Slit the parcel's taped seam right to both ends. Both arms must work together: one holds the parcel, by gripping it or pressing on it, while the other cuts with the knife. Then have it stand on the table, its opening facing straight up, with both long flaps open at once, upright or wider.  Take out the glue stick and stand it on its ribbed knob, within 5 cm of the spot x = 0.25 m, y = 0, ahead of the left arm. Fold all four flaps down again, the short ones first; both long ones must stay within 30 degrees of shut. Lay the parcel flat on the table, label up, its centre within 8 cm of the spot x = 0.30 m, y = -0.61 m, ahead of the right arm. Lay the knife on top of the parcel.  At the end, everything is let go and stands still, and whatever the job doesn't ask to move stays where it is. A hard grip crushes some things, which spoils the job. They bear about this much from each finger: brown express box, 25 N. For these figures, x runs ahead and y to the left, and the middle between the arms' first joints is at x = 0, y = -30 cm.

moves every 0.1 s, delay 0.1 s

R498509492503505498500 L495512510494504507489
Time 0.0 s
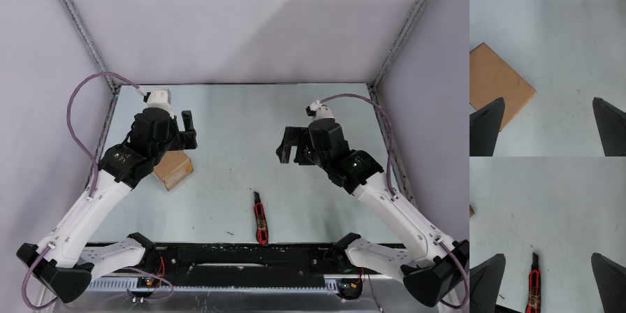C559 R539682361471559576595528514091 L456668370513548587599487493092

R495519484505510496500 L489523520487507514489
R490529474506511494492 L484533529481511520480
R489526471508511495492 L482531532480513522487
R490522475510513497491 L484530531480517522480
R490522476511513498500 L483523528482518522488
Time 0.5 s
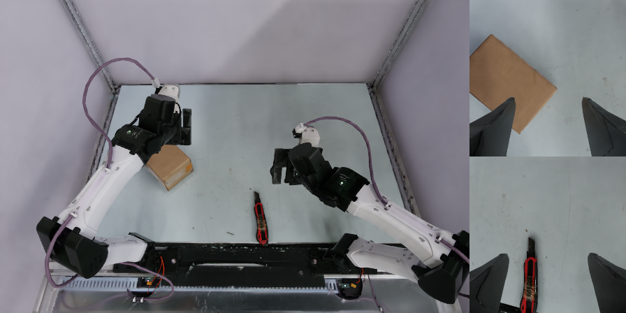C559 R533694350477561576597519514084 L452681379508567574599503487067

R489523475511513498493 L482522529482518522480
R488525475510513498495 L481526529481517523488
R488528475509512497493 L479528529479517524480
R490531473508511495500 L477528528479517524488
R492533472508510493494 L475527528479516524480
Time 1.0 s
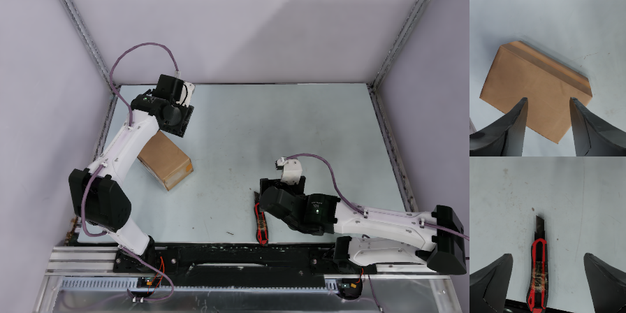C559 R524706336482558580598513513074 L447694391500585553591522465039

R492532471509509493500 L473527527479516525488
R492531472510509493493 L469527525478516527480
R490526473511508494495 L467527523476516528488
R491509485510506498500 L466527523476515527480
R495497497509504500500 L467526525477514527488
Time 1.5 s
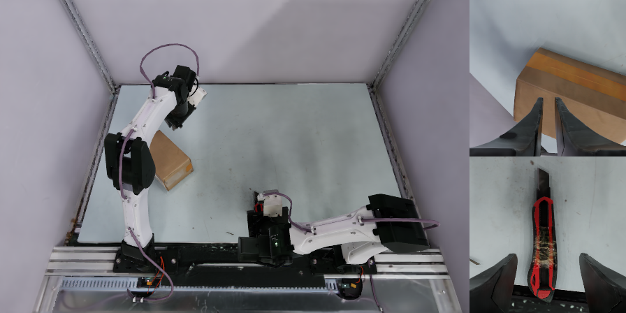C559 R518723321493557582599498510066 L441708404483594531575532442009

R501487506508503502500 L472515514484510520495
R502485508507502501500 L478503502489506514500
R502486507507502500500 L482492491493503509500
R502486507507501500500 L485484494498501505500
R502486507507501500500 L487486498500501504500
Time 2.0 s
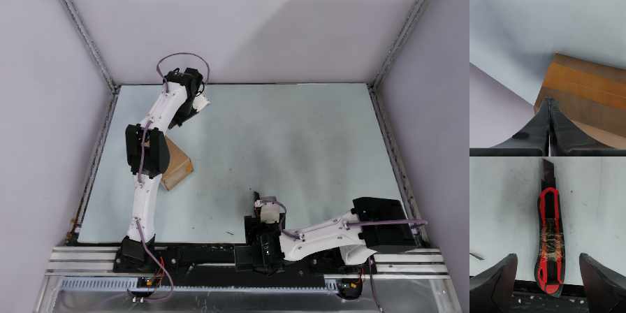C559 R517725319494556583600500508066 L437717410470594518562533429000

R502489507506501499500 L489487498500500503500
R502492505505501500500 L490488499
R501494503 L493489500
R500498501 L497493500
L500496500
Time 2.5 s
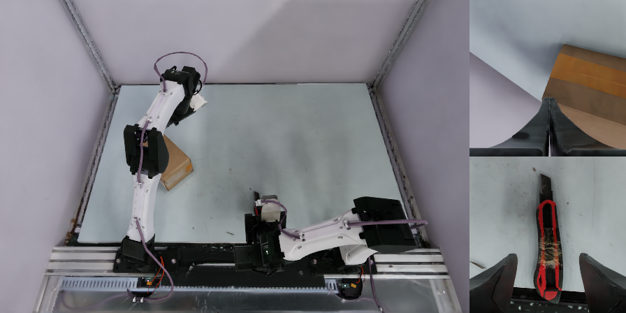C559 R517721321495551586600499506066 L434714409467593517561535429000

L501497500
L502497500
L502497501
L502497500
L502497500
L501498500
L501498500
L501498500
hold
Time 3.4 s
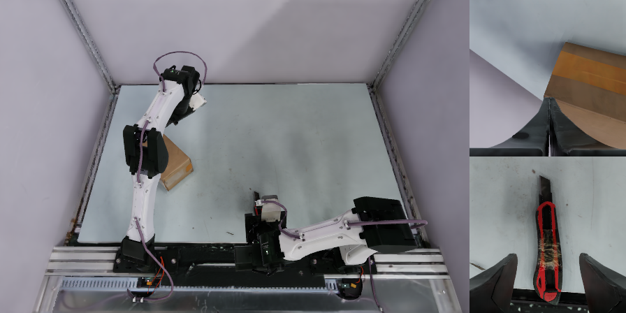C559 R517721322495550586600499506066 L434713409467593517561535429000

hold
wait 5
L501520498495499495500
L500538496490498490500
L499555494485497486500
L497570493481497484500
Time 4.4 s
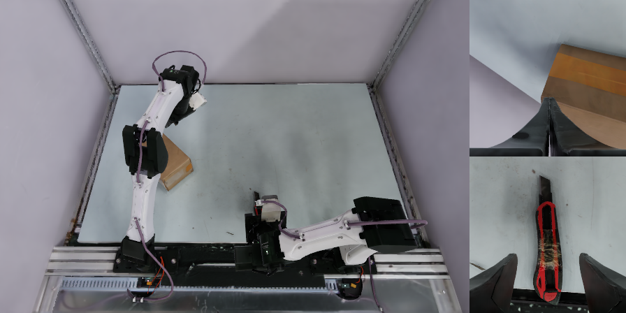C559 R517721322495550586600499506066 L434714409471594516563531429000

L492566488480498485500
L490554482481499486500
L482535477485493488500
L475523475489487490500
L468517472492481493500
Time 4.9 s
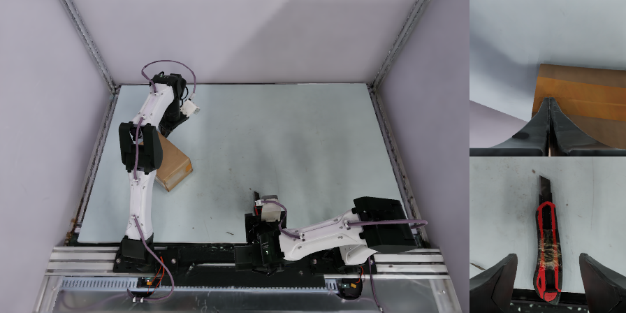C559 R517721322495550586600499506066 L429728405485599498571509430000

L466511469495478495500
L468504469499476497500
L472501470501475498500
L474502470502475498500
L476506468501474498500
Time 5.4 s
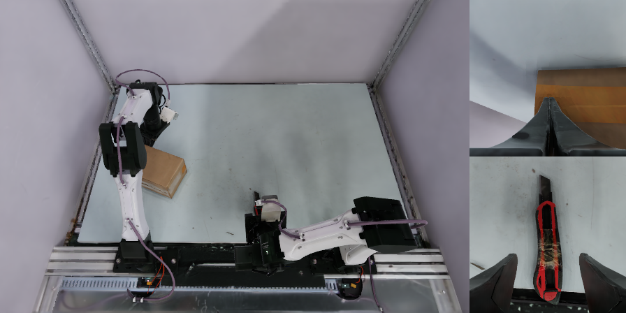C559 R517721322495550586600499506066 L415729393490599490587504450000

L484509477500481498500
L493509487500488498500
L487509501499495498500
L476510505498499498500
L464510509498498498500
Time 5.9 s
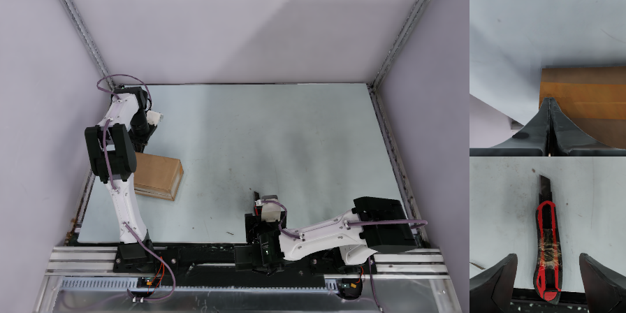C559 R517721322495551586600499506066 L408728388492599490594504466000

L456513510498498498500
L466519485495498494500
L478522461494499490500
L488520443495500486500
L492510440501500485500
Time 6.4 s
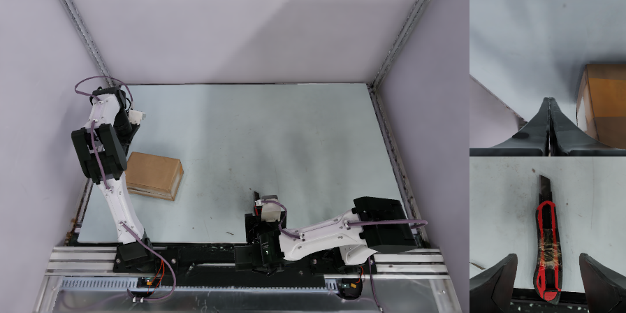C559 R517721322495551586600499506066 L395730385496599489596501472000

L491501446507499485500
L491501448508499486500
L496507467506500489500
L501512484503502491500
L505514498501503493500
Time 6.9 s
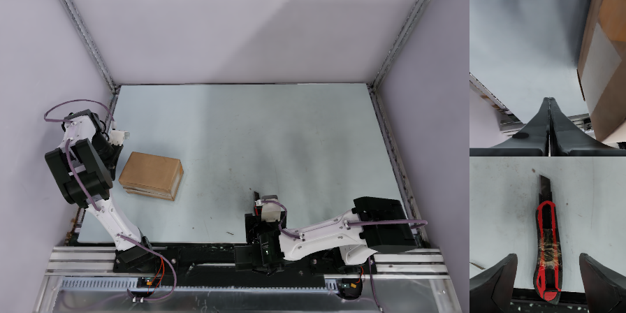C559 R517721322495551586600499506066 L389727363509599494597490477000

L507515501500503494500
L508514499499503495500
L507514498498502495500
L506513497498502496500
L505511498498501497500
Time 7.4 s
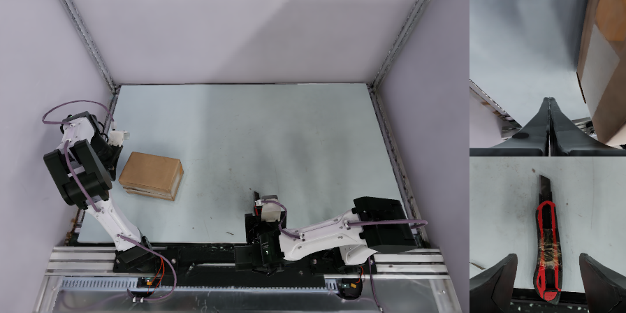C559 R517721322495551586600499506066 L390728363512599496596488475000

L503509498497501498500
L502506499
L500502499
hold
L499497500
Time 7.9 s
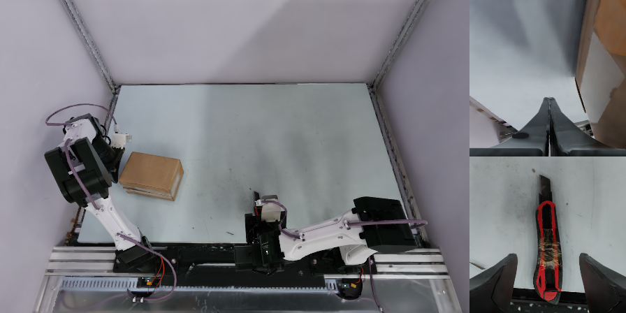C559 R517721322495551586600499506066 L391731363515599494595484474000

L499497500
L499497500
L499497500
L499497500
L499497500
L499497500
L499497500
R499510508500499499500 L513497494501497501500
R498519515 L527496488501495501500
R498520515 L527496487501495501500
R497523517500498500500 L530495483502489501500
R492523516499497501500 L529497482502482501500
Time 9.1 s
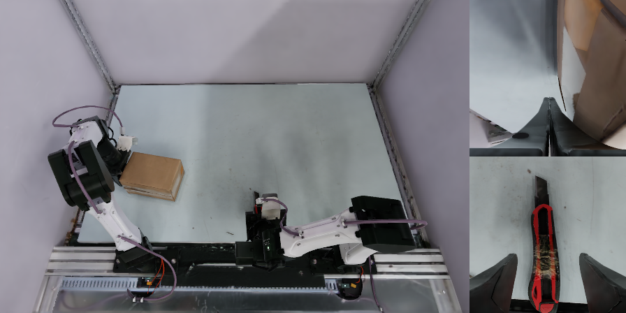C559 R518725325496550586600498506066 L397730360514599493595484475000

R493522514499497501500 L526501480501481500500
R492519510 L531501481501479500500
R492515506 L536501484503478500500
R493512503 L533502487502480500500
R497512503 L536501487503479499500
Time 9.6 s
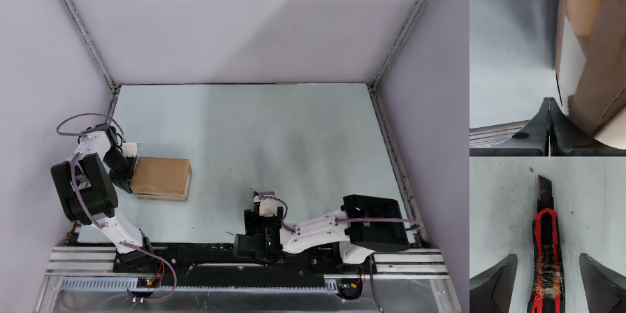C559 R517732329494551586600498508066 L408729351514599495599486493000

R498513502 L538501489503477499500
R499512502 L534504489502479499500
R500513502 L538502491502477499500
R500513502 L540503494502475499500
R500511502 L534504495501478499500
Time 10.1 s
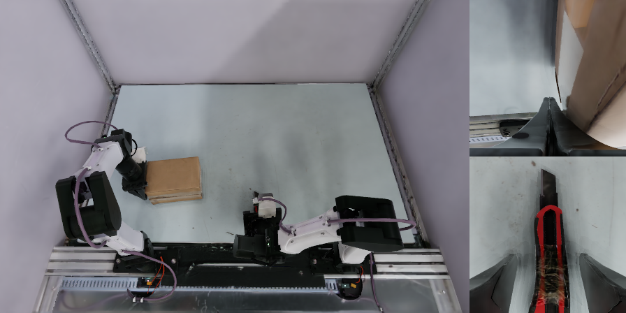C559 R516735329493551586600499509066 L421729345513599498598487512000

R501509502 L538504496501477499500
R500505502 L540503498502475499500
R501504502 L535504498502477499500
R502504502 L538503500502476499500
R502504502 L538504504502474500500
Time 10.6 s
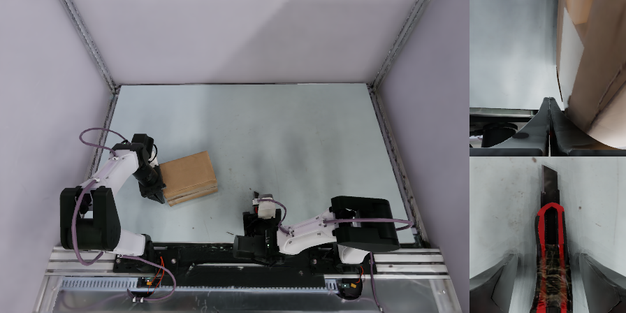C559 R516737329493551586600499509066 L434728342513599500595487529000

R502504501 L533505504501476500500
R502503501500500499491 L536505506501475500500
R502503500500500499491 L537505509502473500500
R502503500500500499493 L531505509502476501500
R502503499499500499490 L535505513503476501500
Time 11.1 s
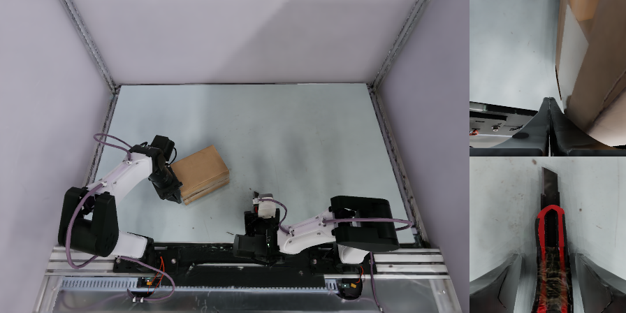C559 R516737329492550586600500509057 L450728342513599503585488551000

R502503499499500499490 L536505517502473501500
R502503499499500499493 L531505518502476501500
R502504498499500499490 L535503524503475500500
R502504498499500499490 L537501530505474500500
R502504498498500499492 L532500529505476500500
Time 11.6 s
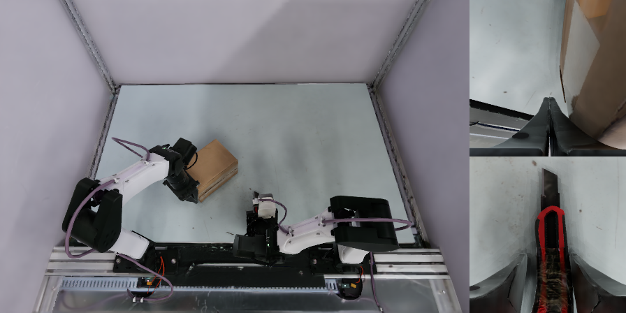C559 R515737330493549587600500509043 L463729342510599503572490568000

R502503498498500499460 L535501531505476500500
R502503498498500499461 L535501532504474500500
R502502498498500499466 L530501531504477501500
R502502498498500498466 L520502524504483501500
R502502498498500499466 L508502516504488501500
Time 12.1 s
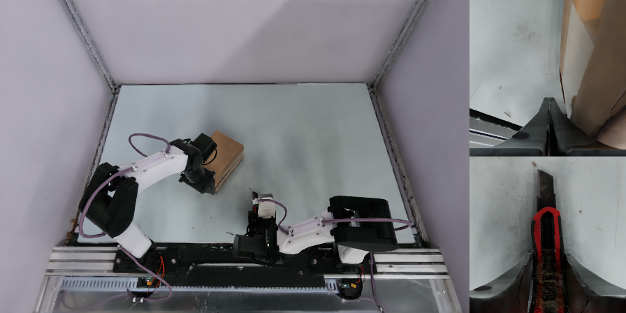C559 R515737330493549587600500509034 L476729350508599506556491582000

R501502498 L500486511506492499500
R501502498 L498471508508494498500
R501502498 L498463506509496498500
R501501498 L497452506510496497500
R501501498 L495450505510497497500
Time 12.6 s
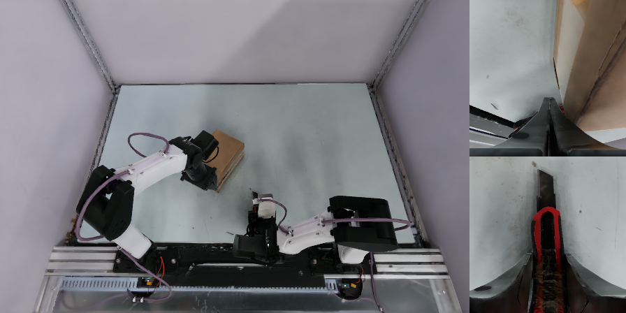C559 R515737330493549587600500509034 L477723351511599511551485585000

R501501498 L494461503507497499500
R501501498 L494476516504497501500
R501501498 L495488531503498502500
R501501498 L495496535502498502500
R501501499 L494503542501498502500
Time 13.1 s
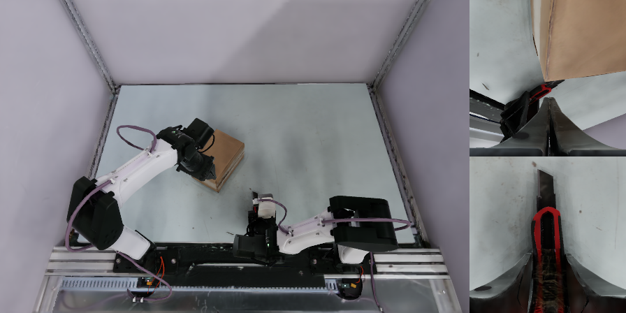C559 R515737330493549587600500509034 L477710356514597518548477584000

R501501498 L495505543
R501501498 L498502545
R501501498 L499503545
R501501498 L499503540
R501501498 L499503536
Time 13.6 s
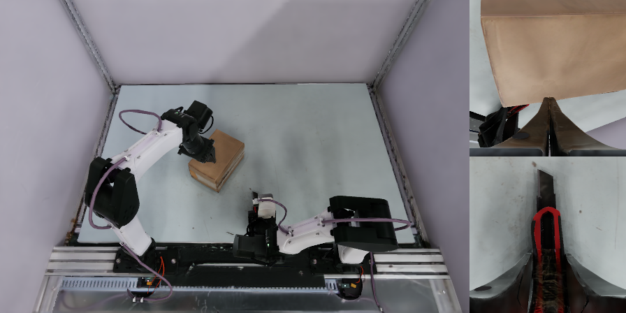C559 R515737330493549587600500509034 L477711371513597519547478585000

R501501498 L498503530
R501501498 L497509520
R501501498 L497513512
R501501498 L497515508
R501501498 L497515507500500501500
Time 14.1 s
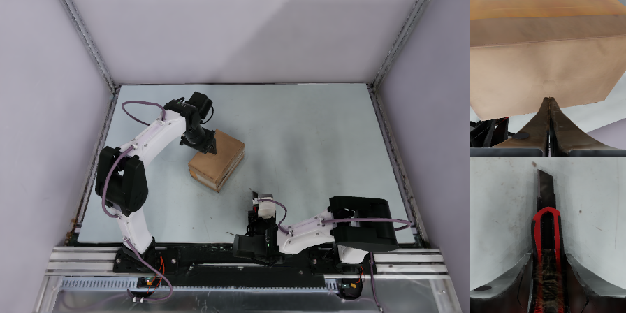C559 R515737330493549587600500509034 L477712379513597518548478585000

R501501498 L496518505499500502500
R501502498 L495519504
R501502498 L494519503498499502500
R501501498 L493519502498499503500
R501501498 L493518503498499503500
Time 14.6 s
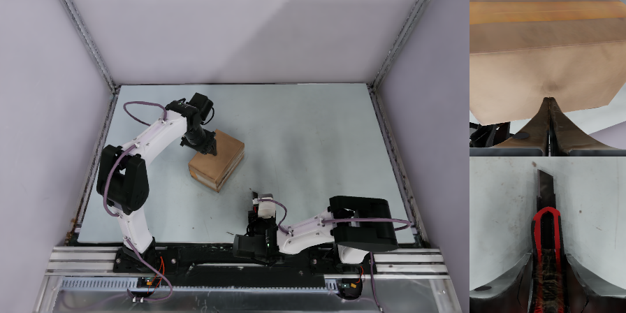C559 R515737330493549587600500509034 L477714379512598517549479585000

R501501498 L493517503
R501502498 L494515504
R501501498 L494513504
R501501499 L494513504
R501502498 L494513504
R501502498 L494513504
R501501498 L494513503
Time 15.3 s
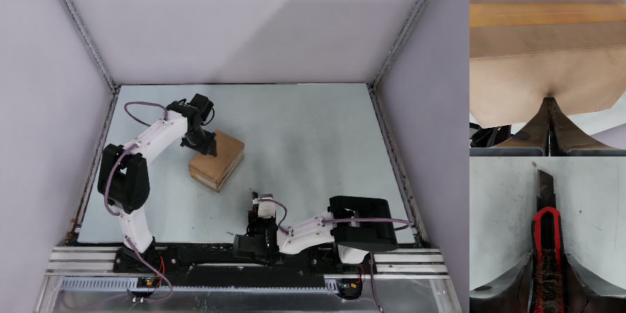C559 R515737330493549587600500509034 L477715378512598516549480585000

R501501498 L494512503
R501501498 L494512503500498503500
R501501498 L494512503500498503500
R501502498 L494512503500498503500
R501502498 L494512503501499503500
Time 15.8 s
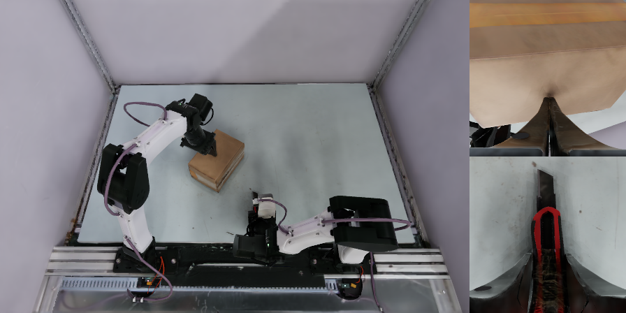C559 R515737330493549587600500509034 L477715378513598515549480585000

R501501498 L494512503501499504500
R501501498 L494512503501499504500
R501501498 L494512503500499504500
R501501498 L494512503500499504500
R501480500 L494512501499499504500
R502458501498499499490 L494512500499499504500
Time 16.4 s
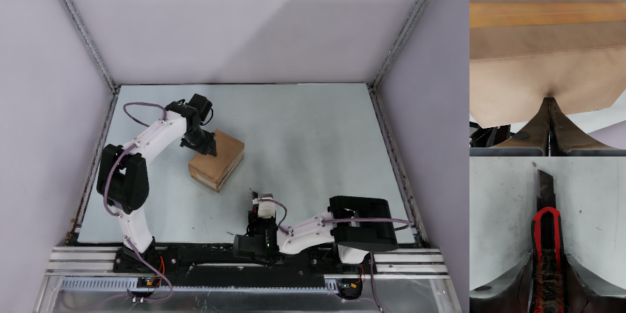C559 R516737330493549587600500508034 L477715378514598516549480585000

R502444507499497499490 L494513498498499504500
R499433515502495502490 L494513496497500504500
R489440532504485504490 L494513494496500504500
R485453544505476503490 L494513492495500504500
R488465554505473503490 L494513493495500504500
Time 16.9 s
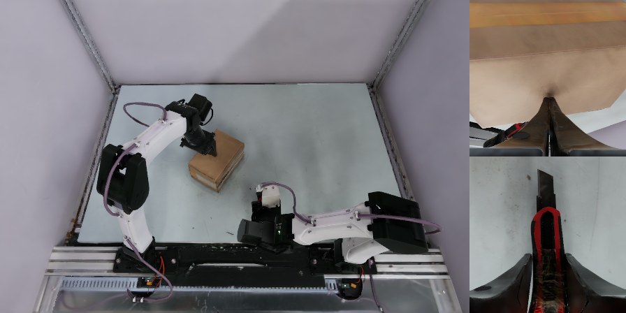C559 R519726333490558581599497514034 L477715378514598516549480585000

R490470557506473504490 L494513493496500504500
R486467556508474507490 L494513493496500504500
R483463556510475509490 L494513493495500504500
R478463547512481510490 L494513493496500504500
R475465540513487510490 L494513493496500504500
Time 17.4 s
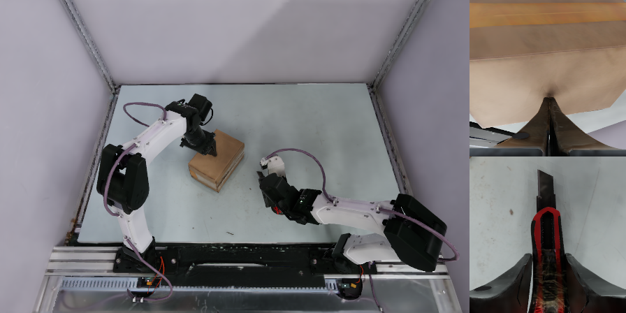C559 R525726349476565572594497534034 L477715378514598516549480585000

R470469533514491509490 L494513493496500504500
R469471531514494509490 L494513493496500504500
R471469534514498510490 L494513493496500504500
R471466535515500510490 L494513493496500504500
R474462533515501511490 L494513493496500504500
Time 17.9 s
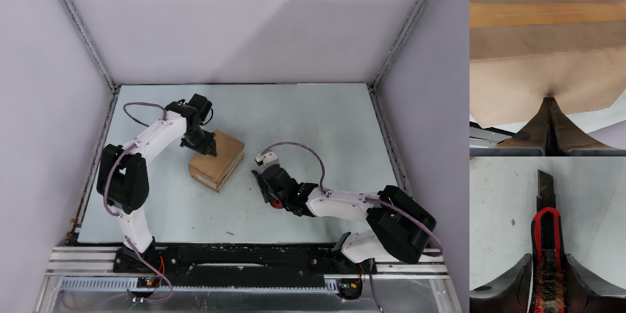C559 R522731355468568566589498545034 L477715378514598516549480585000

R477460530515501511490 L494513493495500504500
R480458527515501511490 L494513493496500504500
R482458526515502510490 L494513493496500504500
R482458525515502510490 L494513493495500504500
R482458525515502510490 L494513493496500504500
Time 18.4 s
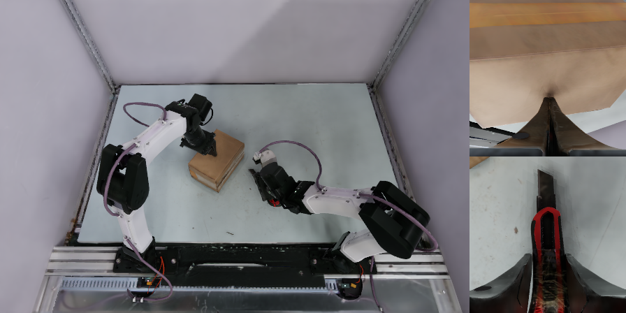C559 R520731357467568566589499546034 L477715378514598516549480585000

R484461523514502509490 L494513493496500504500
R489469518512502508490 L494513493496500504500
R495479512509502505490 L494513493495500504500
R497486507506502504490 L494513493496500504500
R499493503503501502490 L494513493496500504500
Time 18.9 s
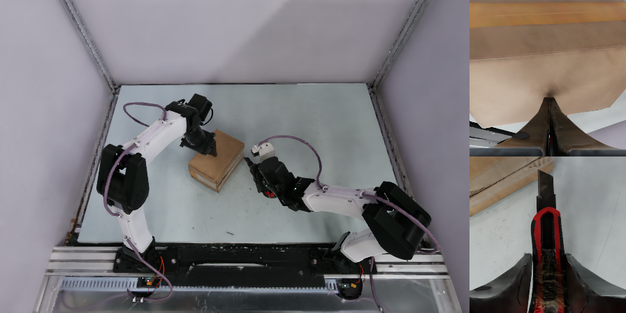C559 R516722362463557573589500545034 L477715378514598516549480585000

L494513493496500504500
R500502498 L494513493496500504500
R500503498 L494513493496500504500
R500503498 L494513493496500504500
R500503498 L494513493496500504500
R500503498 L494513493496500504500
R500503498 L494513493496500504500
R500503498 L494513493495500504500
R501503498 L494513493496500504500
R501503498 L494513493496500504500
R497503498 L494513493496500504500
R494503498499501500490 L494513493496500504500
R492505498 L494513493496500504500
R490506499 L494513493496500504500
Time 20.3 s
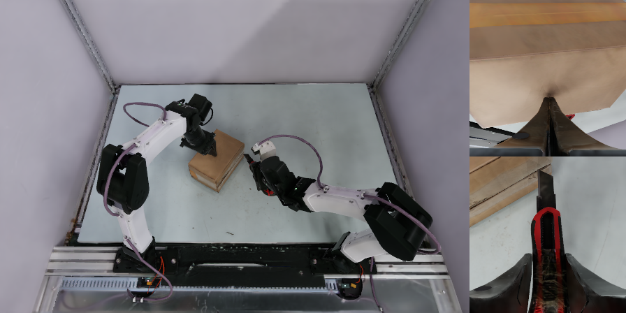C559 R515721363463555575590500544034 L477715378514598516549480585000

R488507498 L494513493496500504500
R487505497 L494513493496500504500
R486502495 L494513493496500504500
R485500494 L494513493496500504500
R485501493 L494513493496500504500
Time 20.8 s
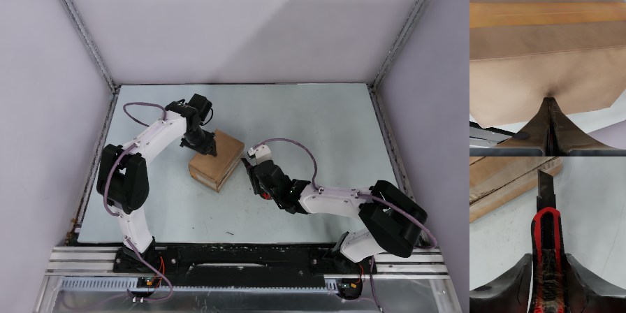C559 R513723361463556574589499545034 L477715378514598516549480585000

R485502493500503502490 L494513493496500504500
R486502493500503502490 L494513493496500504500
R486502493500503502490 L494513493496500504500
R487502492501503501490 L494513493496500504500
R487502492501503501490 L494513493496500504500
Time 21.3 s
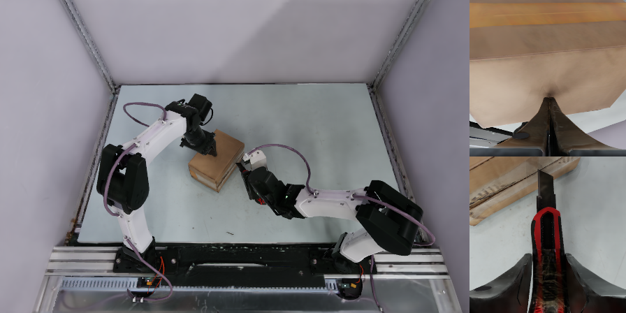C559 R508724356462556574589499546034 L477715378514598516549480585000

R488503491500503501490 L494513493496500504500
R488502492500503501490 L494513493496500504500
R487503492500503501490 L494513493496500504500
R486503490 L494513493496500504500
R485503489 L494513493496500504500
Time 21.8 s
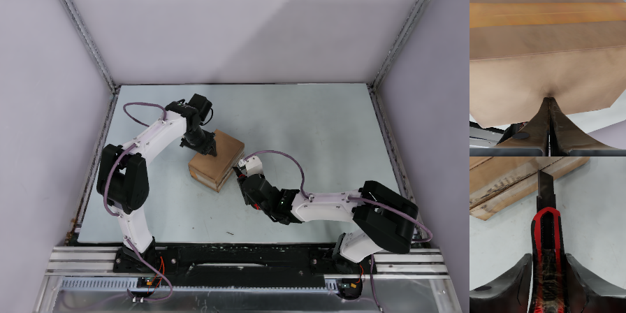C559 R505725352462555574589499546034 L477715378514598516549480585000

R488504490 L494513493496500504500
R490505491500504500490 L494513493496500504500
R491506491500504500490 L494513493496500504500
R491506490500504499490 L494513493496500504500
R492506490500504499490 L494513493496500504500
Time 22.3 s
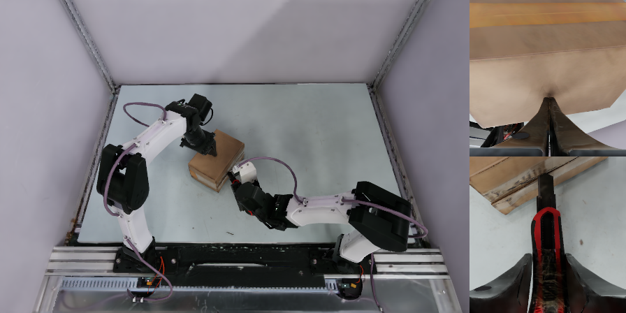C559 R500725348460555574588500547034 L477715378514598516549480585000

R494505494499504499490 L494513493496500504500
R498506497499504498490 L494513493496500504500
R502506500499504498490 L494513493496500504500
R503506501500503498490 L494513493496500504500
R502506500500503497490 L494513493496500504500
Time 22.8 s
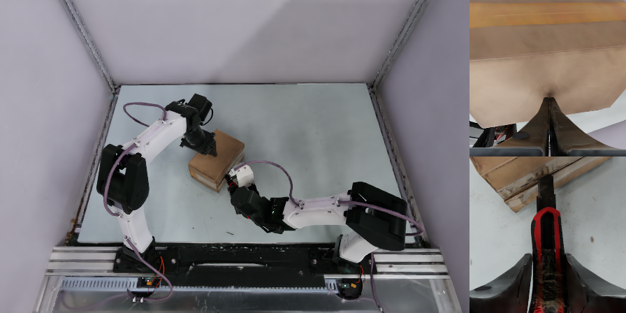C559 R498725346460554574589502547034 L477715378514598516549480585000

R502506500500503497490 L494513493496500504500
R502505500500502498490 L494513493496500504500
R502504499 L494513493496500504500
R503504499 L494513493496500504500
R503504499 L494513493496500504500
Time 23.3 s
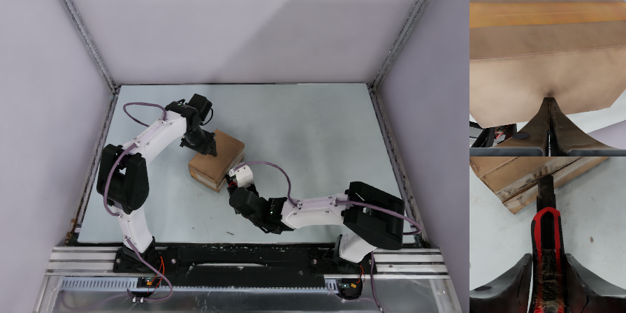C559 R498726346462554575590501545034 L477715378514598516549480585000

R503504499 L494513493496500504500
R502504499 L494513493496500504500
R502504499 L494513493496500504500
R502504499 L494513493496500504500
R502504499 L494513493496500504500
R502503499 L494513493496500504500
R502503499 L494513493496500504500
R502503499 L494513493496500504500
R502503499 L494513493496500504500
R502503499 L494513493496500504500
R502502499 L494513493496500504500
R502502499 L494513493496500504500
R502502499 L494513493496500504500
R502502499 L494513493495500504500
R502502499 L494513493496500504500
R502502499 L494513493496500504500
R502502499 L494513493496500504500
R501502499 L494513493496500504500
L494513493496500504500
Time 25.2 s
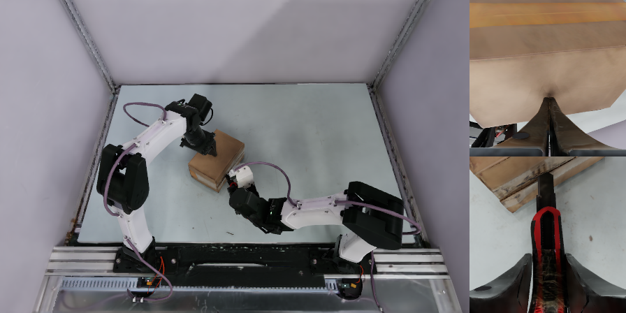C559 R498726346463554575590500544034 L477715378514598516549480585000

L494513493496500504500
L494513493496500504500
R500500504501495501490 L494513493496500504500
R500501507502490502490 L494513493496500504500
R505501512501485501490 L494513493496500504500
R507497517501482501490 L494513493496500504500
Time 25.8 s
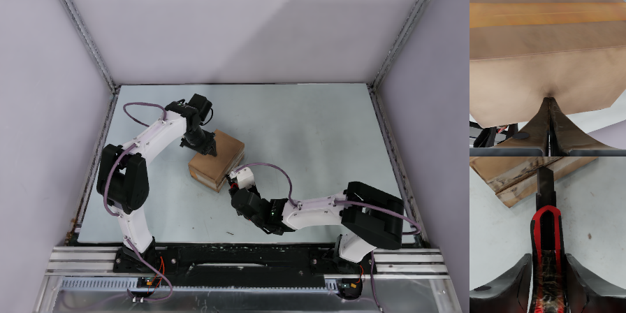C559 R500729346461556573588499548035 L477715378514598516549480585000

R508490521501481503490 L494513493496500504500
R506484523502480505490 L494513493496500504500
R500476524503479508490 L494513493496500504500
R494469526505479511490 L494513493496500504500
R492467527507479512490 L494513493496500504500
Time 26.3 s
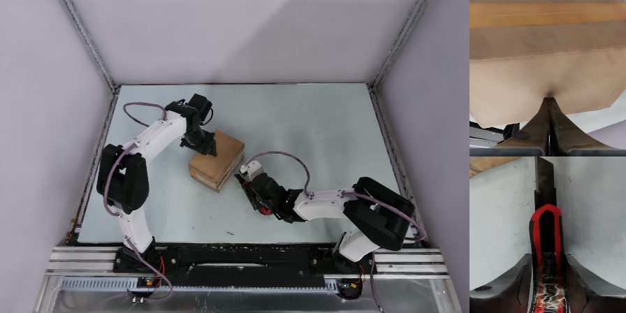C559 R510735352455565561579498561034 L477715378514598516549480585000

R493469526508479511490 L494513493496500504500
R495470527508478510490 L494513493496500504500
R495470528508478510490 L494513493496500504500
R496469531509479510490 L494513493496500504500
R495469533509480509490 L494513493496500504500
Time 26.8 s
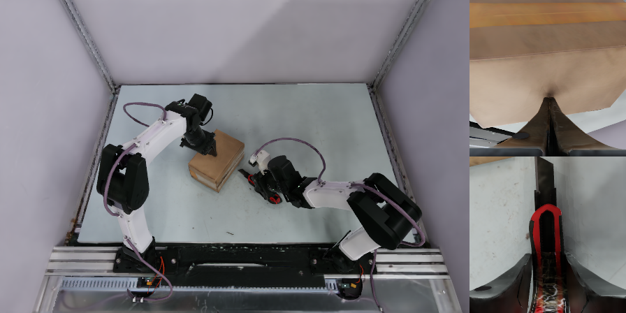C559 R516735359443565550568503574034 L477715378514598516549480585000

R493470534509482509490 L494513493496500504500
R494473534509485508490 L494513493496500504500
R496475533508488507490 L494513493496500504500
R498476533508489507490 L494513493496500504500
R498476533509492507490 L494513493496500504500
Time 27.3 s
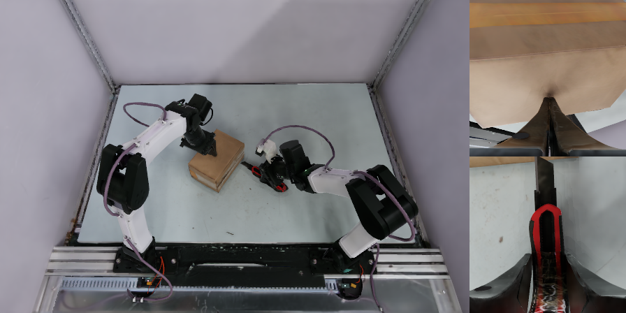C559 R520733368435564542558505581034 L477715378514598516549480585000

R499476532509495506490 L494513493496500504500
R499476530509496506490 L494513493496500504500
R499475530509497506490 L494513493496500504500
R496474527510499506490 L494513493496500504500
R492473521510500506490 L494513493496500504500
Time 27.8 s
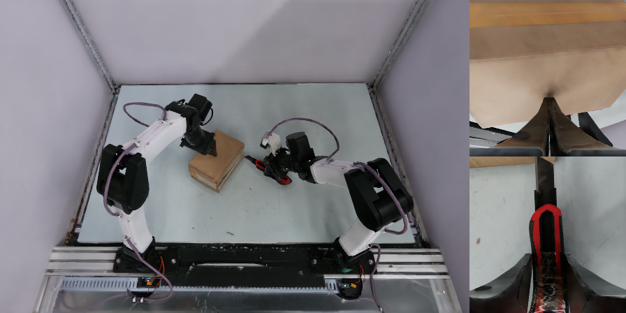C559 R524733373434563541557506582034 L477715378514598516549480585000

R484473509510503506490 L494513493496500504500
R479473502510507506490 L494513493496500504500
R476473494510510506490 L494513493496500504500
R474470491511512507490 L494513493496500504500
R476467495512518508490 L494513493496500504500
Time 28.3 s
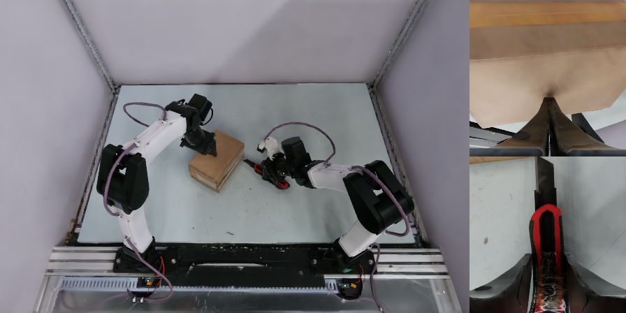C559 R521735369438566543560505580034 L477715378514598516549480585000

R477467499513522508490 L494513493496500504500
R477468499512525509490 L494513493496500504500
R476468499512526509490 L494513493496500504500
R476468499511527510490 L494513493496500504500
R476468499511528510490 L494513493496500504500
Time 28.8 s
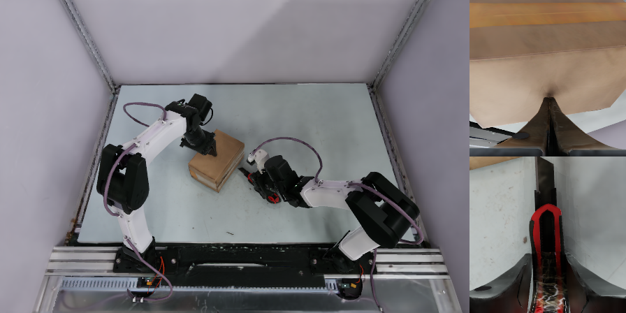C559 R515735358450567555574499568034 L477715378514598516549480585000

R476469498511528510490 L494513493496500504500
R477470498510528510490 L494513493496500504500
R474471498509528509490 L494513493496500504500
R472473498508528509490 L494513493496500504500
R472478496505525508490 L494513493496500504500
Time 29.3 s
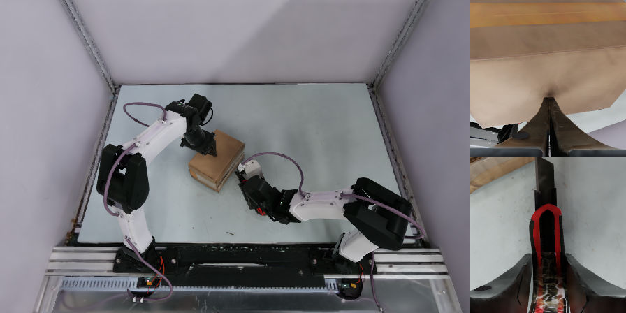C559 R507733350465563569587495549034 L477715378514598516549480585000

R474482492503522507490 L494513493496500504500
R477484493501517507490 L494513493496500504500
R477485493501513506490 L494513493496500504500
R480485495501509506490 L494513493496500504500
R480484496502507506490 L494513493496500504500
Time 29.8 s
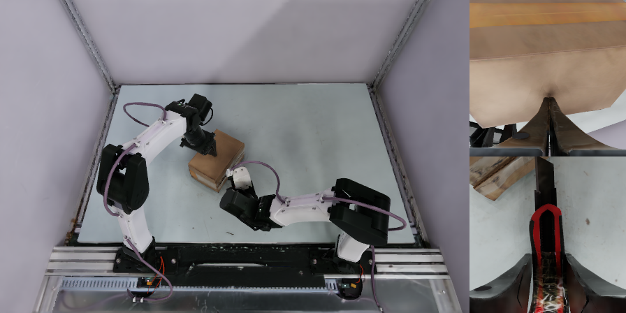C559 R500732344477565573594495535034 L477715378514598516549480585000

R480483498503506507490 L494513493496500504500
R480483499504505508490 L494513493496500504500
R479483498505504508490 L494513493496500504500
R480482498505503508490 L494513493496500504500
R478481498505502507490 L494513493496500504500
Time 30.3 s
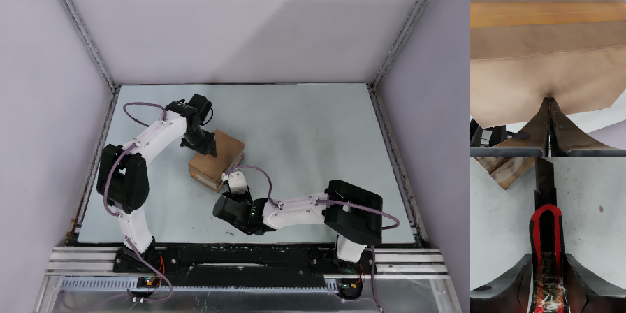C559 R497733340480566572595495532034 L477715378514598516549480585000

R477480498505502508490 L494513493496500504500
R478480499505501508490 L494513493496500504500
R481481498505500508490 L494513493496500504500
R482482498505500508490 L494513493496500504500
R482481498505499508490 L494513493496500504500
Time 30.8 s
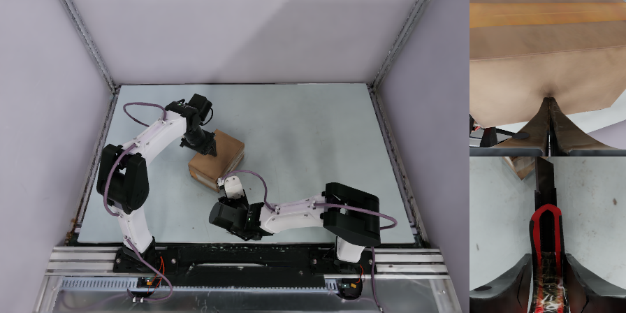C559 R494732336477566571594495535034 L477715378514598516549480585000

R487480498504497508490 L494513493496500504500
R492479499504494508490 L494513493496500504500
R503473504505487508490 L494513493496500504500
R511465508505478510490 L494513493496500504500
R514457516506473512490 L494513493496500504500
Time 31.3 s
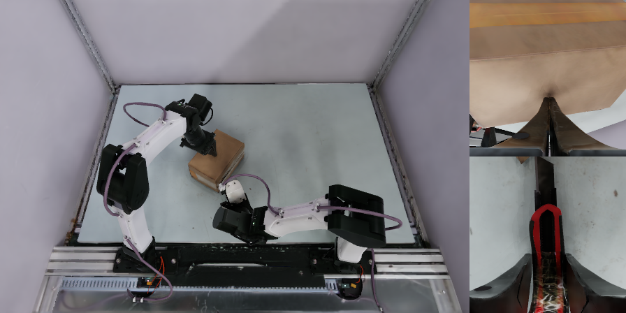C559 R498733333474567569590492542034 L477715378514598516549480585000

R514453523507470514490 L494513493496500504500
R511455525508469514490 L494513493496500504500
R509459523508468513490 L494513493496500504500
R505459523508469513490 L494513493496500504500
R501457524508470513490 L494513493496500504500
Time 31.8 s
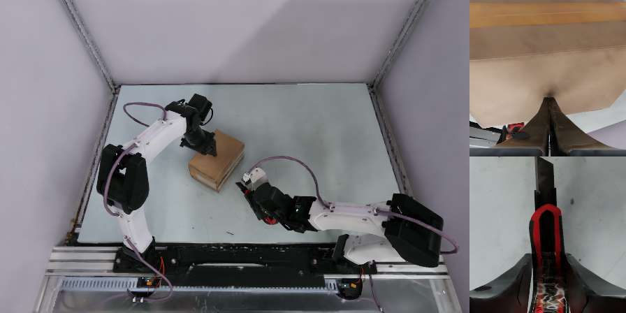C559 R513726340452566559576498565034 L477715378514598516549480585000

R498458526509475513490 L494513493496500504500
R498461526509480512490 L494513493496500504500
R493466518509485511490 L494513493496500504500
R487468512509489510490 L494513493496500504500
R483467508509491510490 L494513493496500504500
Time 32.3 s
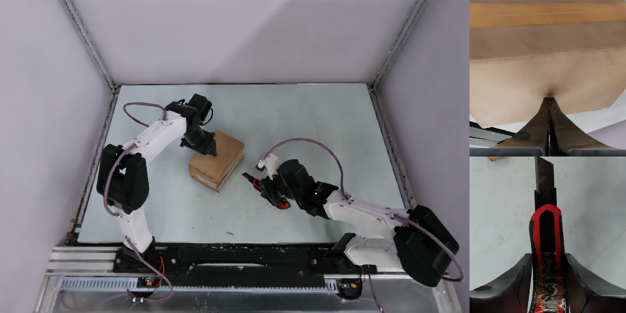C559 R520722348440563549564502577034 L477715378514598516549480585000

R484468509509494509490 L494513493496500504500
R485468510509496509490 L494513493496500504500
R485468510509497509490 L494513493496500504500
R486469511509498509490 L494513493496500504500
R488474510508498508490 L494513493496500504500
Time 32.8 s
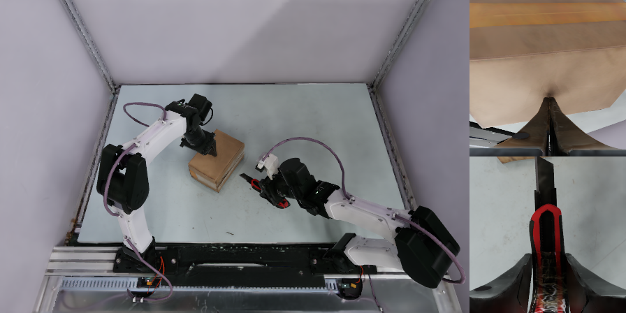C559 R518719348435560547560503580034 L477715378514598516549480585000

R492483508506499505490 L494513493496500504500
R496493504503500502490 L494513493496500504500
R499499502 L494513493496500504500
L494513493496500504500
R502502501 L494513493496500504500
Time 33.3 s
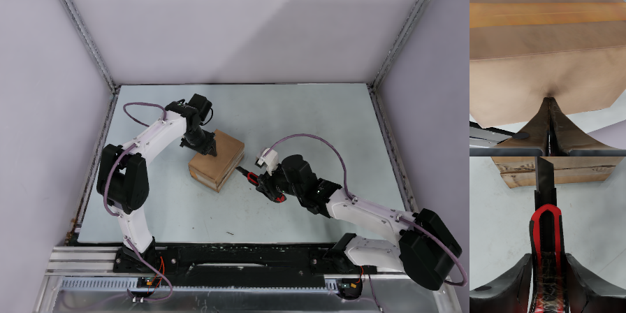C559 R515714350431553549558501581034 L477715378514598516549480585000

R502502501 L494513493496500504500
R502502500 L494513493496500504500
R501502500 L494513493496500504500
R501502500 L494513493496500504500
R501502500 L494513493496500504500
R501502500 L494513493496500504500
R501502500 L494513493496500504500
R508511507498510499490 L494513493496500504500
R514520515497519498490 L494513493496500504500
R519531517496524497490 L494513493496500504500
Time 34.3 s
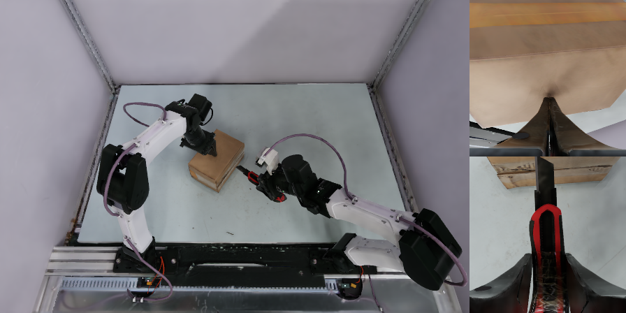C559 R515713351432553550560500580034 L477715378514598516549480585000

R522541515494525496490 L494513493496500504500
R520543512494523497490 L494513493496500504500
R515537513497521499490 L494513493496500504500
R508533510502514503490 L494513493495500504500
R503532505505508506490 L494513493496500505500
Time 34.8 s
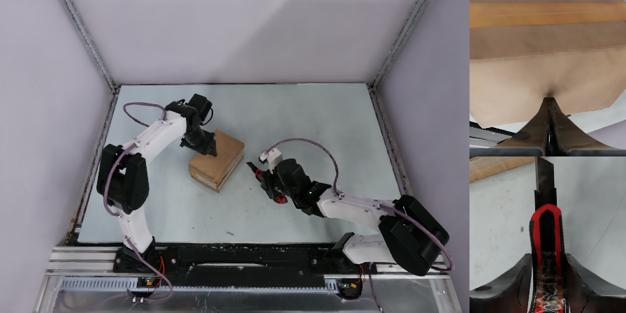C559 R521725357451559564579500561034 L477715378514598516549480585000

R502528499506504506490 L494513493496500504500
R500519498507502507490 L494513493496500504500
R499510498507501507490 L494513493496500504500
R500509497507501506490 L494513493496500504500
R504514493502501502514 L494513493496500504500
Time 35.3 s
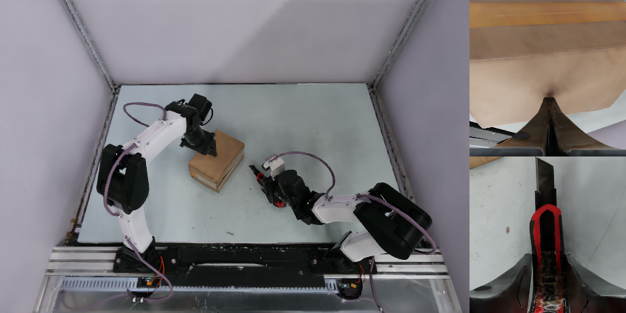C559 R523734358451552570582500557034 L477715378514598516549479585000

R506517490498501499509 L494513493496500504500
R506517489497500498508 L494513493496500504500
R506517490497500498500 L494513493496500504500
R507517489496500498500 L494513493496500504500
R507516489496500497500 L494513493496500505500
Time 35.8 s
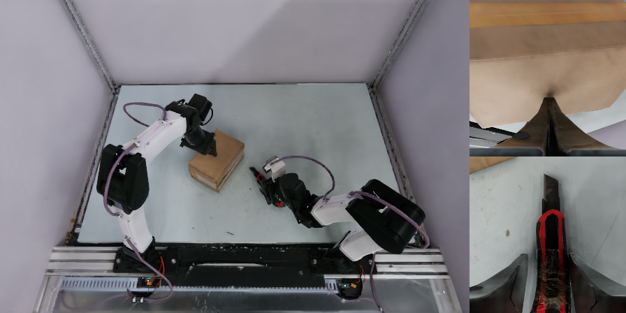C559 R522735358450549572582500557043 L477715378514598516549479585000

R507513490496500498493 L494513493496500504500
R506513490496500498493 L494513493496500504500
R506513490496500498460 L494513493496500504500
R506513490496500498463 L494513493496500504500
R506513490496500498466 L494513493496500505500
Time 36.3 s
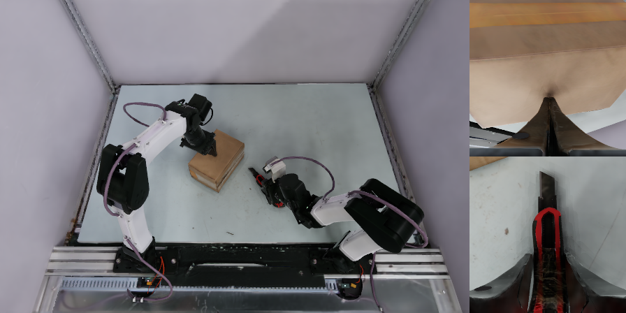C559 R522736358450549572582500557034 L477715378514598516549479585000

R506512491496500497466 L494513493496500505500
R506512492496500497466 L494513493496500504500
R505512492496500496490 L494513493496500504500
R505512493496500497490 L494513493496500504500
R505512493496500496490 L494513493496500505500
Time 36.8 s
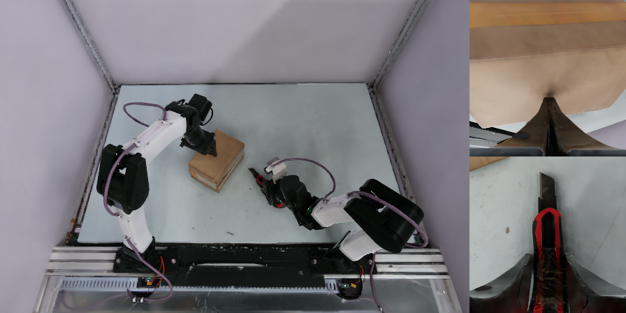C559 R523736358450547573582500557034 L477715378514598516549479585000

R505512493495500497490 L494513493496500505500
R505511494496499496490 L494513493496500504500
R505511494496499496490 L494513493496500504500
R505511494496499496490 L494513493496500505500
R505510495496500497490 L494513493496500504500
R505509495497500497490 L494513493496500504500
R505509495497500497490 L494513493496500504500
R504509495497500497490 L494513493496500505500
R504509496497500497490 L494513493496500504500
R504509496497500497490 L494513493496500504500
R505509495497500497490 L494513493496500504500
R504509495497500497490 L494513493496500505500
R505509495497500497490 L494513493495500505500
R504509495497500497490 L494513493496500504500
R505509495497500497525 L494513493496500504500
R504509496497500497525 L494513493496500504500
R505509495497500497524 L494513493496500504500
R504504501 L494513493496500505500
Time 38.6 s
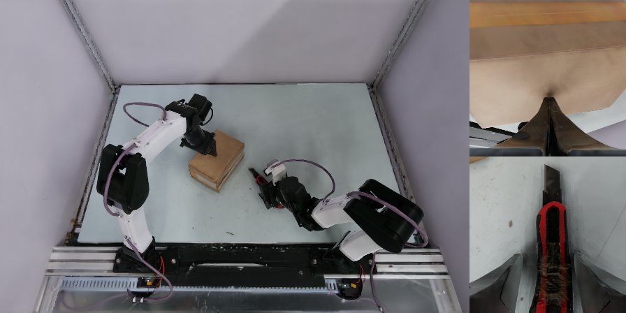C559 R522737356449549571582501558055 L477715378514598516549479585000

R505504501 L494513493496500504500
R505504501 L494513493496500504500
R505504501 L494513493496500504500
R505504501 L494513493496500505500
R505505501 L494513493496500504500
R505505501 L494513493496500504500
R505504501 L494513493496500505500
R505504502 L494513493496500505500
R505505501 L494513493496500504500
R505505501 L494513493496500504500
R505504501 L494513493496500504500
R505504502 L494513493496500505500
R505504502 L494513493496500504500
R505505501 L494513493496500504500
R505504501 L494513493496500505500
R505504501 L494513493496500504500
R505505501 L494513493496500504500
R505505501 L494513493496500504500
R504505503499502498500 L494513493496500505500
R503505505499503499500 L494513493496500504500
R503506506499503498500 L494513493496500504500
R502507506499503498500 L494513493496500505500
R503507505498503498490 L494513493496500505500
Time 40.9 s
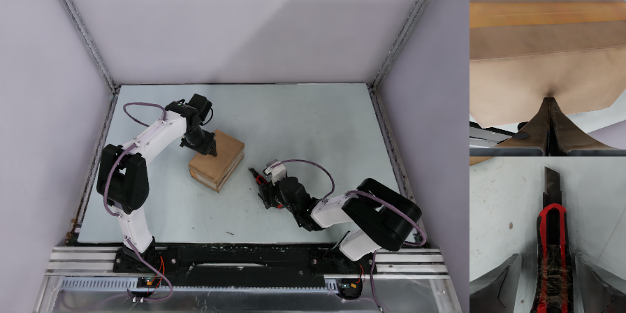C559 R522737357449548572582501557058 L477715378514598516549479585000

R503507503498502498490 L494513493496500504500
R504507501497502497483 L494513493496500504500
R502506500497500498489 L494513493496500504500
R502506499497500498460 L494513493496500504500
R502506499497500498460 L494513493496500504500
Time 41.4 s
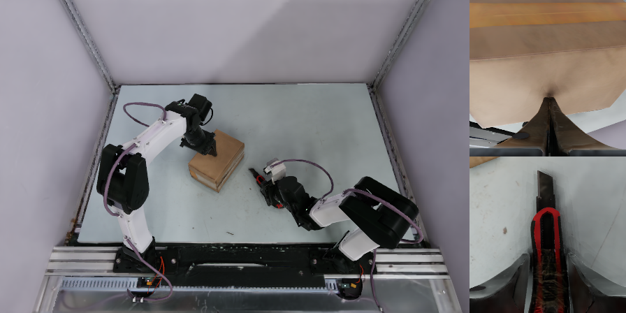C559 R523737358452548574584500555037 L477715378514598516549479585000

R502506499497499498466 L494513493496500504500
R502506498497499498466 L494513493496500504500
R501506499497499498466 L494513493496500505500
R501506498497499498490 L494513493496500505500
R501506499497499498490 L494513493496500504500
R502506499497499498490 L494513493496500504500
R501506498497499498490 L494513493496500505500
R502506499497499498490 L494513493496500504500
R501506498497499498490 L494513493495500504500
R501506499497499498490 L494513493496500505500
R501506498497499498490 L494513493496500504500
R502506499497499498490 L494513493496500505500
R502506498497499498490 L494513493496500504500
R502506498497499498490 L494513493496500504500
R501506498497499498490 L494513493496500505500
R502506499497499498490 L494513493496500505500
R501496499497499498490 L494513493496500504500
R501485499497499498490 L494513493496500504500
R500476499497500498490 L494513493496500505500
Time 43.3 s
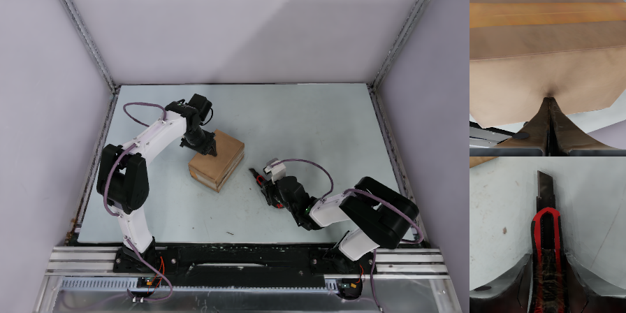C559 R523737358452549573584500555034 L477715378514598516549479585000

R498466502 L494513493496500505500
R492459508501504501490 L494513493496500504500
R485450513504506504490 L494513493496500504500
R480443518508509506490 L494513492495500505500
R477437523511511508490 L494513493496500505500
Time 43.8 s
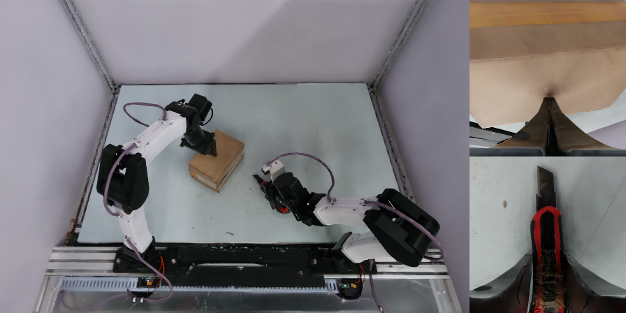C559 R526736352459564565584498554034 L477715378514598516549479585000

R474438530514512511490 L494513493496500504500
R470440537516511513490 L494513493496500504500
R467446540516509515490 L494513493496500505500
R465452540516507514490 L494513493496500505500
R467453536516505515490 L494513493496500504500
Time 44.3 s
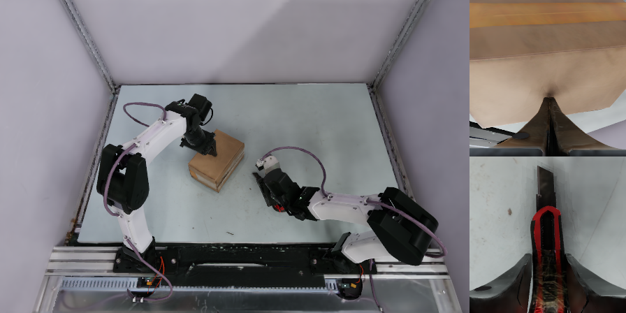C559 R523733353468568566588495548034 L477715378514598516549479585000

R469450533517504515490 L494513493496500504500
R471447532518503516490 L494513493496500505500
R472446532518503517490 L494513493496500504500
R472447532518503517490 L494513493496500504500
R472447532518503517490 L494513493495500505500
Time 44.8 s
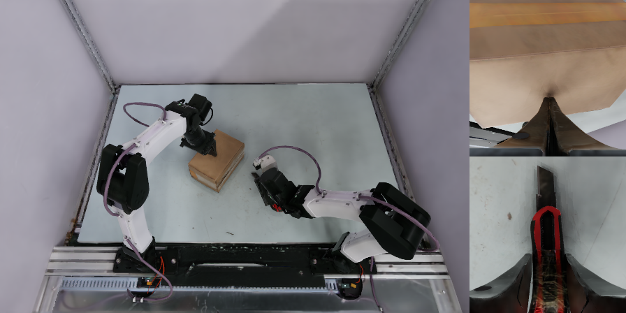C559 R522734354470569566588494547034 L477715378514598516549479585000

R473449530517503516490 L494513493496500505500
R476455525515502515490 L494513493496500504500
R482465519512501513490 L494513493496500504500
R487475513509500510490 L494513493496500504500
R490484509506499507490 L494513493496500505500
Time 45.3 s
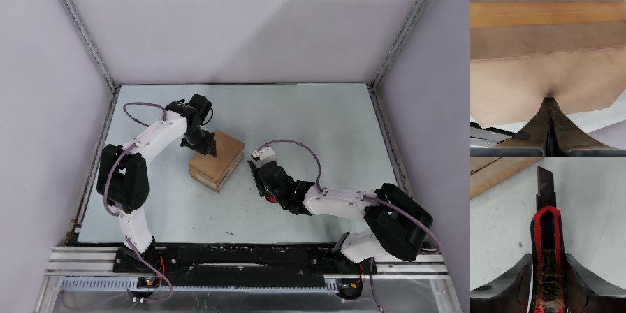C559 R518725359467559573590497544034 L477715378514598516549479585000

R492490506505499505490 L494513493496500505500
R494493505503499504490 L494513493496500504500
R496496503502500502490 L494513493496500504500
L494513493496500505500
L494513493496500505500
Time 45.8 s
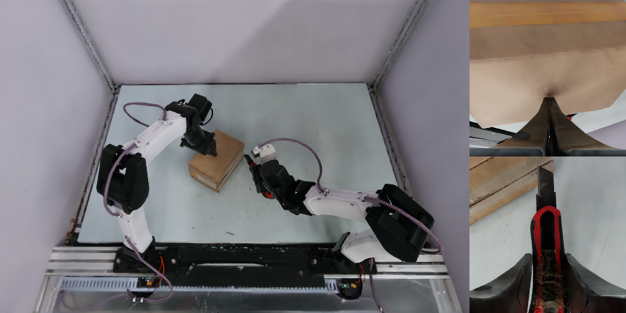C559 R515721362463553576590500544034 L477715378514598516549479585000

R501502499 L494513493496500505500
R501503499 L494513493496500505500
R501503499 L494513493496500504500
R501503499 L494513493496500504500
R501503499 L494513493496500505500
R501503499 L494513493496500505500
R501502499 L494513493496500505500
R501502499 L494513493496500504500
R500503501496499498490 L494513493496500504500
R499503502493499496490 L494513493496500505500
R496504503493499496490 L494513493496500505500
R494508502493498497490 L494513493496500504500
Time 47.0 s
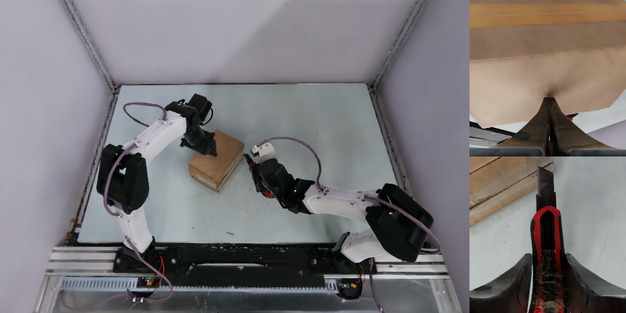C559 R514720362464554576590499544034 L477715378514598516549479585000

R496513500494499498490 L494513493496500504500
R496514498494500498490 L494513493496500504500
R494511496496500499490 L494513493496500505500
R491507494497500500490 L494513493496500505500
R490505491 L494513493496500505500
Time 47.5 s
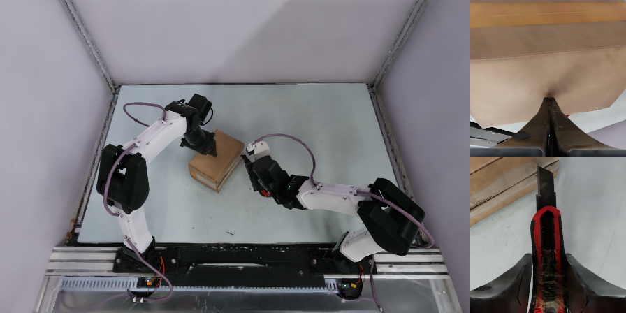C559 R513722363465558573589498545034 L477715378514598516549479585000

R488505489 L494513493496500504500
R488504488498501502490 L494513493496500504500
R489505488498502502490 L494513493496500504500
R488504488498501502490 L494513493496500505500
R487505487497501502490 L494513493496500505500
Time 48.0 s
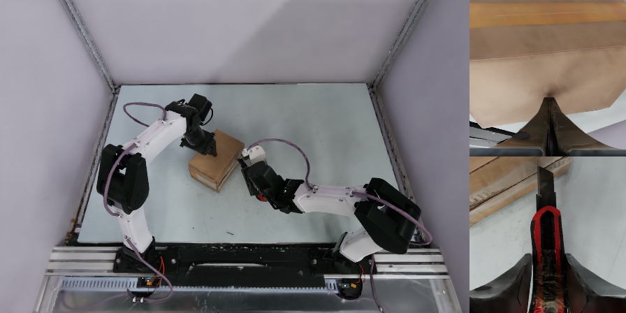C559 R510724359465559573589497545034 L477715378514598516549479585000

R486505487497501502490 L494513493496500504500
R486504486497501503490 L494513493496500504500
R485503486498501503490 L494513493496500505500
R485503486498500503490 L494513493496500505500
R485503487498500503490 L494513493496500504500
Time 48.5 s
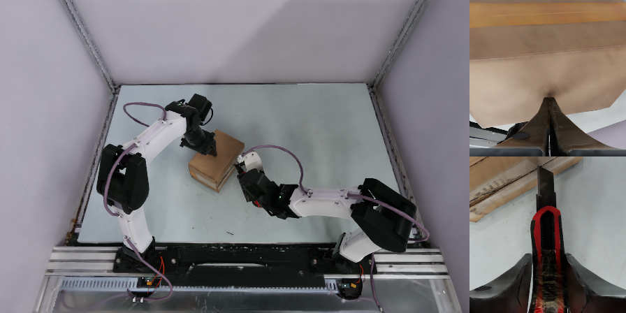C559 R507725355466559573589496545034 L477715378514598516549479585000

R484502487498500503490 L494513493496500504500
R486502488498501503490 L494513493496500505500
R489504488499503502490 L494513493496500505500
R491505489499503502490 L494513493496500505500
R492505489499503501490 L494513493496500504500
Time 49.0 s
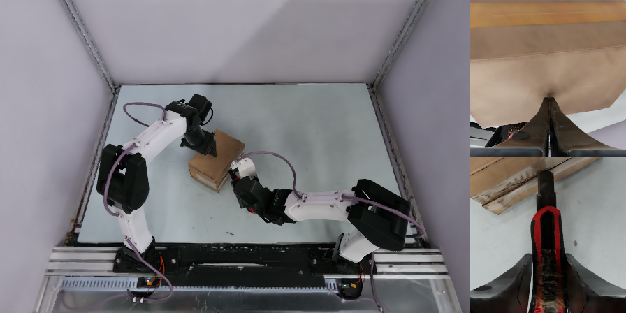C559 R501726349463559572588498548034 L477715378514598516549479585000

R492505489499503501490 L494513493495500505500
R492505489498503501490 L494513493496500505500
R495505492498503500490 L494513493496500504500
R499505496498504500490 L494513493496500504500
R502505499498504499490 L494513493496500505500
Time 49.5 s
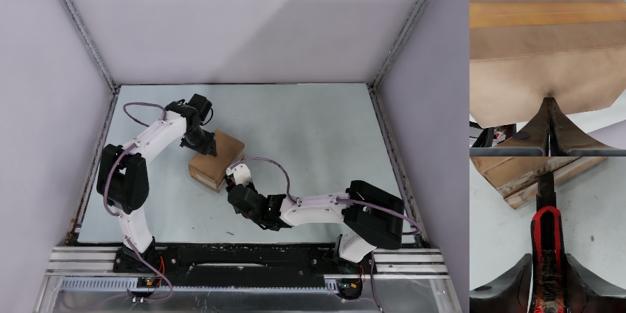C559 R497726346462558572588499548034 L477715378514598516549479585000

R503505499499503499490 L494513493496500505500
R503504499499503499490 L494513493496500505500
R503505499 L494513493496500504500
R503505499 L494513493496500504500
R503504499 L494513493496500505500
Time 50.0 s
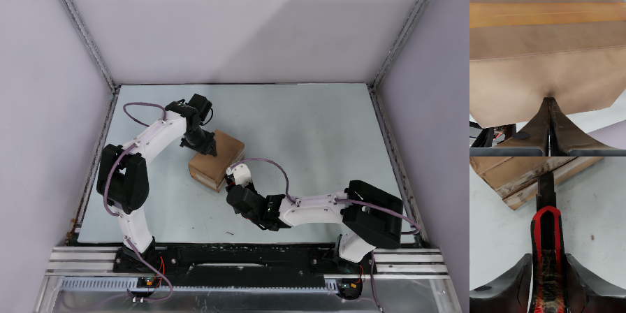C559 R497726346463558573589499546034 L477715378514598516549479585000

R503504499 L494513493496500505500
R503504499 L494513493496500505500
R503504499 L494513492495500505500
R503504499 L494513493496500505500
R503504499 L494513493496500505500
R503503499 L494513493496500505500
R503503502502495500490 L494513493496500504500
R504502506504491502490 L494513493496500504500
R509503511503486501490 L494513493496500505500
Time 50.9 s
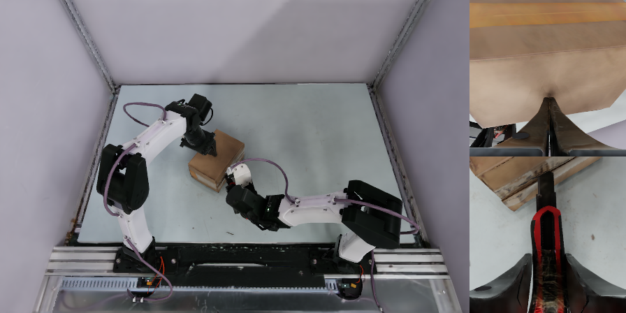C559 R497727346464558573589500545034 L477715378514598516549479585000

R513502514501481500490 L494513493496500505500
R516497518500480500490 L494513493496500505500
R514492518500478501490 L494513493496500505500
R510490517501477503490 L494513493496500505500
R507488517502477504490 L494513493496500505500
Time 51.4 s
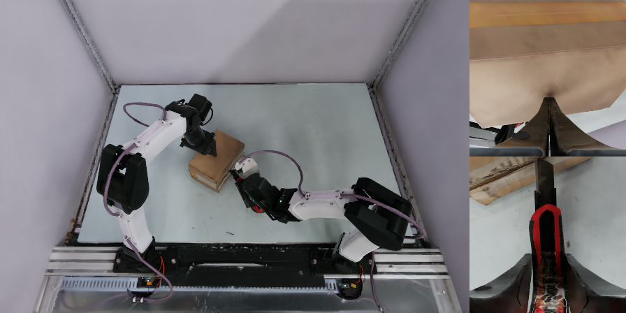C559 R505730352456561566582498557034 L477715378514598516549479585000

R506488516503477505490 L494513493496500505500
R506487517503477505490 L494513493496500505500
R506486517504477505490 L494513493496500505500
R506486518504476505490 L494513493496500505500
R505485519504477505490 L494513493496500505500
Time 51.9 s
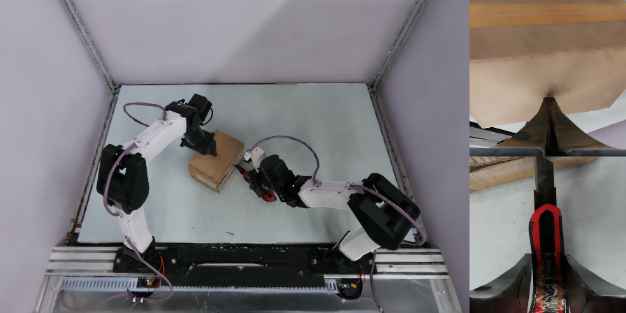C559 R512731360446564555571500570034 L477715378514598516549479585000

R503484521504477506490 L494513493496500505500
R500482523505480506490 L494513493496500505500
R499482523506483506490 L494513493496500505500
R500483522506485506490 L494513493495500505500
R501483522506487506490 L494513493496500505500
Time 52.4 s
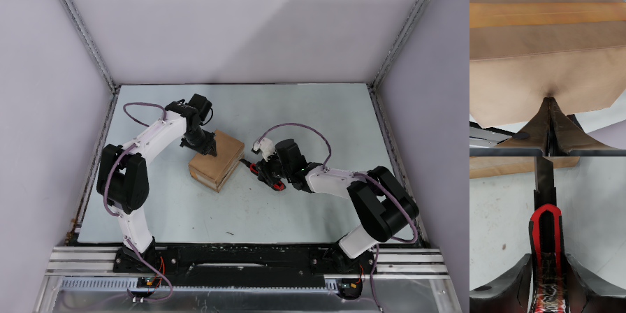C559 R518731368439565545561502579034 L477715378514598516549479585000

R502482523506490506490 L494513493496500504500
R501481522506492505490 L494513493496500504500
R500480522506494505490 L494513493496500505500
R501481522506495505490 L494513493496500505500
R499483517506495506490 L494513493496500505500
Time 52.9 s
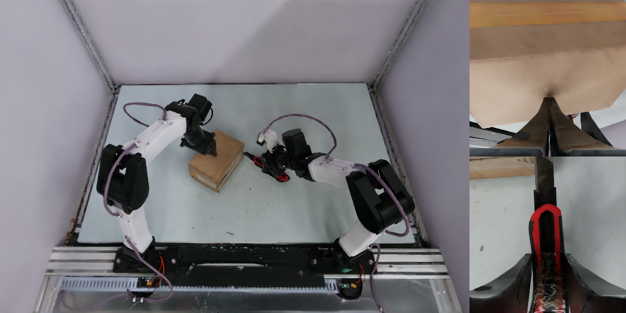C559 R522729375437564543558503581034 L477715378514598516549479585000

R497485511506495505490 L494513493496500505500
R494485506506494505490 L494513493496500505500
R492484506506494505490 L494513493496500505500
R492484506506494506490 L494513493496500505500
R492484507506494506490 L494513493496500505500
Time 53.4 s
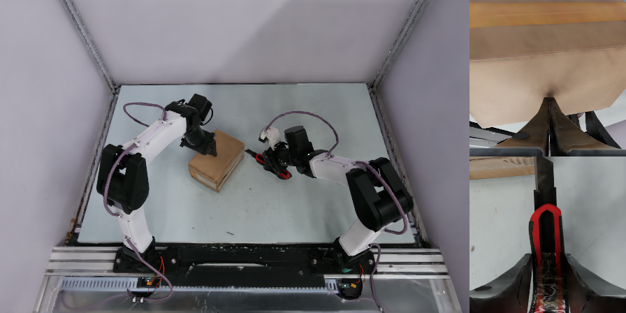C559 R524729377437565543559503581034 L477715378514598516549479585000

R493484507506495505490 L494513493496500505500
R494486508506497504490 L494513493495500505500
R495489506505498503490 L494513493496500505500
R495489506505499503490 L494513493496500505500
R495490505504499503490 L494513493496500505500
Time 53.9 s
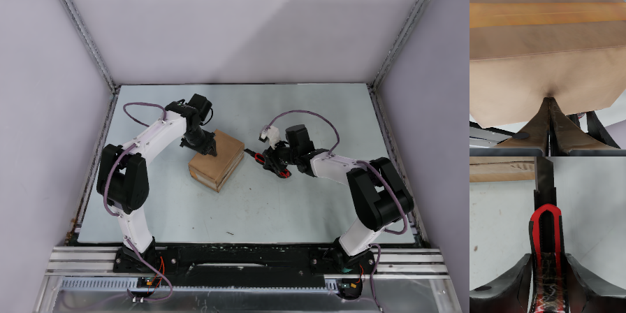C559 R523728378434563542555503583034 L477715378514598516549479585000

R495490505504499503490 L494513493495500505500
R496490505504500503490 L494513493495500505500
R496491505504500503490 L494513492496500505500
R497492504503500502490 L494513492495500505500
R498494502 L495513492495500504500
R498496501 L495513492495500504500
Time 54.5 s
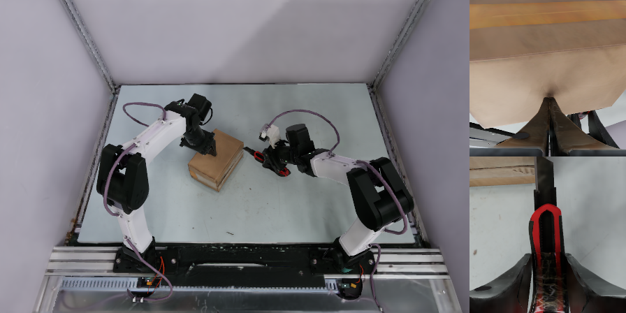C559 R522727379433560543555502584034 L477715379514598516549479585000

R499496501 L495512492495500504500
R499497500 L495512491495500504500
R500498500 L496513491495500504500
L496512491495501504500
L496512491495501504500
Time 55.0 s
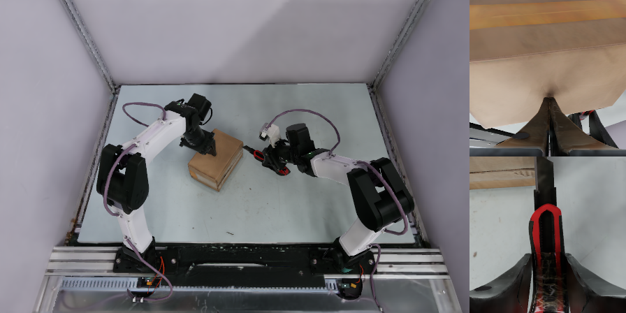C559 R522726379432559544555501584034 L477715379514598516548479585000

L496513491495501504500
R501501499 L496512491495501504500
R501502499 L496513491495501504500
R501501499 L496512491495501504500
R502502499 L496512491495501504500
R502502499 L496512491495501504500
R509504494496504495490 L496512491495501504500
R517506489493507491490 L496512491495501504500
R524509484490510487490 L496512491495501504500
R530518479487512484490 L496513491495501504500
R529533478487510485490 L496513491495501504500
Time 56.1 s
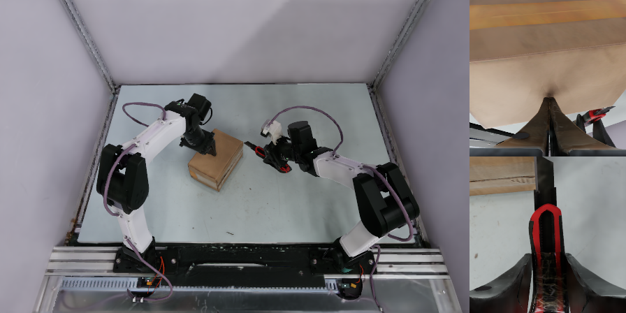C559 R524721380435559548559498581034 L477715379514598516548479585000

R526543479488507487490 L496512491495501504500
R523551478489505489490 L496513491495501504500
R523559476489503490490 L496512491495501504500
R521554478489503491490 L496512491495501504500
R518548481489503491490 L496512491495501504500
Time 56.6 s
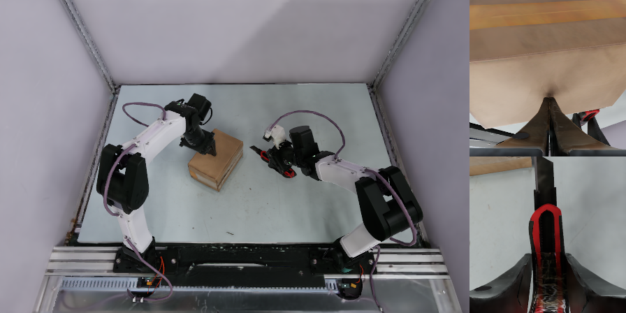C559 R528726377441564550563498578034 L477715379514598516548479585000

R516543483489502492490 L496513491495501504500
R515541483490502492490 L496513491495500504500
R516541482489502492490 L496512491495501504500
R516539481489502491490 L496513491495501504500
R516536482489502491490 L496513491495501504500
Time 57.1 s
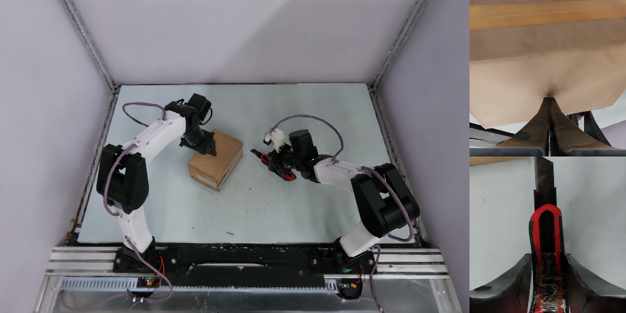C559 R528729377441564549563498578034 L477715379514598516548479585000

R516535482489502492490 L496512491495501504500
R515535482489502492490 L496512491495501504500
R516535482489502492490 L496512491495500504500
R515532483490502492490 L496512491495501504500
R512522487493501494490 L496512491495501504500
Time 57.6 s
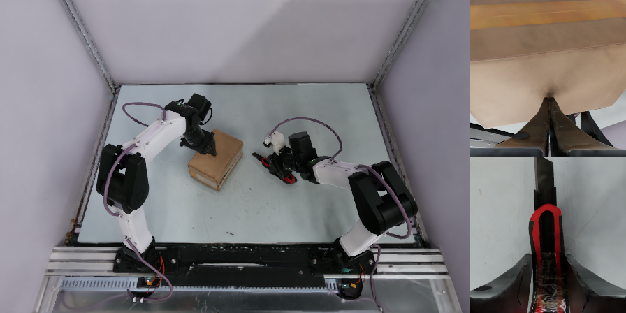C559 R530734374444568547564500577034 L477715379514598516548479585000

R507510493496501496490 L496513491495501504500
R504503497 L496512491495501504500
R503503497 L496512491495501504500
R502502497 L496512491495501504500
R502502497 L496512491495501504500
R502502497 L496513491495501504500
R502502497 L496513491495501504500
R502502497 L496513491495501504500
R502502497 L496512491495500504500
R502502497 L496512491495501504500
R502502498 L496512491495501504500
R502502498 L496513491495501504500
R502502498 L496513491495501504500
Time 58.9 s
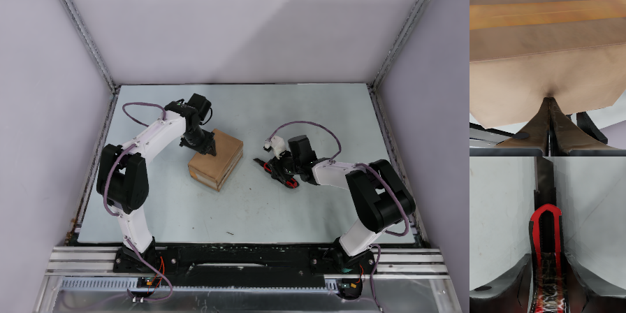C559 R531738372446571545564500577034 L477715379514598516548479585000

R501502498498500500528 L496513491495501504500
R501502498499500500528 L496512491495501504500
R501502498499500500527 L496512491495500504500
R501502500 L496512491495500504500
R501502500 L496513491495501504500
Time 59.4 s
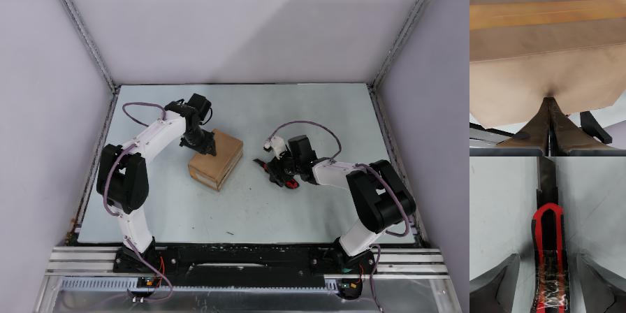C559 R531738372446572543563501577061 L477715379514598516548479585000

L496512491495501504500
L496513491495500504500
R499496502501500501500 L496512491495501504500
R497490503502500502500 L496512491495501504500
R493485507508497510500 L496512491495501504500
R489480510515495517500 L496512491495500504500
R486478511520493523500 L496513491495501504500
R483475512523492525500 L496513491495501504500
R483477511522492525500 L496512491495501504500
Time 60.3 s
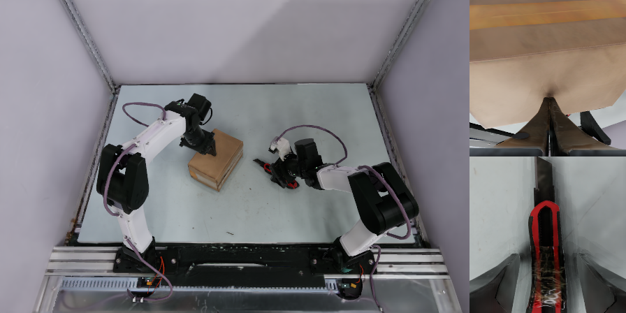C559 R533737372439563548563501578061 L477715379514598516548479585000

R482479510521492525500 L496512491495500504500
R484485507515493519500 L496512491495501504500
R486491503509494513500 L496512491495501504500
R488492501504495508500 L496512491495501504500
R488492500503496506500 L496512491495501504500
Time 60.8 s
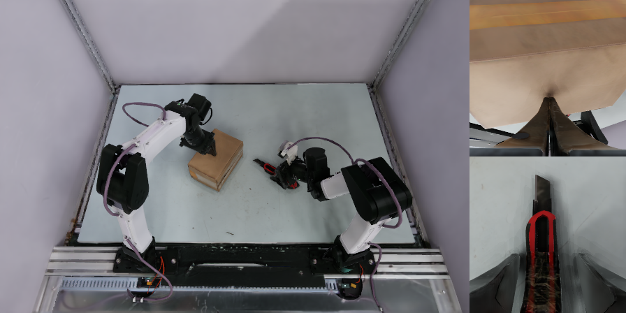C559 R532737374428544554560500580061 L477715379514598516548479585000

R489492499502496505500 L496512491495501504500
R490492499502496505500 L496512491495501504500
R490492499502496505500 L496512491495501504500
R490492499502496505500 L496512491495501504500
R491492499502497504500 L496513491495501504500
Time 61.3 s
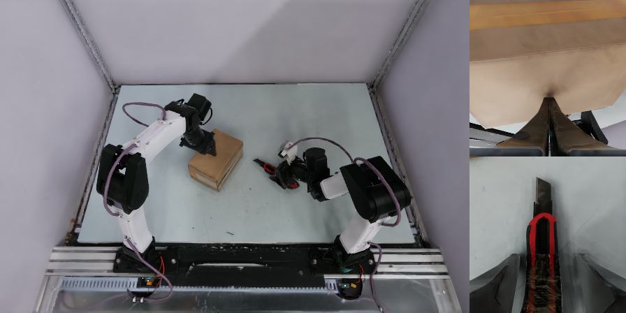C559 R531737374427543554560500580061 L477715379514598516548479585000

R492493499502497503500 L496512491495501504500
R494494500502498502500 L496512491495500504500
R496494502503498502500 L496513491495501504500
R497494503503499501500 L496513491495501504500
R498494503503499500500 L496513491495501504500
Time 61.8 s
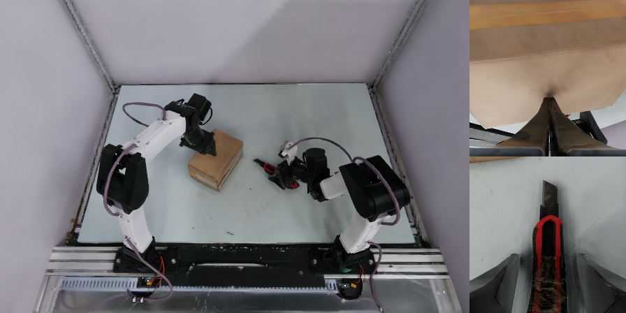C559 R530736373425541552558503581061 L477715379514598516548479585000

R499495503 L496512491495500504500
R499496503 L496512491495501504500
R499496503 L496512491495501504500
R499496503 L496513491495501504500
R499496503 L496513491495500504500
R499496503 L496512491495500504500
R500496503 L496512491495501504500
R500496503 L496512491495501504500
R500496503 L496512491495501504500
R500496503 L496512491495501504500
R500496503 L496512491495501504500
R500497503 L496513491495501504500
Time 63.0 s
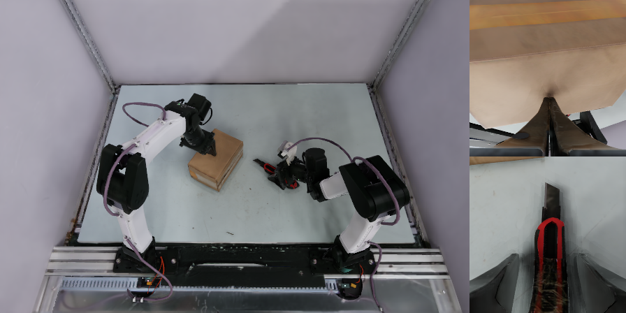C559 R530736373425540552558502582061 L477715379514598516548479585000

R501499502 L496513491495500504500
L496512491495501504500
L496512491495501504500
L496512491495501504500
R499503501501500501500 L496513491495500504500
R498504503 L496512491495500504500
R497508503 L496513491495501504500
R497514501 L496512491495501504500
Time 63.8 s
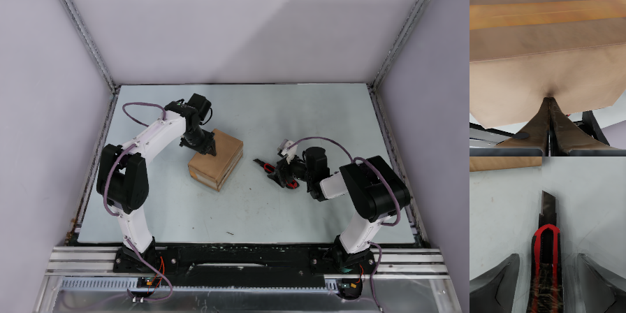C559 R529734375425538553558500582061 L477715379514598516548479585000

R497515499497499500489 L496512491495500504500
R498512498497499500489 L496512491495501504500
R499508499498500500479 L496512491495501504500
R499507499498500500487 L496512491495501504500
R499508498498500500460 L496512491495501504500
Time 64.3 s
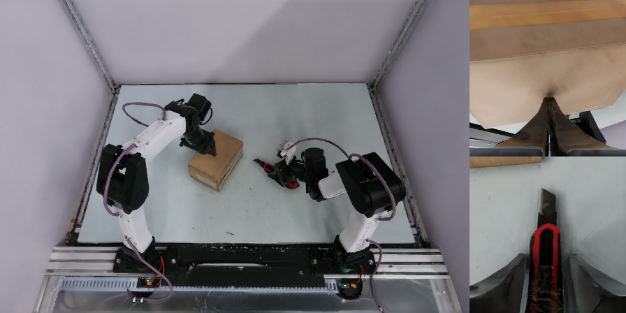C559 R529736375424538553558500582047 L477715379514598516548479585000

R499508498498500500461 L496512491495500504500
R500508498498500500467 L496512491495501504500
R500508498497500500467 L496512491495501504500
R500508497497500499467 L496512491495500504500
R501508496496500499490 L496512491495500504500
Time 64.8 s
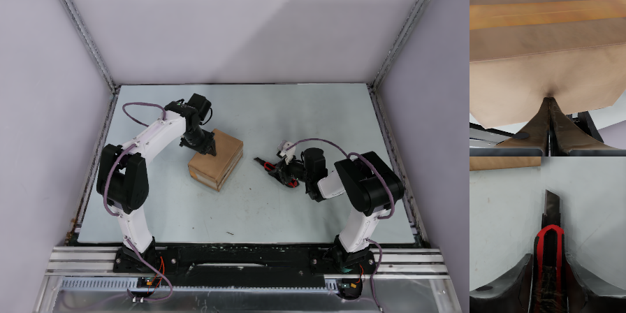C559 R528736376424537554557499582033 L477715379514598516548479585000

R501508495496500499490 L496512491495500504500
R502508495496500499490 L496512491495501504500
R502508495496500499490 L496512491495501504500
R502508495496500499490 L496512491495501504500
R502508495496500499490 L496512491495500504500
R502508495496500499490 L496512491495501504500
R502508495496500499490 L496512491495501504500
R502507495496500499490 L496512491495500504500
R502507495496500499490 L496512491495501504500
R501500496497500499490 L496512491495501504500
R501492498498500499490 L496512491495501504500
R501484499499500500490 L496513491495500504500
R500477500501500500490 L496512491495501504500
R496469495502503500490 L496512491495501504500
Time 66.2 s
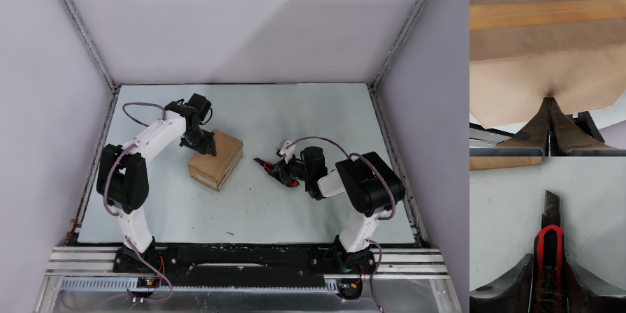C559 R528736375424539552557501582033 L477715379514598516548479585000

R492461492504506501490 L496512491495500504500
R488454490506509501490 L496512491495500504500
R487452491508512502490 L496513491495501504500
R488459494507515502490 L496512491495501504500
R489466496505518502490 L496512491495500504500
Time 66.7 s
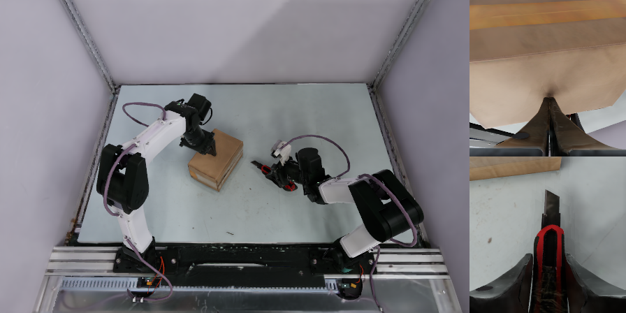C559 R524729369428544554561501579033 L477715379514598516548479585000

R490471498505520502490 L496512491495501504500
R490471500505522503490 L496512491495501504500
R489469503507522504490 L496512491495501504500
R489466505507522505490 L496512491495500504500
R489464514509521507490 L496512491495501504500
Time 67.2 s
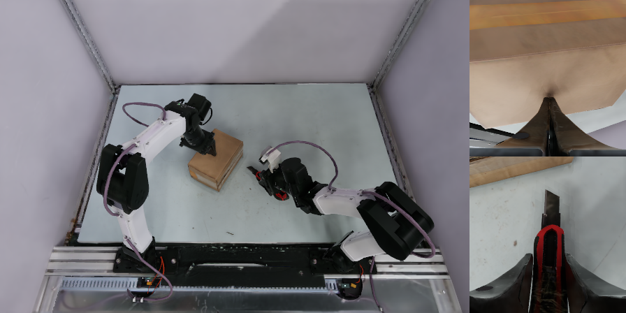C559 R519729361441552562572499569033 L477715379514598516548479585000

R487460522511519510490 L496512491495501504500
R483460526512515511490 L496512491495501504500
R480465524511511511490 L496512491495500504500
R481468520510507510490 L496512491495501504500
R485466518510505511490 L496512491495501504500
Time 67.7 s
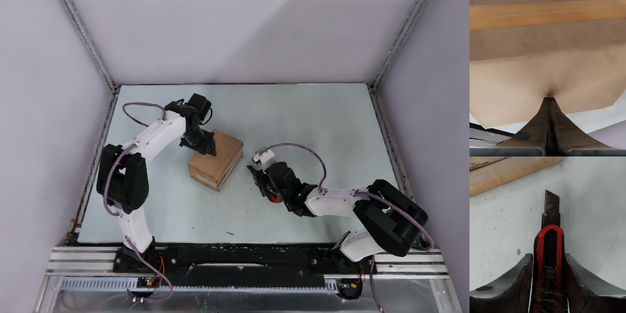C559 R517729362452554570581496559033 L477715379514598516548479585000

R487462517511504512490 L496512491495501504500
R487462517511504512490 L496512491495500504500
R487462516511503512490 L496512491495500504500
R487462516511503512490 L496512491495501504500
R487464515510502512490 L496512491495501504500
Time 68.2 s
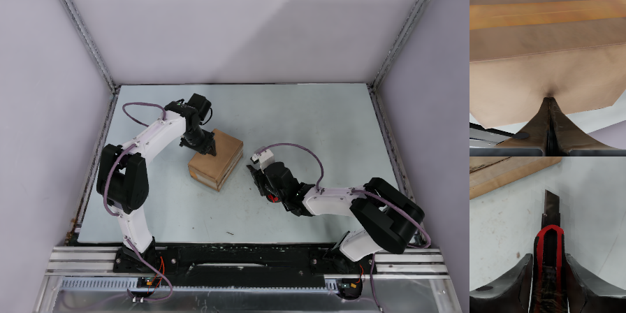C559 R516729363455553571583495556033 L477715379514598516548479585000

R489468512509501510490 L496512491495500504500
R491474509508501508490 L496512491495501504500
R494482506506500506490 L496512491495501504500
R497492503503500503490 L496512491495500504500
R499498500 L496512491495501504500
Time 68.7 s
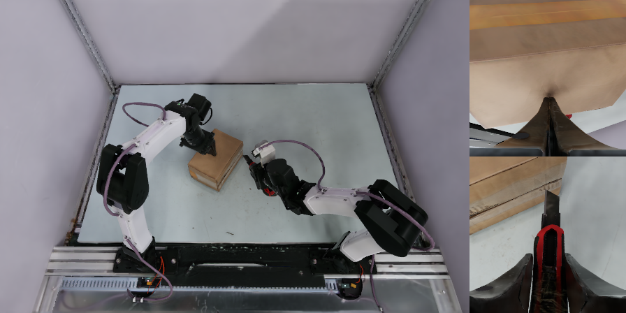C559 R513720366452543576584498554033 L477715379514598516548479585000

R500502499 L496512491495500504500
R501503498 L496512491495500504500
R501503499 L496512491495501504500
R501503499 L496512491495501504500
R501503499 L496512491495500504500
R501503498 L496512491495500504500
R501503499 L496512491495501504500
R501503499 L496512491495501504500
R501503499 L496512491495500504500
R498504503500499500490 L496512491495500504500
R494505507501499501490 L496512491495500504500
R493508507 L496512491495501504500
R491510506500500500490 L496512491495501504500
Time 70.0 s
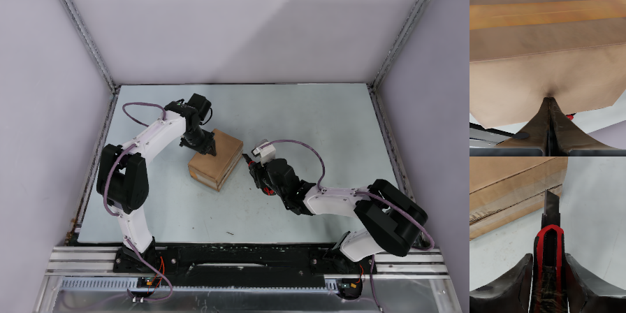C559 R512720367451541577584498555033 L477715379514598516548479585000

R490508502 L496512491495500504500
R489504500 L496512491495500504500
R487502496 L496512491495501504500
R487502495 L496512491495501504500
R488503494 L496512491495500504500
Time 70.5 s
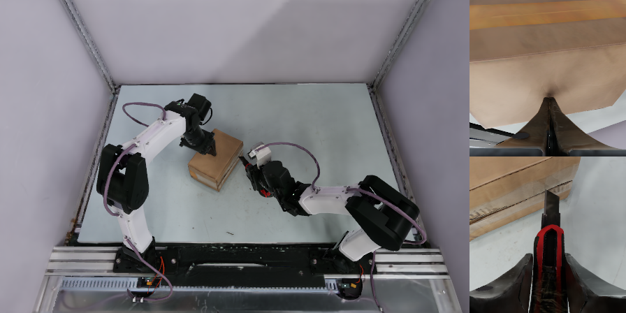C559 R509723366450542576583498556033 L477715379514598516548479585000

R489504494 L496512491495501504500
R490504493501503500490 L496512491495501504500
R490504493501503500490 L496512491495501504500
R490504492 L496512491495500504500
R489505492 L496512491495501504500
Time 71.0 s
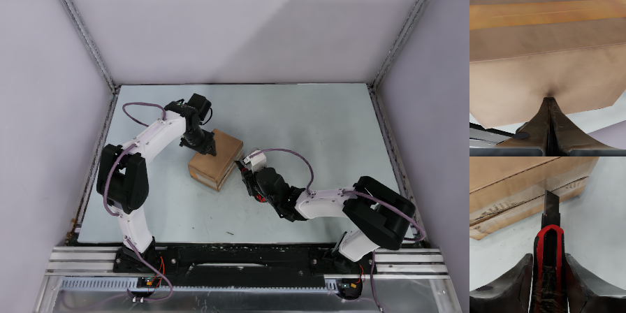C559 R506723362451542576583497555033 L477715379514598516548479585000

R489505491 L496512491495501504500
R488505490 L496512491495500504500
R487505490 L496512491495500504500
R486505489 L496512491495501504500
R486505488 L496512491495501504500
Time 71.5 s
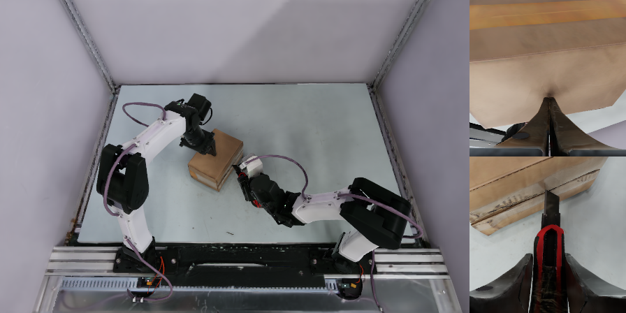C559 R503724358452542577584496554033 L477715379514598516548479585000

R485504489 L496512491495501504500
R488504491 L496512491495500504500
R491505493 L496512491495500504500
R491506493 L496512491495501504500
R491506492500502500490 L496512491495501504500
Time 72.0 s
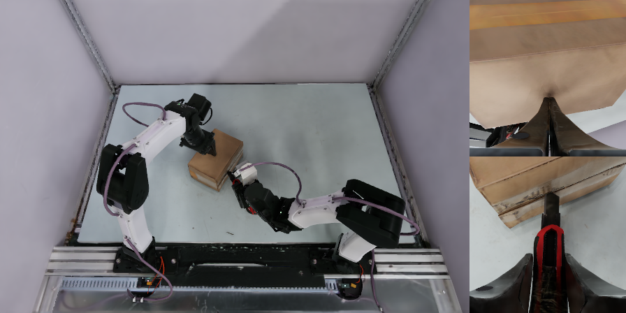C559 R498725352449541576582498557033 L477715379514598516548479585000

R494506496 L496512491495501504500
R497505499 L496512491495500504500
R500505502 L496512491495500504500
R501505503 L496512491495501504500
R500505503 L496512491495501504500
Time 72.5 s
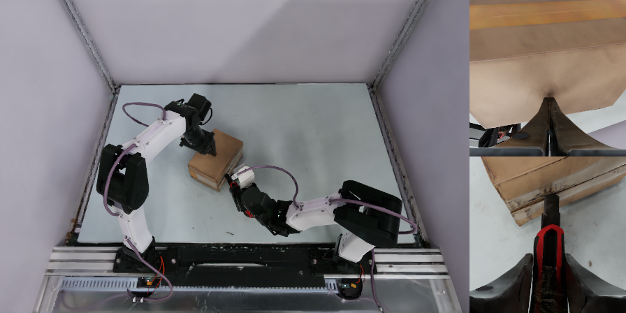C559 R496725350449541576582498557033 L477715379514598516548479585000

R500505502 L496512491495500504500
R500505502 L496512491495500504500
R501504501 L496512491495501504500
R502504500 L496512491495501504500
R502504499 L496512491495500504500
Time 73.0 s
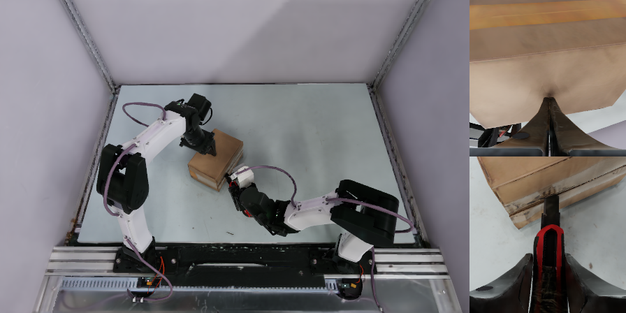C559 R496726351450540577583498555033 L477715379514598516548479585000

R502503499 L496512491495500504500
R502503499 L496512491495501504500
R502503499 L496512491495500504500
R502503499 L496512491495500504500
R502503499 L496512491495500504500
R502503499 L496512491495501504500
R502503499 L496512491495501504500
R502503499 L496512491495501504500
R502503499 L496512491495500504500
R502502502500496499490 L496512491495500504500
R502500504500492499490 L496512491495500504500
R506500509500486499490 L496512491495501504500
R510500512500481499490 L496512491495501504500
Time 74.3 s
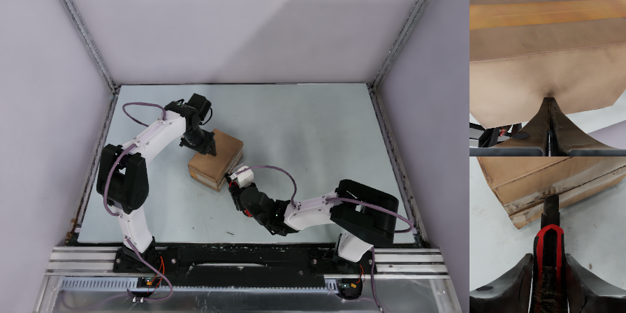C559 R496726351449541576582498557033 L477715379514598516548479585000

R513498515500479499490 L496512491495500504500
R513493515501478500490 L496512491495500504500
R510492513502478501490 L496512491495500504500
R508492510503478501490 L496512491495501504500
R507492508503479502490 L496512491495500504500
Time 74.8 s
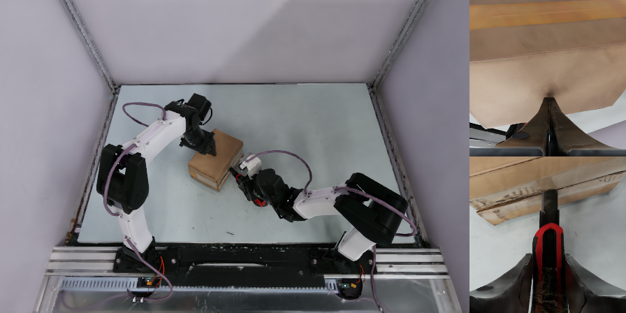C559 R502728359438545565572499569032 L477715379514598516548479585000

R507492508503479502490 L496512491495500504500
R507492508503480502490 L496512491495501504500
R506492509503480502490 L496512491495501504500
R504491509503480502490 L496512491495500504500
R503491512504480502490 L496512491495500504500
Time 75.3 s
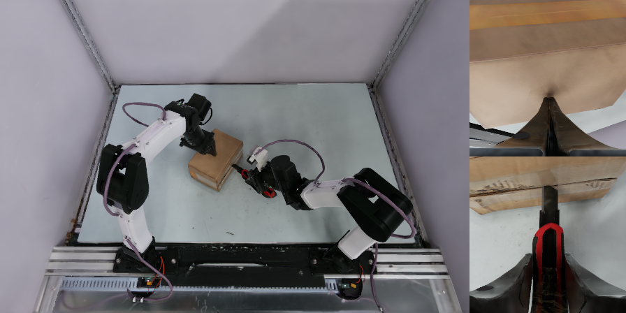C559 R507728364428545553560501580032 L477715379514598516548479585000

R503491516504482502490 L496512491495500504500
R503490519504484503490 L496512491495501504500
R501490513504487503490 L496512491495500504500
R498490507504490503490 L496512491495500504500
R495490500504491503490 L496512491495500504500
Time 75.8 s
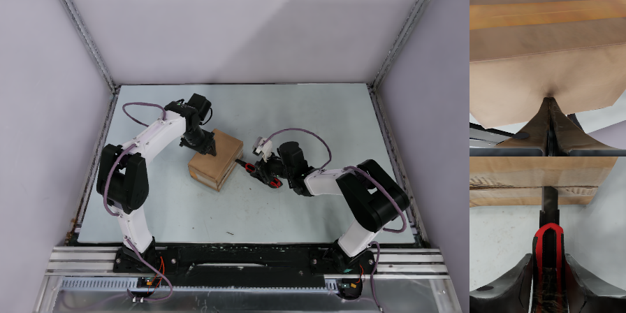C559 R511728371422545544550502587032 L477715379514598516548479585000

R494489500504493503490 L496512491495501504500
R495489501504494503490 L496512491495501504500
R496489502504495503490 L496512491495500504500
R497490503504496502490 L496512491495500504500
R497490504504497502490 L496512491495500504500
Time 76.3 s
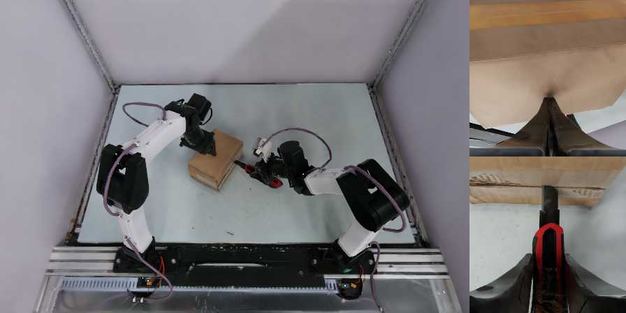C559 R510728370420545540546502589032 L477715379514598516548479585000

R496490504504498502490 L496512491495500504500
R496491504503499503490 L496512491495501504500
R496491503503499503490 L496512491495500504500
R496491503503499503490 L496512491495500504500
R496491503503500503490 L496512491495500504500
R496491503503500503490 L496512491495501504500
R497491503503500503490 L496512491495501504500
R497492503503500503490 L496512491495500504500
R497492503503500502490 L496512491495500504500
R497492503503500502490 L496512491495500504500
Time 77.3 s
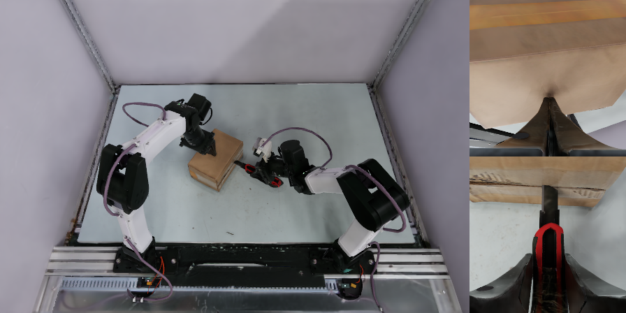C559 R510728370420545539544501590032 L477715379514598516548479585000

R497493503503500502490 L496512491495501504500
R497493503502500502490 L496512491495501504500
R498494502 L496512491495501504500
R498495502 L496512491495500504500
R499496502 L496512491495500504500
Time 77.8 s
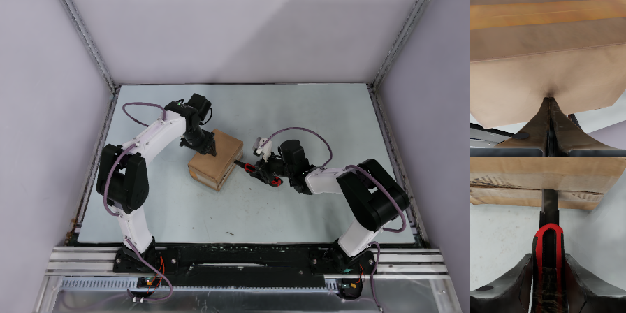C559 R510727370419543539544500590032 L477715379514598516548479585000

R499497501 L496512491495500504500
R499498501 L496512491495501504500
L496512491495500504500
L496512491495500504500
L496512491495500504500
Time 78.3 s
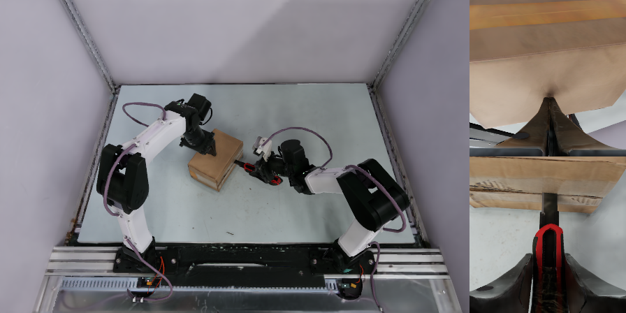C559 R510727370418542540544500590032 L477715379514598516548479585000

L496512491495501504500
L496512491495501504500
R505501505500498499490 L496512491495500504500
R509501510499496498490 L496512491495501504500
R511501515499496498490 L496512491495500504500
R514502519500498498490 L496512491495500504500
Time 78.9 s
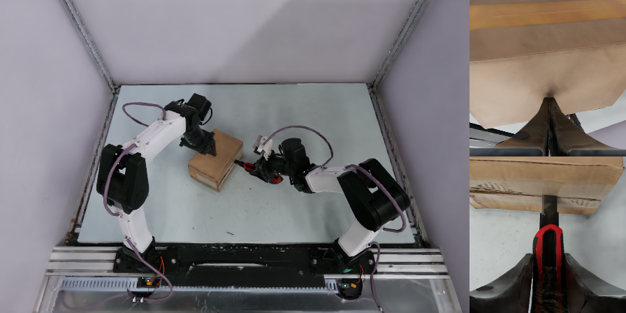C559 R510725372417540538542501591033 L477715379514598516548479585000

R516509519499500496490 L496512491495500504500
R517516517497501495490 L496512490495501504500
R515517512497501494490 L496512490495501504500
R512518506497501494490 L496512489495501504500
R510519500497501494490 L496512489494501504500
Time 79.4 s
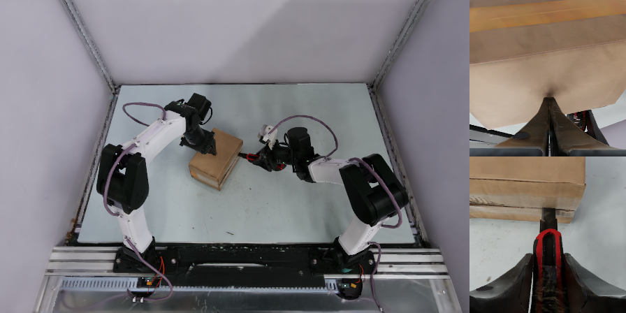C559 R512721379415537538541499591033 L477715380514598517548478585000

R509519499496501494490 L496512489494501504500
R509519499496501494490 L496512489494500504500
R509519499496501494490 L496512489494500504500
R509519499496502495490 L496512489494501504500
R508519498495502495490 L496512489494501504500
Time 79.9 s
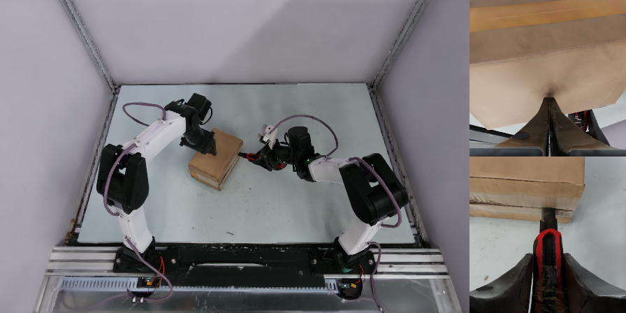C559 R513721379415537538540498592032 L477715380514598517548478585000

R507518497495503495490 L496512489494500504500
R507518497495503495490 L496512489495501504500
R507517497495503495490 L496512489495501504500
R507517497495503496490 L496512489494500504500
R507517496495503496490 L496512489494500504500
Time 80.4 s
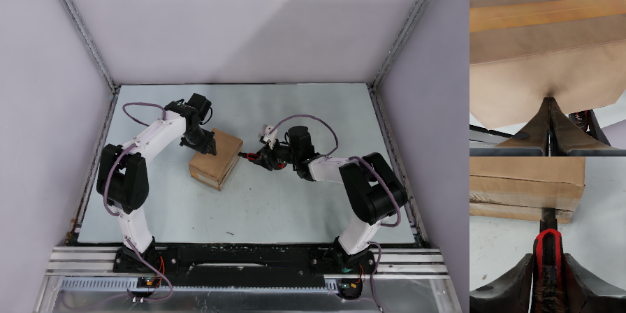C559 R513721380415537537539497592032 L477715380514598517548478585000

R507516496495503496490 L496512489495501504500
R506514496495503496490 L496512489494501504500
R505509496496502498490 L496512489494500504500
R502504494497500500490 L496512489495501504500
R499502493497499501490 L496512489494501504500
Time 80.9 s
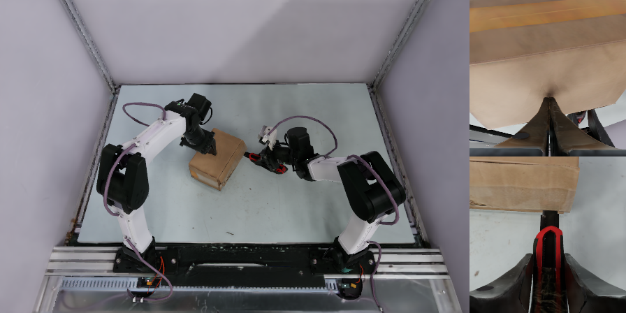C559 R515725381418542540543497590032 L477715380514598517548478585000

R497500492498498502490 L496512489494501504500
R496499492498497502490 L496512489494501504500
R496499493498497502490 L496512489494500504500
R496498494499497502490 L496512489495501504500
R496497495499498502490 L496512489495501504500
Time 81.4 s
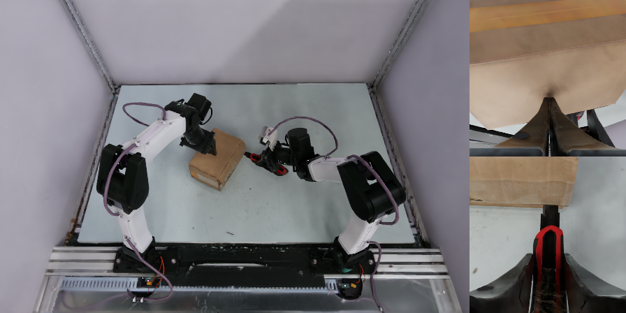C559 R516726380419543540543498590032 L477715380514598517548478585000

R496497495499498502490 L496512489494501504500
R496497496 L496512489494500504500
R496496497 L496512489494501504500
R497495499 L496512489495501504500
R498495501 L496512489494501504500
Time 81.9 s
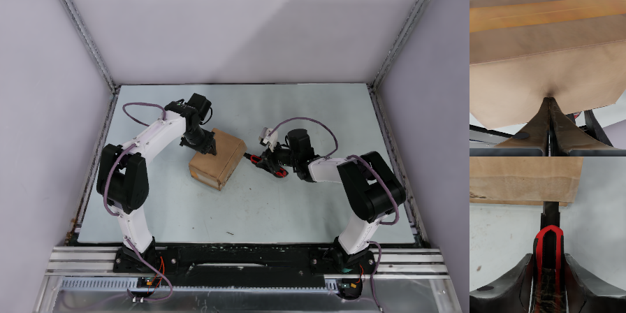C559 R515727379419543539543500590032 L477715380514598517548478585000

R498494502 L496512489494501504500
R498494502 L496512489495500504500
R498494503 L496512489495501504500
R499495503 L496512489494500504500
R502495500 L496512489494500504500
R506496498502501502490 L496512489494500504500
R507493491 L496512489494501504500
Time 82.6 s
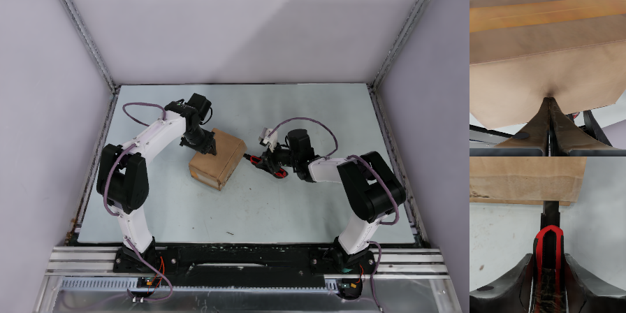C559 R515727378418543538542501591032 L477715380514598517548478585000

R507489487 L496512489494501504500
R506479487503501503490 L496512489495500504500
R506472486504501503490 L496512489494500504500
R505473484503501503490 L496512489494501504500
R504474484502500503490 L496512489495501504500
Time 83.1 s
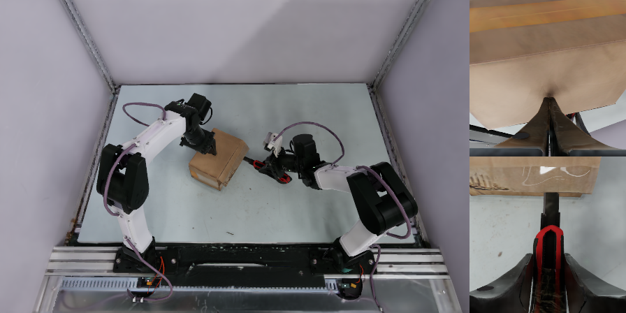C559 R518724371418542538543502590032 L477715380514598517548478585000

R500475486502500502490 L496512489494500504500
R499478486501500502490 L496512489494500504500
R497481487501500502490 L496512489494501504500
R495484487502500502490 L496512489495501504500
R494488492 L496512489494501504500
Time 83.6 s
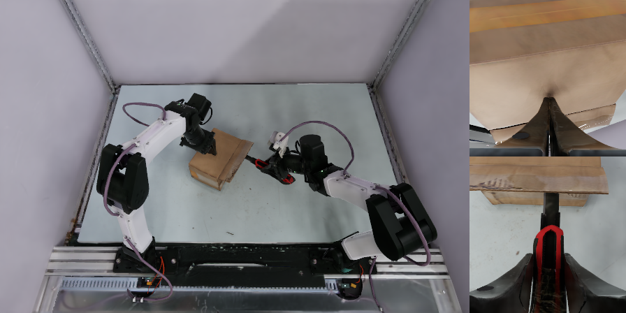C559 R519713366416538539543500590032 L477715380514598517548478585000

R495491497502502501490 L496512489494500504500
R491504506502502500490 L496512489494500504500
R486515511502503499490 L496512489495500504500
R483520515502502499490 L496512489494501504500
R483522516502501499490 L496512489494501504500
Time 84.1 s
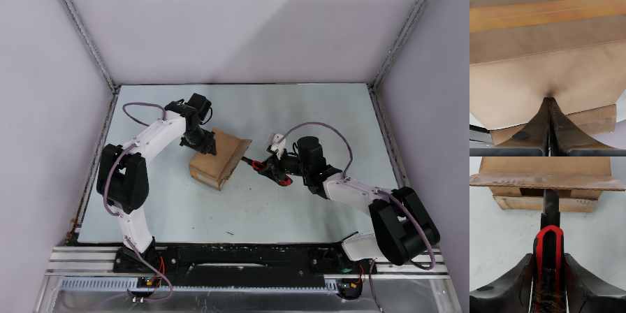C559 R515714364415537538541501591032 L477715380514598517548478585000

R484516518503501499490 L496512489495500504500
R484510520504501500490 L496512489494500504500
R486502518505501501490 L496512489494501504500
R488494518506501502490 L496512489494501504500
R491488516507502502490 L496512489494500504500
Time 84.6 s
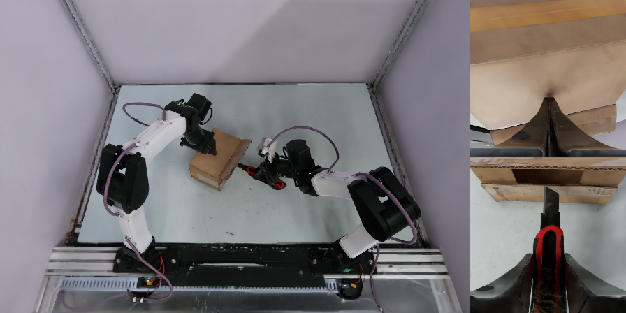C559 R512724366416542535540505591032 L477715380514598517548478585000

R492487515507502502490 L496512489495501504500
R493489514506502502490 L496512489494501504500
R493490513506502501490 L496512489494500504500
R494492512505501501490 L496512489494500504500
R496495508504501501490 L496512489495501504500
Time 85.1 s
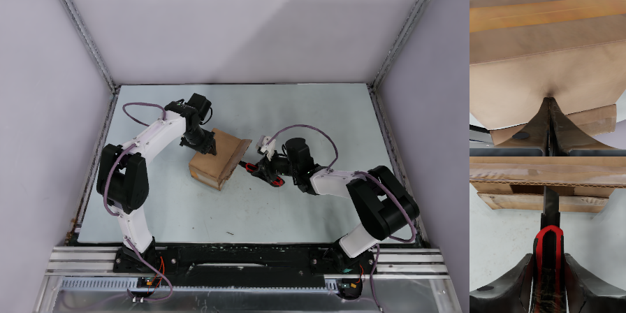C559 R510721368416539537541501591032 L477715380514598517548478585000

R499499504 L496512489494501504500
L496512489494501504500
R501502499 L496512489494500504500
R501503498 L496512489494500504500
R501503497 L496512489494501504500
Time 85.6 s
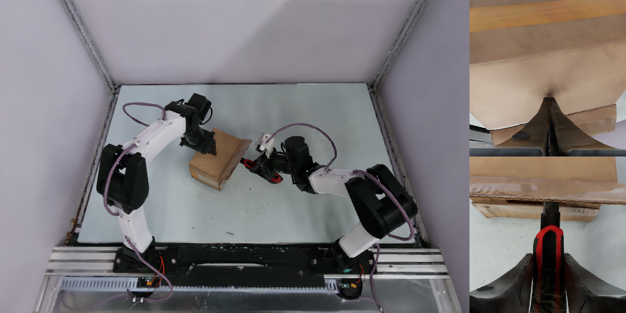C559 R510720370416537539542499591032 L477715380514598517548478585000

R501503497 L496512489494501504500
R501503497 L496512489494501504500
R501503497 L496512489494500504500
R501503497 L496512489495500504500
R501503498 L496512489495500504500
R501508499498500497490 L496512489494500504500
R500512500498499495490 L496512489494500504500
R499515501497499494490 L495512489494500504500
R498515502497499493490 L496512489494501504500
R499509505498498494490 L496512489495501504500
R499504508499498495490 L496512489495500504500
R500502509500497496490 L496512489494500504500
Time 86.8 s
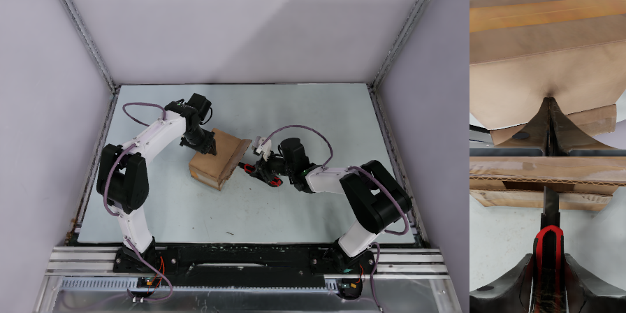C559 R510726369418543536541501591032 L477715380514598517548478585000

R501503508499497496490 L496512489494500504500
R506502513499496497490 L496512489494501504500
R509501519500495498490 L496512489494501504500
R513501522499496499490 L496512489495500504500
R514500521 L496512489494500504500
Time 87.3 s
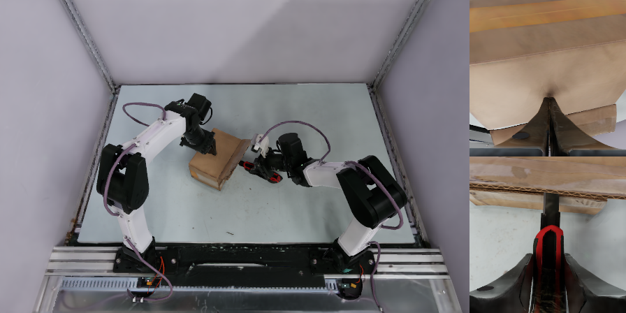C559 R510727373418546534538499593032 L477715380514598517548478585000

R513500517499498499490 L496512489494500504500
R511499515 L496512489494501504500
R510499514 L496512489495501504500
R510499513 L496512489494500504500
R510498512 L496512489494500504500
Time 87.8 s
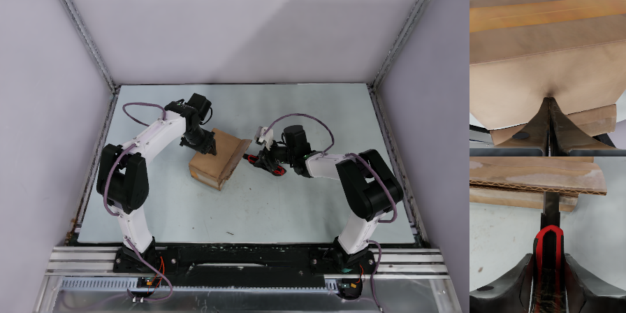C559 R513727380418546534538499593032 L477715380514598517548478585000

R510498512499500500490 L496512489494500504500
R512496507499503500490 L496512489494501504500
R515493502499507500490 L496512489495501504500
R511487493499513500490 L496512489494500504500
R508482486499519500490 L496512489494500504500
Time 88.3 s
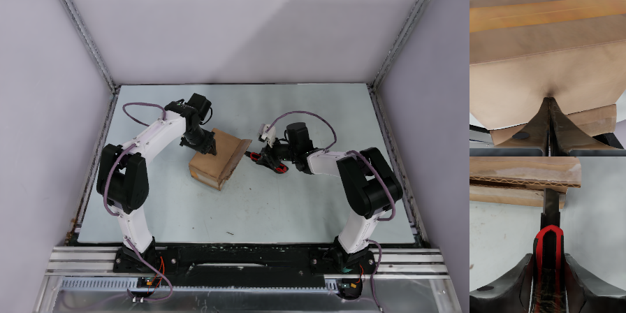C559 R515727382418546534538499592032 L477715380514598517548478585000

R500481481500524500490 L496512489495501504500
R490480481502527502490 L496512489495501504500
R486484483502529502490 L496512489494501504500
R489488485502531502490 L496512489494500504500
R489487488502532503490 L496512489494500504500
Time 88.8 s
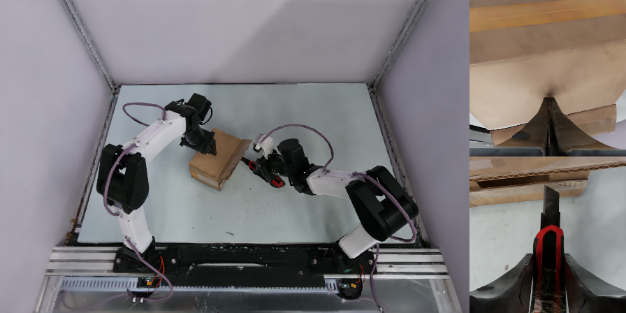C559 R512725370430550551558499581032 L477715380514598517548478585000

R489486488503532503490 L496512489494501504500
R490486492503530504490 L496512489494500504500
R492487496504527504490 L496512489494501504500
R492488499503524504490 L496512489495501504500
R489488499503520503490 L496512489495501504500
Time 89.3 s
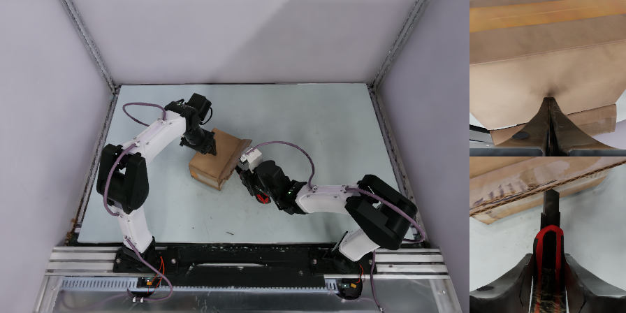C559 R505725360445550567576497565032 L477715380514598517548478585000

R491489503503515503490 L496512489494500504500
R496491507502512502490 L496512489494500504500
R503493510501509501490 L496512489494501504500
R504493510501507501490 L496512489494501504500
R502493509501506501490 L496512489494501504500
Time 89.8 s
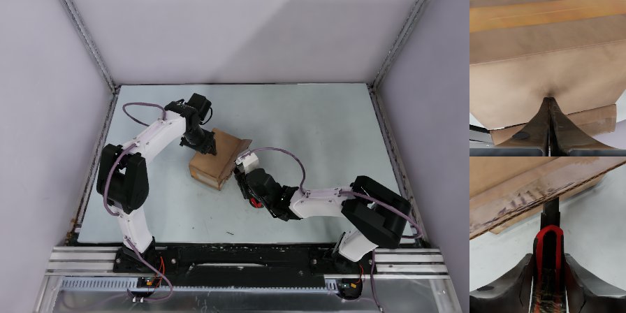C559 R502724359452548573583497556032 L477715380514598517548478585000

R501493508501505501490 L496512489495501504500
R501494507501504501490 L496512489494500504500
R501497505 L496512489494500504500
R502500502 L495512489494500504500
L496512489494501504500
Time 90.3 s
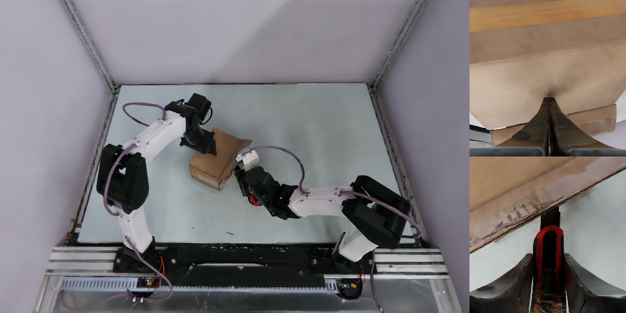C559 R501722360454547576585498553032 L477715380514598517548478585000

L496512489494501504500
L496512489494501504500
L496512489495500504500
L496512489495500504500
R499505499498505499490 L496512489494500504500
R498510497497511498490 L496512489494501504500
R495512493496514497490 L496512489494500504500
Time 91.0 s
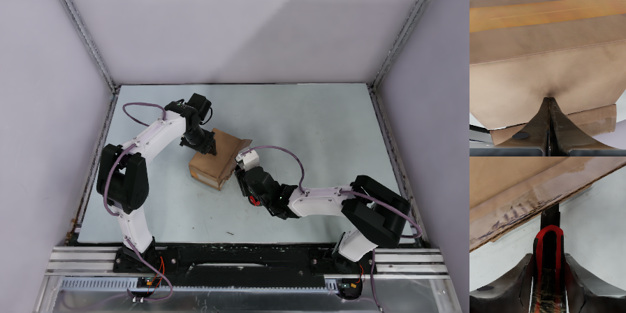C559 R502723360455547576585498552032 L477715380514598517548478585000

R494513487496513497490 L496512489494500504500
R493510481496512498490 L496512489494500504500
R493507480496512498490 L496512489494501504500
R492506479497510498490 L496512489495501504500
R492506479498508498490 L496512489494500504500
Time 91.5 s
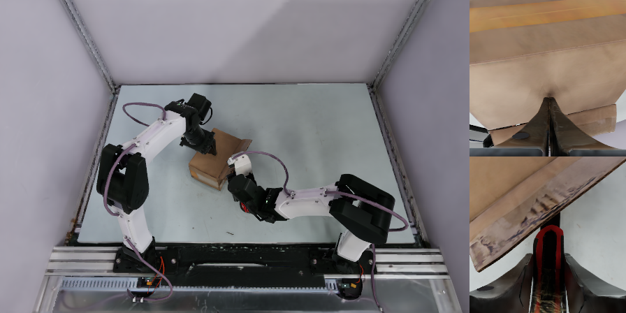C559 R496725356467552579592498539032 L477715380514598517548478585000

R496507481498505497490 L496512489494500504500
R499507483498504497490 L496512489494501504500
R500505486498502497490 L496512489494500504500
R499505486498501497490 L496512489494501504500
R498505485499500497490 L496512489495501504500
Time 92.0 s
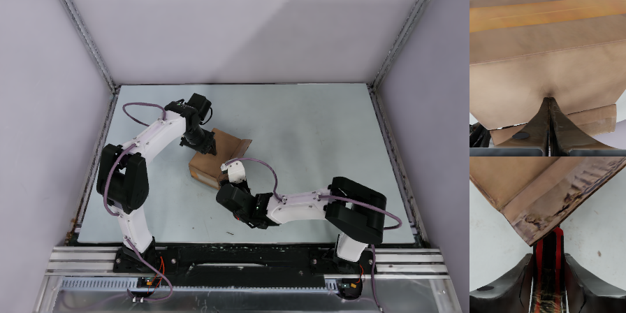C559 R492726350470553579593500535032 L477715380514598517548478585000

R498505485499498497490 L496512489494501504500
R498505485500498497490 L496512489494500504500
R495505484499496497490 L496512489494500504500
R494505482499494498490 L496512489494500504500
R493505481499493498490 L496512489494501504500
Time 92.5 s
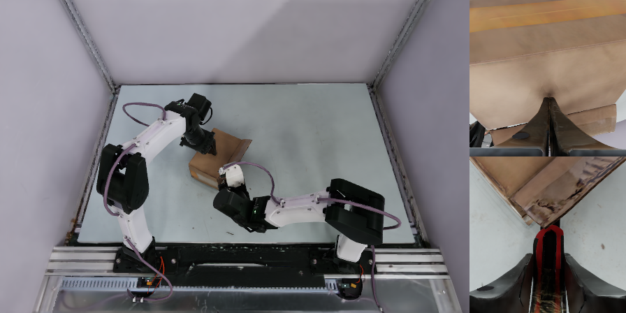C559 R492726348471553580594498535032 L477715380514598517548478585000

R493504480498491499490 L496512489494500504500
R494504481498490499490 L496512489494500504500
R499503481498487499490 L496512489494501504500
R503501480498482499490 L496512489494500504500
R513494483499474499490 L496512489495501504500
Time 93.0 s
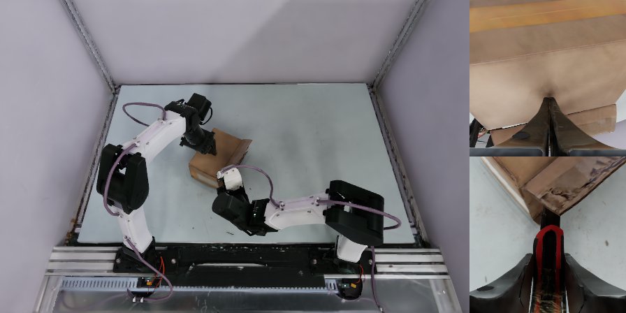C559 R491726345469553579592497539032 L477715380514598517548478585000

R522488487500468499490 L496512489495500504500
R534483498503464501490 L496512489494501504500
R540479509505463503490 L496512489494500504500
R536482510506464504490 L496512489494500504500
R528487505506465504490 L496512489494500504500
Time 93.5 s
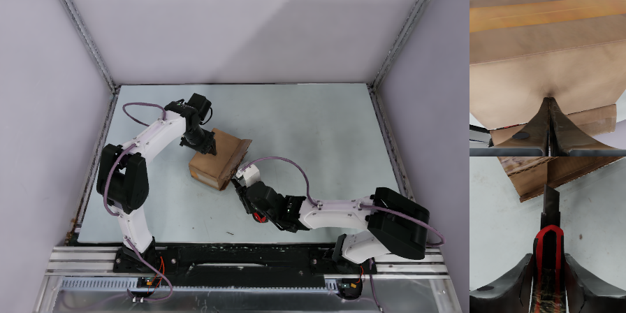C559 R505722346447554566578499563032 L477715380514598517548478585000

R524492504505469503490 L496512489494501504500
R526495507505474503490 L496512489494501504500
R516496502504480503490 L496512489494500504500
R505499493503483502490 L496512489494500504500
R494502485502486501490 L496512489495500504500
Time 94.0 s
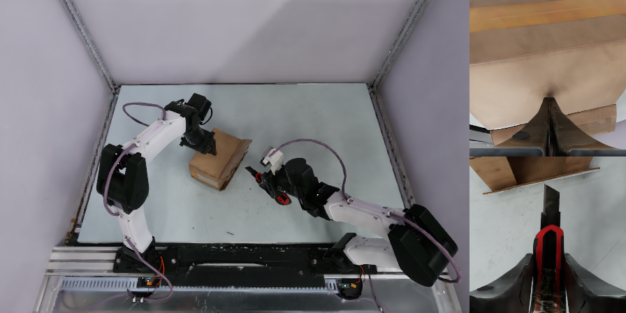C559 R518718355434549557565499576032 L477715380514598517548478585000

R494503485501488500490 L496512489494501504500
R497503488501492500490 L496512489494501504500
R498503489501493500490 L496512489494500504500
R499503491501495500490 L496512489494500504500
R498500494501497501490 L496512489495501504500
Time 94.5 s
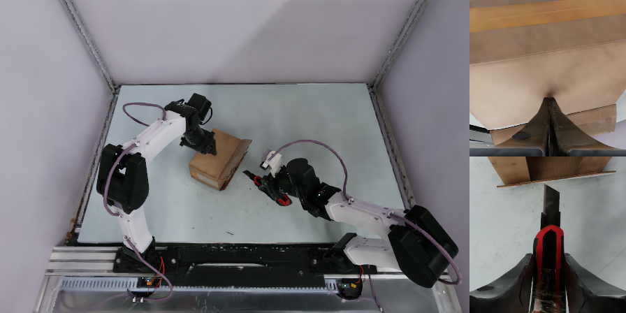C559 R517719352429548551558499582032 L477715380514598517548478585000

R498498498 L496512489495501504500
R498497499 L496512489494500504500
R498498500 L495512489494500504500
R499498501 L496512489494501504500
R499499501 L496512489494501504500
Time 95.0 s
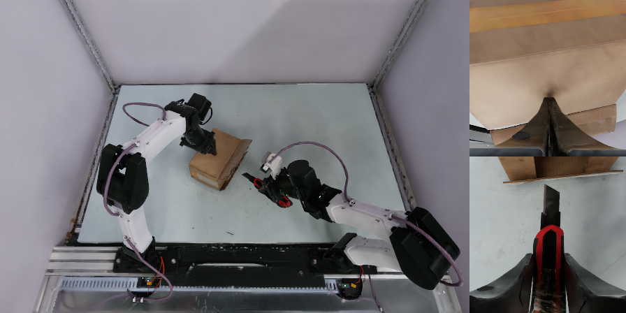C559 R517719351427548549556499583032 L477715380514598517548478585000

R500499502 L496512489494500504500
L496512489495500504500
L496512489494501504500
L496512489494501504500
R519500516499502499490 L496511490495500504500
R538499530499503498490 L496510491496500504500
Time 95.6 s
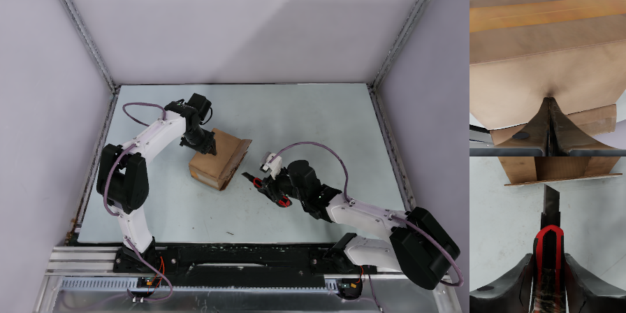C559 R516718351427547549555499583032 L477715380514598517548478585000

R552499544498504497490 L496510492496500503500
R555499547498503496490 L496509493496500503500
R542498550499499497490 L497509494497500503500
R534501553499497498490 L497508495497500503500
R527506562499500498490 L497508495497500503500
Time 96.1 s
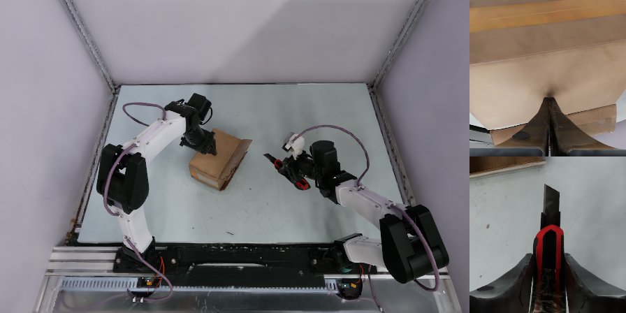C559 R536718370434548558565498576032 L477715380514598517548478585000

R524509569499504499490 L496508494497500503500
R521511574499507500490 L496508494497500503500
R521510577499509501490 L497508494497500503500
R522508580501510501490 L497508494497500503500
R523507582501510501490 L496508494497500503500
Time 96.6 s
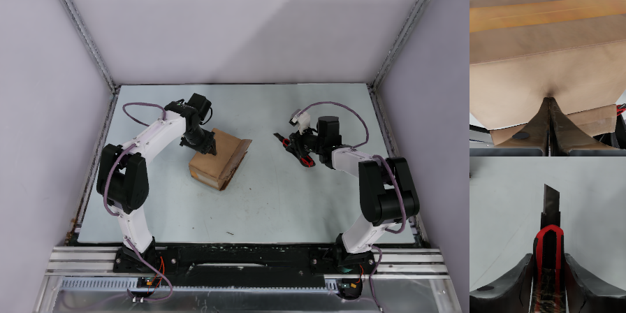C559 R546724396440552561571499570032 L477715380514598517548478585000

R525508583501512501490 L496508495497500503500
R527510583500513501490 L497508494497500503500
R528513579499514501490 L497508494497500503500
R528516575497514501490 L497508495497500503500
R523524552497512501490 L496508495497500503500
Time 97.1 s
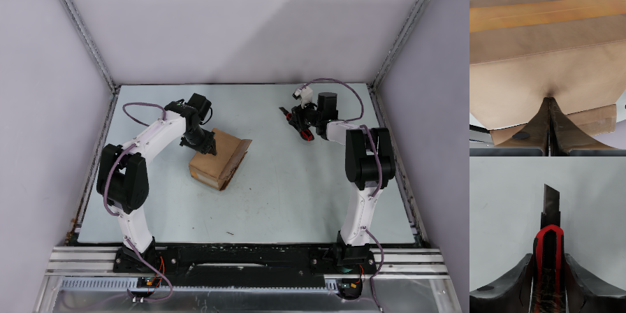C559 R553727429448548570579496561032 L477715380514598517548478585000

R518531530496509501490 L496508495497500503500
R513533507494506501490 L497508494497500503500
R510526503495504501490 L497508494497500503500
R509514503497503501490 L496508495497500503500
R509509503498503501490 L496508495497500503500
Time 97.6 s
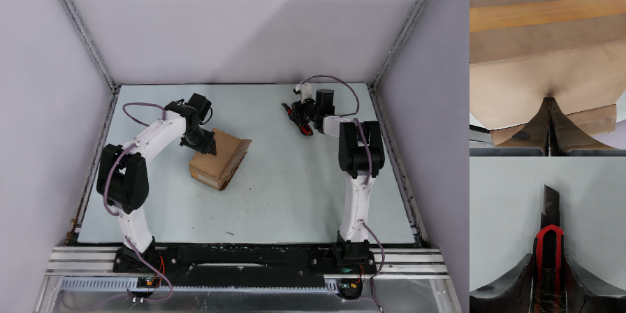C559 R556735438453550572583498556032 L477715380514598517548478585000

R509510503497503501490 L497508494497500503500
R509510503497503501490 L497508495497500503500
R509510502497503501490 L497508495497500503500
R509510502497503501490 L496508494497500503500
R508510502497502500490 L497508494497500503500
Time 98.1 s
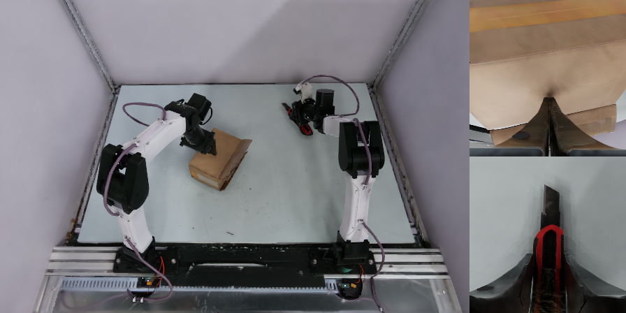C559 R556735438453550573583498556032 L477715380514598517548478585000

R507509501 L497508494497500503500
R505508499 L496508495497500503500
R503507496 L496508494497500503500
R501507496 L497508494497500503500
R501507496 L497508494497500503500
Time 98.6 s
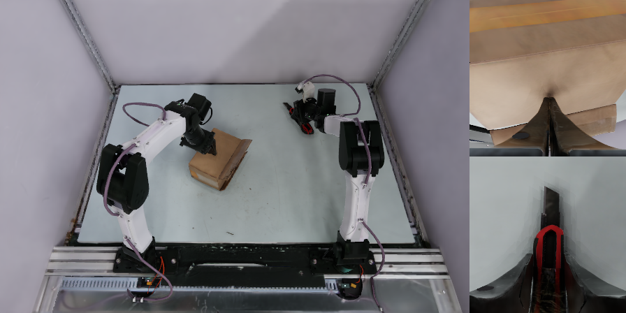C559 R557736440453549573584499554032 L477715380514598517548478585000

R501507496 L497508495497500503500
R501506496 L496508494497500503500
R500506496 L497508494497500503500
R500506496 L497508494497500503500
R500506496 L496508495497500503500
R500506496 L496508494497500503500
R500506496 L497508494497500503500
R500506496 L497508494497500503500
R500506496 L496508494497500503500
R500506496 L497508494497500503500
R500506496498500500537 L496508495497500503500
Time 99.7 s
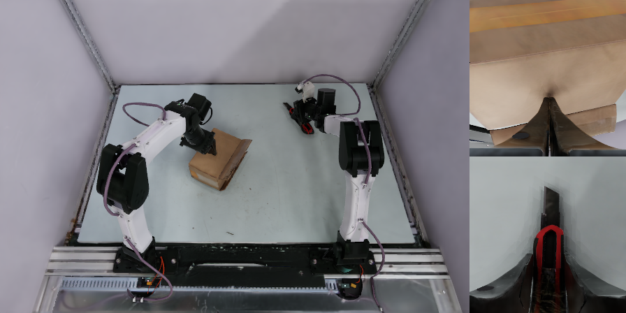C559 R557736440453550573584498554032 L477715380514598517548478585000

R500505496498500500537 L496508494497500503500
R500505496498500500535 L497508494497500503500
R497501498 L497508494497500503500
R495501498 L497508495497500503500
R495501498 L496508495497500503500
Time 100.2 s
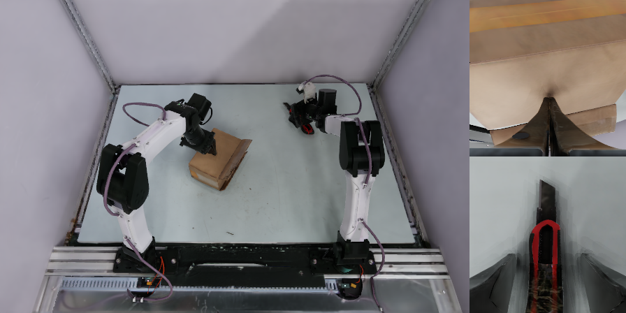C559 R559737440455551573584499554068 L477715380514598517548478585000

R496501498 L497508495497500503500
R498486498 L497508494497500503500
R498470498 L497508495497500503500
R499455498 L497508495497500503500
R499440500 L497508494497500503500
R491428495505500502500 L497508494497500503500
R484417491511499502500 L497508494497500503500
R468417475519492506500 L496508495497500503500
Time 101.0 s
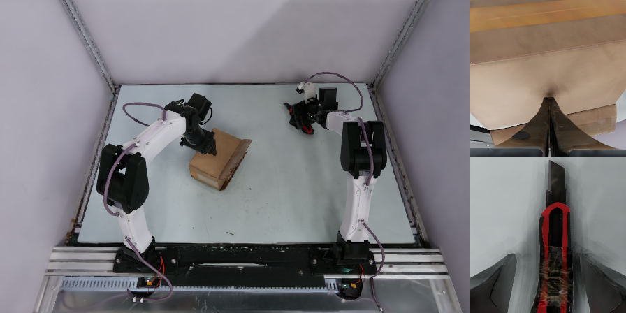C559 R559736434455560566584505553068 L477715380514598517548478585000

R453422459523484509500 L496508494497500503500
R445435448524479512500 L497508494497500503500
R443441448525476513500 L497508494497500503500
R444442450527476514500 L496508494497500503500
R444441451528476515500 L496508495497500503500
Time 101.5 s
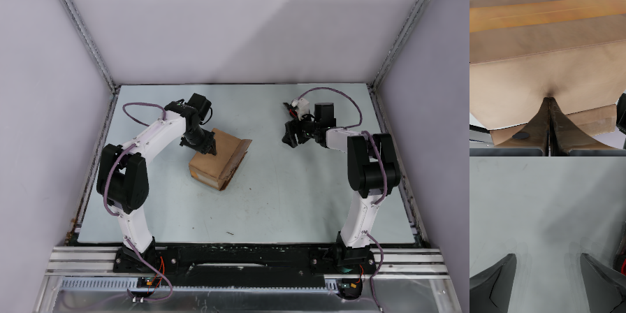C559 R546732407441558557575511566068 L477715380514598517548478585000

R443440451529476515500 L497508494497500503500
R443441451529476516500 L497508494497500503500
R443443450528476517500 L496508494497500503500
R443446448527476517500 L496508495497500503500
R443450449524476517500 L497508494497500503500
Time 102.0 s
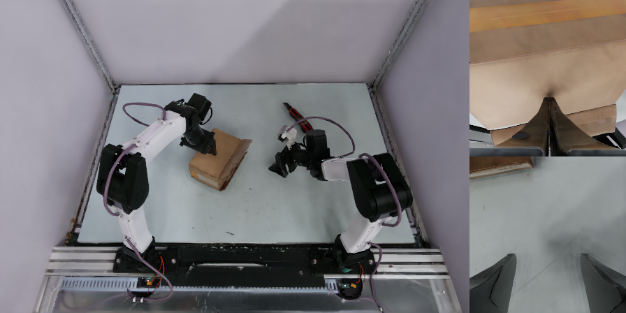C559 R529731378423546543554511584068 L477715380514598517548478585000

R442453450522477517500 L497508494497500503500
R447456469519480516500 L496508495497500503500
R452458487516483514500 L496508495497500503500
R454455506516485515500 L497508494497500503500
R452456514515486515500 L497508494497500503500
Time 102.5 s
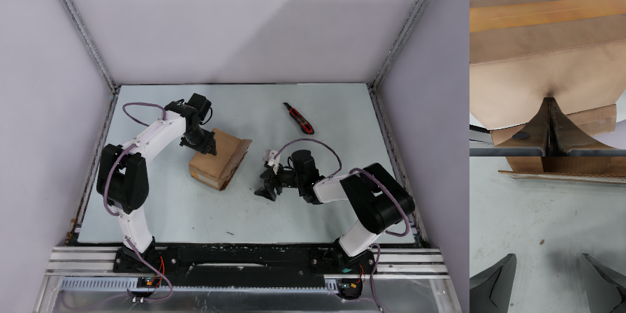C559 R514731358412539526532510594068 L477715380514598517548478585000

R445456520516485519500 L496508495497500503500
R441455521516484522500 L496508495497500503500
R449461519515484521500 L497508494497500503500
R458466516514485519500 L497508494497500503500
R473469512514486516500 L496508495497500503500
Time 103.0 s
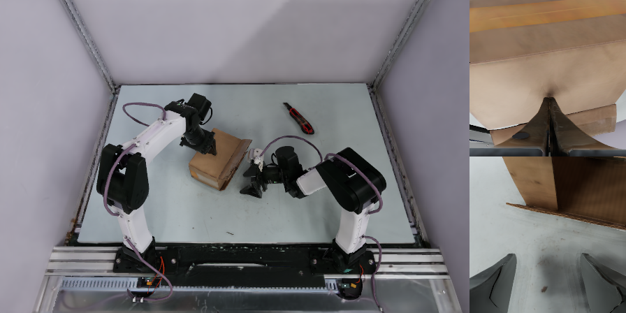C559 R500734360406531512516511598068 L477715380514598517548478585000

R482474510514488513500 L496508495497500503500
R491479507513489511500 L497508494497500503500
R497484506514491509500 L496508494497500503500
R500491506512492507500 L496508495497500503500
R502498507510494505500 L497508494497500503500
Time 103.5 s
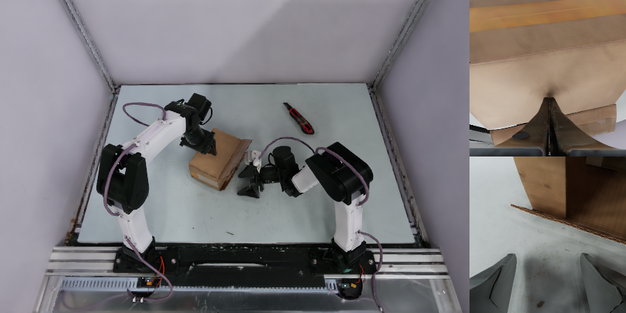C559 R497736360403525502504508600068 L477715380514598517548478585000

R502501507508497504500 L497508494497500503500
R502504507505499503500 L497508495497500503500
R501504506502501501500 L496508495497500503500
R502504505 L496508494497500503500
R501489502498503499500 L497508494497500503500
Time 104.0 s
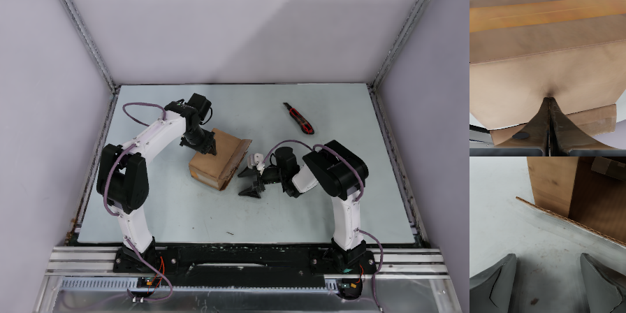C559 R497736360402520498498500600068 L477715380514598517548478585000

R500474499498503499500 L496508494497500503500
R497476498498503499500 L497508494497500503500
R493479498 L497508494497500503500
R490480503502501504500 L497508495497500503500
R489480504503501505500 L496508495497500503500
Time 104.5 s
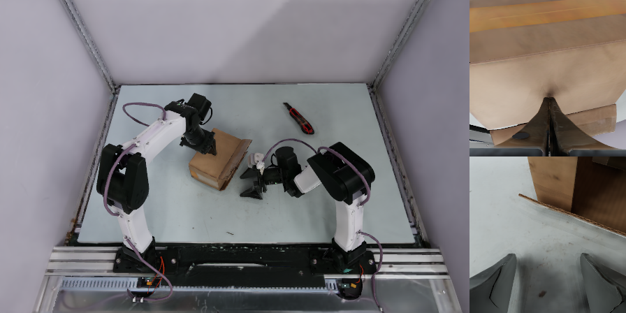C559 R499736358403525500501504600068 L477715380514598517548478585000

R490480504503500505500 L496508494497500503500
R491480504504500505500 L497508495497500503500
R491480504504500505500 L497508494497500503500
R491480504504500505500 L497508495497500503500
R492480504505499505500 L496508495497500503500
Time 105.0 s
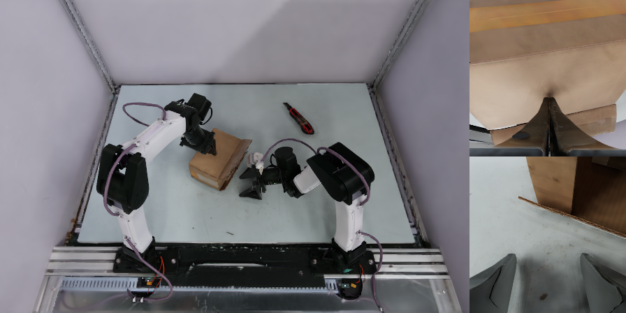C559 R498736358403525501502506600068 L477715380514598517548478585000

R493481505506499504500 L496508494497500503500
R495482507507500504500 L497508494497500503500
R496483507507500504500 L497508494497500503500
R496486506506500503500 L496508495497500503500
R498492505504500502500 L497508495497500503500
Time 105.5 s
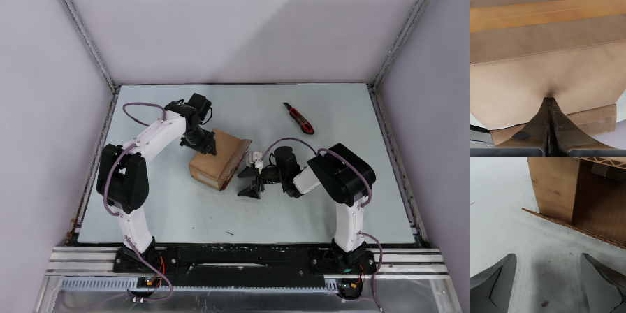C559 R497733358403522501502504600068 L477715380514598517548478585000

R498497503 L497508494497500503500
R499499502 L496508494497500503500
R499500502 L496508495497500503500
L497508494497500503500
L497508494497500503500
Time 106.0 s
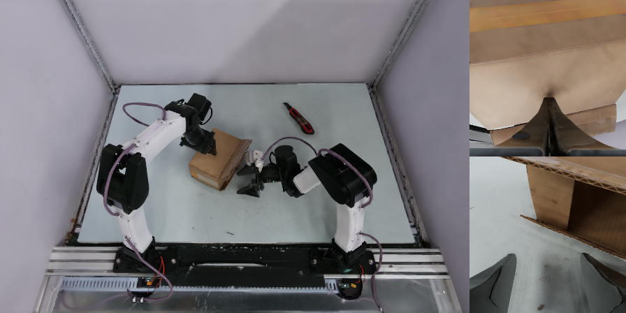C559 R496731359402521501502502600068 L477715380514598517548478585000

L497508495497500503500
L496508495497500503500
R501502499 L497508494497500503500
R505494500499501499500 L497508495497500503500
R510487501499502498500 L496508495497500503500
R507477506499505499500 L496508494497500503500
R504471511499508500500 L497508494497500503500
R495480515499508503500 L496508494497500503500
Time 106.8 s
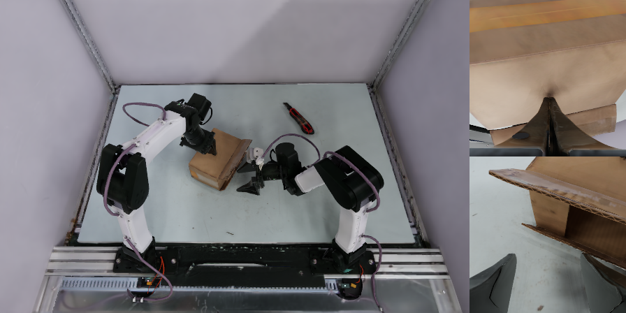C559 R496725360402520503503499600068 L477715380514598517548478585000

R487491517497506505500 L496508494497500503500
R486505514497502504500 L497508494497500503500
R486515509497498503500 L497508495497500503500
R493524502497496501500 L497508494497500503500
R498526498497494500500 L496508495497500503500
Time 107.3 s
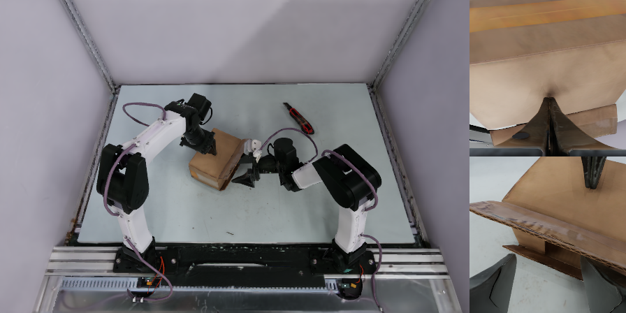C559 R493722366402516508508498600068 L477715380514598517548478585000

R505528495497494499500 L497508494497500503500
R509530494497495497500 L497508495497500503500
R514530493499495497500 L497508495497500503500
R518533492499495496500 L496508495497500503500
R519533493498496496500 L496508494497500503500
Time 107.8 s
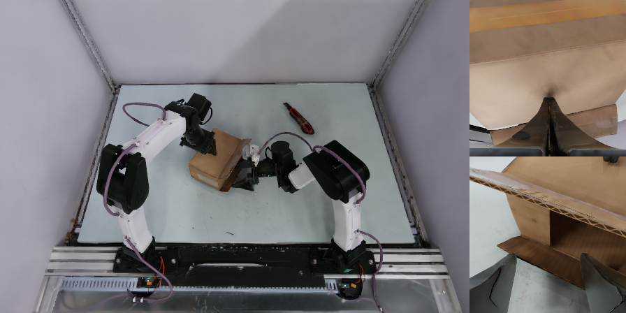C559 R493730365401517502502499600068 L477715380514598517548478585000

R517533492497498496500 L497508494497500503500
R514528490496499496500 L496508494497500503500
R511523490495499497500 L497508495497500503500
R510517492496499498500 L496508495497500503500
R510516493496499498500 L496508494497500503500
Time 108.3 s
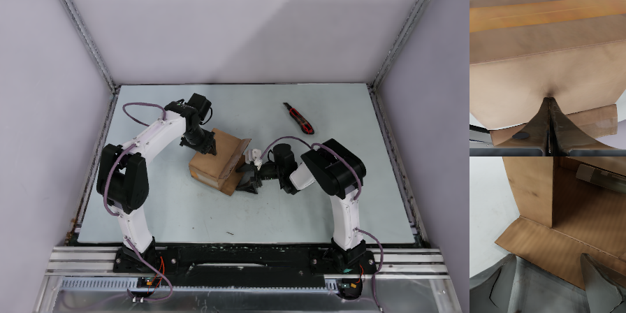C559 R495735364402519501501499600068 L477715380514598517548478585000

R507501491496499498500 L497508495497500503500
R504487489496499499500 L497508494497500503500
R502488487495499499500 L497508494497500503500
R500490487496499499500 L496508494497500503500
R501500488495500499500 L497508494497500503500
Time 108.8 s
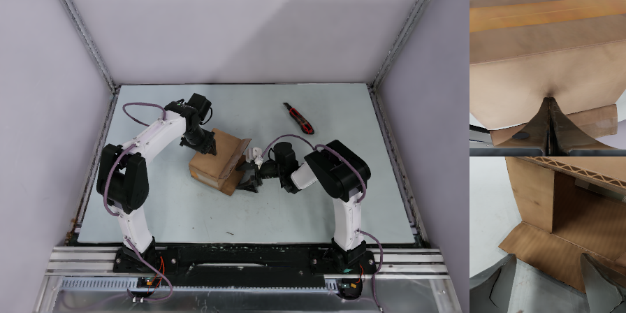C559 R495731364402518501501497600068 L477715380514598517548478585000

R502509487493500497500 L497508494497500503500
R504510490493500497500 L496508495497500503500
R505508492494501498500 L496508494497500503500
R505508492494501498500 L496508494497500503500
R505508492494501498500 L497508494497500503500
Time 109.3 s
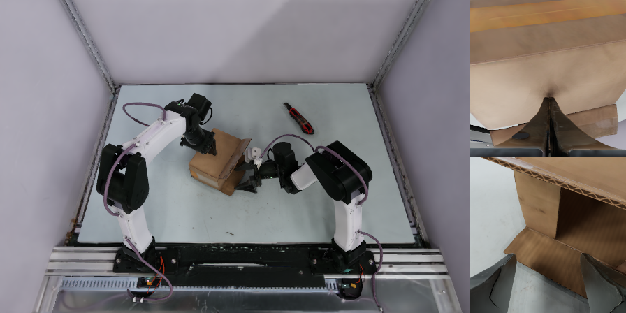C559 R494730363402518501500498600068 L477715380514598517548478585000

R504506494496500498500 L497508495497500503500
R502503497 L496508495497500503500
R501501498 L497508494497500503500
L497508494497500503500
L496508495497500503500
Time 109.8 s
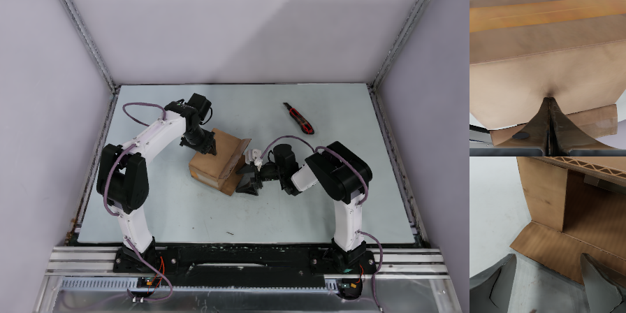C559 R495732361402520500501502600068 L477715380514598517548478585000

L496508495497500503500
L497508494497500503500
L497508494497500503500
L496508495497500503500
L496508494497500503500
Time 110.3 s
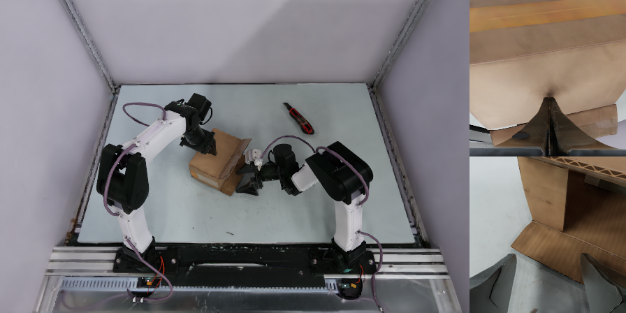C559 R496732361402520500501502600068 L477715380514598517548478585000

L497508494497500503500
R488500501501502503500 L496508494497500503500
R475499501501504506500 L496508494497500503500
R464502499501504506500 L496508494497500503500
R459509499499503504500 L496508494497500503500
R465507503499503502500 L496508494497500503500
R472501508501503502500 L497508494497500503500
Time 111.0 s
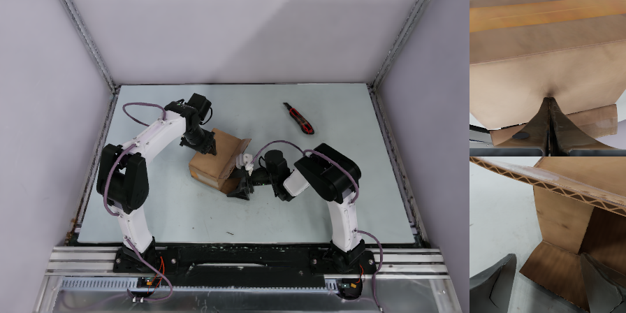C559 R488733357402518500500502600068 L477715380514598517548478585000

R483500506501502502500 L497508494497500503500
R490502503 L496508494497500503500
R499504499 L496508495497500503500
R506504496501502502500 L497508494497500503500
R511505490500504500500 L496508494497500503500
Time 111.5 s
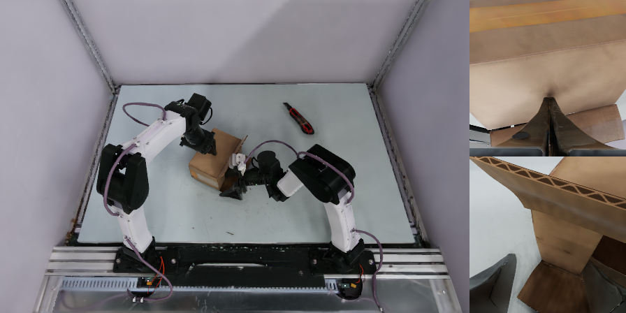C559 R482732357401517501501501600068 L477715380514598517548478585000

R514505485500505499500 L496508495497500503500
R512501484500508498500 L497508494497500503500
R508496483501510498500 L496508494497500503500
R503494486501513498500 L496508495497500503500
R501492492501516499500 L496508495497500503500
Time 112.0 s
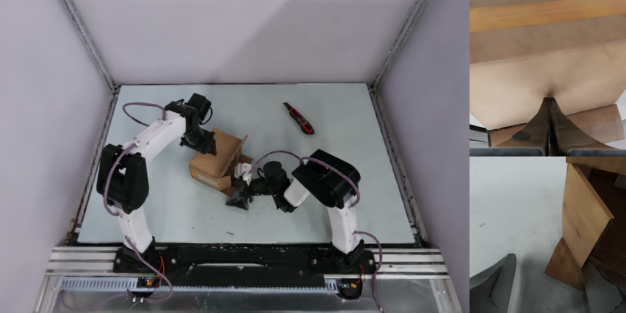C559 R487735349403522507508503600068 L477715380514597517548478585000

R506493506501517498500 L497508495497500503500
R512494517501518498500 L496508495497500503500
R517493526501519497500 L496508495497500503500
R520495528500520497500 L496508495497500503500
R523496533499523498500 L496508495497500503500
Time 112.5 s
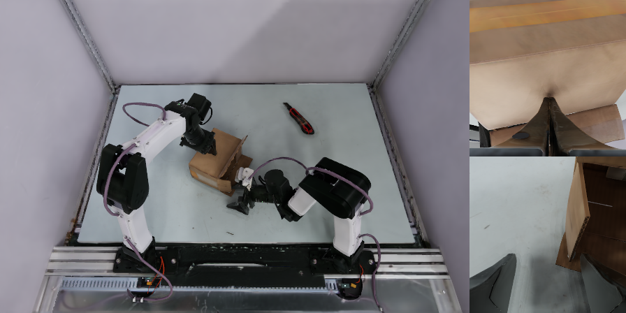C559 R489733348405525520521501598068 L477715380514597517548478585000

R526497539499526499500 L496508495497500503500
R528498542499528500495 L496508495497500503500
R529498543500529501495 L497508494497500503500
R524497541501529502500 L496508495497500503500
R520496541502529504500 L496508495497500503500
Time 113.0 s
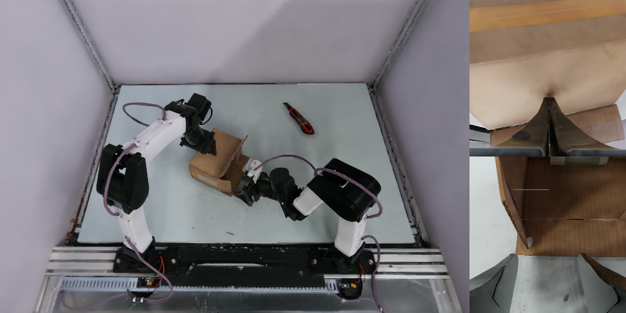C559 R498733358416529546548500588064 L477715380514597517548478585000

R516495540503529505500 L496508495497500503500
R514495540504529505500 L496508495497500503500
R512498539504528505500 L496508495497500503500
R509496539505527506500 L497508495497500503500
R498494542507523507500 L496508495497500503500
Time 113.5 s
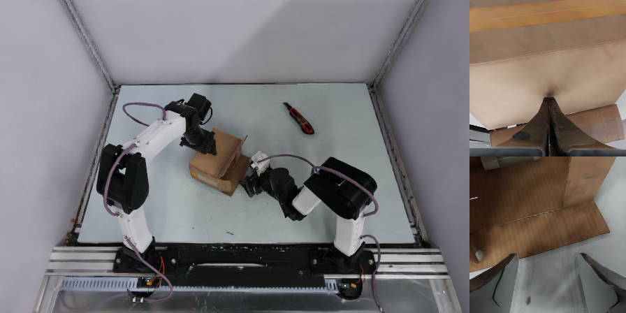C559 R505734369434528569572499569064 L477715380514597517548478585000

R491495546508519508500 L496508494497500503500
R483497549508513508500 L496508495497500503500
R480500548507508507500 L496508495497500503500
R484498541505505505500 L496508495497500503500
R488496535504504505500 L496508495497500503500
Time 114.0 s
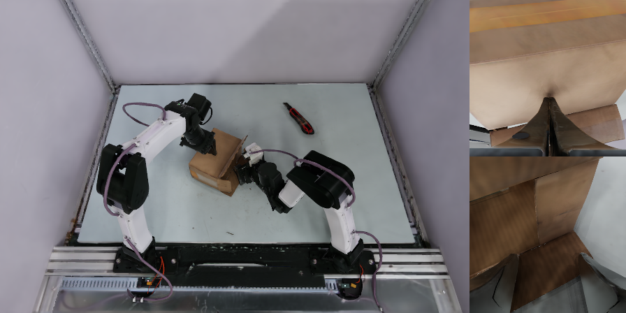C559 R499735383444521580581498558064 L477715380514597517548478585000

R497496527503504504500 L496508495497500503500
R501501520502503502500 L496508494497500503500
R510506511500501501500 L496508495497500503500
R516506505 L496508495497500503500
R520507502499497500494 L496508495497500503500
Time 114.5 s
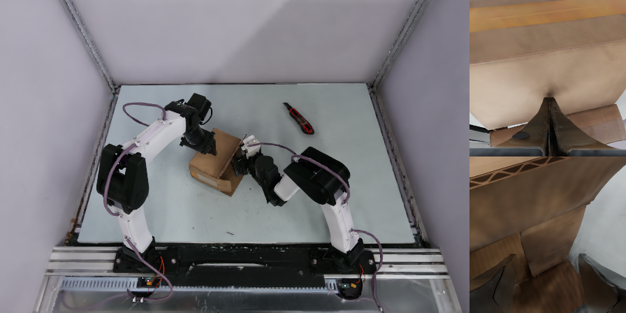C559 R498732389445517582583499556064 L477715380514597517548478585000

R523507498499494499494 L496508495497500503500
R518499499499487500485 L496508495497500503500
R516495500499482499489 L496508494497500503500
R512495501500477499481 L496508494497500503500
R508495501500474499488 L496508495497500503500
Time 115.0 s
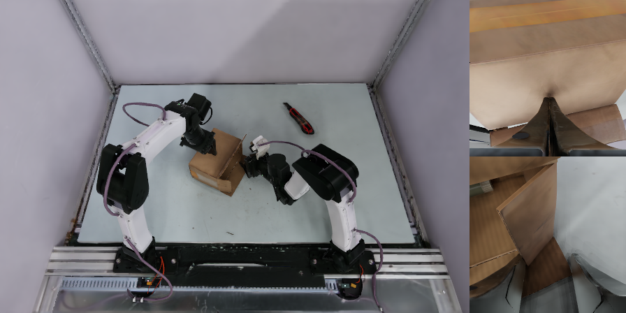C559 R506736388436523574576502565047 L477715380514597517548478585000

R501496498501473499483 L496508495497500503500
R496495497502472500491 L496508495497500503500
R494492502503476500491 L496508494497500503500
R495491508504481501500 L496508494497500503500
R496493508504487501500 L496508494497500503500
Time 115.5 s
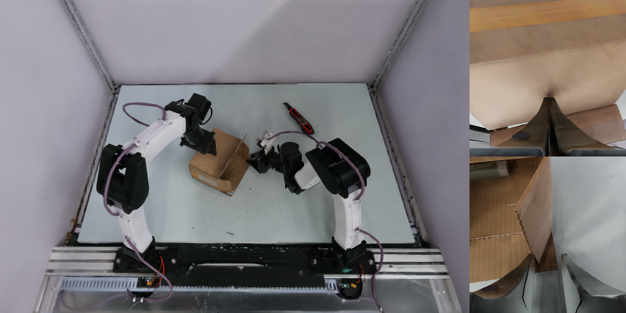C559 R508735388419524554556504583027 L477715380514597517548478585000

R497495506504492501500 L496508494497500503500
R499499504503495500500 L496508495497500503500
R500501505502498500500 L496508494497500503500
R501501506 L496508494497500503500
R502500508 L496508494497500503500
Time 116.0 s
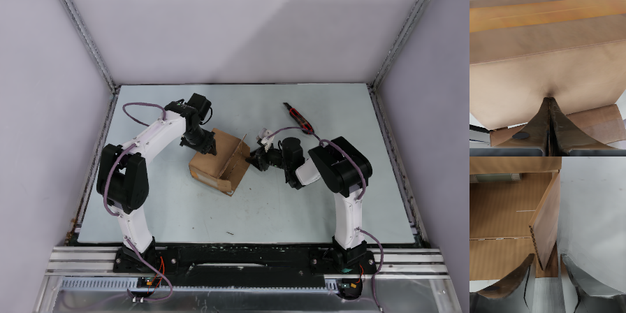C559 R507733388415523547549503587026 L477715380514597517548478585000

R502500507 L496508494497500503500
R502502506 L496508494497500503500
R501504503 L496508494497500503500
R500504501 L496508494497500503500
L496508494497500503500
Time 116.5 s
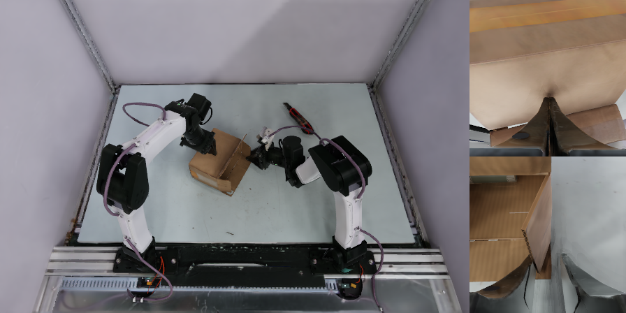C559 R507733390415522547549502587026 L477715380514597517548478585000

R499497501 L496508494497500503500
R499497501 L496508494497500503500
R499497501 L496508494497500503500
R500498501 L496508494497500503500
R500498500 L496508494497500503500
L496508494497500503500
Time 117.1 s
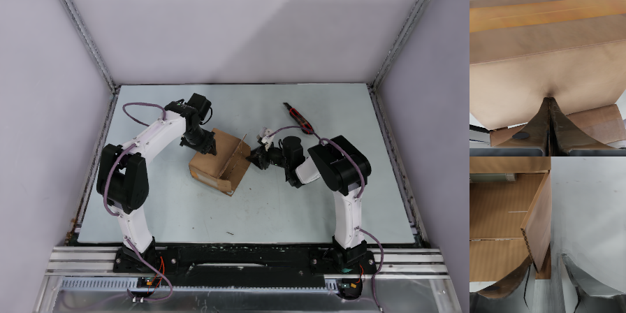C559 R507734390415522547549502587026 L477715380514597517548478585000

L496508494497500503500
L496508494497500503500
R490499505501500502500 L496508494497500503500
R481498511503501505500 L496508494497500503500
R472500515503500506500 L496508494497500503500
R468504514502500506500 L496508494497500503500
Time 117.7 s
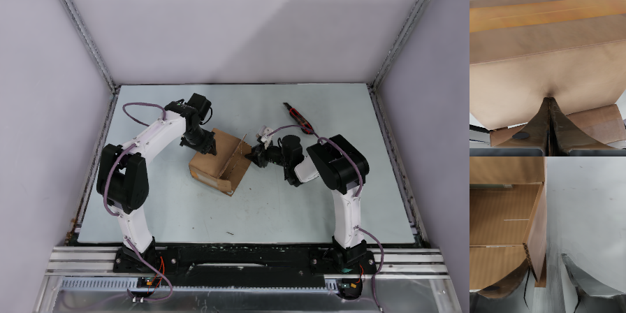C559 R505733393414518548549500587026 L477715380514597517548478585000

R471504509500500504500 L496508494497500503500
R477502507499501503500 L496508494497500503500
R486500505498501502492 L496508494497500503500
R492500504498501501492 L496508495497500503500
R495502501497501501485 L496508494497500503500
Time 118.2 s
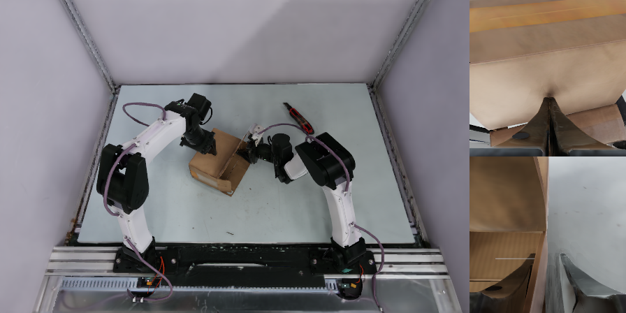C559 R497733397413514547547499588021 L477715380514597517548478585000

R497502500497501500487 L496508495497500503500
R497502499497501500489 L496508494497500503500
R497503500497502500493 L496508494497500503500
R499502502497503500500 L496508494497500503500
R499502502497503500500 L496508494497500503500
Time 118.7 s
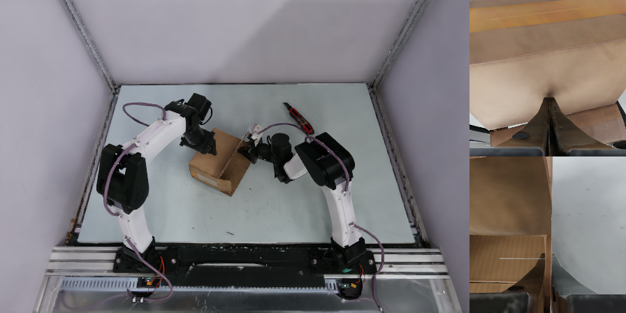C559 R496733396412513546546499589002 L477715380514597517548478585000

R499502502497503500500 L496508494497500503500
R499502502498502500498 L496508494497500503500
R499502502498502500498 L496508494497500503500
R499502501 L496508494497500503500
R499502501 L496508494497500503500
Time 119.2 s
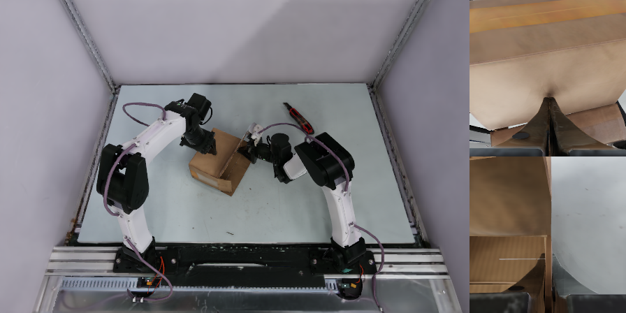C559 R496733397412513546547500588002 L477715380514597518548478585000

R499502501 L496508494497500503500
R500502501 L496508494497500503500
L496508493496500503500
L496508493496500503500
L496508493496500503500
L496508493496500503500
L497508493496500503500
L497508493496500503500
L494494493496500503500
L491479494496500503500
R500490500 L488466493496501503500
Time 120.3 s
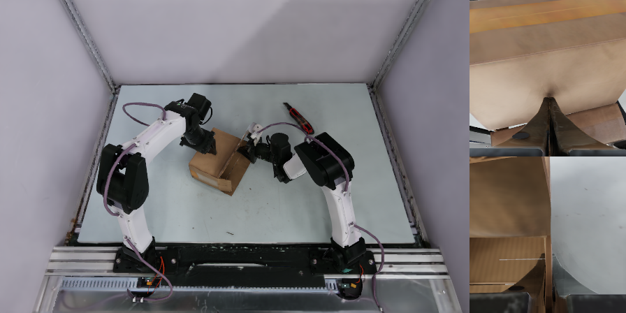C559 R496733397413514547548501588002 L477715380513598517548478585000

R501478500501499500498 L487454493498502502500
R509469492499499494498 L485450487503512505500
R517459485497499488498 L482452481506521508500
R526455477494499481498 L479456472508530512500
R533456471493498477498 L478453467510536513500
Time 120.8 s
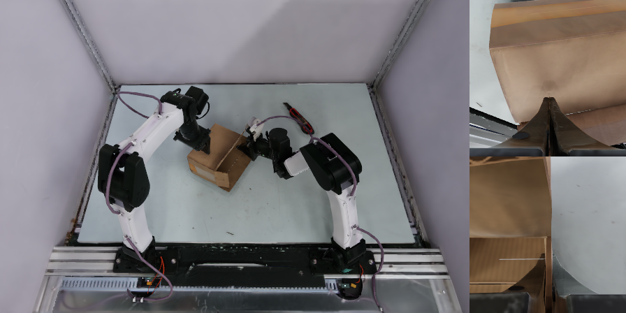C559 R498729397417523551554505584002 L471708376506599511559488580000

R538463466489499473498 L477452465512539514500
R542467463486499471498 L476456464512541515500
R544473461483499467498 L482462464513541514514
R548479457479499465498 L487466465514541513506
R550487452475499463498 L503469466516540509508
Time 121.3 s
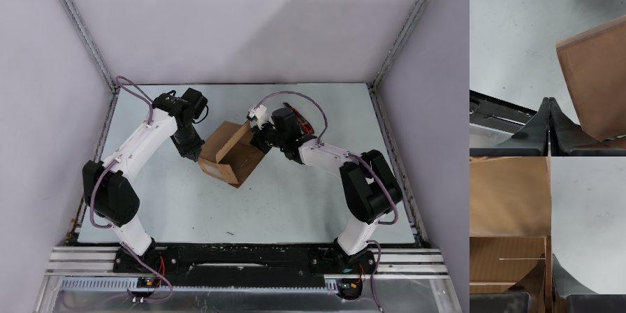C559 R511713390434555551562501579002 L463699364495598519589496545005

R550491448472499462498 L516471468519538505500
R549494446470499463498 L534475470521536500512
R547497446468499465498 L548477473524534495509
R547508448466499466498 L558477476525533490515
R547514448464500467498 L563477477525532488509
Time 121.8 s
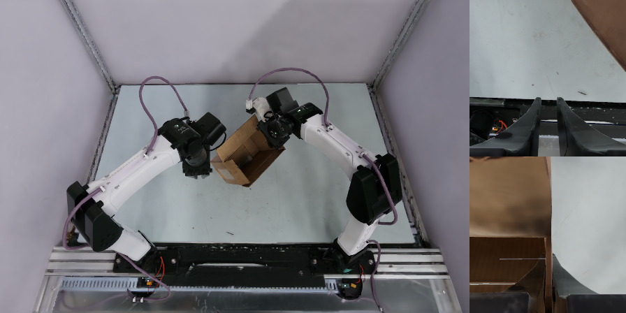C559 R526704380469588535569496572002 L472695347500594534600502495017

R544513449465500470498 L564475477525532486515
R540509451467501474498 L566473475524532485509
R532506458472500479498 L566472473523532484515
R525504465475500484498 L567471472522532483509
R515507474482499492498 L565472469520531483515
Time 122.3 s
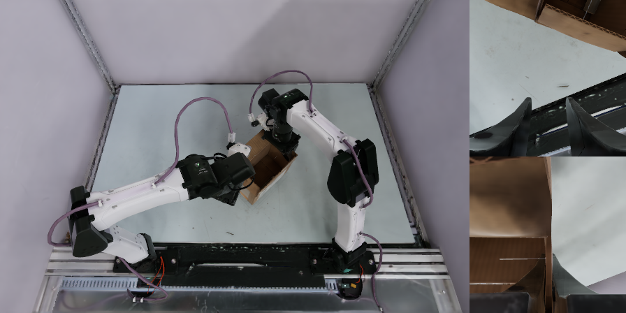C559 R540709369505600503572495569002 L493696333524585547587502451039

R507511481487498498498 L564473467518531484509
R503514484491497501498 L545474478512520486506
R502517485491497502498 L528478490507510488500
R501518486492497503498 L514481501504502490500
R499517489493497504498 L510482503503500491500
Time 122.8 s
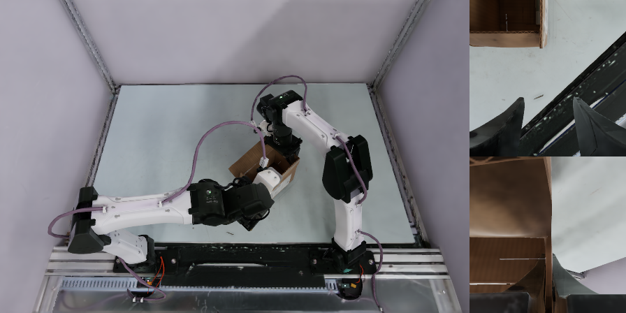C559 R542712366513599495573494568002 L507695322543577546568505427050

R498516490494496504498 L510481502502500491500
R498514490494496504498 L511481501502500490500
R498511490494496504498 L511480501502500490500
R498510490494496504498 L511481501502500490500
R498509490494496505498 L509481501501500491500
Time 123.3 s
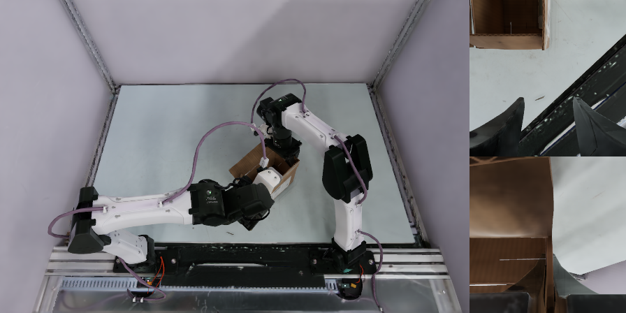C559 R543715366513599494573494568002 L507695322544577547568506427050

R498509490494496505498 L507483500501500493500
R498509490494496505498 L504485500501500494500
R498506492495497504498 L503487499501500495500
R499502495497497503498 L503489499500500496500
R499502495497497503498 L502493500
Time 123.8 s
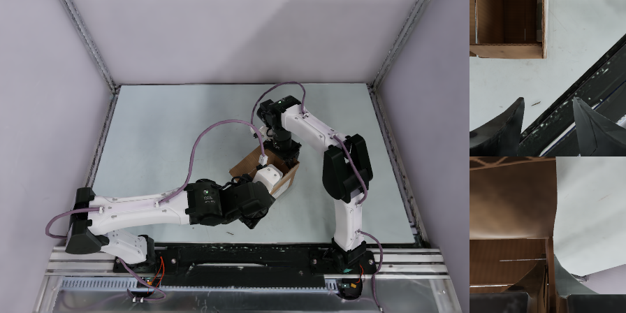C559 R542716365512599492573497569003 L509692323548573548569502427050

R499501495497498502498 L502497500
R499501496497499502498
R499502496497499502498 L500502499
R499502496497500502498 L500503499
R499501496 L500503499
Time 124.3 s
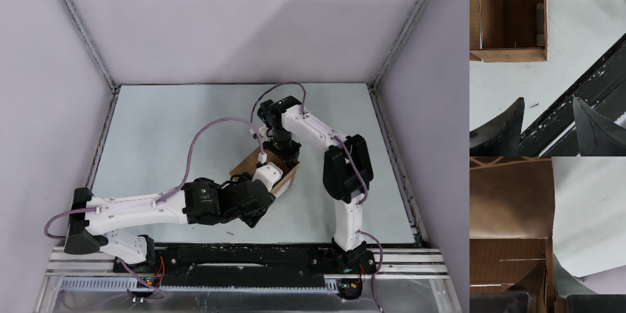C559 R542716365511599492571498570002 L510690323550572548569501427050

R499502495 L500502499
R498502495 L500502499
R499501495 L500502499
R499501496 L500503499
R498502496 L499503499
R498501495 L499503499
R498501496498500501525 L500503499
R498502496498500501525 L499503499
R499501496498500501522 L499503499
R501500498 L499503499
L499502500
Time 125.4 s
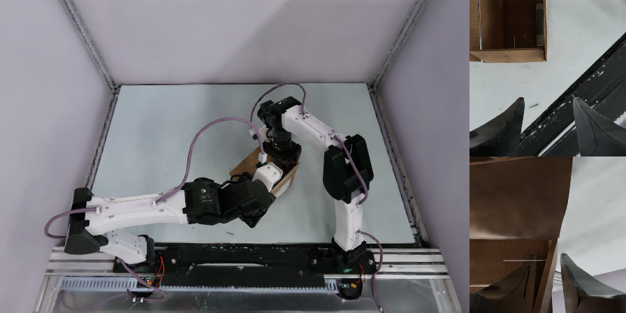C559 R542717364509599491571500570026 L510690323550572548569501427050

L499502500
hold
R499479501505500504500
R497459504509500509500
R495445506515500514500
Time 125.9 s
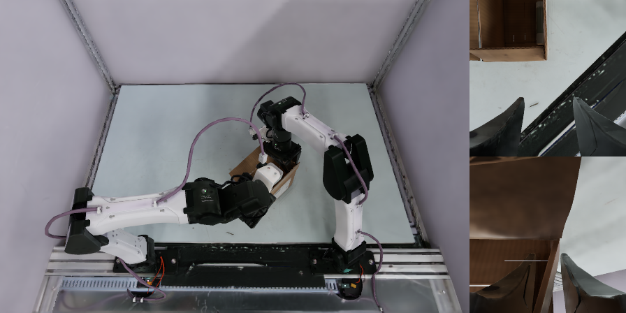C559 R541717364508599490571501571027 L510690322549573548569501427050

R494433508520500519500
R494429510523501522500
R493432511524501523500
R515450511519511516495 L514501515498499502500
R536466512515521510495 L529502530496499504500
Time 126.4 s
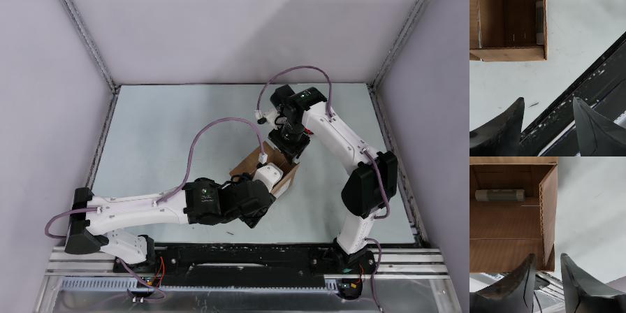C559 R541698364489599509572502570026 L510690322549573547569501427050

R556478512511529505490 L542503544494498506500
R564486510508533503493 L544505550494499507500
R564486510508534502490 L541504547493501508500
R563485510509534502494 L538502544493502508500
R565483510509535501493 L529509533496503505500
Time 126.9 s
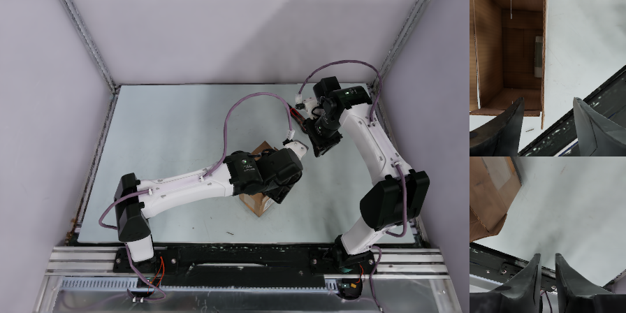C559 R560693365488597519589502545015 L526692337543578545572500431050

R566483510510535500500 L518520521498503502500
R567484509509535500492 L503531508499503503500
R567484509509535499494 L502533506500502502500
R546484509509525499500 L507528503500502502500
R525484510509515498500 L512520498
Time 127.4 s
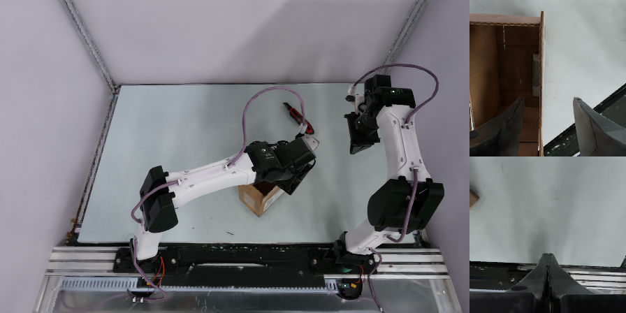C559 R588691365498597525600502499000 L534699345539583540572500430050

R509485512509507497500 L514513496
R503485512508503498500 L515507493
R503485512508503497500 L515501492
R503485512508503497500 L515498494502500498500
R503487510507502498500 L515496496502499497500
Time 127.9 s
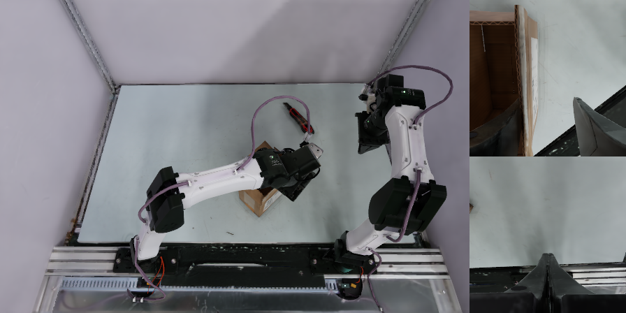C559 R592690366500596527600502491000 L537705342538584538570501429050

R502492507505501498500 L513497497502498498500
R500495503503500499500 L509498499
R500497501 L506498502
R499497500 L496496520
R500498499 L488495537
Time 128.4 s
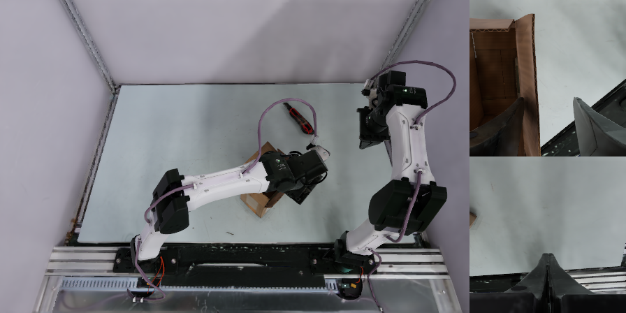C559 R593688368503595531599501490000 L542704340540583539570500428050

L488495535
L491496528
L498497512
L502498502501503500500
L503498500501503500500
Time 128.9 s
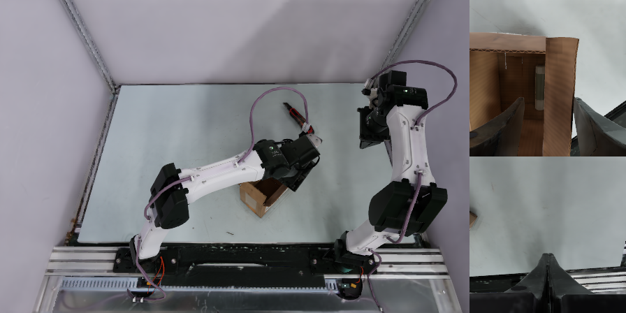C559 R593687368503595532599501490000 L538704350538583541573500431050

L502499500
L502499501
hold
hold
hold
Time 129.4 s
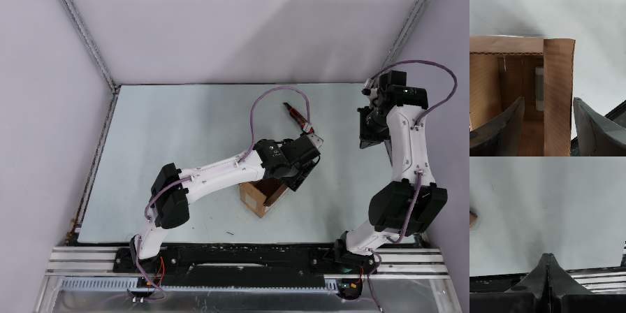C559 R593687368503595532599501490000 L539703350539583540571501430050

hold
hold
L504506500501499498506
L507513501501498496506
L506521499501498497508
L503530497500497499505
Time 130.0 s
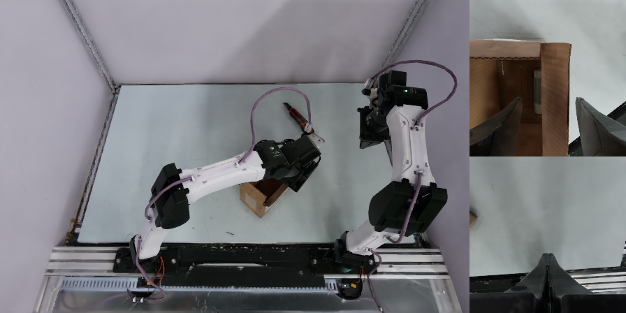C559 R593687368503595532599501490000 L540704350540582541571500429056

L498527497500497500500
L495522499500497500500
L494515501
L495507501500497500500
L497501502501497499500
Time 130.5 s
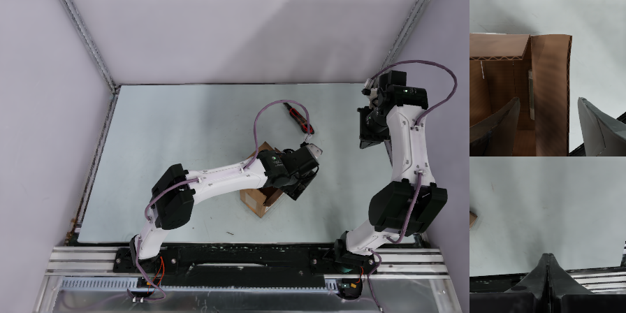C559 R593687368503595532599501490000 L539713348539583539570501429060

L497500502501497499500
L497500502501497499500
L497500502501497499500
L497501502501497499500
L496500501
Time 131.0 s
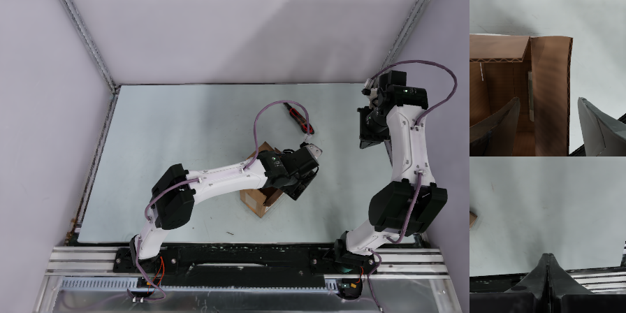C559 R593687368503595532599501490000 L540714348539583540571501429060

L497497501
L498495501
L499493501
L500492501
L500493500
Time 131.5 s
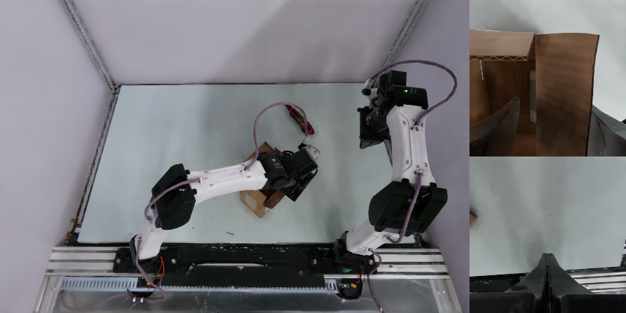C559 R593687368503595532599501490000 L539716348537583541572502431060

L500495500
L500498500
hold
hold
L500502500
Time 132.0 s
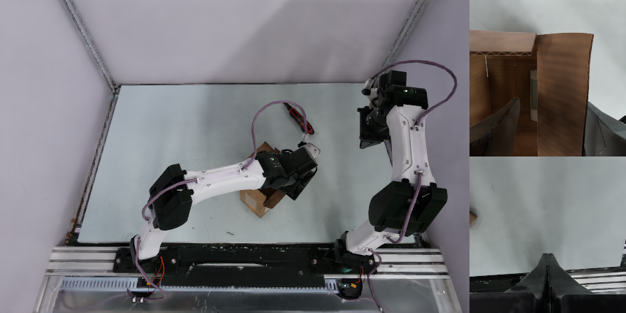C559 R593687368503595532599501490000 L539713348539582541572501431060

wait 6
L499502501499500500492
L498502503499501500492
L496502504499501500484
L495502505499500500484
L495502504499500500484
L497500503500501500484
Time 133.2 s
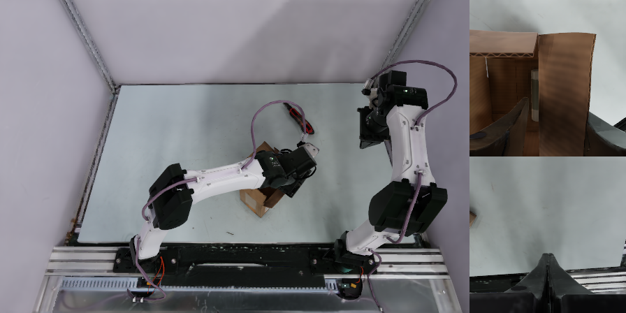C559 R593687368503595532599501490000 L538714349538583541572501431039

L498499502500501500484
L498498502500501500484
L497499501500501500485
L497500501500501501487
L498502500499501501489
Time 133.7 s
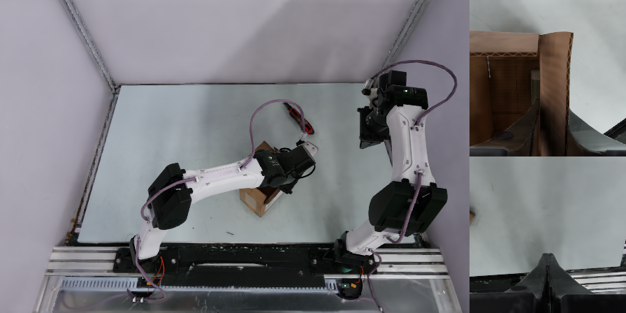C559 R593687368503595532599501490000 L538713350539582542573501431013

L499504499499501501492
L499504498
L499504498
L499504498
L499504498
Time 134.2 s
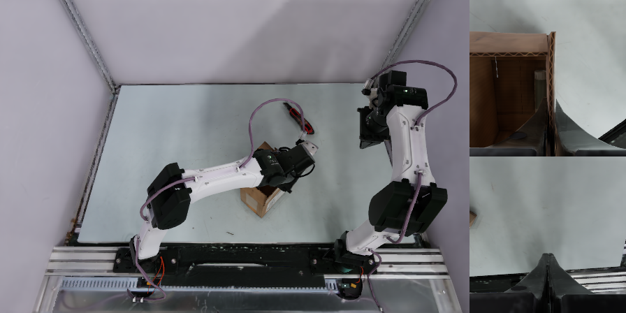C559 R593687368503595532599501490000 L538713350539582542572501431003

L502494502496499497498
L504484507493498494498
L509478510488496488498
L515474512484495483498
L522472514481493477498
L528470515479492473498
L531470519479492469498
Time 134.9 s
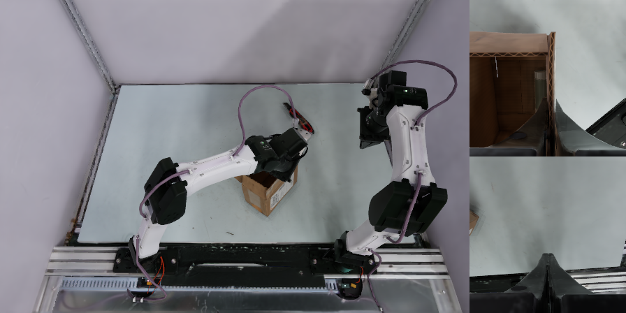C559 R593687368503595532599501490000 L539708354548582531574480436003

L534468523480491466498
L534469527482491463498
L533471529483491462498
L529477528483491461498
L527474529484491460498
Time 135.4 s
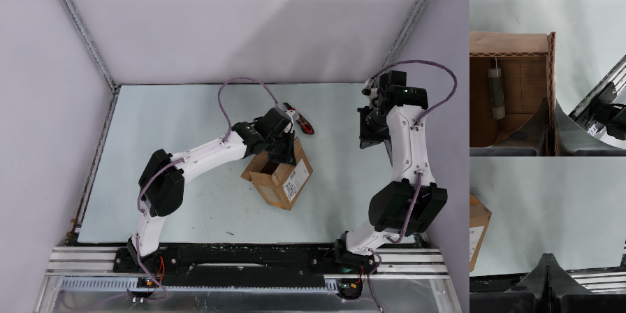C559 R593687368503595532599501490000 L544703363570568521569442456003

L526473528485491458498
L523474528487491457498
L521477526488492457498
L520480525489492457498
L518485523491492458498
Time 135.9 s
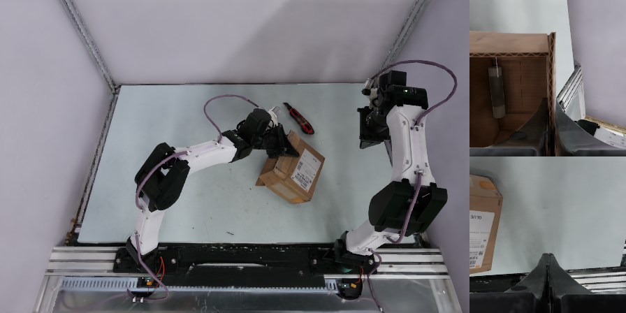C559 R593687368503595532599501490000 L548704372588541522545413481003

L516487521492492458498
L513498518493492462498
L511508517493492465498
L511511515495492475498
L512513514496491483498
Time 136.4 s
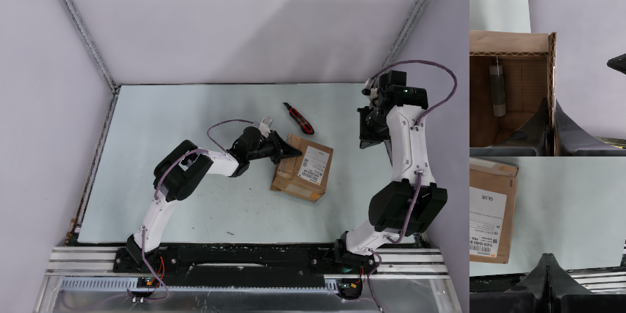C559 R593687368503595532600501490000 L552712378596511527512401497003

L513503511497492490498
L516498509498493493498
L512491509498494490498
L508486507497496485498
L502482507495497479498
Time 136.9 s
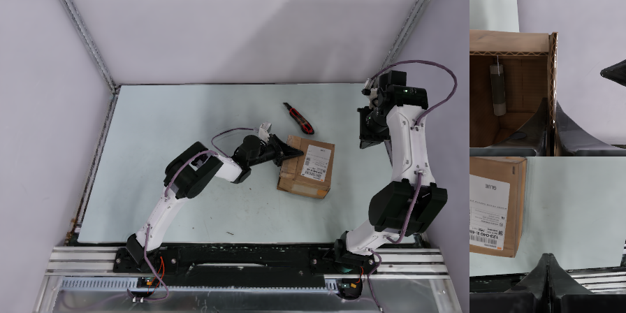C559 R593687368503595532600501490000 L554715380594501533501400501003

L500478506493498475498
L499477506492499474498
L499478508490499474498
L501483508491499478498
L502489508492499482498
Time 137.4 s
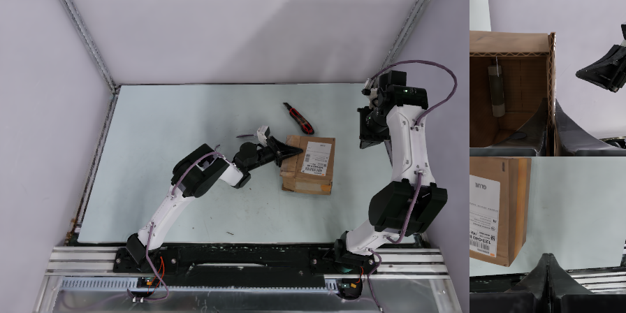C559 R593687368503595532600501490000 L553712381592484536480403509003

L503491506494499487498
L503492505496499491498
L504493503498499494498
L505494503499500495498
L505494502499500495498
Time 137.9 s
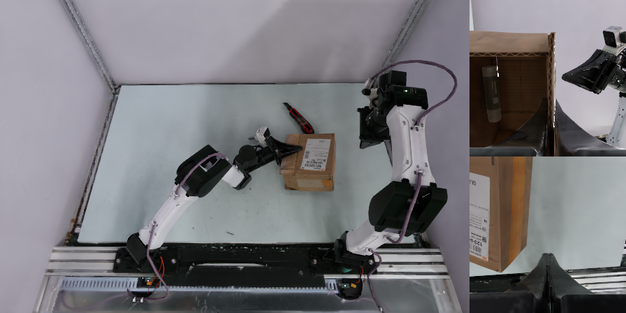C559 R593687368503595532600501490000 L553711383590478538471405514003

L505494502499500495498
L504495501500500496498
L502495501
L501495501
L501496500
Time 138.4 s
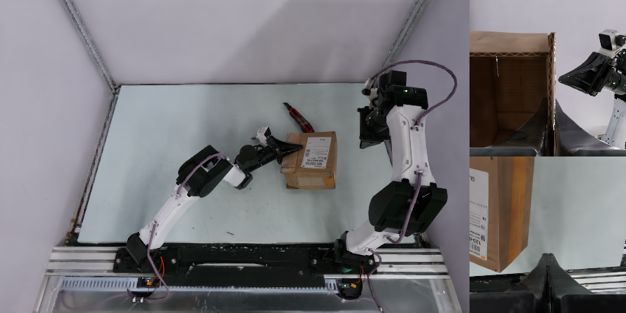C559 R593687368503595532600501490000 L554711384589476538468407516003

L500496500
L500496499
L499496500
L499496500
L500497500
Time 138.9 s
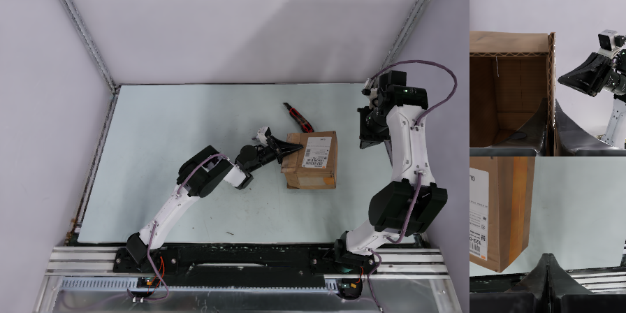C559 R593687368503595532600501490000 L554711384589476538468407516003

L500497499
L500497499
hold
hold
hold
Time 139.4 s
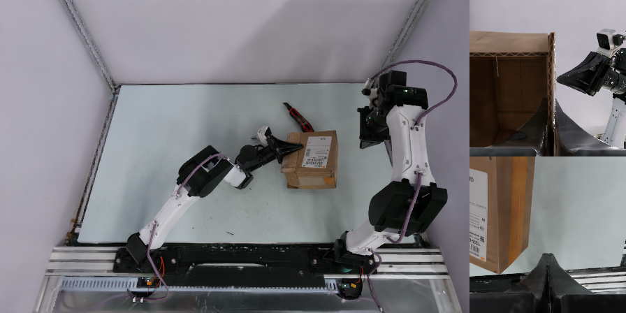C559 R593687368503595532600501490000 L554710384589475538467407515003

L506502496502499504498
L512505493504498508498
L521509490507497514498
L527512488508497519498
L531513489507496523498
L534515489505496526498
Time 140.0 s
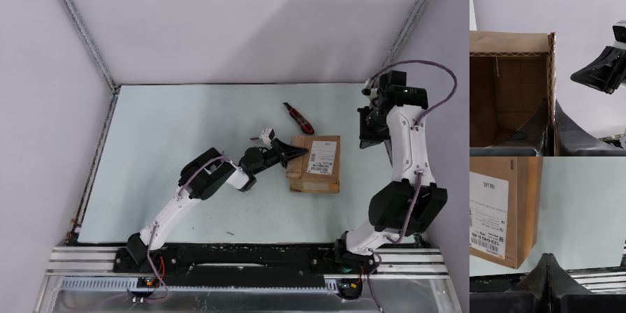C559 R593687368503595532600501490000 L559712380590479538475403507003

L532515491503496526498
L529515493502496524498
L517513497501496519498
L508511501500497514498
L501510502499498510498
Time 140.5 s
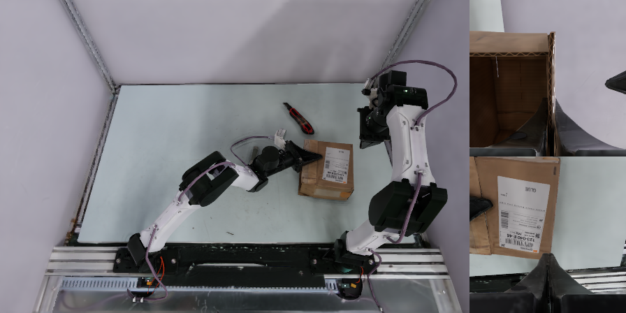C559 R593687368503595532600501490000 L570715376591495540494400500003

L500509501499499508498
L500508501499499508498
L500508501499499507498
L499508501498499507498
L499508500498500506498
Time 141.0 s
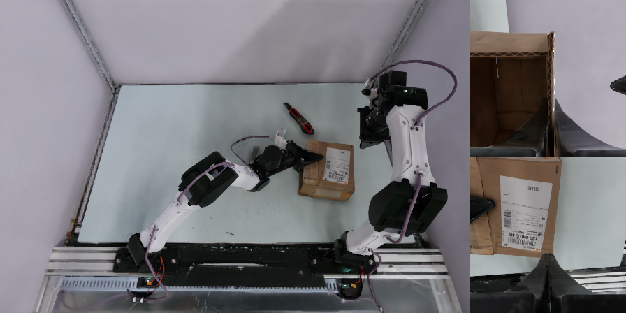C559 R593687368503595532600501490000 L570715376591498541498400499003

L499508500498500505498
L498508500498500503498
L498508500
L498507500
L498507500
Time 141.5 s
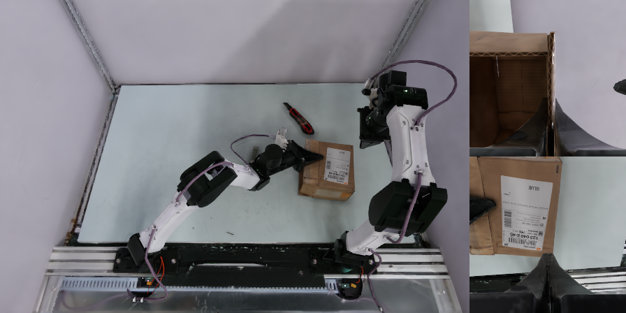C559 R593687368503595532600501490000 L570715376591501541501400499003

L498507500
L499507500498500501540
L499507500498500501540
L499505500499500500538
L499495501501500497508
L500491501502500496500
L500491501502500496500
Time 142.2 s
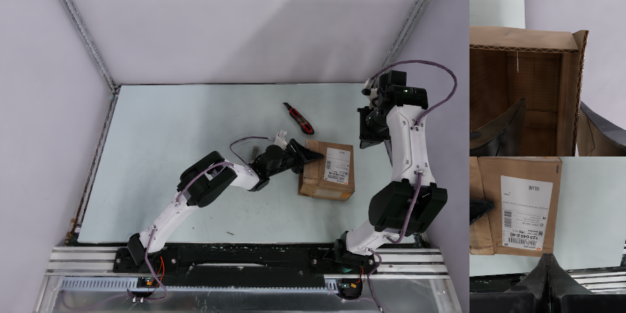C559 R593687368503595532600501490000 L570719376591507541506400502047

L500491501502500496500
L500492501502500496500
L484488493503501495500
L469485485503501494500
L455486478502501496500
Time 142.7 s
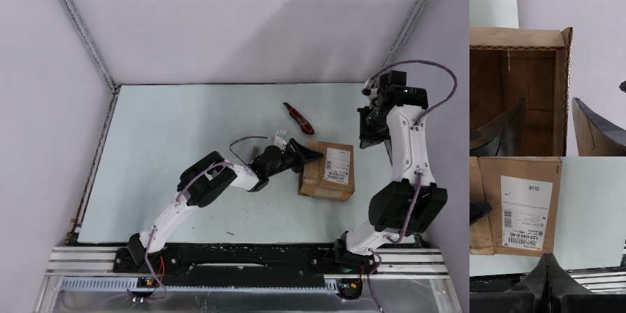C559 R593687368503595532600501490000 L568719375591504541504400501048

L452473477504501495500
L454474475505503497500
L455475474508504498500
L450477493512503501500
L444479511516501505500
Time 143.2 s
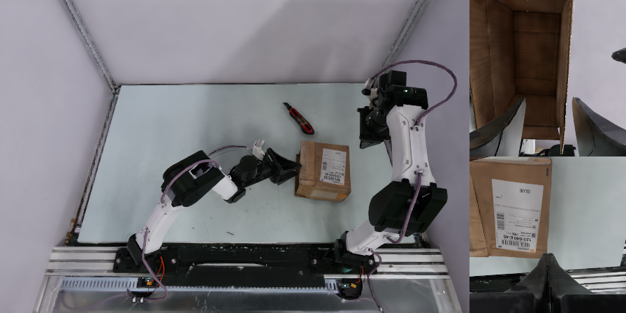C559 R593687368503595532600501490000 L548719366591505541505400502048

L440477526522500507495
L438477529526501509495
L446481520528503514495
L454486511527505519500
L469496499524504529500
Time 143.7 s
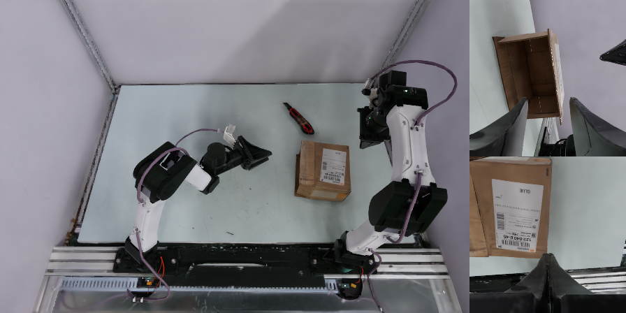C559 R593687368503595532600501490000 L525713377588503547513402483043

L479506492519501538500
L486516488516498546500
L486526488513494550500
L485534489511492554505
L482534493511490555505
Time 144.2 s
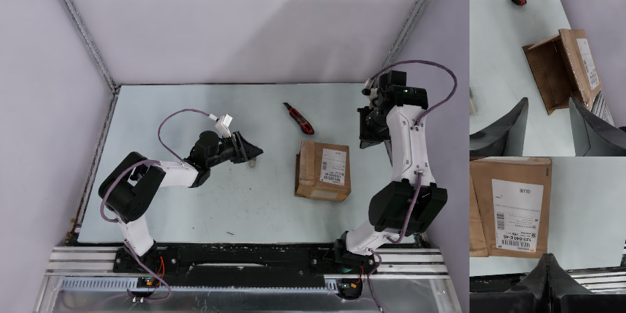C559 R593687368503595532600501490000 L516708377582523552548424457043

L478529497512488555506
L473523498513487555500
L471519498514487554500
L468515498514487554500
L472510500511490541500
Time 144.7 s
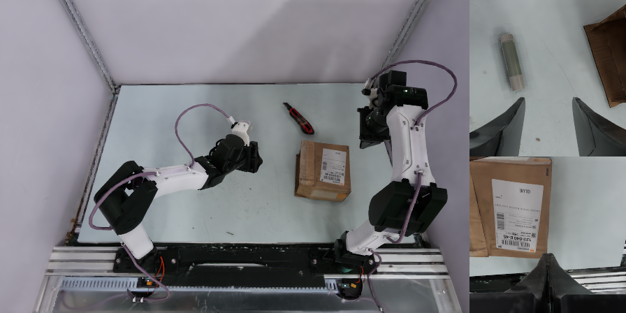C559 R593687368503595532600501490000 L513715375557551565582465455049

L476509502506492529500
L480512502502495519500
L485511502499496514500
L491508501499498510500
L495506501499499508500
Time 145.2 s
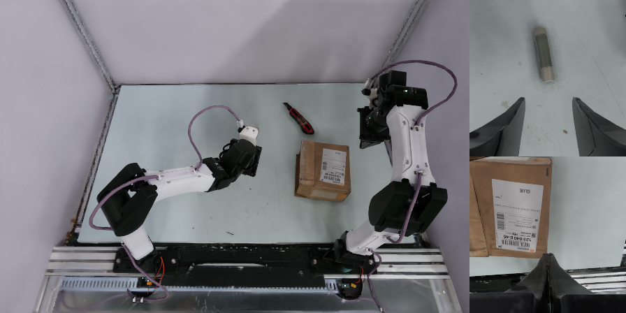C559 R593687368503595532600501490000 L508716374536557574591496459049

L497505500499500506500
L498504498499500504500
L500501498
L501500498
L502499500
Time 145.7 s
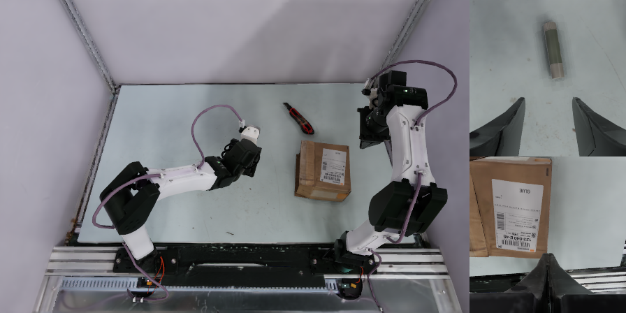C559 R593687368503595532600501490000 L506718375530560574592502461049

L502499500
hold
L502499500
hold
R497521499496503500500 L509499514509496494500
R493542497491505501500 L517500528518491489500
R490560494487506502500 L520509535522488488500
R489564496486506501500 L517518533522487489500
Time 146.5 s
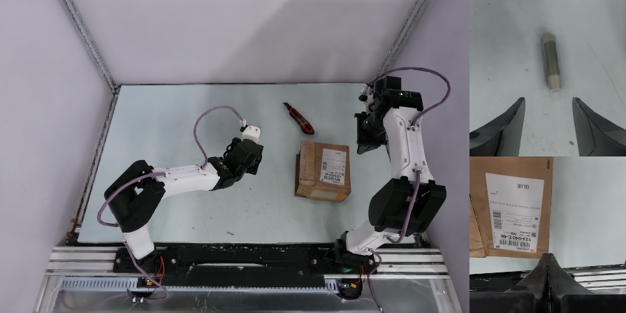C559 R591695365501597525599501489000 L509718379530553579593501464049

R493545503492505500500 L512524528519489492500
R497525507497504499500 L509524524518490492500
R500507510502503498500 L506525520513493494500
R501501509503503498500 L503528516508496496500
R501501506502502498500 L500520509505498498500
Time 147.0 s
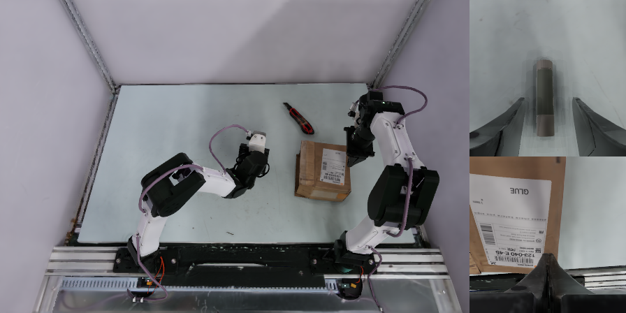C559 R589708364500599514599502485000 L515733388523538590597503474049

R500501505 L500511505503499498500
R500501504 L499505503502499498500
R500501502 L497509501
L496508501
L496508500
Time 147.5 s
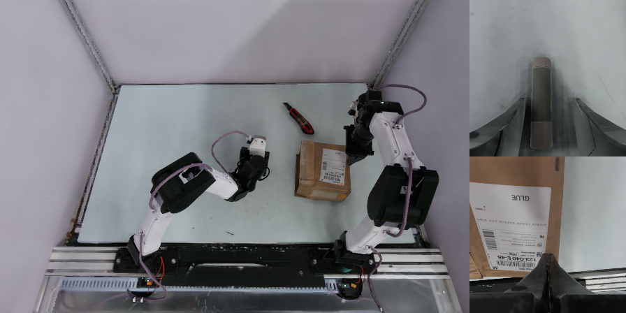C559 R589708365502599516599501484000 L516737389523535591597501475049

L495508499
L495508499
L495508499
L495508499
L495508499
L495508498
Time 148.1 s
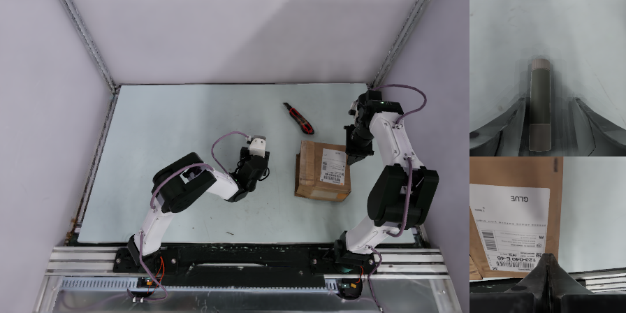C559 R589708365502599516599500484000 L516737390523534591597501475049

L494508498
L494508498
L494507498
L495507498498500503500
L495507498498500503500
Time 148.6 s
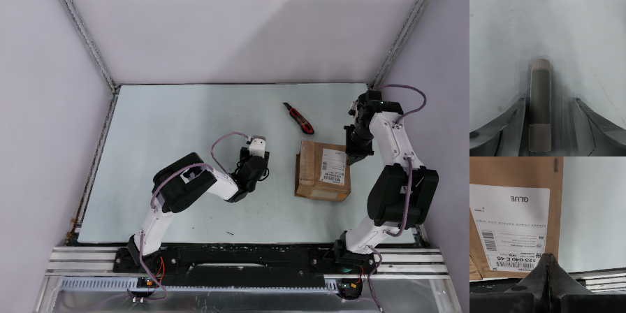C559 R589708365502599516599500484000 L516737390523533591597500475049

L495507498498500503500
L495507498498500503493
L495507498498500503493
L496507498498500502486
L497507497498500502486
L498507497498500502486
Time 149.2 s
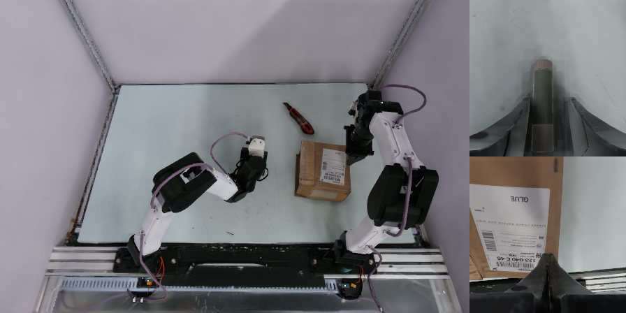C559 R589708365502599516599500484000 L515737390523532592597500476037

L499507497498501502486
L499506497498501502486
L499506497498501502486
L500506497498501502488
L499506497498501502493
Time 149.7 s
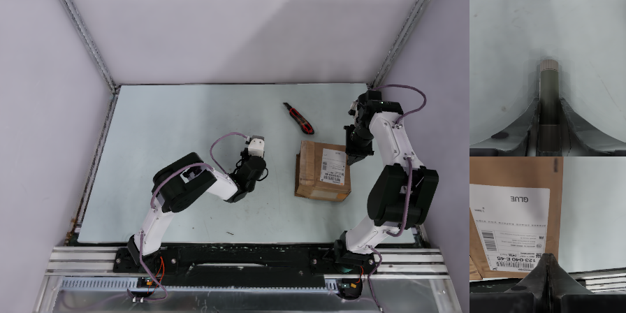C559 R589708365502599516599500484000 L515737390523532592597500476020

L499506497498501502493
L499484497498501502493
L499463498
L487451494491499502490
L479440492487497499490
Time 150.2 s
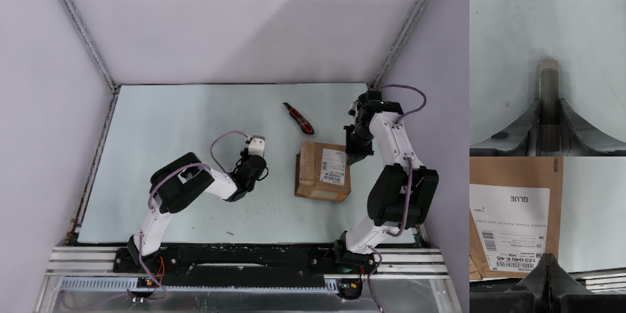C559 R589708365502599516599500484000 L513737388522538590597504475020

L466438491480493495490
L459437490477490490490
L456440489473489488490
L456446486471488487490
L455452484469489488490
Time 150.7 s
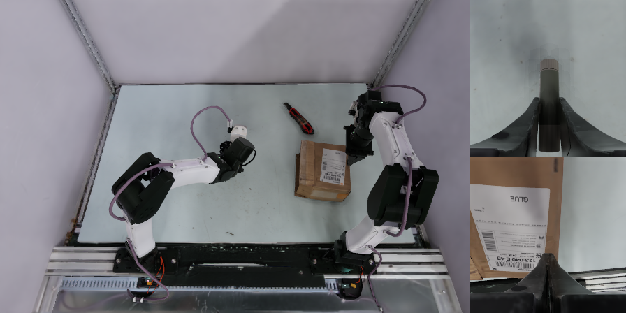C559 R589708365502599516599500484000 L495730382509567574598507481019

L455457481469490489490
L453461480469490489490
L452463479471491489490
L450467478471492489490
L447472478472493490490
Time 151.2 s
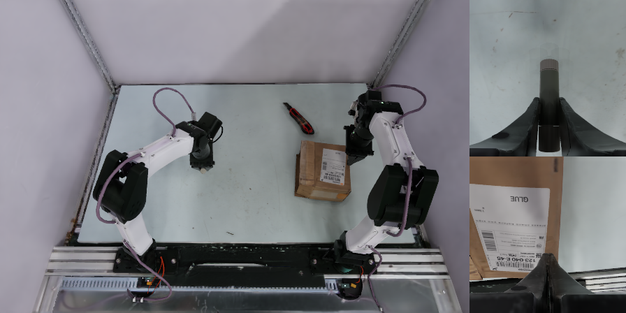C559 R589708365502599516599500484000 L466725370499597526600500502019

L443478477471496491490
L440487476470499493490
R500504501 L437495480471500494490
R500508502 L435499484473500495490
R500512504 L449504497485500496490
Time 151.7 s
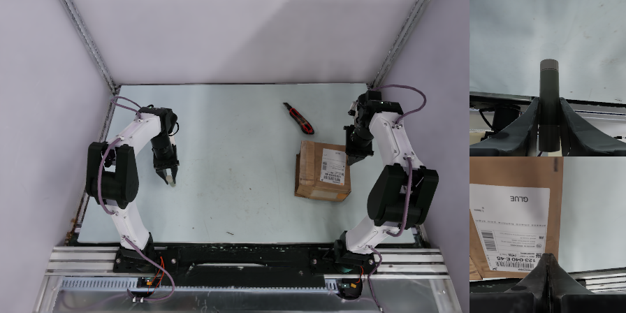C559 R589709365502599515599500484000 L438724356503597475598501517019

R500513507 L463509508496500497490
R500513509 L482511515506503498490
R500513510 L492513520510504500490
R500510508502501500500 L497513520511504501490
R500509506501501500500 L497514523512503501490
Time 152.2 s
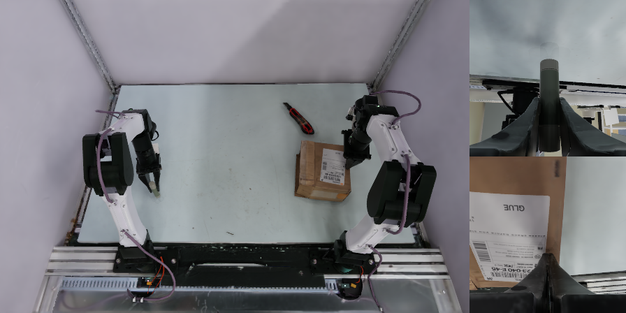C559 R589714364502599512599500484000 L427727351508590456598501521019

R499507504500501500500 L497513524513502501490
R499509503499501500500 L497512525514502501490
R499509503 L497509525514502501490
R499509503 L497507525514502501490
R499509503 L497505525513502501490
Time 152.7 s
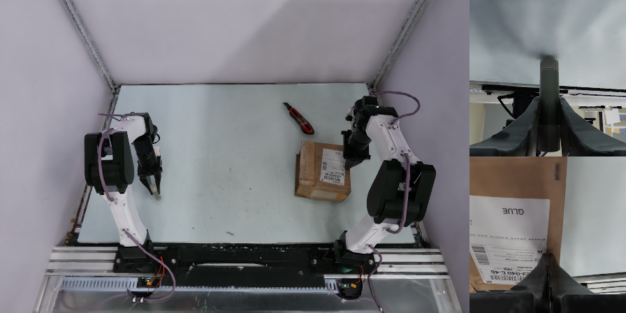C559 R589714364502599512599500484000 L427730350508589456598501520019

R499509503 L497504525513502502490
R499509503 L497504524513502502490
R499508503 L497503525513502501490
R499508503 L498503523512502501490
R499508503 L498503523512501501490
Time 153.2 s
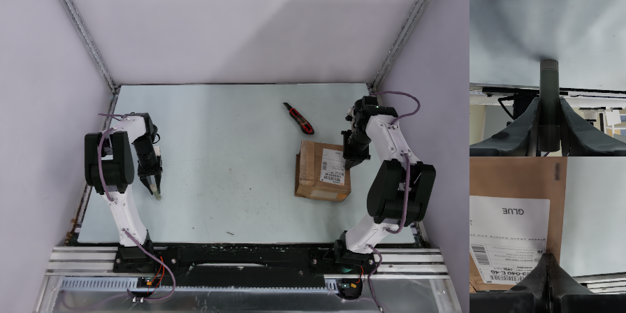C559 R589714364502599512599500484000 L427731351508590456598500520019

R499508503 L498503523512501501490
R499509503 L499502521511500501490
R499508503 L499502518510500501490
R499508503 L499502514508500501490
R499508503 L500502509505500501490
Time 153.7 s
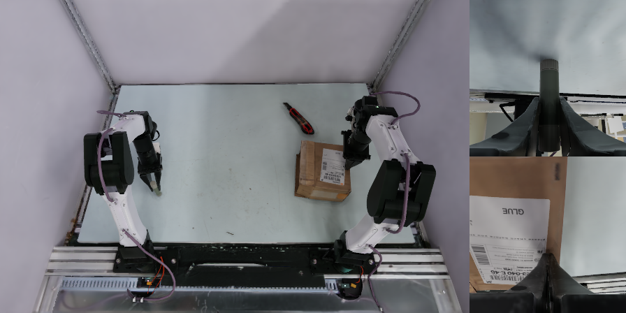C559 R589714364502599512599500484000 L427731354508592461598499519019

R499509503 L500502504
R499508503 L500502502
R499508503 L500502502
R499508503 L500502502
R499508503 L500502502
R499508503 L500502502
R499508503 L500502501
R499508503 L500502502
R499508503 L499502501
R499508503 L499502502
R499508503 L499502502
R499508503 L500502501500500500532
R499508503 L500502501500500500532
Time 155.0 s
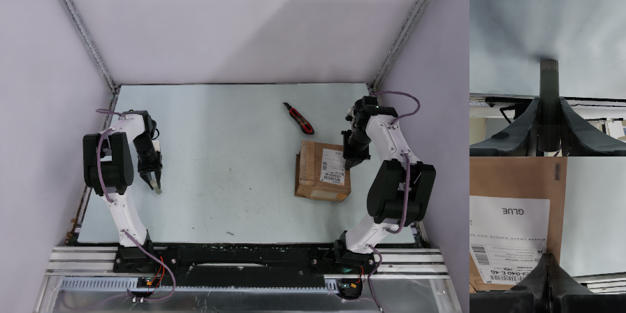C559 R589714364502599512599500484000 L427731355508593465598499519019

R499508503 L500500498499500500526
R499508503 L502493484492500499500
R499508503 L503491479489500498500
R499508503 L503491478489500498500
R499508503 L503491479489500498500
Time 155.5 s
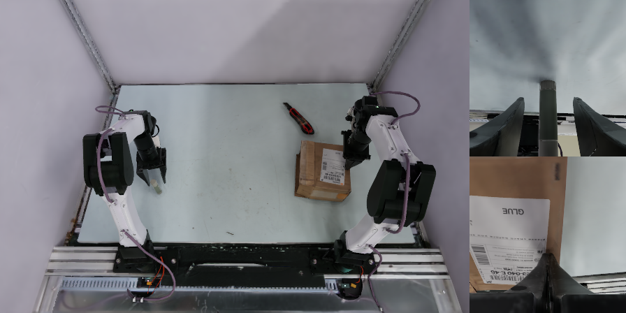C559 R589714364502599512599500484000 L426734361506597475598499518050

R499508503 L501473483492500500500
R499508503 L499456489495501501500
R499508503 L498439503508502502500
R499508503 L497428513520504503500
R499508503 L510434514526510500500
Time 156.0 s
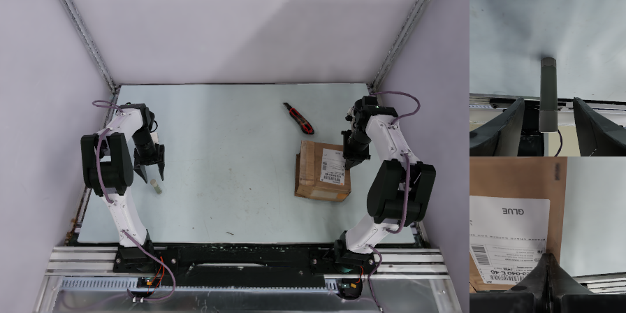C559 R589714364502599512599500484000 L426725362506596474598499518050

R499508503 L523444514527516497500
R499509503 L547472513523526490500
R499508503 L565495517521533485500
R499508503 L578508524522537480507
R499508503 L584512526524540476507
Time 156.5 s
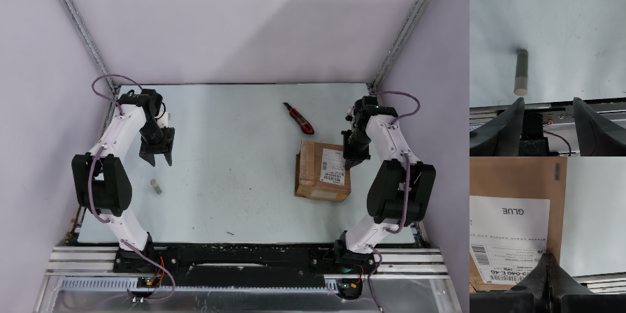C559 R589714364502599512599500484000 L439710367510599502599490492051

R499508503 L586509530526541474508
R499509503 L588505532529542473500
R499508503 L589503532529542473505
R499508503 L591505530529543473500
R499508503 L590508527527543474505
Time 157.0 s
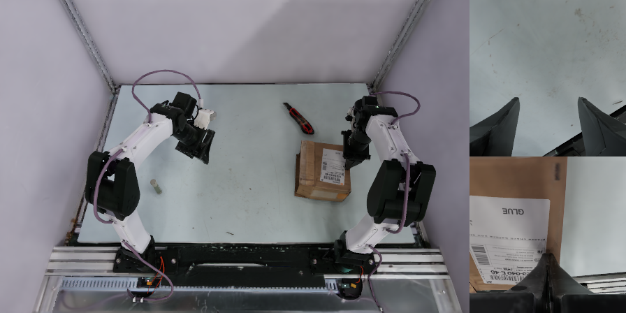C559 R589714364502599512599500484000 L470713375541590515577474442061

R499508503 L589512523525543475500
R499508503 L586512520524543475505
R499508503 L586509520524543475500
R499508503 L588502522526543473505
R499508503 L590495523527542471500
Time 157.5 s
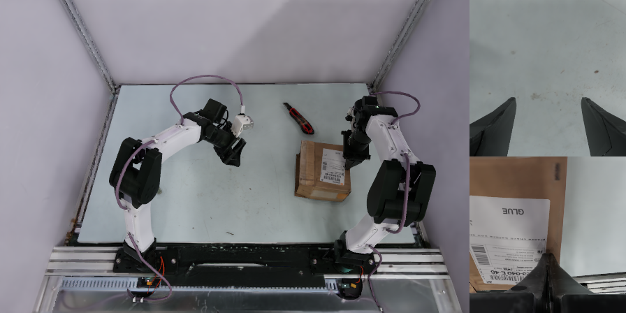C559 R589714364502599512599500484000 L500723380567574505534475409068

R499508503 L590491523526539469500
R499508503 L590490523525536468500
R499508503 L585489522520526464500
R499508503 L580489519515518461500
R499508503 L565505508506511465500
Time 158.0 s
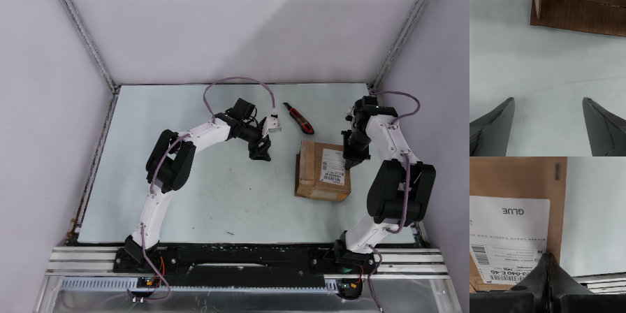C559 R589714364502599512599500484000 L532727388586551489491494401070

R499508503 L557517502500507469500
R499508503 L538509500500505477500
R499508503 L523496500501504484500
R499508503 L511485500502503490500
R499508503 L506486499502503493500
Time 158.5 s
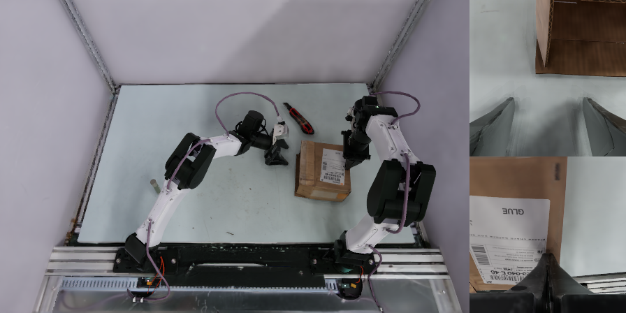C559 R589714364502599512599500484000 L547736389595528485486496401070

R499508503 L504489498502503494500
R499508503 L504490498502503495500
R499508503 L503493498502502496500
R499508503 L502496498502502498500
R499508503
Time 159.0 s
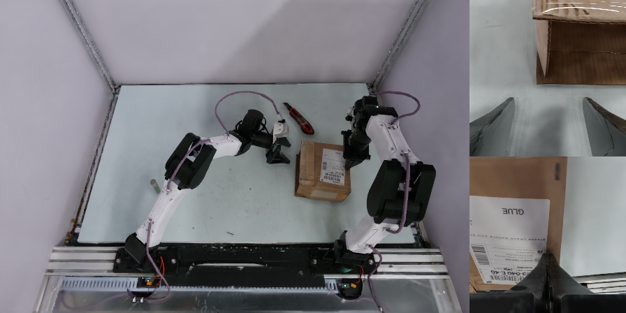C559 R589714364502599512599500484000 L548733389596523484484498401070

R499508503
R499508503
R499508503
R499508503
R499508503 L499502500
R499508503
R499508503 L499502500
R499508503
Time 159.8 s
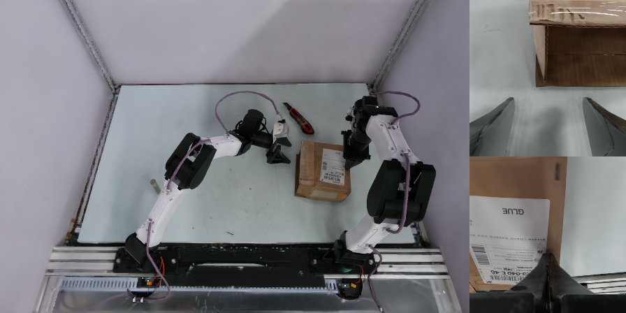C559 R589714364502599512599500484000 L549732389596523483483499402070

R499508503
R499508503 L521504495
R499508503 L544506490
R499508503 L544504492
R499508503 L531503494
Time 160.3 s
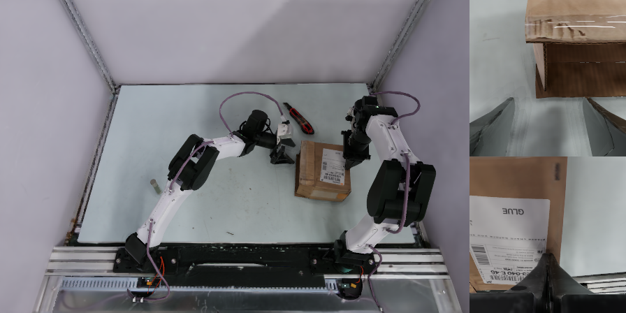C559 R589714364502599512599500484000 L555733387596522482481502402070

R499508503 L508494493497497501500
R499508503 L495482497498495500500
R499508503 L491475492498495500500
R499508503 L491463485499496499500
R499508503 L500451480500497499500
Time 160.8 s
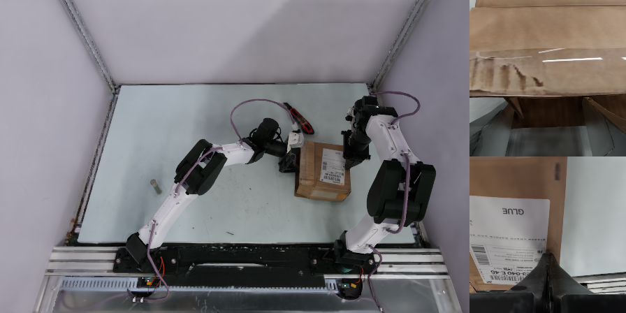C559 R589714364502599512599500484000 L559736380595525480479498402070

R499508503 L510442479502497497500
R499508503 L519454483503497495500
R499508503 L520473488503497496500
R499508503 L518499494501497497500
R499508503 L516517499501496498500
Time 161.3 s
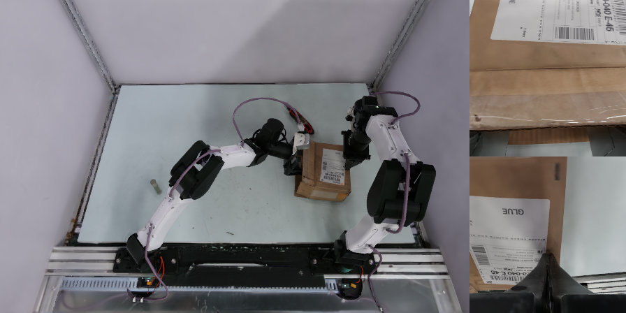C559 R589714364502599512599500483000 L563725372595524480480499402071

R499508503 L513522501500497498500
R499508503 L511525502499497499500
R499508503 L507511504500497498500
R499508503 L507496505502498496500
R499508503 L491487506504498494500
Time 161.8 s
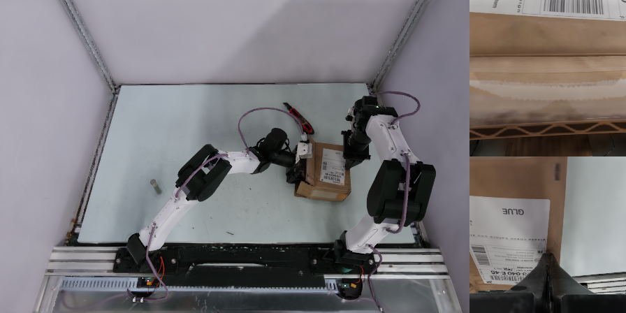C559 R589714364502599512599500483000 L565735369595526480480497402071

R499508503 L475487505504499494500
R499508503 L460491503503498496500
R499508503 L450487507501497497500
R499508503 L459486496501496497500
R499508503 L473485482501495497500
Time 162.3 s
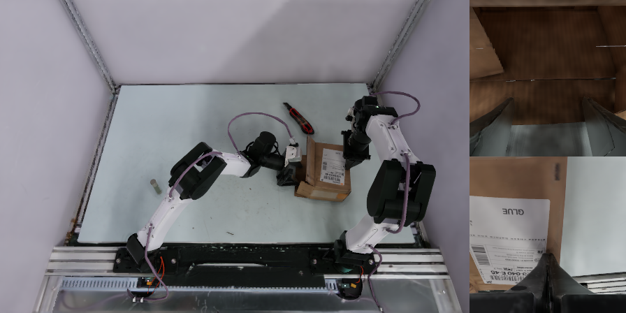C559 R589714364502599512599500483000 L557736367595524480480500402071

R499508503 L484487465501497498500
R499508503 L491486458500497498500
R499508503 L508487463500498499500
R499508503 L523488475500499499500
R499508503 L524488492
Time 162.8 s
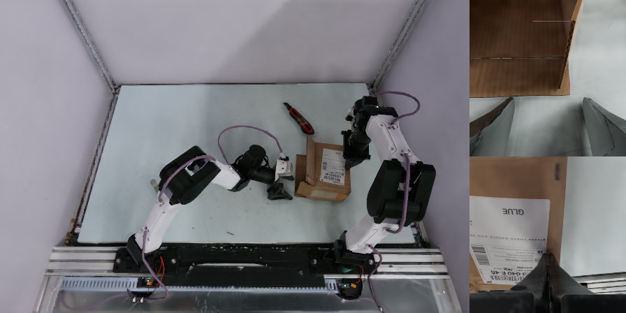C559 R589714364502599512599500483000 L549736354595525481480499402071

R499509502 L518488502500497498500
R498509502 L516488509500498497500
R498508502 L512492518
R497508502 L508497528499497499500
R497508502 L505500533498497500500
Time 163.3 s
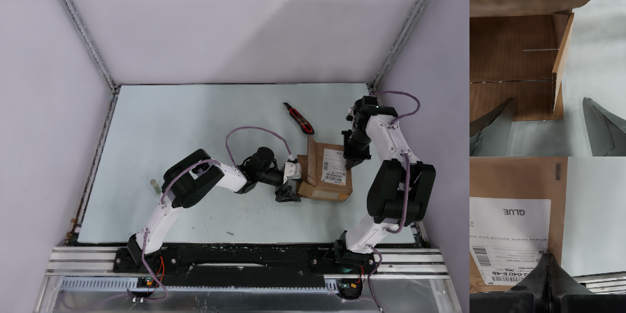C559 R590714364503599512599499483000 L555733352595523480479501402071

R497508502 L509500533498498501500
R497509502 L515498531
R497508502 L520498521
R498508502 L520498513
R498508502 L518499508
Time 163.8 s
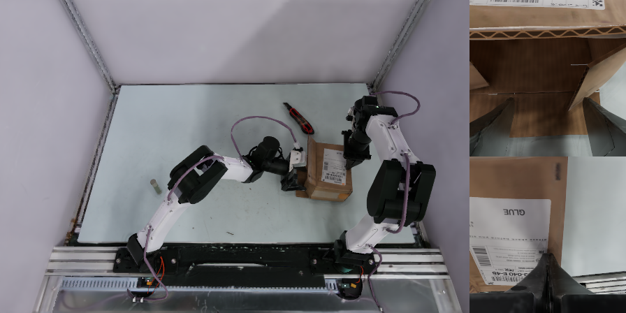C559 R590714364503599512599499483000 L560733362596523482481500402071

R497508502 L520499505
R497508502 L515498504499499500500
R497508502 L510497501500500499500
R497508502 L482500507500500499493
R497508502 L459502513500501499493
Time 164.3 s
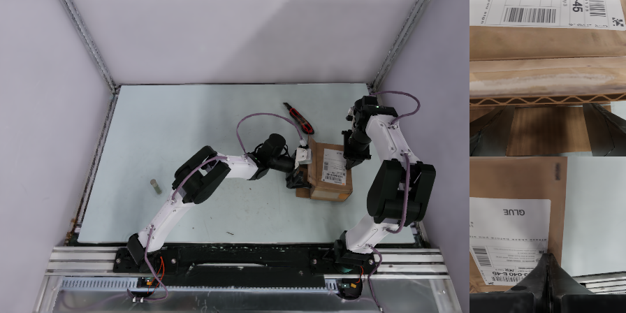C559 R590714364504599512599498483000 L564732363595523481480500402070

R497508502 L448498519499499500486
R497508502 L446481531500496498486
R497508502 L462480528499495500486
R497508502 L481480515501498499486
R497509502 L496480502502501498486
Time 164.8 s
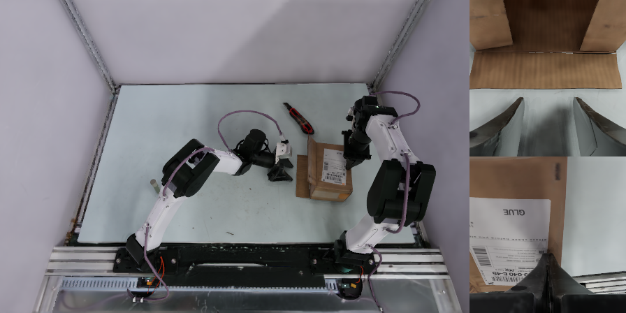C559 R590714364504599512599498483000 L548736371595525484484497401048

R497508502 L501481496502502498486
R497508502 L501481497502502497486
R497508502 L500481499502501497486
R497508502 L500482500502501497486
R497508502 L500487500501500498486
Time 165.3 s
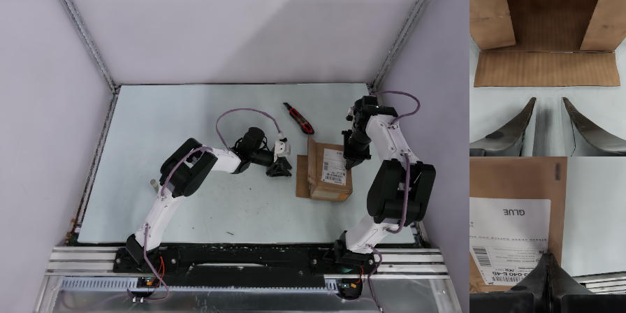C559 R590714364504599512599498483000 L548733371595524483483498402023

R497508502 L500494500500500499488
R497508502 L500501499499500500490
R497508502 L499505500499500501493
R497508502 L500505500499500501495
R497508502 L500504500
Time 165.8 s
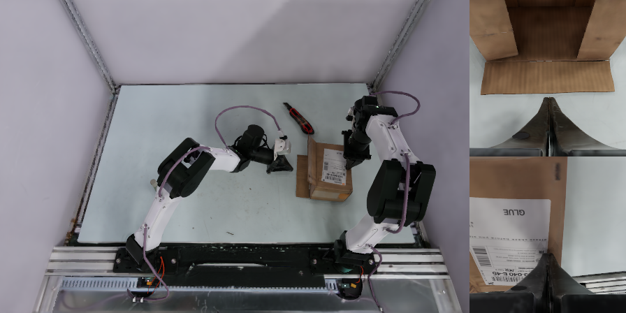C559 R590714364504599512599498483000 L548730371596523482482499402000

R497508502 L500504500
R497508502 L500504500
R497508502 L500504500
R497508502 L500504500
R497508502 L500503500
R497508502 L500503500
R497508502 L502483500500499502500
R497508502 L503462499
R497508502 L504441500501498503500
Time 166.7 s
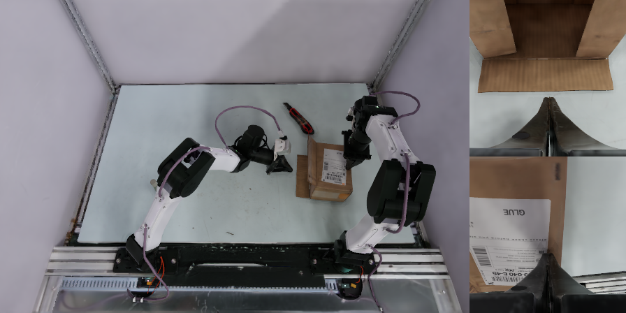C559 R590714364504599512599498483000 L547731370595525482482496402000

R497508502 L507418503505498502500
R497508502 L509406506507497501500
R497508502 L506410505506497502500
R497508502 L524442501503496503500
R497508502 L543472498501495504500
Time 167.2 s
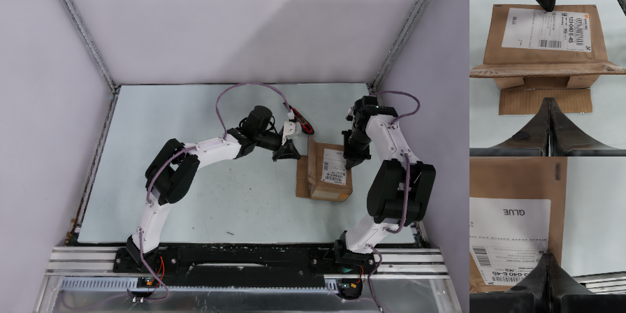C559 R590714364504599512599498483000 L551704370595526482482499402000

R497508502 L540505497501497502500
R497508502 L528534499500498502500
R497508502 L503559506498497503500
R497508502 L489562516500495502500
R497508502 L489558517500495500500
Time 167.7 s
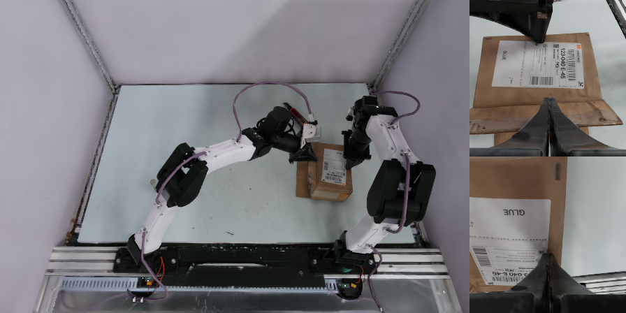C559 R590714364504599512599498483000 L563702364594527480479501402000

R497508502 L495552517501495499500
R497508502 L504546514501496499500
R497508502 L509543509500496501500
R497508502 L511531507501497500500
R497508502 L512519505501497500500
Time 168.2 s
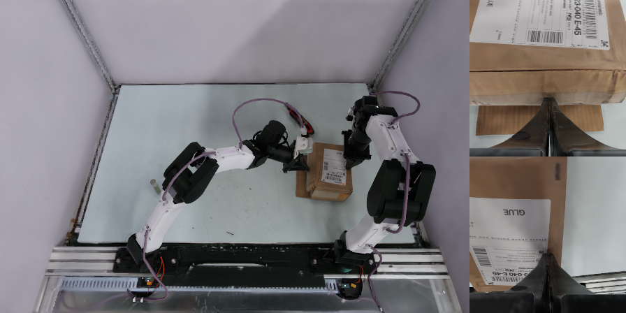C559 R590714364504599512599498483000 L560724366593531482482497402000

R497508502 L511506506502498498500
R497508502 L511498506503498497500
R497508502 L503493508504499495500
R497508502 L496491510505499495500
R503507499 L480496513506499494500
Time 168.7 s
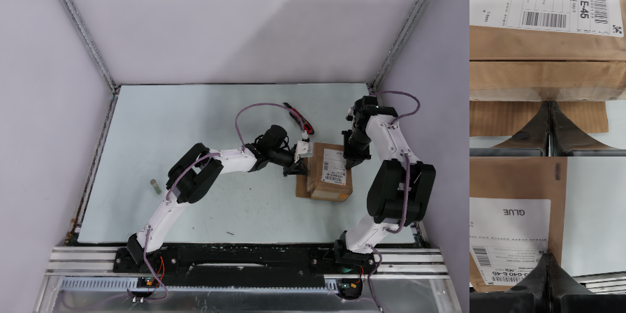C559 R590714364504599512599498483000 L561728366593532481482496402000

R509506496501500502500 L465502514506499494500
R515506495 L465515516505498495500
R520506494 L476516519506497494500
R523507494 L495504515507499493500
R524508493 L502505506504500496500
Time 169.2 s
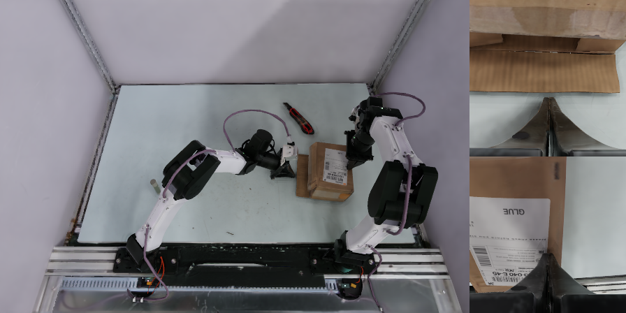C559 R591714364499599514598503482000 L551737368593532483484495401000

R520509494498498497500 L519506501503501498500
R515509495498498497500 L533508498
R511509495497498497500 L531506499
R510509495497498497500 L522505498
R509509496497499497500 L507494501
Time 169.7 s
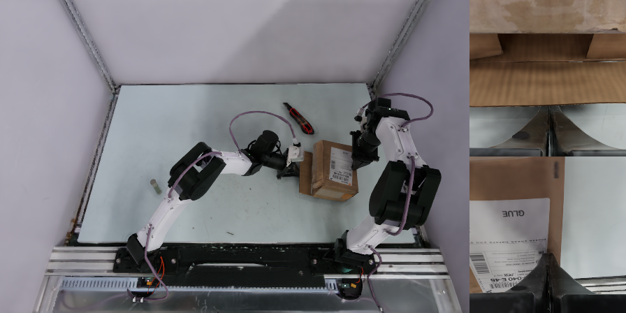C559 R595714364499599515598504483000 L558737367594529482481500402000

R509509496497499497500 L500483508499496501500
R509509496497499497500 L503475510500496501500
R509509496497499497500 L507468510500496500500
R509509496497499497500 L515466509501496499500
R509509496497499497500 L522465507502496498500
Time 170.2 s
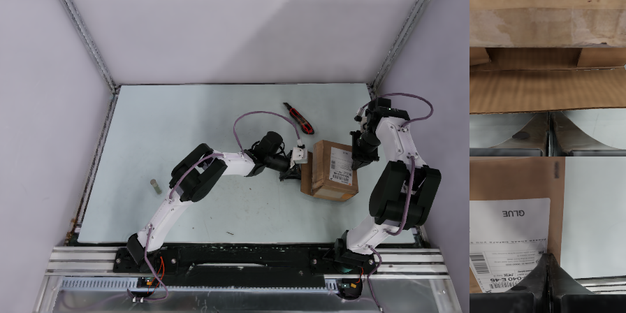C559 R595714364499599515598504483000 L559736365593532481481496402000

R504509496497499497500 L519471507503497497500
R499508497497499497500 L513481505503497497500
R493509497497500497500 L505494506502497498500
R488509498496500497500 L501500507502497498500
R484510498497500498500 L500504508502497498500
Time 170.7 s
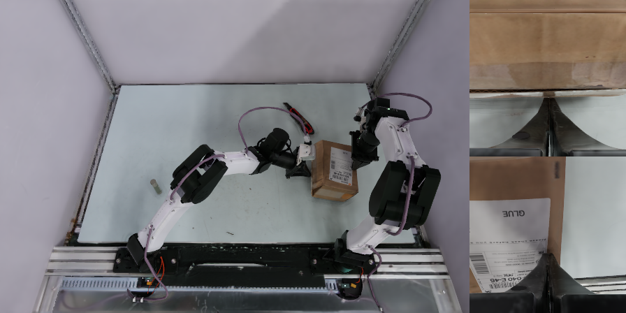C559 R594714364501599515599502483000 L564731365593531481481498402000

R482511498497501500500 L499507507501497498500
R485511498497501501500 L500506507501498498500
R490511497497502502500 L502504507502498497500
R494510496497502502500 L503501507502498497500
R496510496497502502500 L504499506503499496500
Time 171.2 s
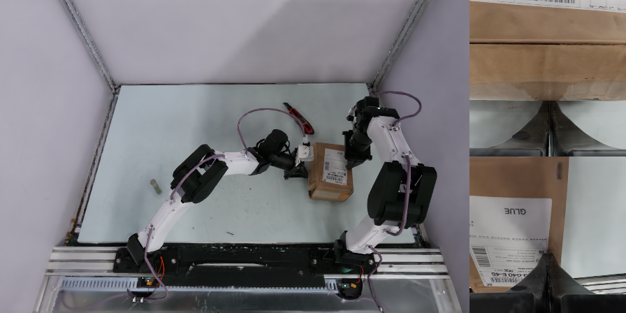C559 R590714364503599514599499484000 L562734366593533482482496402000

R497510496497501501500 L501498507503499496500
R497510496497501501500 L497497507503499496500
R497509496497501501500 L493497507503499496500
R497509496497501501500 L491495507503500496500
R497509496497501501500 L474489511503499496500
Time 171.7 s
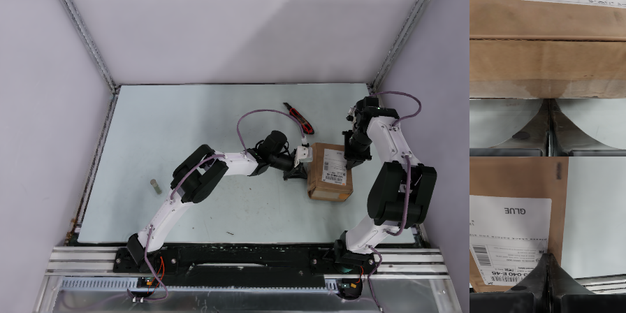C559 R590714364503599514599500484000 L562735365593533482482496402000

R497509496497501501500 L459481516503498496500
R497509496497501501500 L464478517504498496500
R497509496497501501500 L478478516504498496500
R498509496497501501500 L495479511506500495500
R498509496497501501500 L500484502505501496500
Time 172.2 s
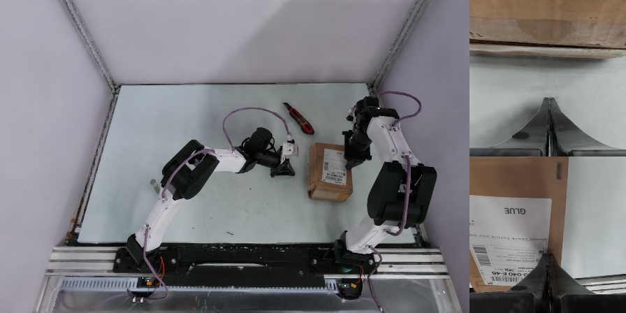C559 R590714364503599514599500484000 L551735369593533484485494401000

R498509496497501501500 L501484501504501496500
R498509496497501501500 L501484501504501496500
R498509496497501501500 L502484502504501496500
R498509496497501501500 L502486502504501497500
R498509496497501501500 L502491502503500498500
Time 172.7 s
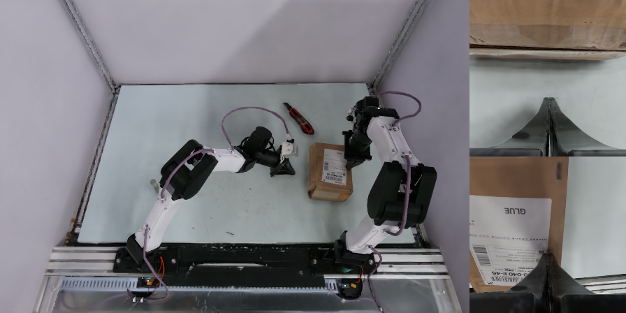C559 R590714364503599514599500484000 L550733369593532484484496401000

R498509496497501501500 L501497501
R498509496497501501500
R498509496497501501500 L499504500
R498509496497501501500 L499504500
R498509496497501501500 L499504500
R498509496497501501500 L500503500
R498509496497501501500 L500503501
R498509496497501501500 L500503501
R498509496497501501500 L499503501
R498509496497501501500 L500503501
R498490500499501501514 L488488494500500505521
R499470505502500500506 L477474487501500510521
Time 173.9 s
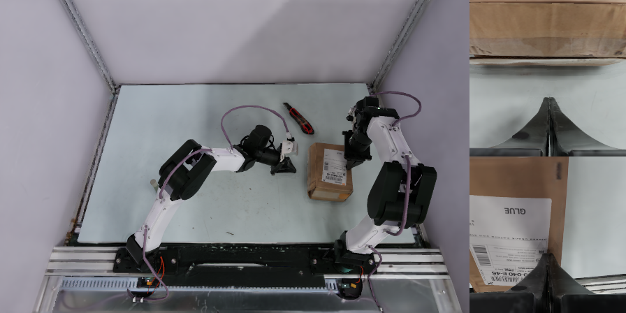C559 R590714364503599514599500484000 L551730369594530484484499401001

R498466522507494501511 L467459480501500514540
R499465539513488500500 L464446479503500515523
R498475551516482500518 L461448477503500516537
R496484556517478500513 L457462475500500519523
R496486562520477501521 L467487481497500518515
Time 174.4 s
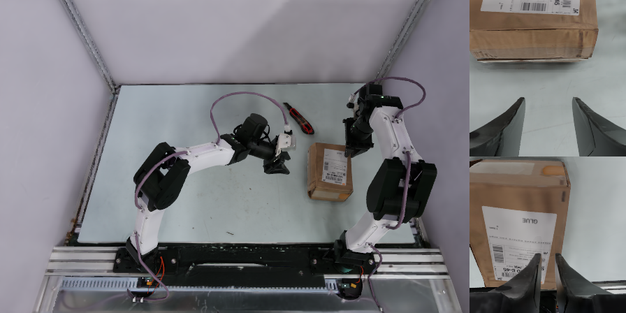C559 R590708374500598521600501492019 L541710364591540487484504401056

R496482568523476501513 L478503488496500514500
R492481572525477501518 L489509495497500509500
R487482574525478501510 L494508497497500506500
R478489573524481502514 L498504499498500504500
R470493572523483502508 L499502499
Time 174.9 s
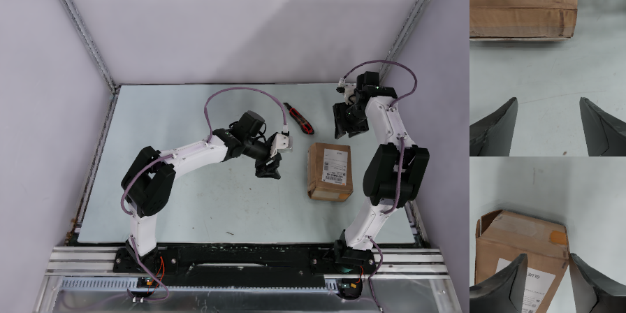C559 R589708392492593536599503514044 L534708360585550486484500401064

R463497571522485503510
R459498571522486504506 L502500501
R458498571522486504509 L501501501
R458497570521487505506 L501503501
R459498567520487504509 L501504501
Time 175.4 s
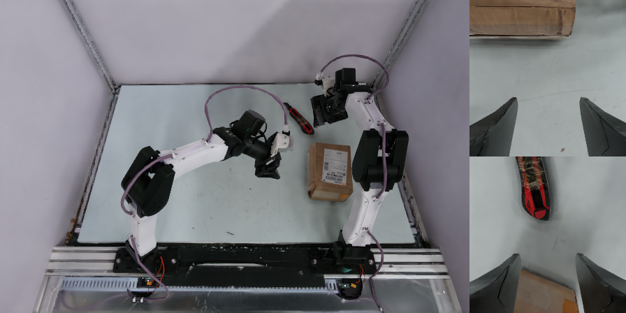C559 R575718415480586547595504532059 L533708360584552486484499401064

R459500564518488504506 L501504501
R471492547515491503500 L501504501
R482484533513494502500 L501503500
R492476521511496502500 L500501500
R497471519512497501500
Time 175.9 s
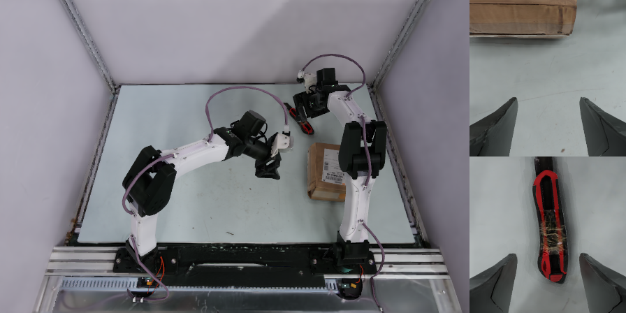C559 R564726428473582551591504541066 L534709360584552485484498401064

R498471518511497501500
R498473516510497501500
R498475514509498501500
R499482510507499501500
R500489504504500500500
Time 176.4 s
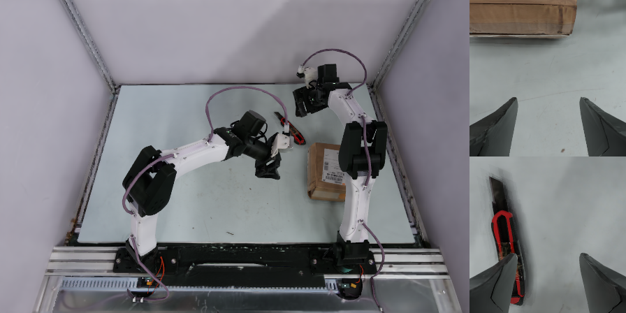C559 R563722432471578556590502543066 L534709360584552485484498401064

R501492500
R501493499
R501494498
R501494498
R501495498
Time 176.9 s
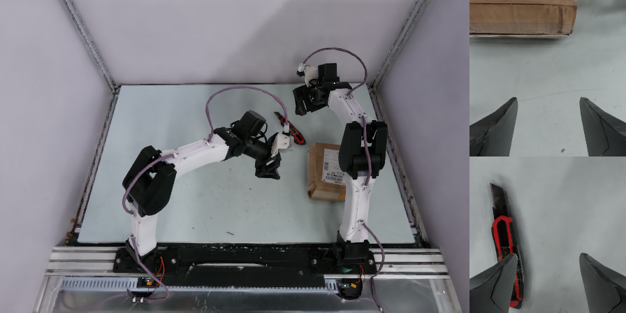C559 R563721433471576558590501544066 L534709360584552485484498401064

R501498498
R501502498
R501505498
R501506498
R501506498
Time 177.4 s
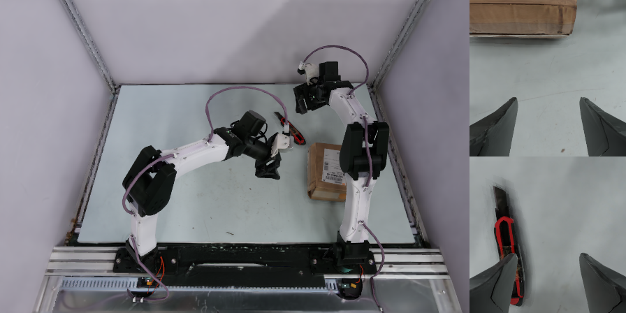C559 R563718433471575559590501544066 L534709360584552485484498401064

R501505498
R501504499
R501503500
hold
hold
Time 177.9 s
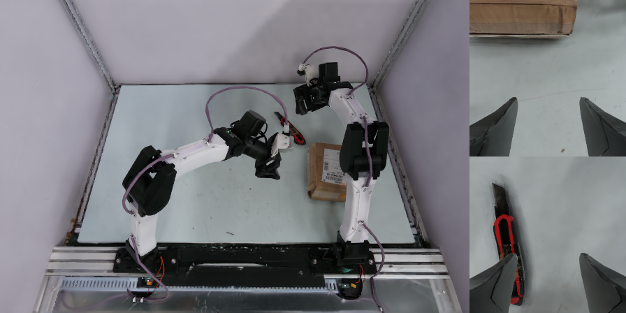C559 R563719433471576558590501544066 L534709360584552485484498401064

R489505494501498500500
R477508488503496501500
R467512478503494501500
R458507476505493501500
R466506486506495501500
R477509496507497502500
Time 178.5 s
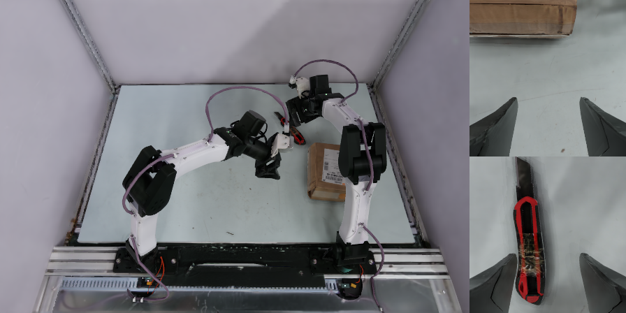C559 R555727424468578554587501549066 L534709360584552485484498401064

R490514503505500502500
R497520503503501501500
R498518504
R499519504501501501500
R499519502
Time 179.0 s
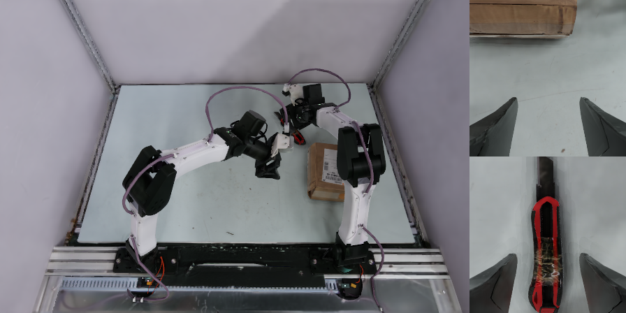C559 R551731422467575557586499551066 L534709360584552485484498401064

R499520500
R499522499497501501500
R499522498496501501500
R499519499496501501500
R499519499496501501500
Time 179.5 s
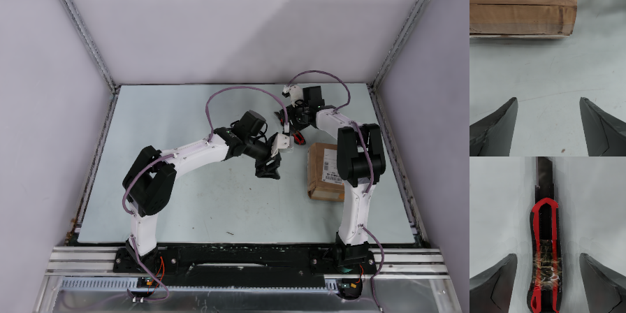C559 R551733422467574558586498551066 L534709360584552485484498401064

R499519499496501501500
R499519499496501501500
R499518499496501501500
R499516499497501501500
R499508499
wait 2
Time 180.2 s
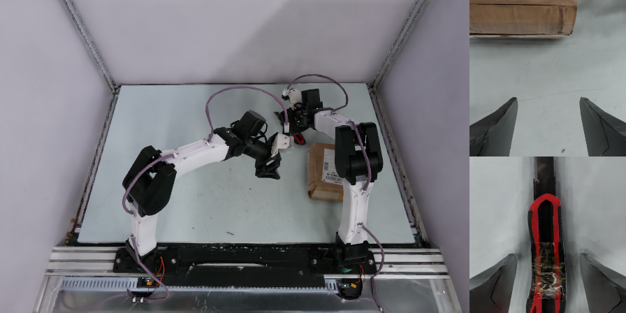C559 R551737422467576556587501550066 L534709360584552485484498401064

hold
hold
hold
R499500499500499500460
R500500499500499500460
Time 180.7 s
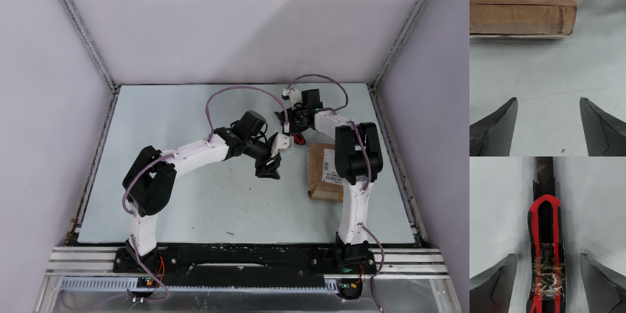C559 R551738422467576556587501550061 L534709360584552485484498401064

R500499500500499500460
R500499500500500500465
R499499500500499500465
R499499500500499500465
R501474498
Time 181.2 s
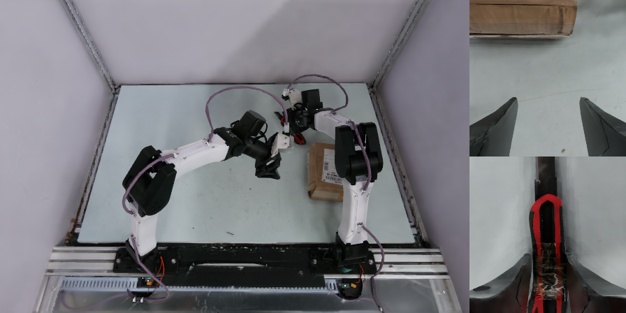C559 R551738422467576556587501550035 L534709360584552485484498401064

R501449496
R502424495
R502401496
R504389495505501500490
R506393488504502500490
R516414475504509500490
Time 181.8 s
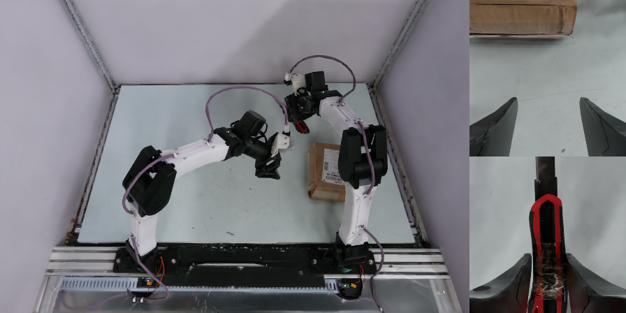C559 R551720422467577555587502550035 L534709360584552485484498401064

R524434467504517500490
R536457449503524500490
R544471439503530501490
R547484427500529500490
R546488425499527499490
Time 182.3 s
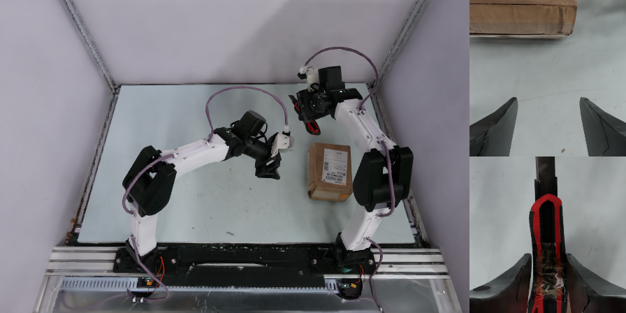C559 R556699408474575560592502538035 L534709360584552485484498401064

R545487430501528499490
R545489431502530498490
R539493450506523499490
R533496469509515499490
R524508487509509499490
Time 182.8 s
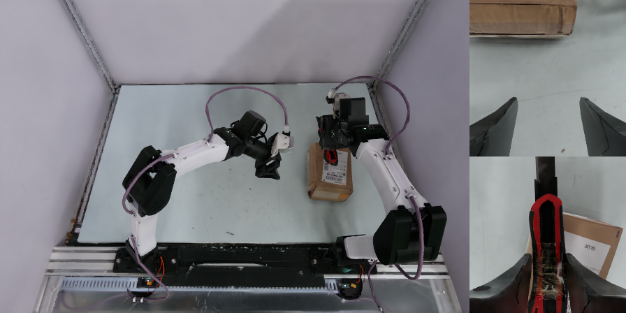C559 R571698377493576565600502508035 L534709360584552485484498401064

R517516498508507498490
R511520502506504498490
R509517505506503498490
R509510505507503498490
R509507504507503498490
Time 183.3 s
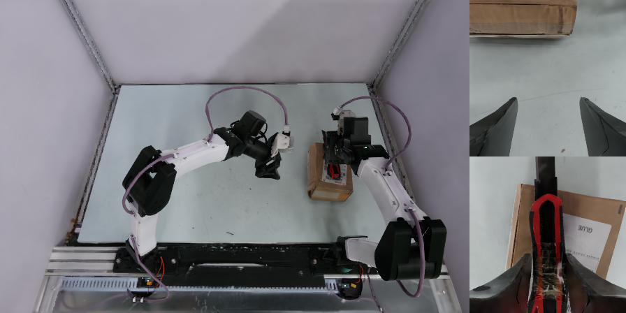C559 R575709372496576565600502504035 L534709360584552485484498401064

R509504500505503498490
R509502496503502498490
R509501494501502498490
R510504490499502498490
R509504491499502498490
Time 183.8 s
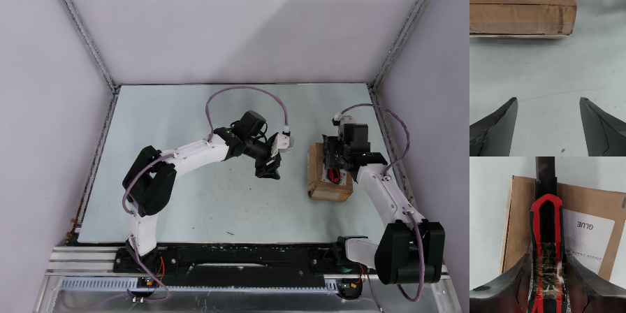C559 R576713370497575566600502502035 L534709360584552485484498401064

R508504492499502498490
R507504493498502498490
R506504494498501497490
R506504494498501497490
R506504494498501497490
R506504494498501498490
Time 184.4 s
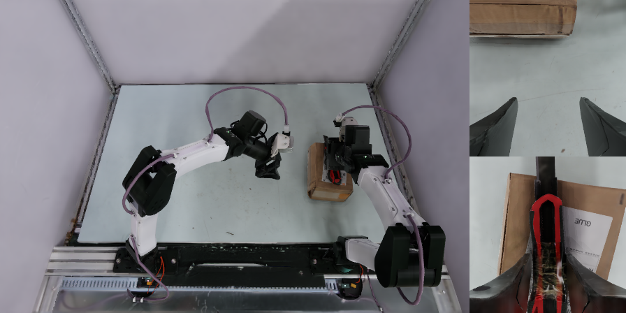C559 R577713370497574567600503502035 L534709360584552485484498401064

R506504495498501498490
R505504496497501498490
R503504496497501498490
R502503497497501499490
R502503497
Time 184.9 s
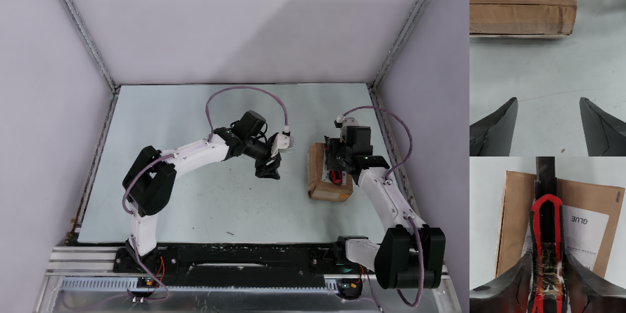C559 R578713369498574567600501502035 L534709360584552485484498401064

R502503497
R502503497
R502503497
R502503497
R501503497
R501503498
R501503498
R500502498
R500502498
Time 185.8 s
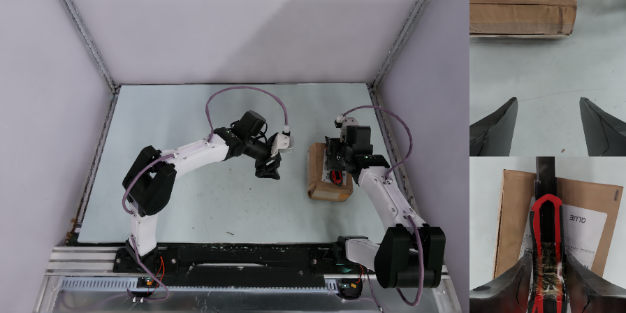C559 R578713369498575566600501501035 L534709360584552485484498401064

R500502498
R500502498
R500502499
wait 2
R500500499500500500522
R500499499500500500522
R500498499500500500528
R499497499500500500510
R499479498500500500506
R498462496
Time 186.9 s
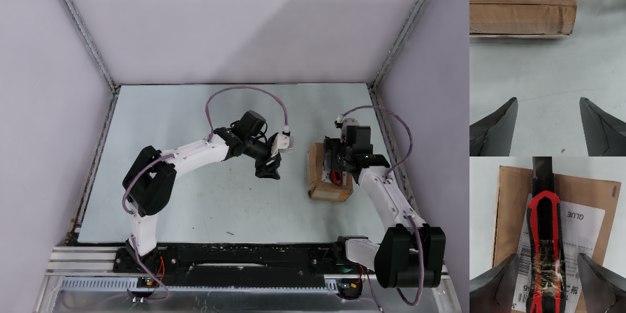C559 R579713368500577564600500500062 L534709360584552485484498401064

R497445495
R495429501508498502500
R493422503512497503500
R492421501512497504500
R492438502512497504500
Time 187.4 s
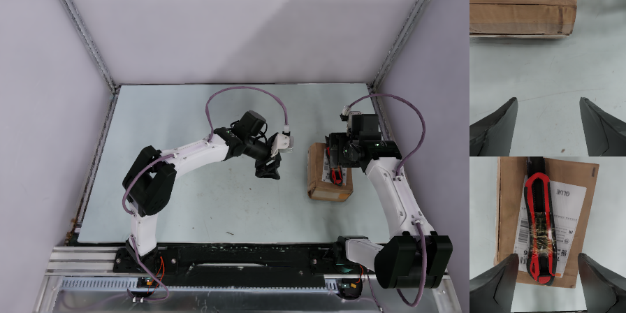C559 R580699362503582557600497498063 L534709360584552485484498401064

R492456506512497504500
R492474508511497504500
R492477511512497504500
R492475515514497503500
R492474518515497504500
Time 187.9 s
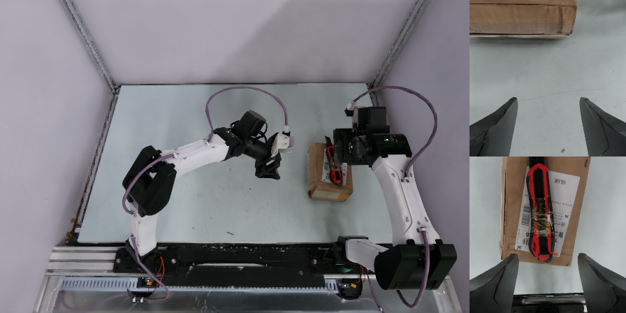C559 R580692359503584555600497498063 L534709360584552485484498401064

R492475518515497503500
R493477518514497503500
R494481517511497502500
R496488514508498502500
R497494510505499501500
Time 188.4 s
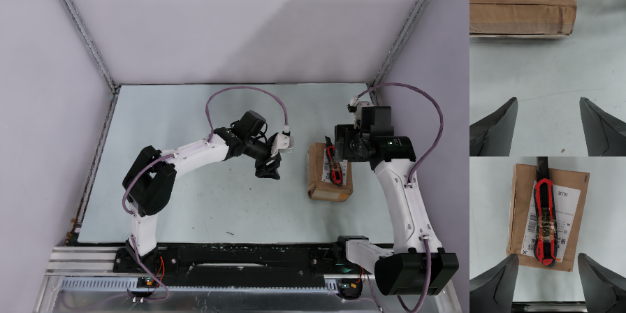C559 R579687362501578563600500500063 L534709360584552485484498401064

R499499506
R500502502
R501503500
R501504498
R500504498
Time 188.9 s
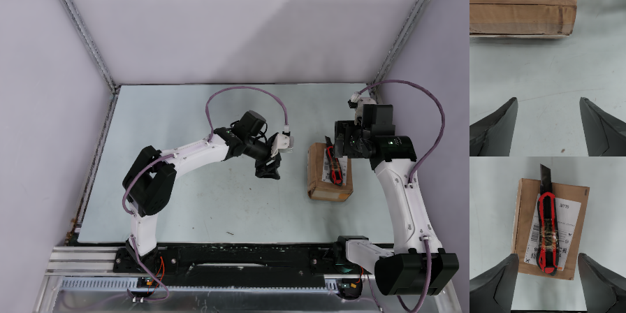C559 R579685364499575567600500500063 L534709360584552485484498401064

R500504498
R500504498
R501504498
R501504498
R501504498
R500504498
R500504498
R500504498
R500502499
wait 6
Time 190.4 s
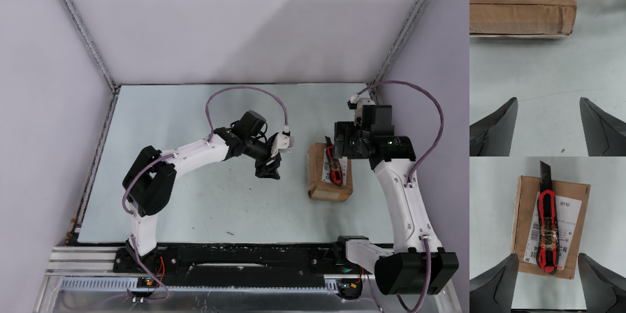C559 R579686364499576566600500500063 L534709360584552485484498401064

hold
hold
hold
hold
hold
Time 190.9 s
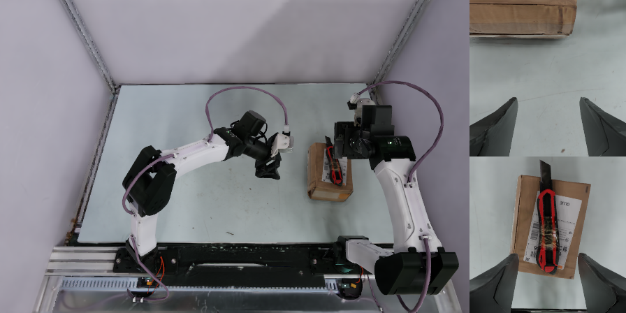C559 R579686364499576565600500500063 L534709360584552485484498401064

done
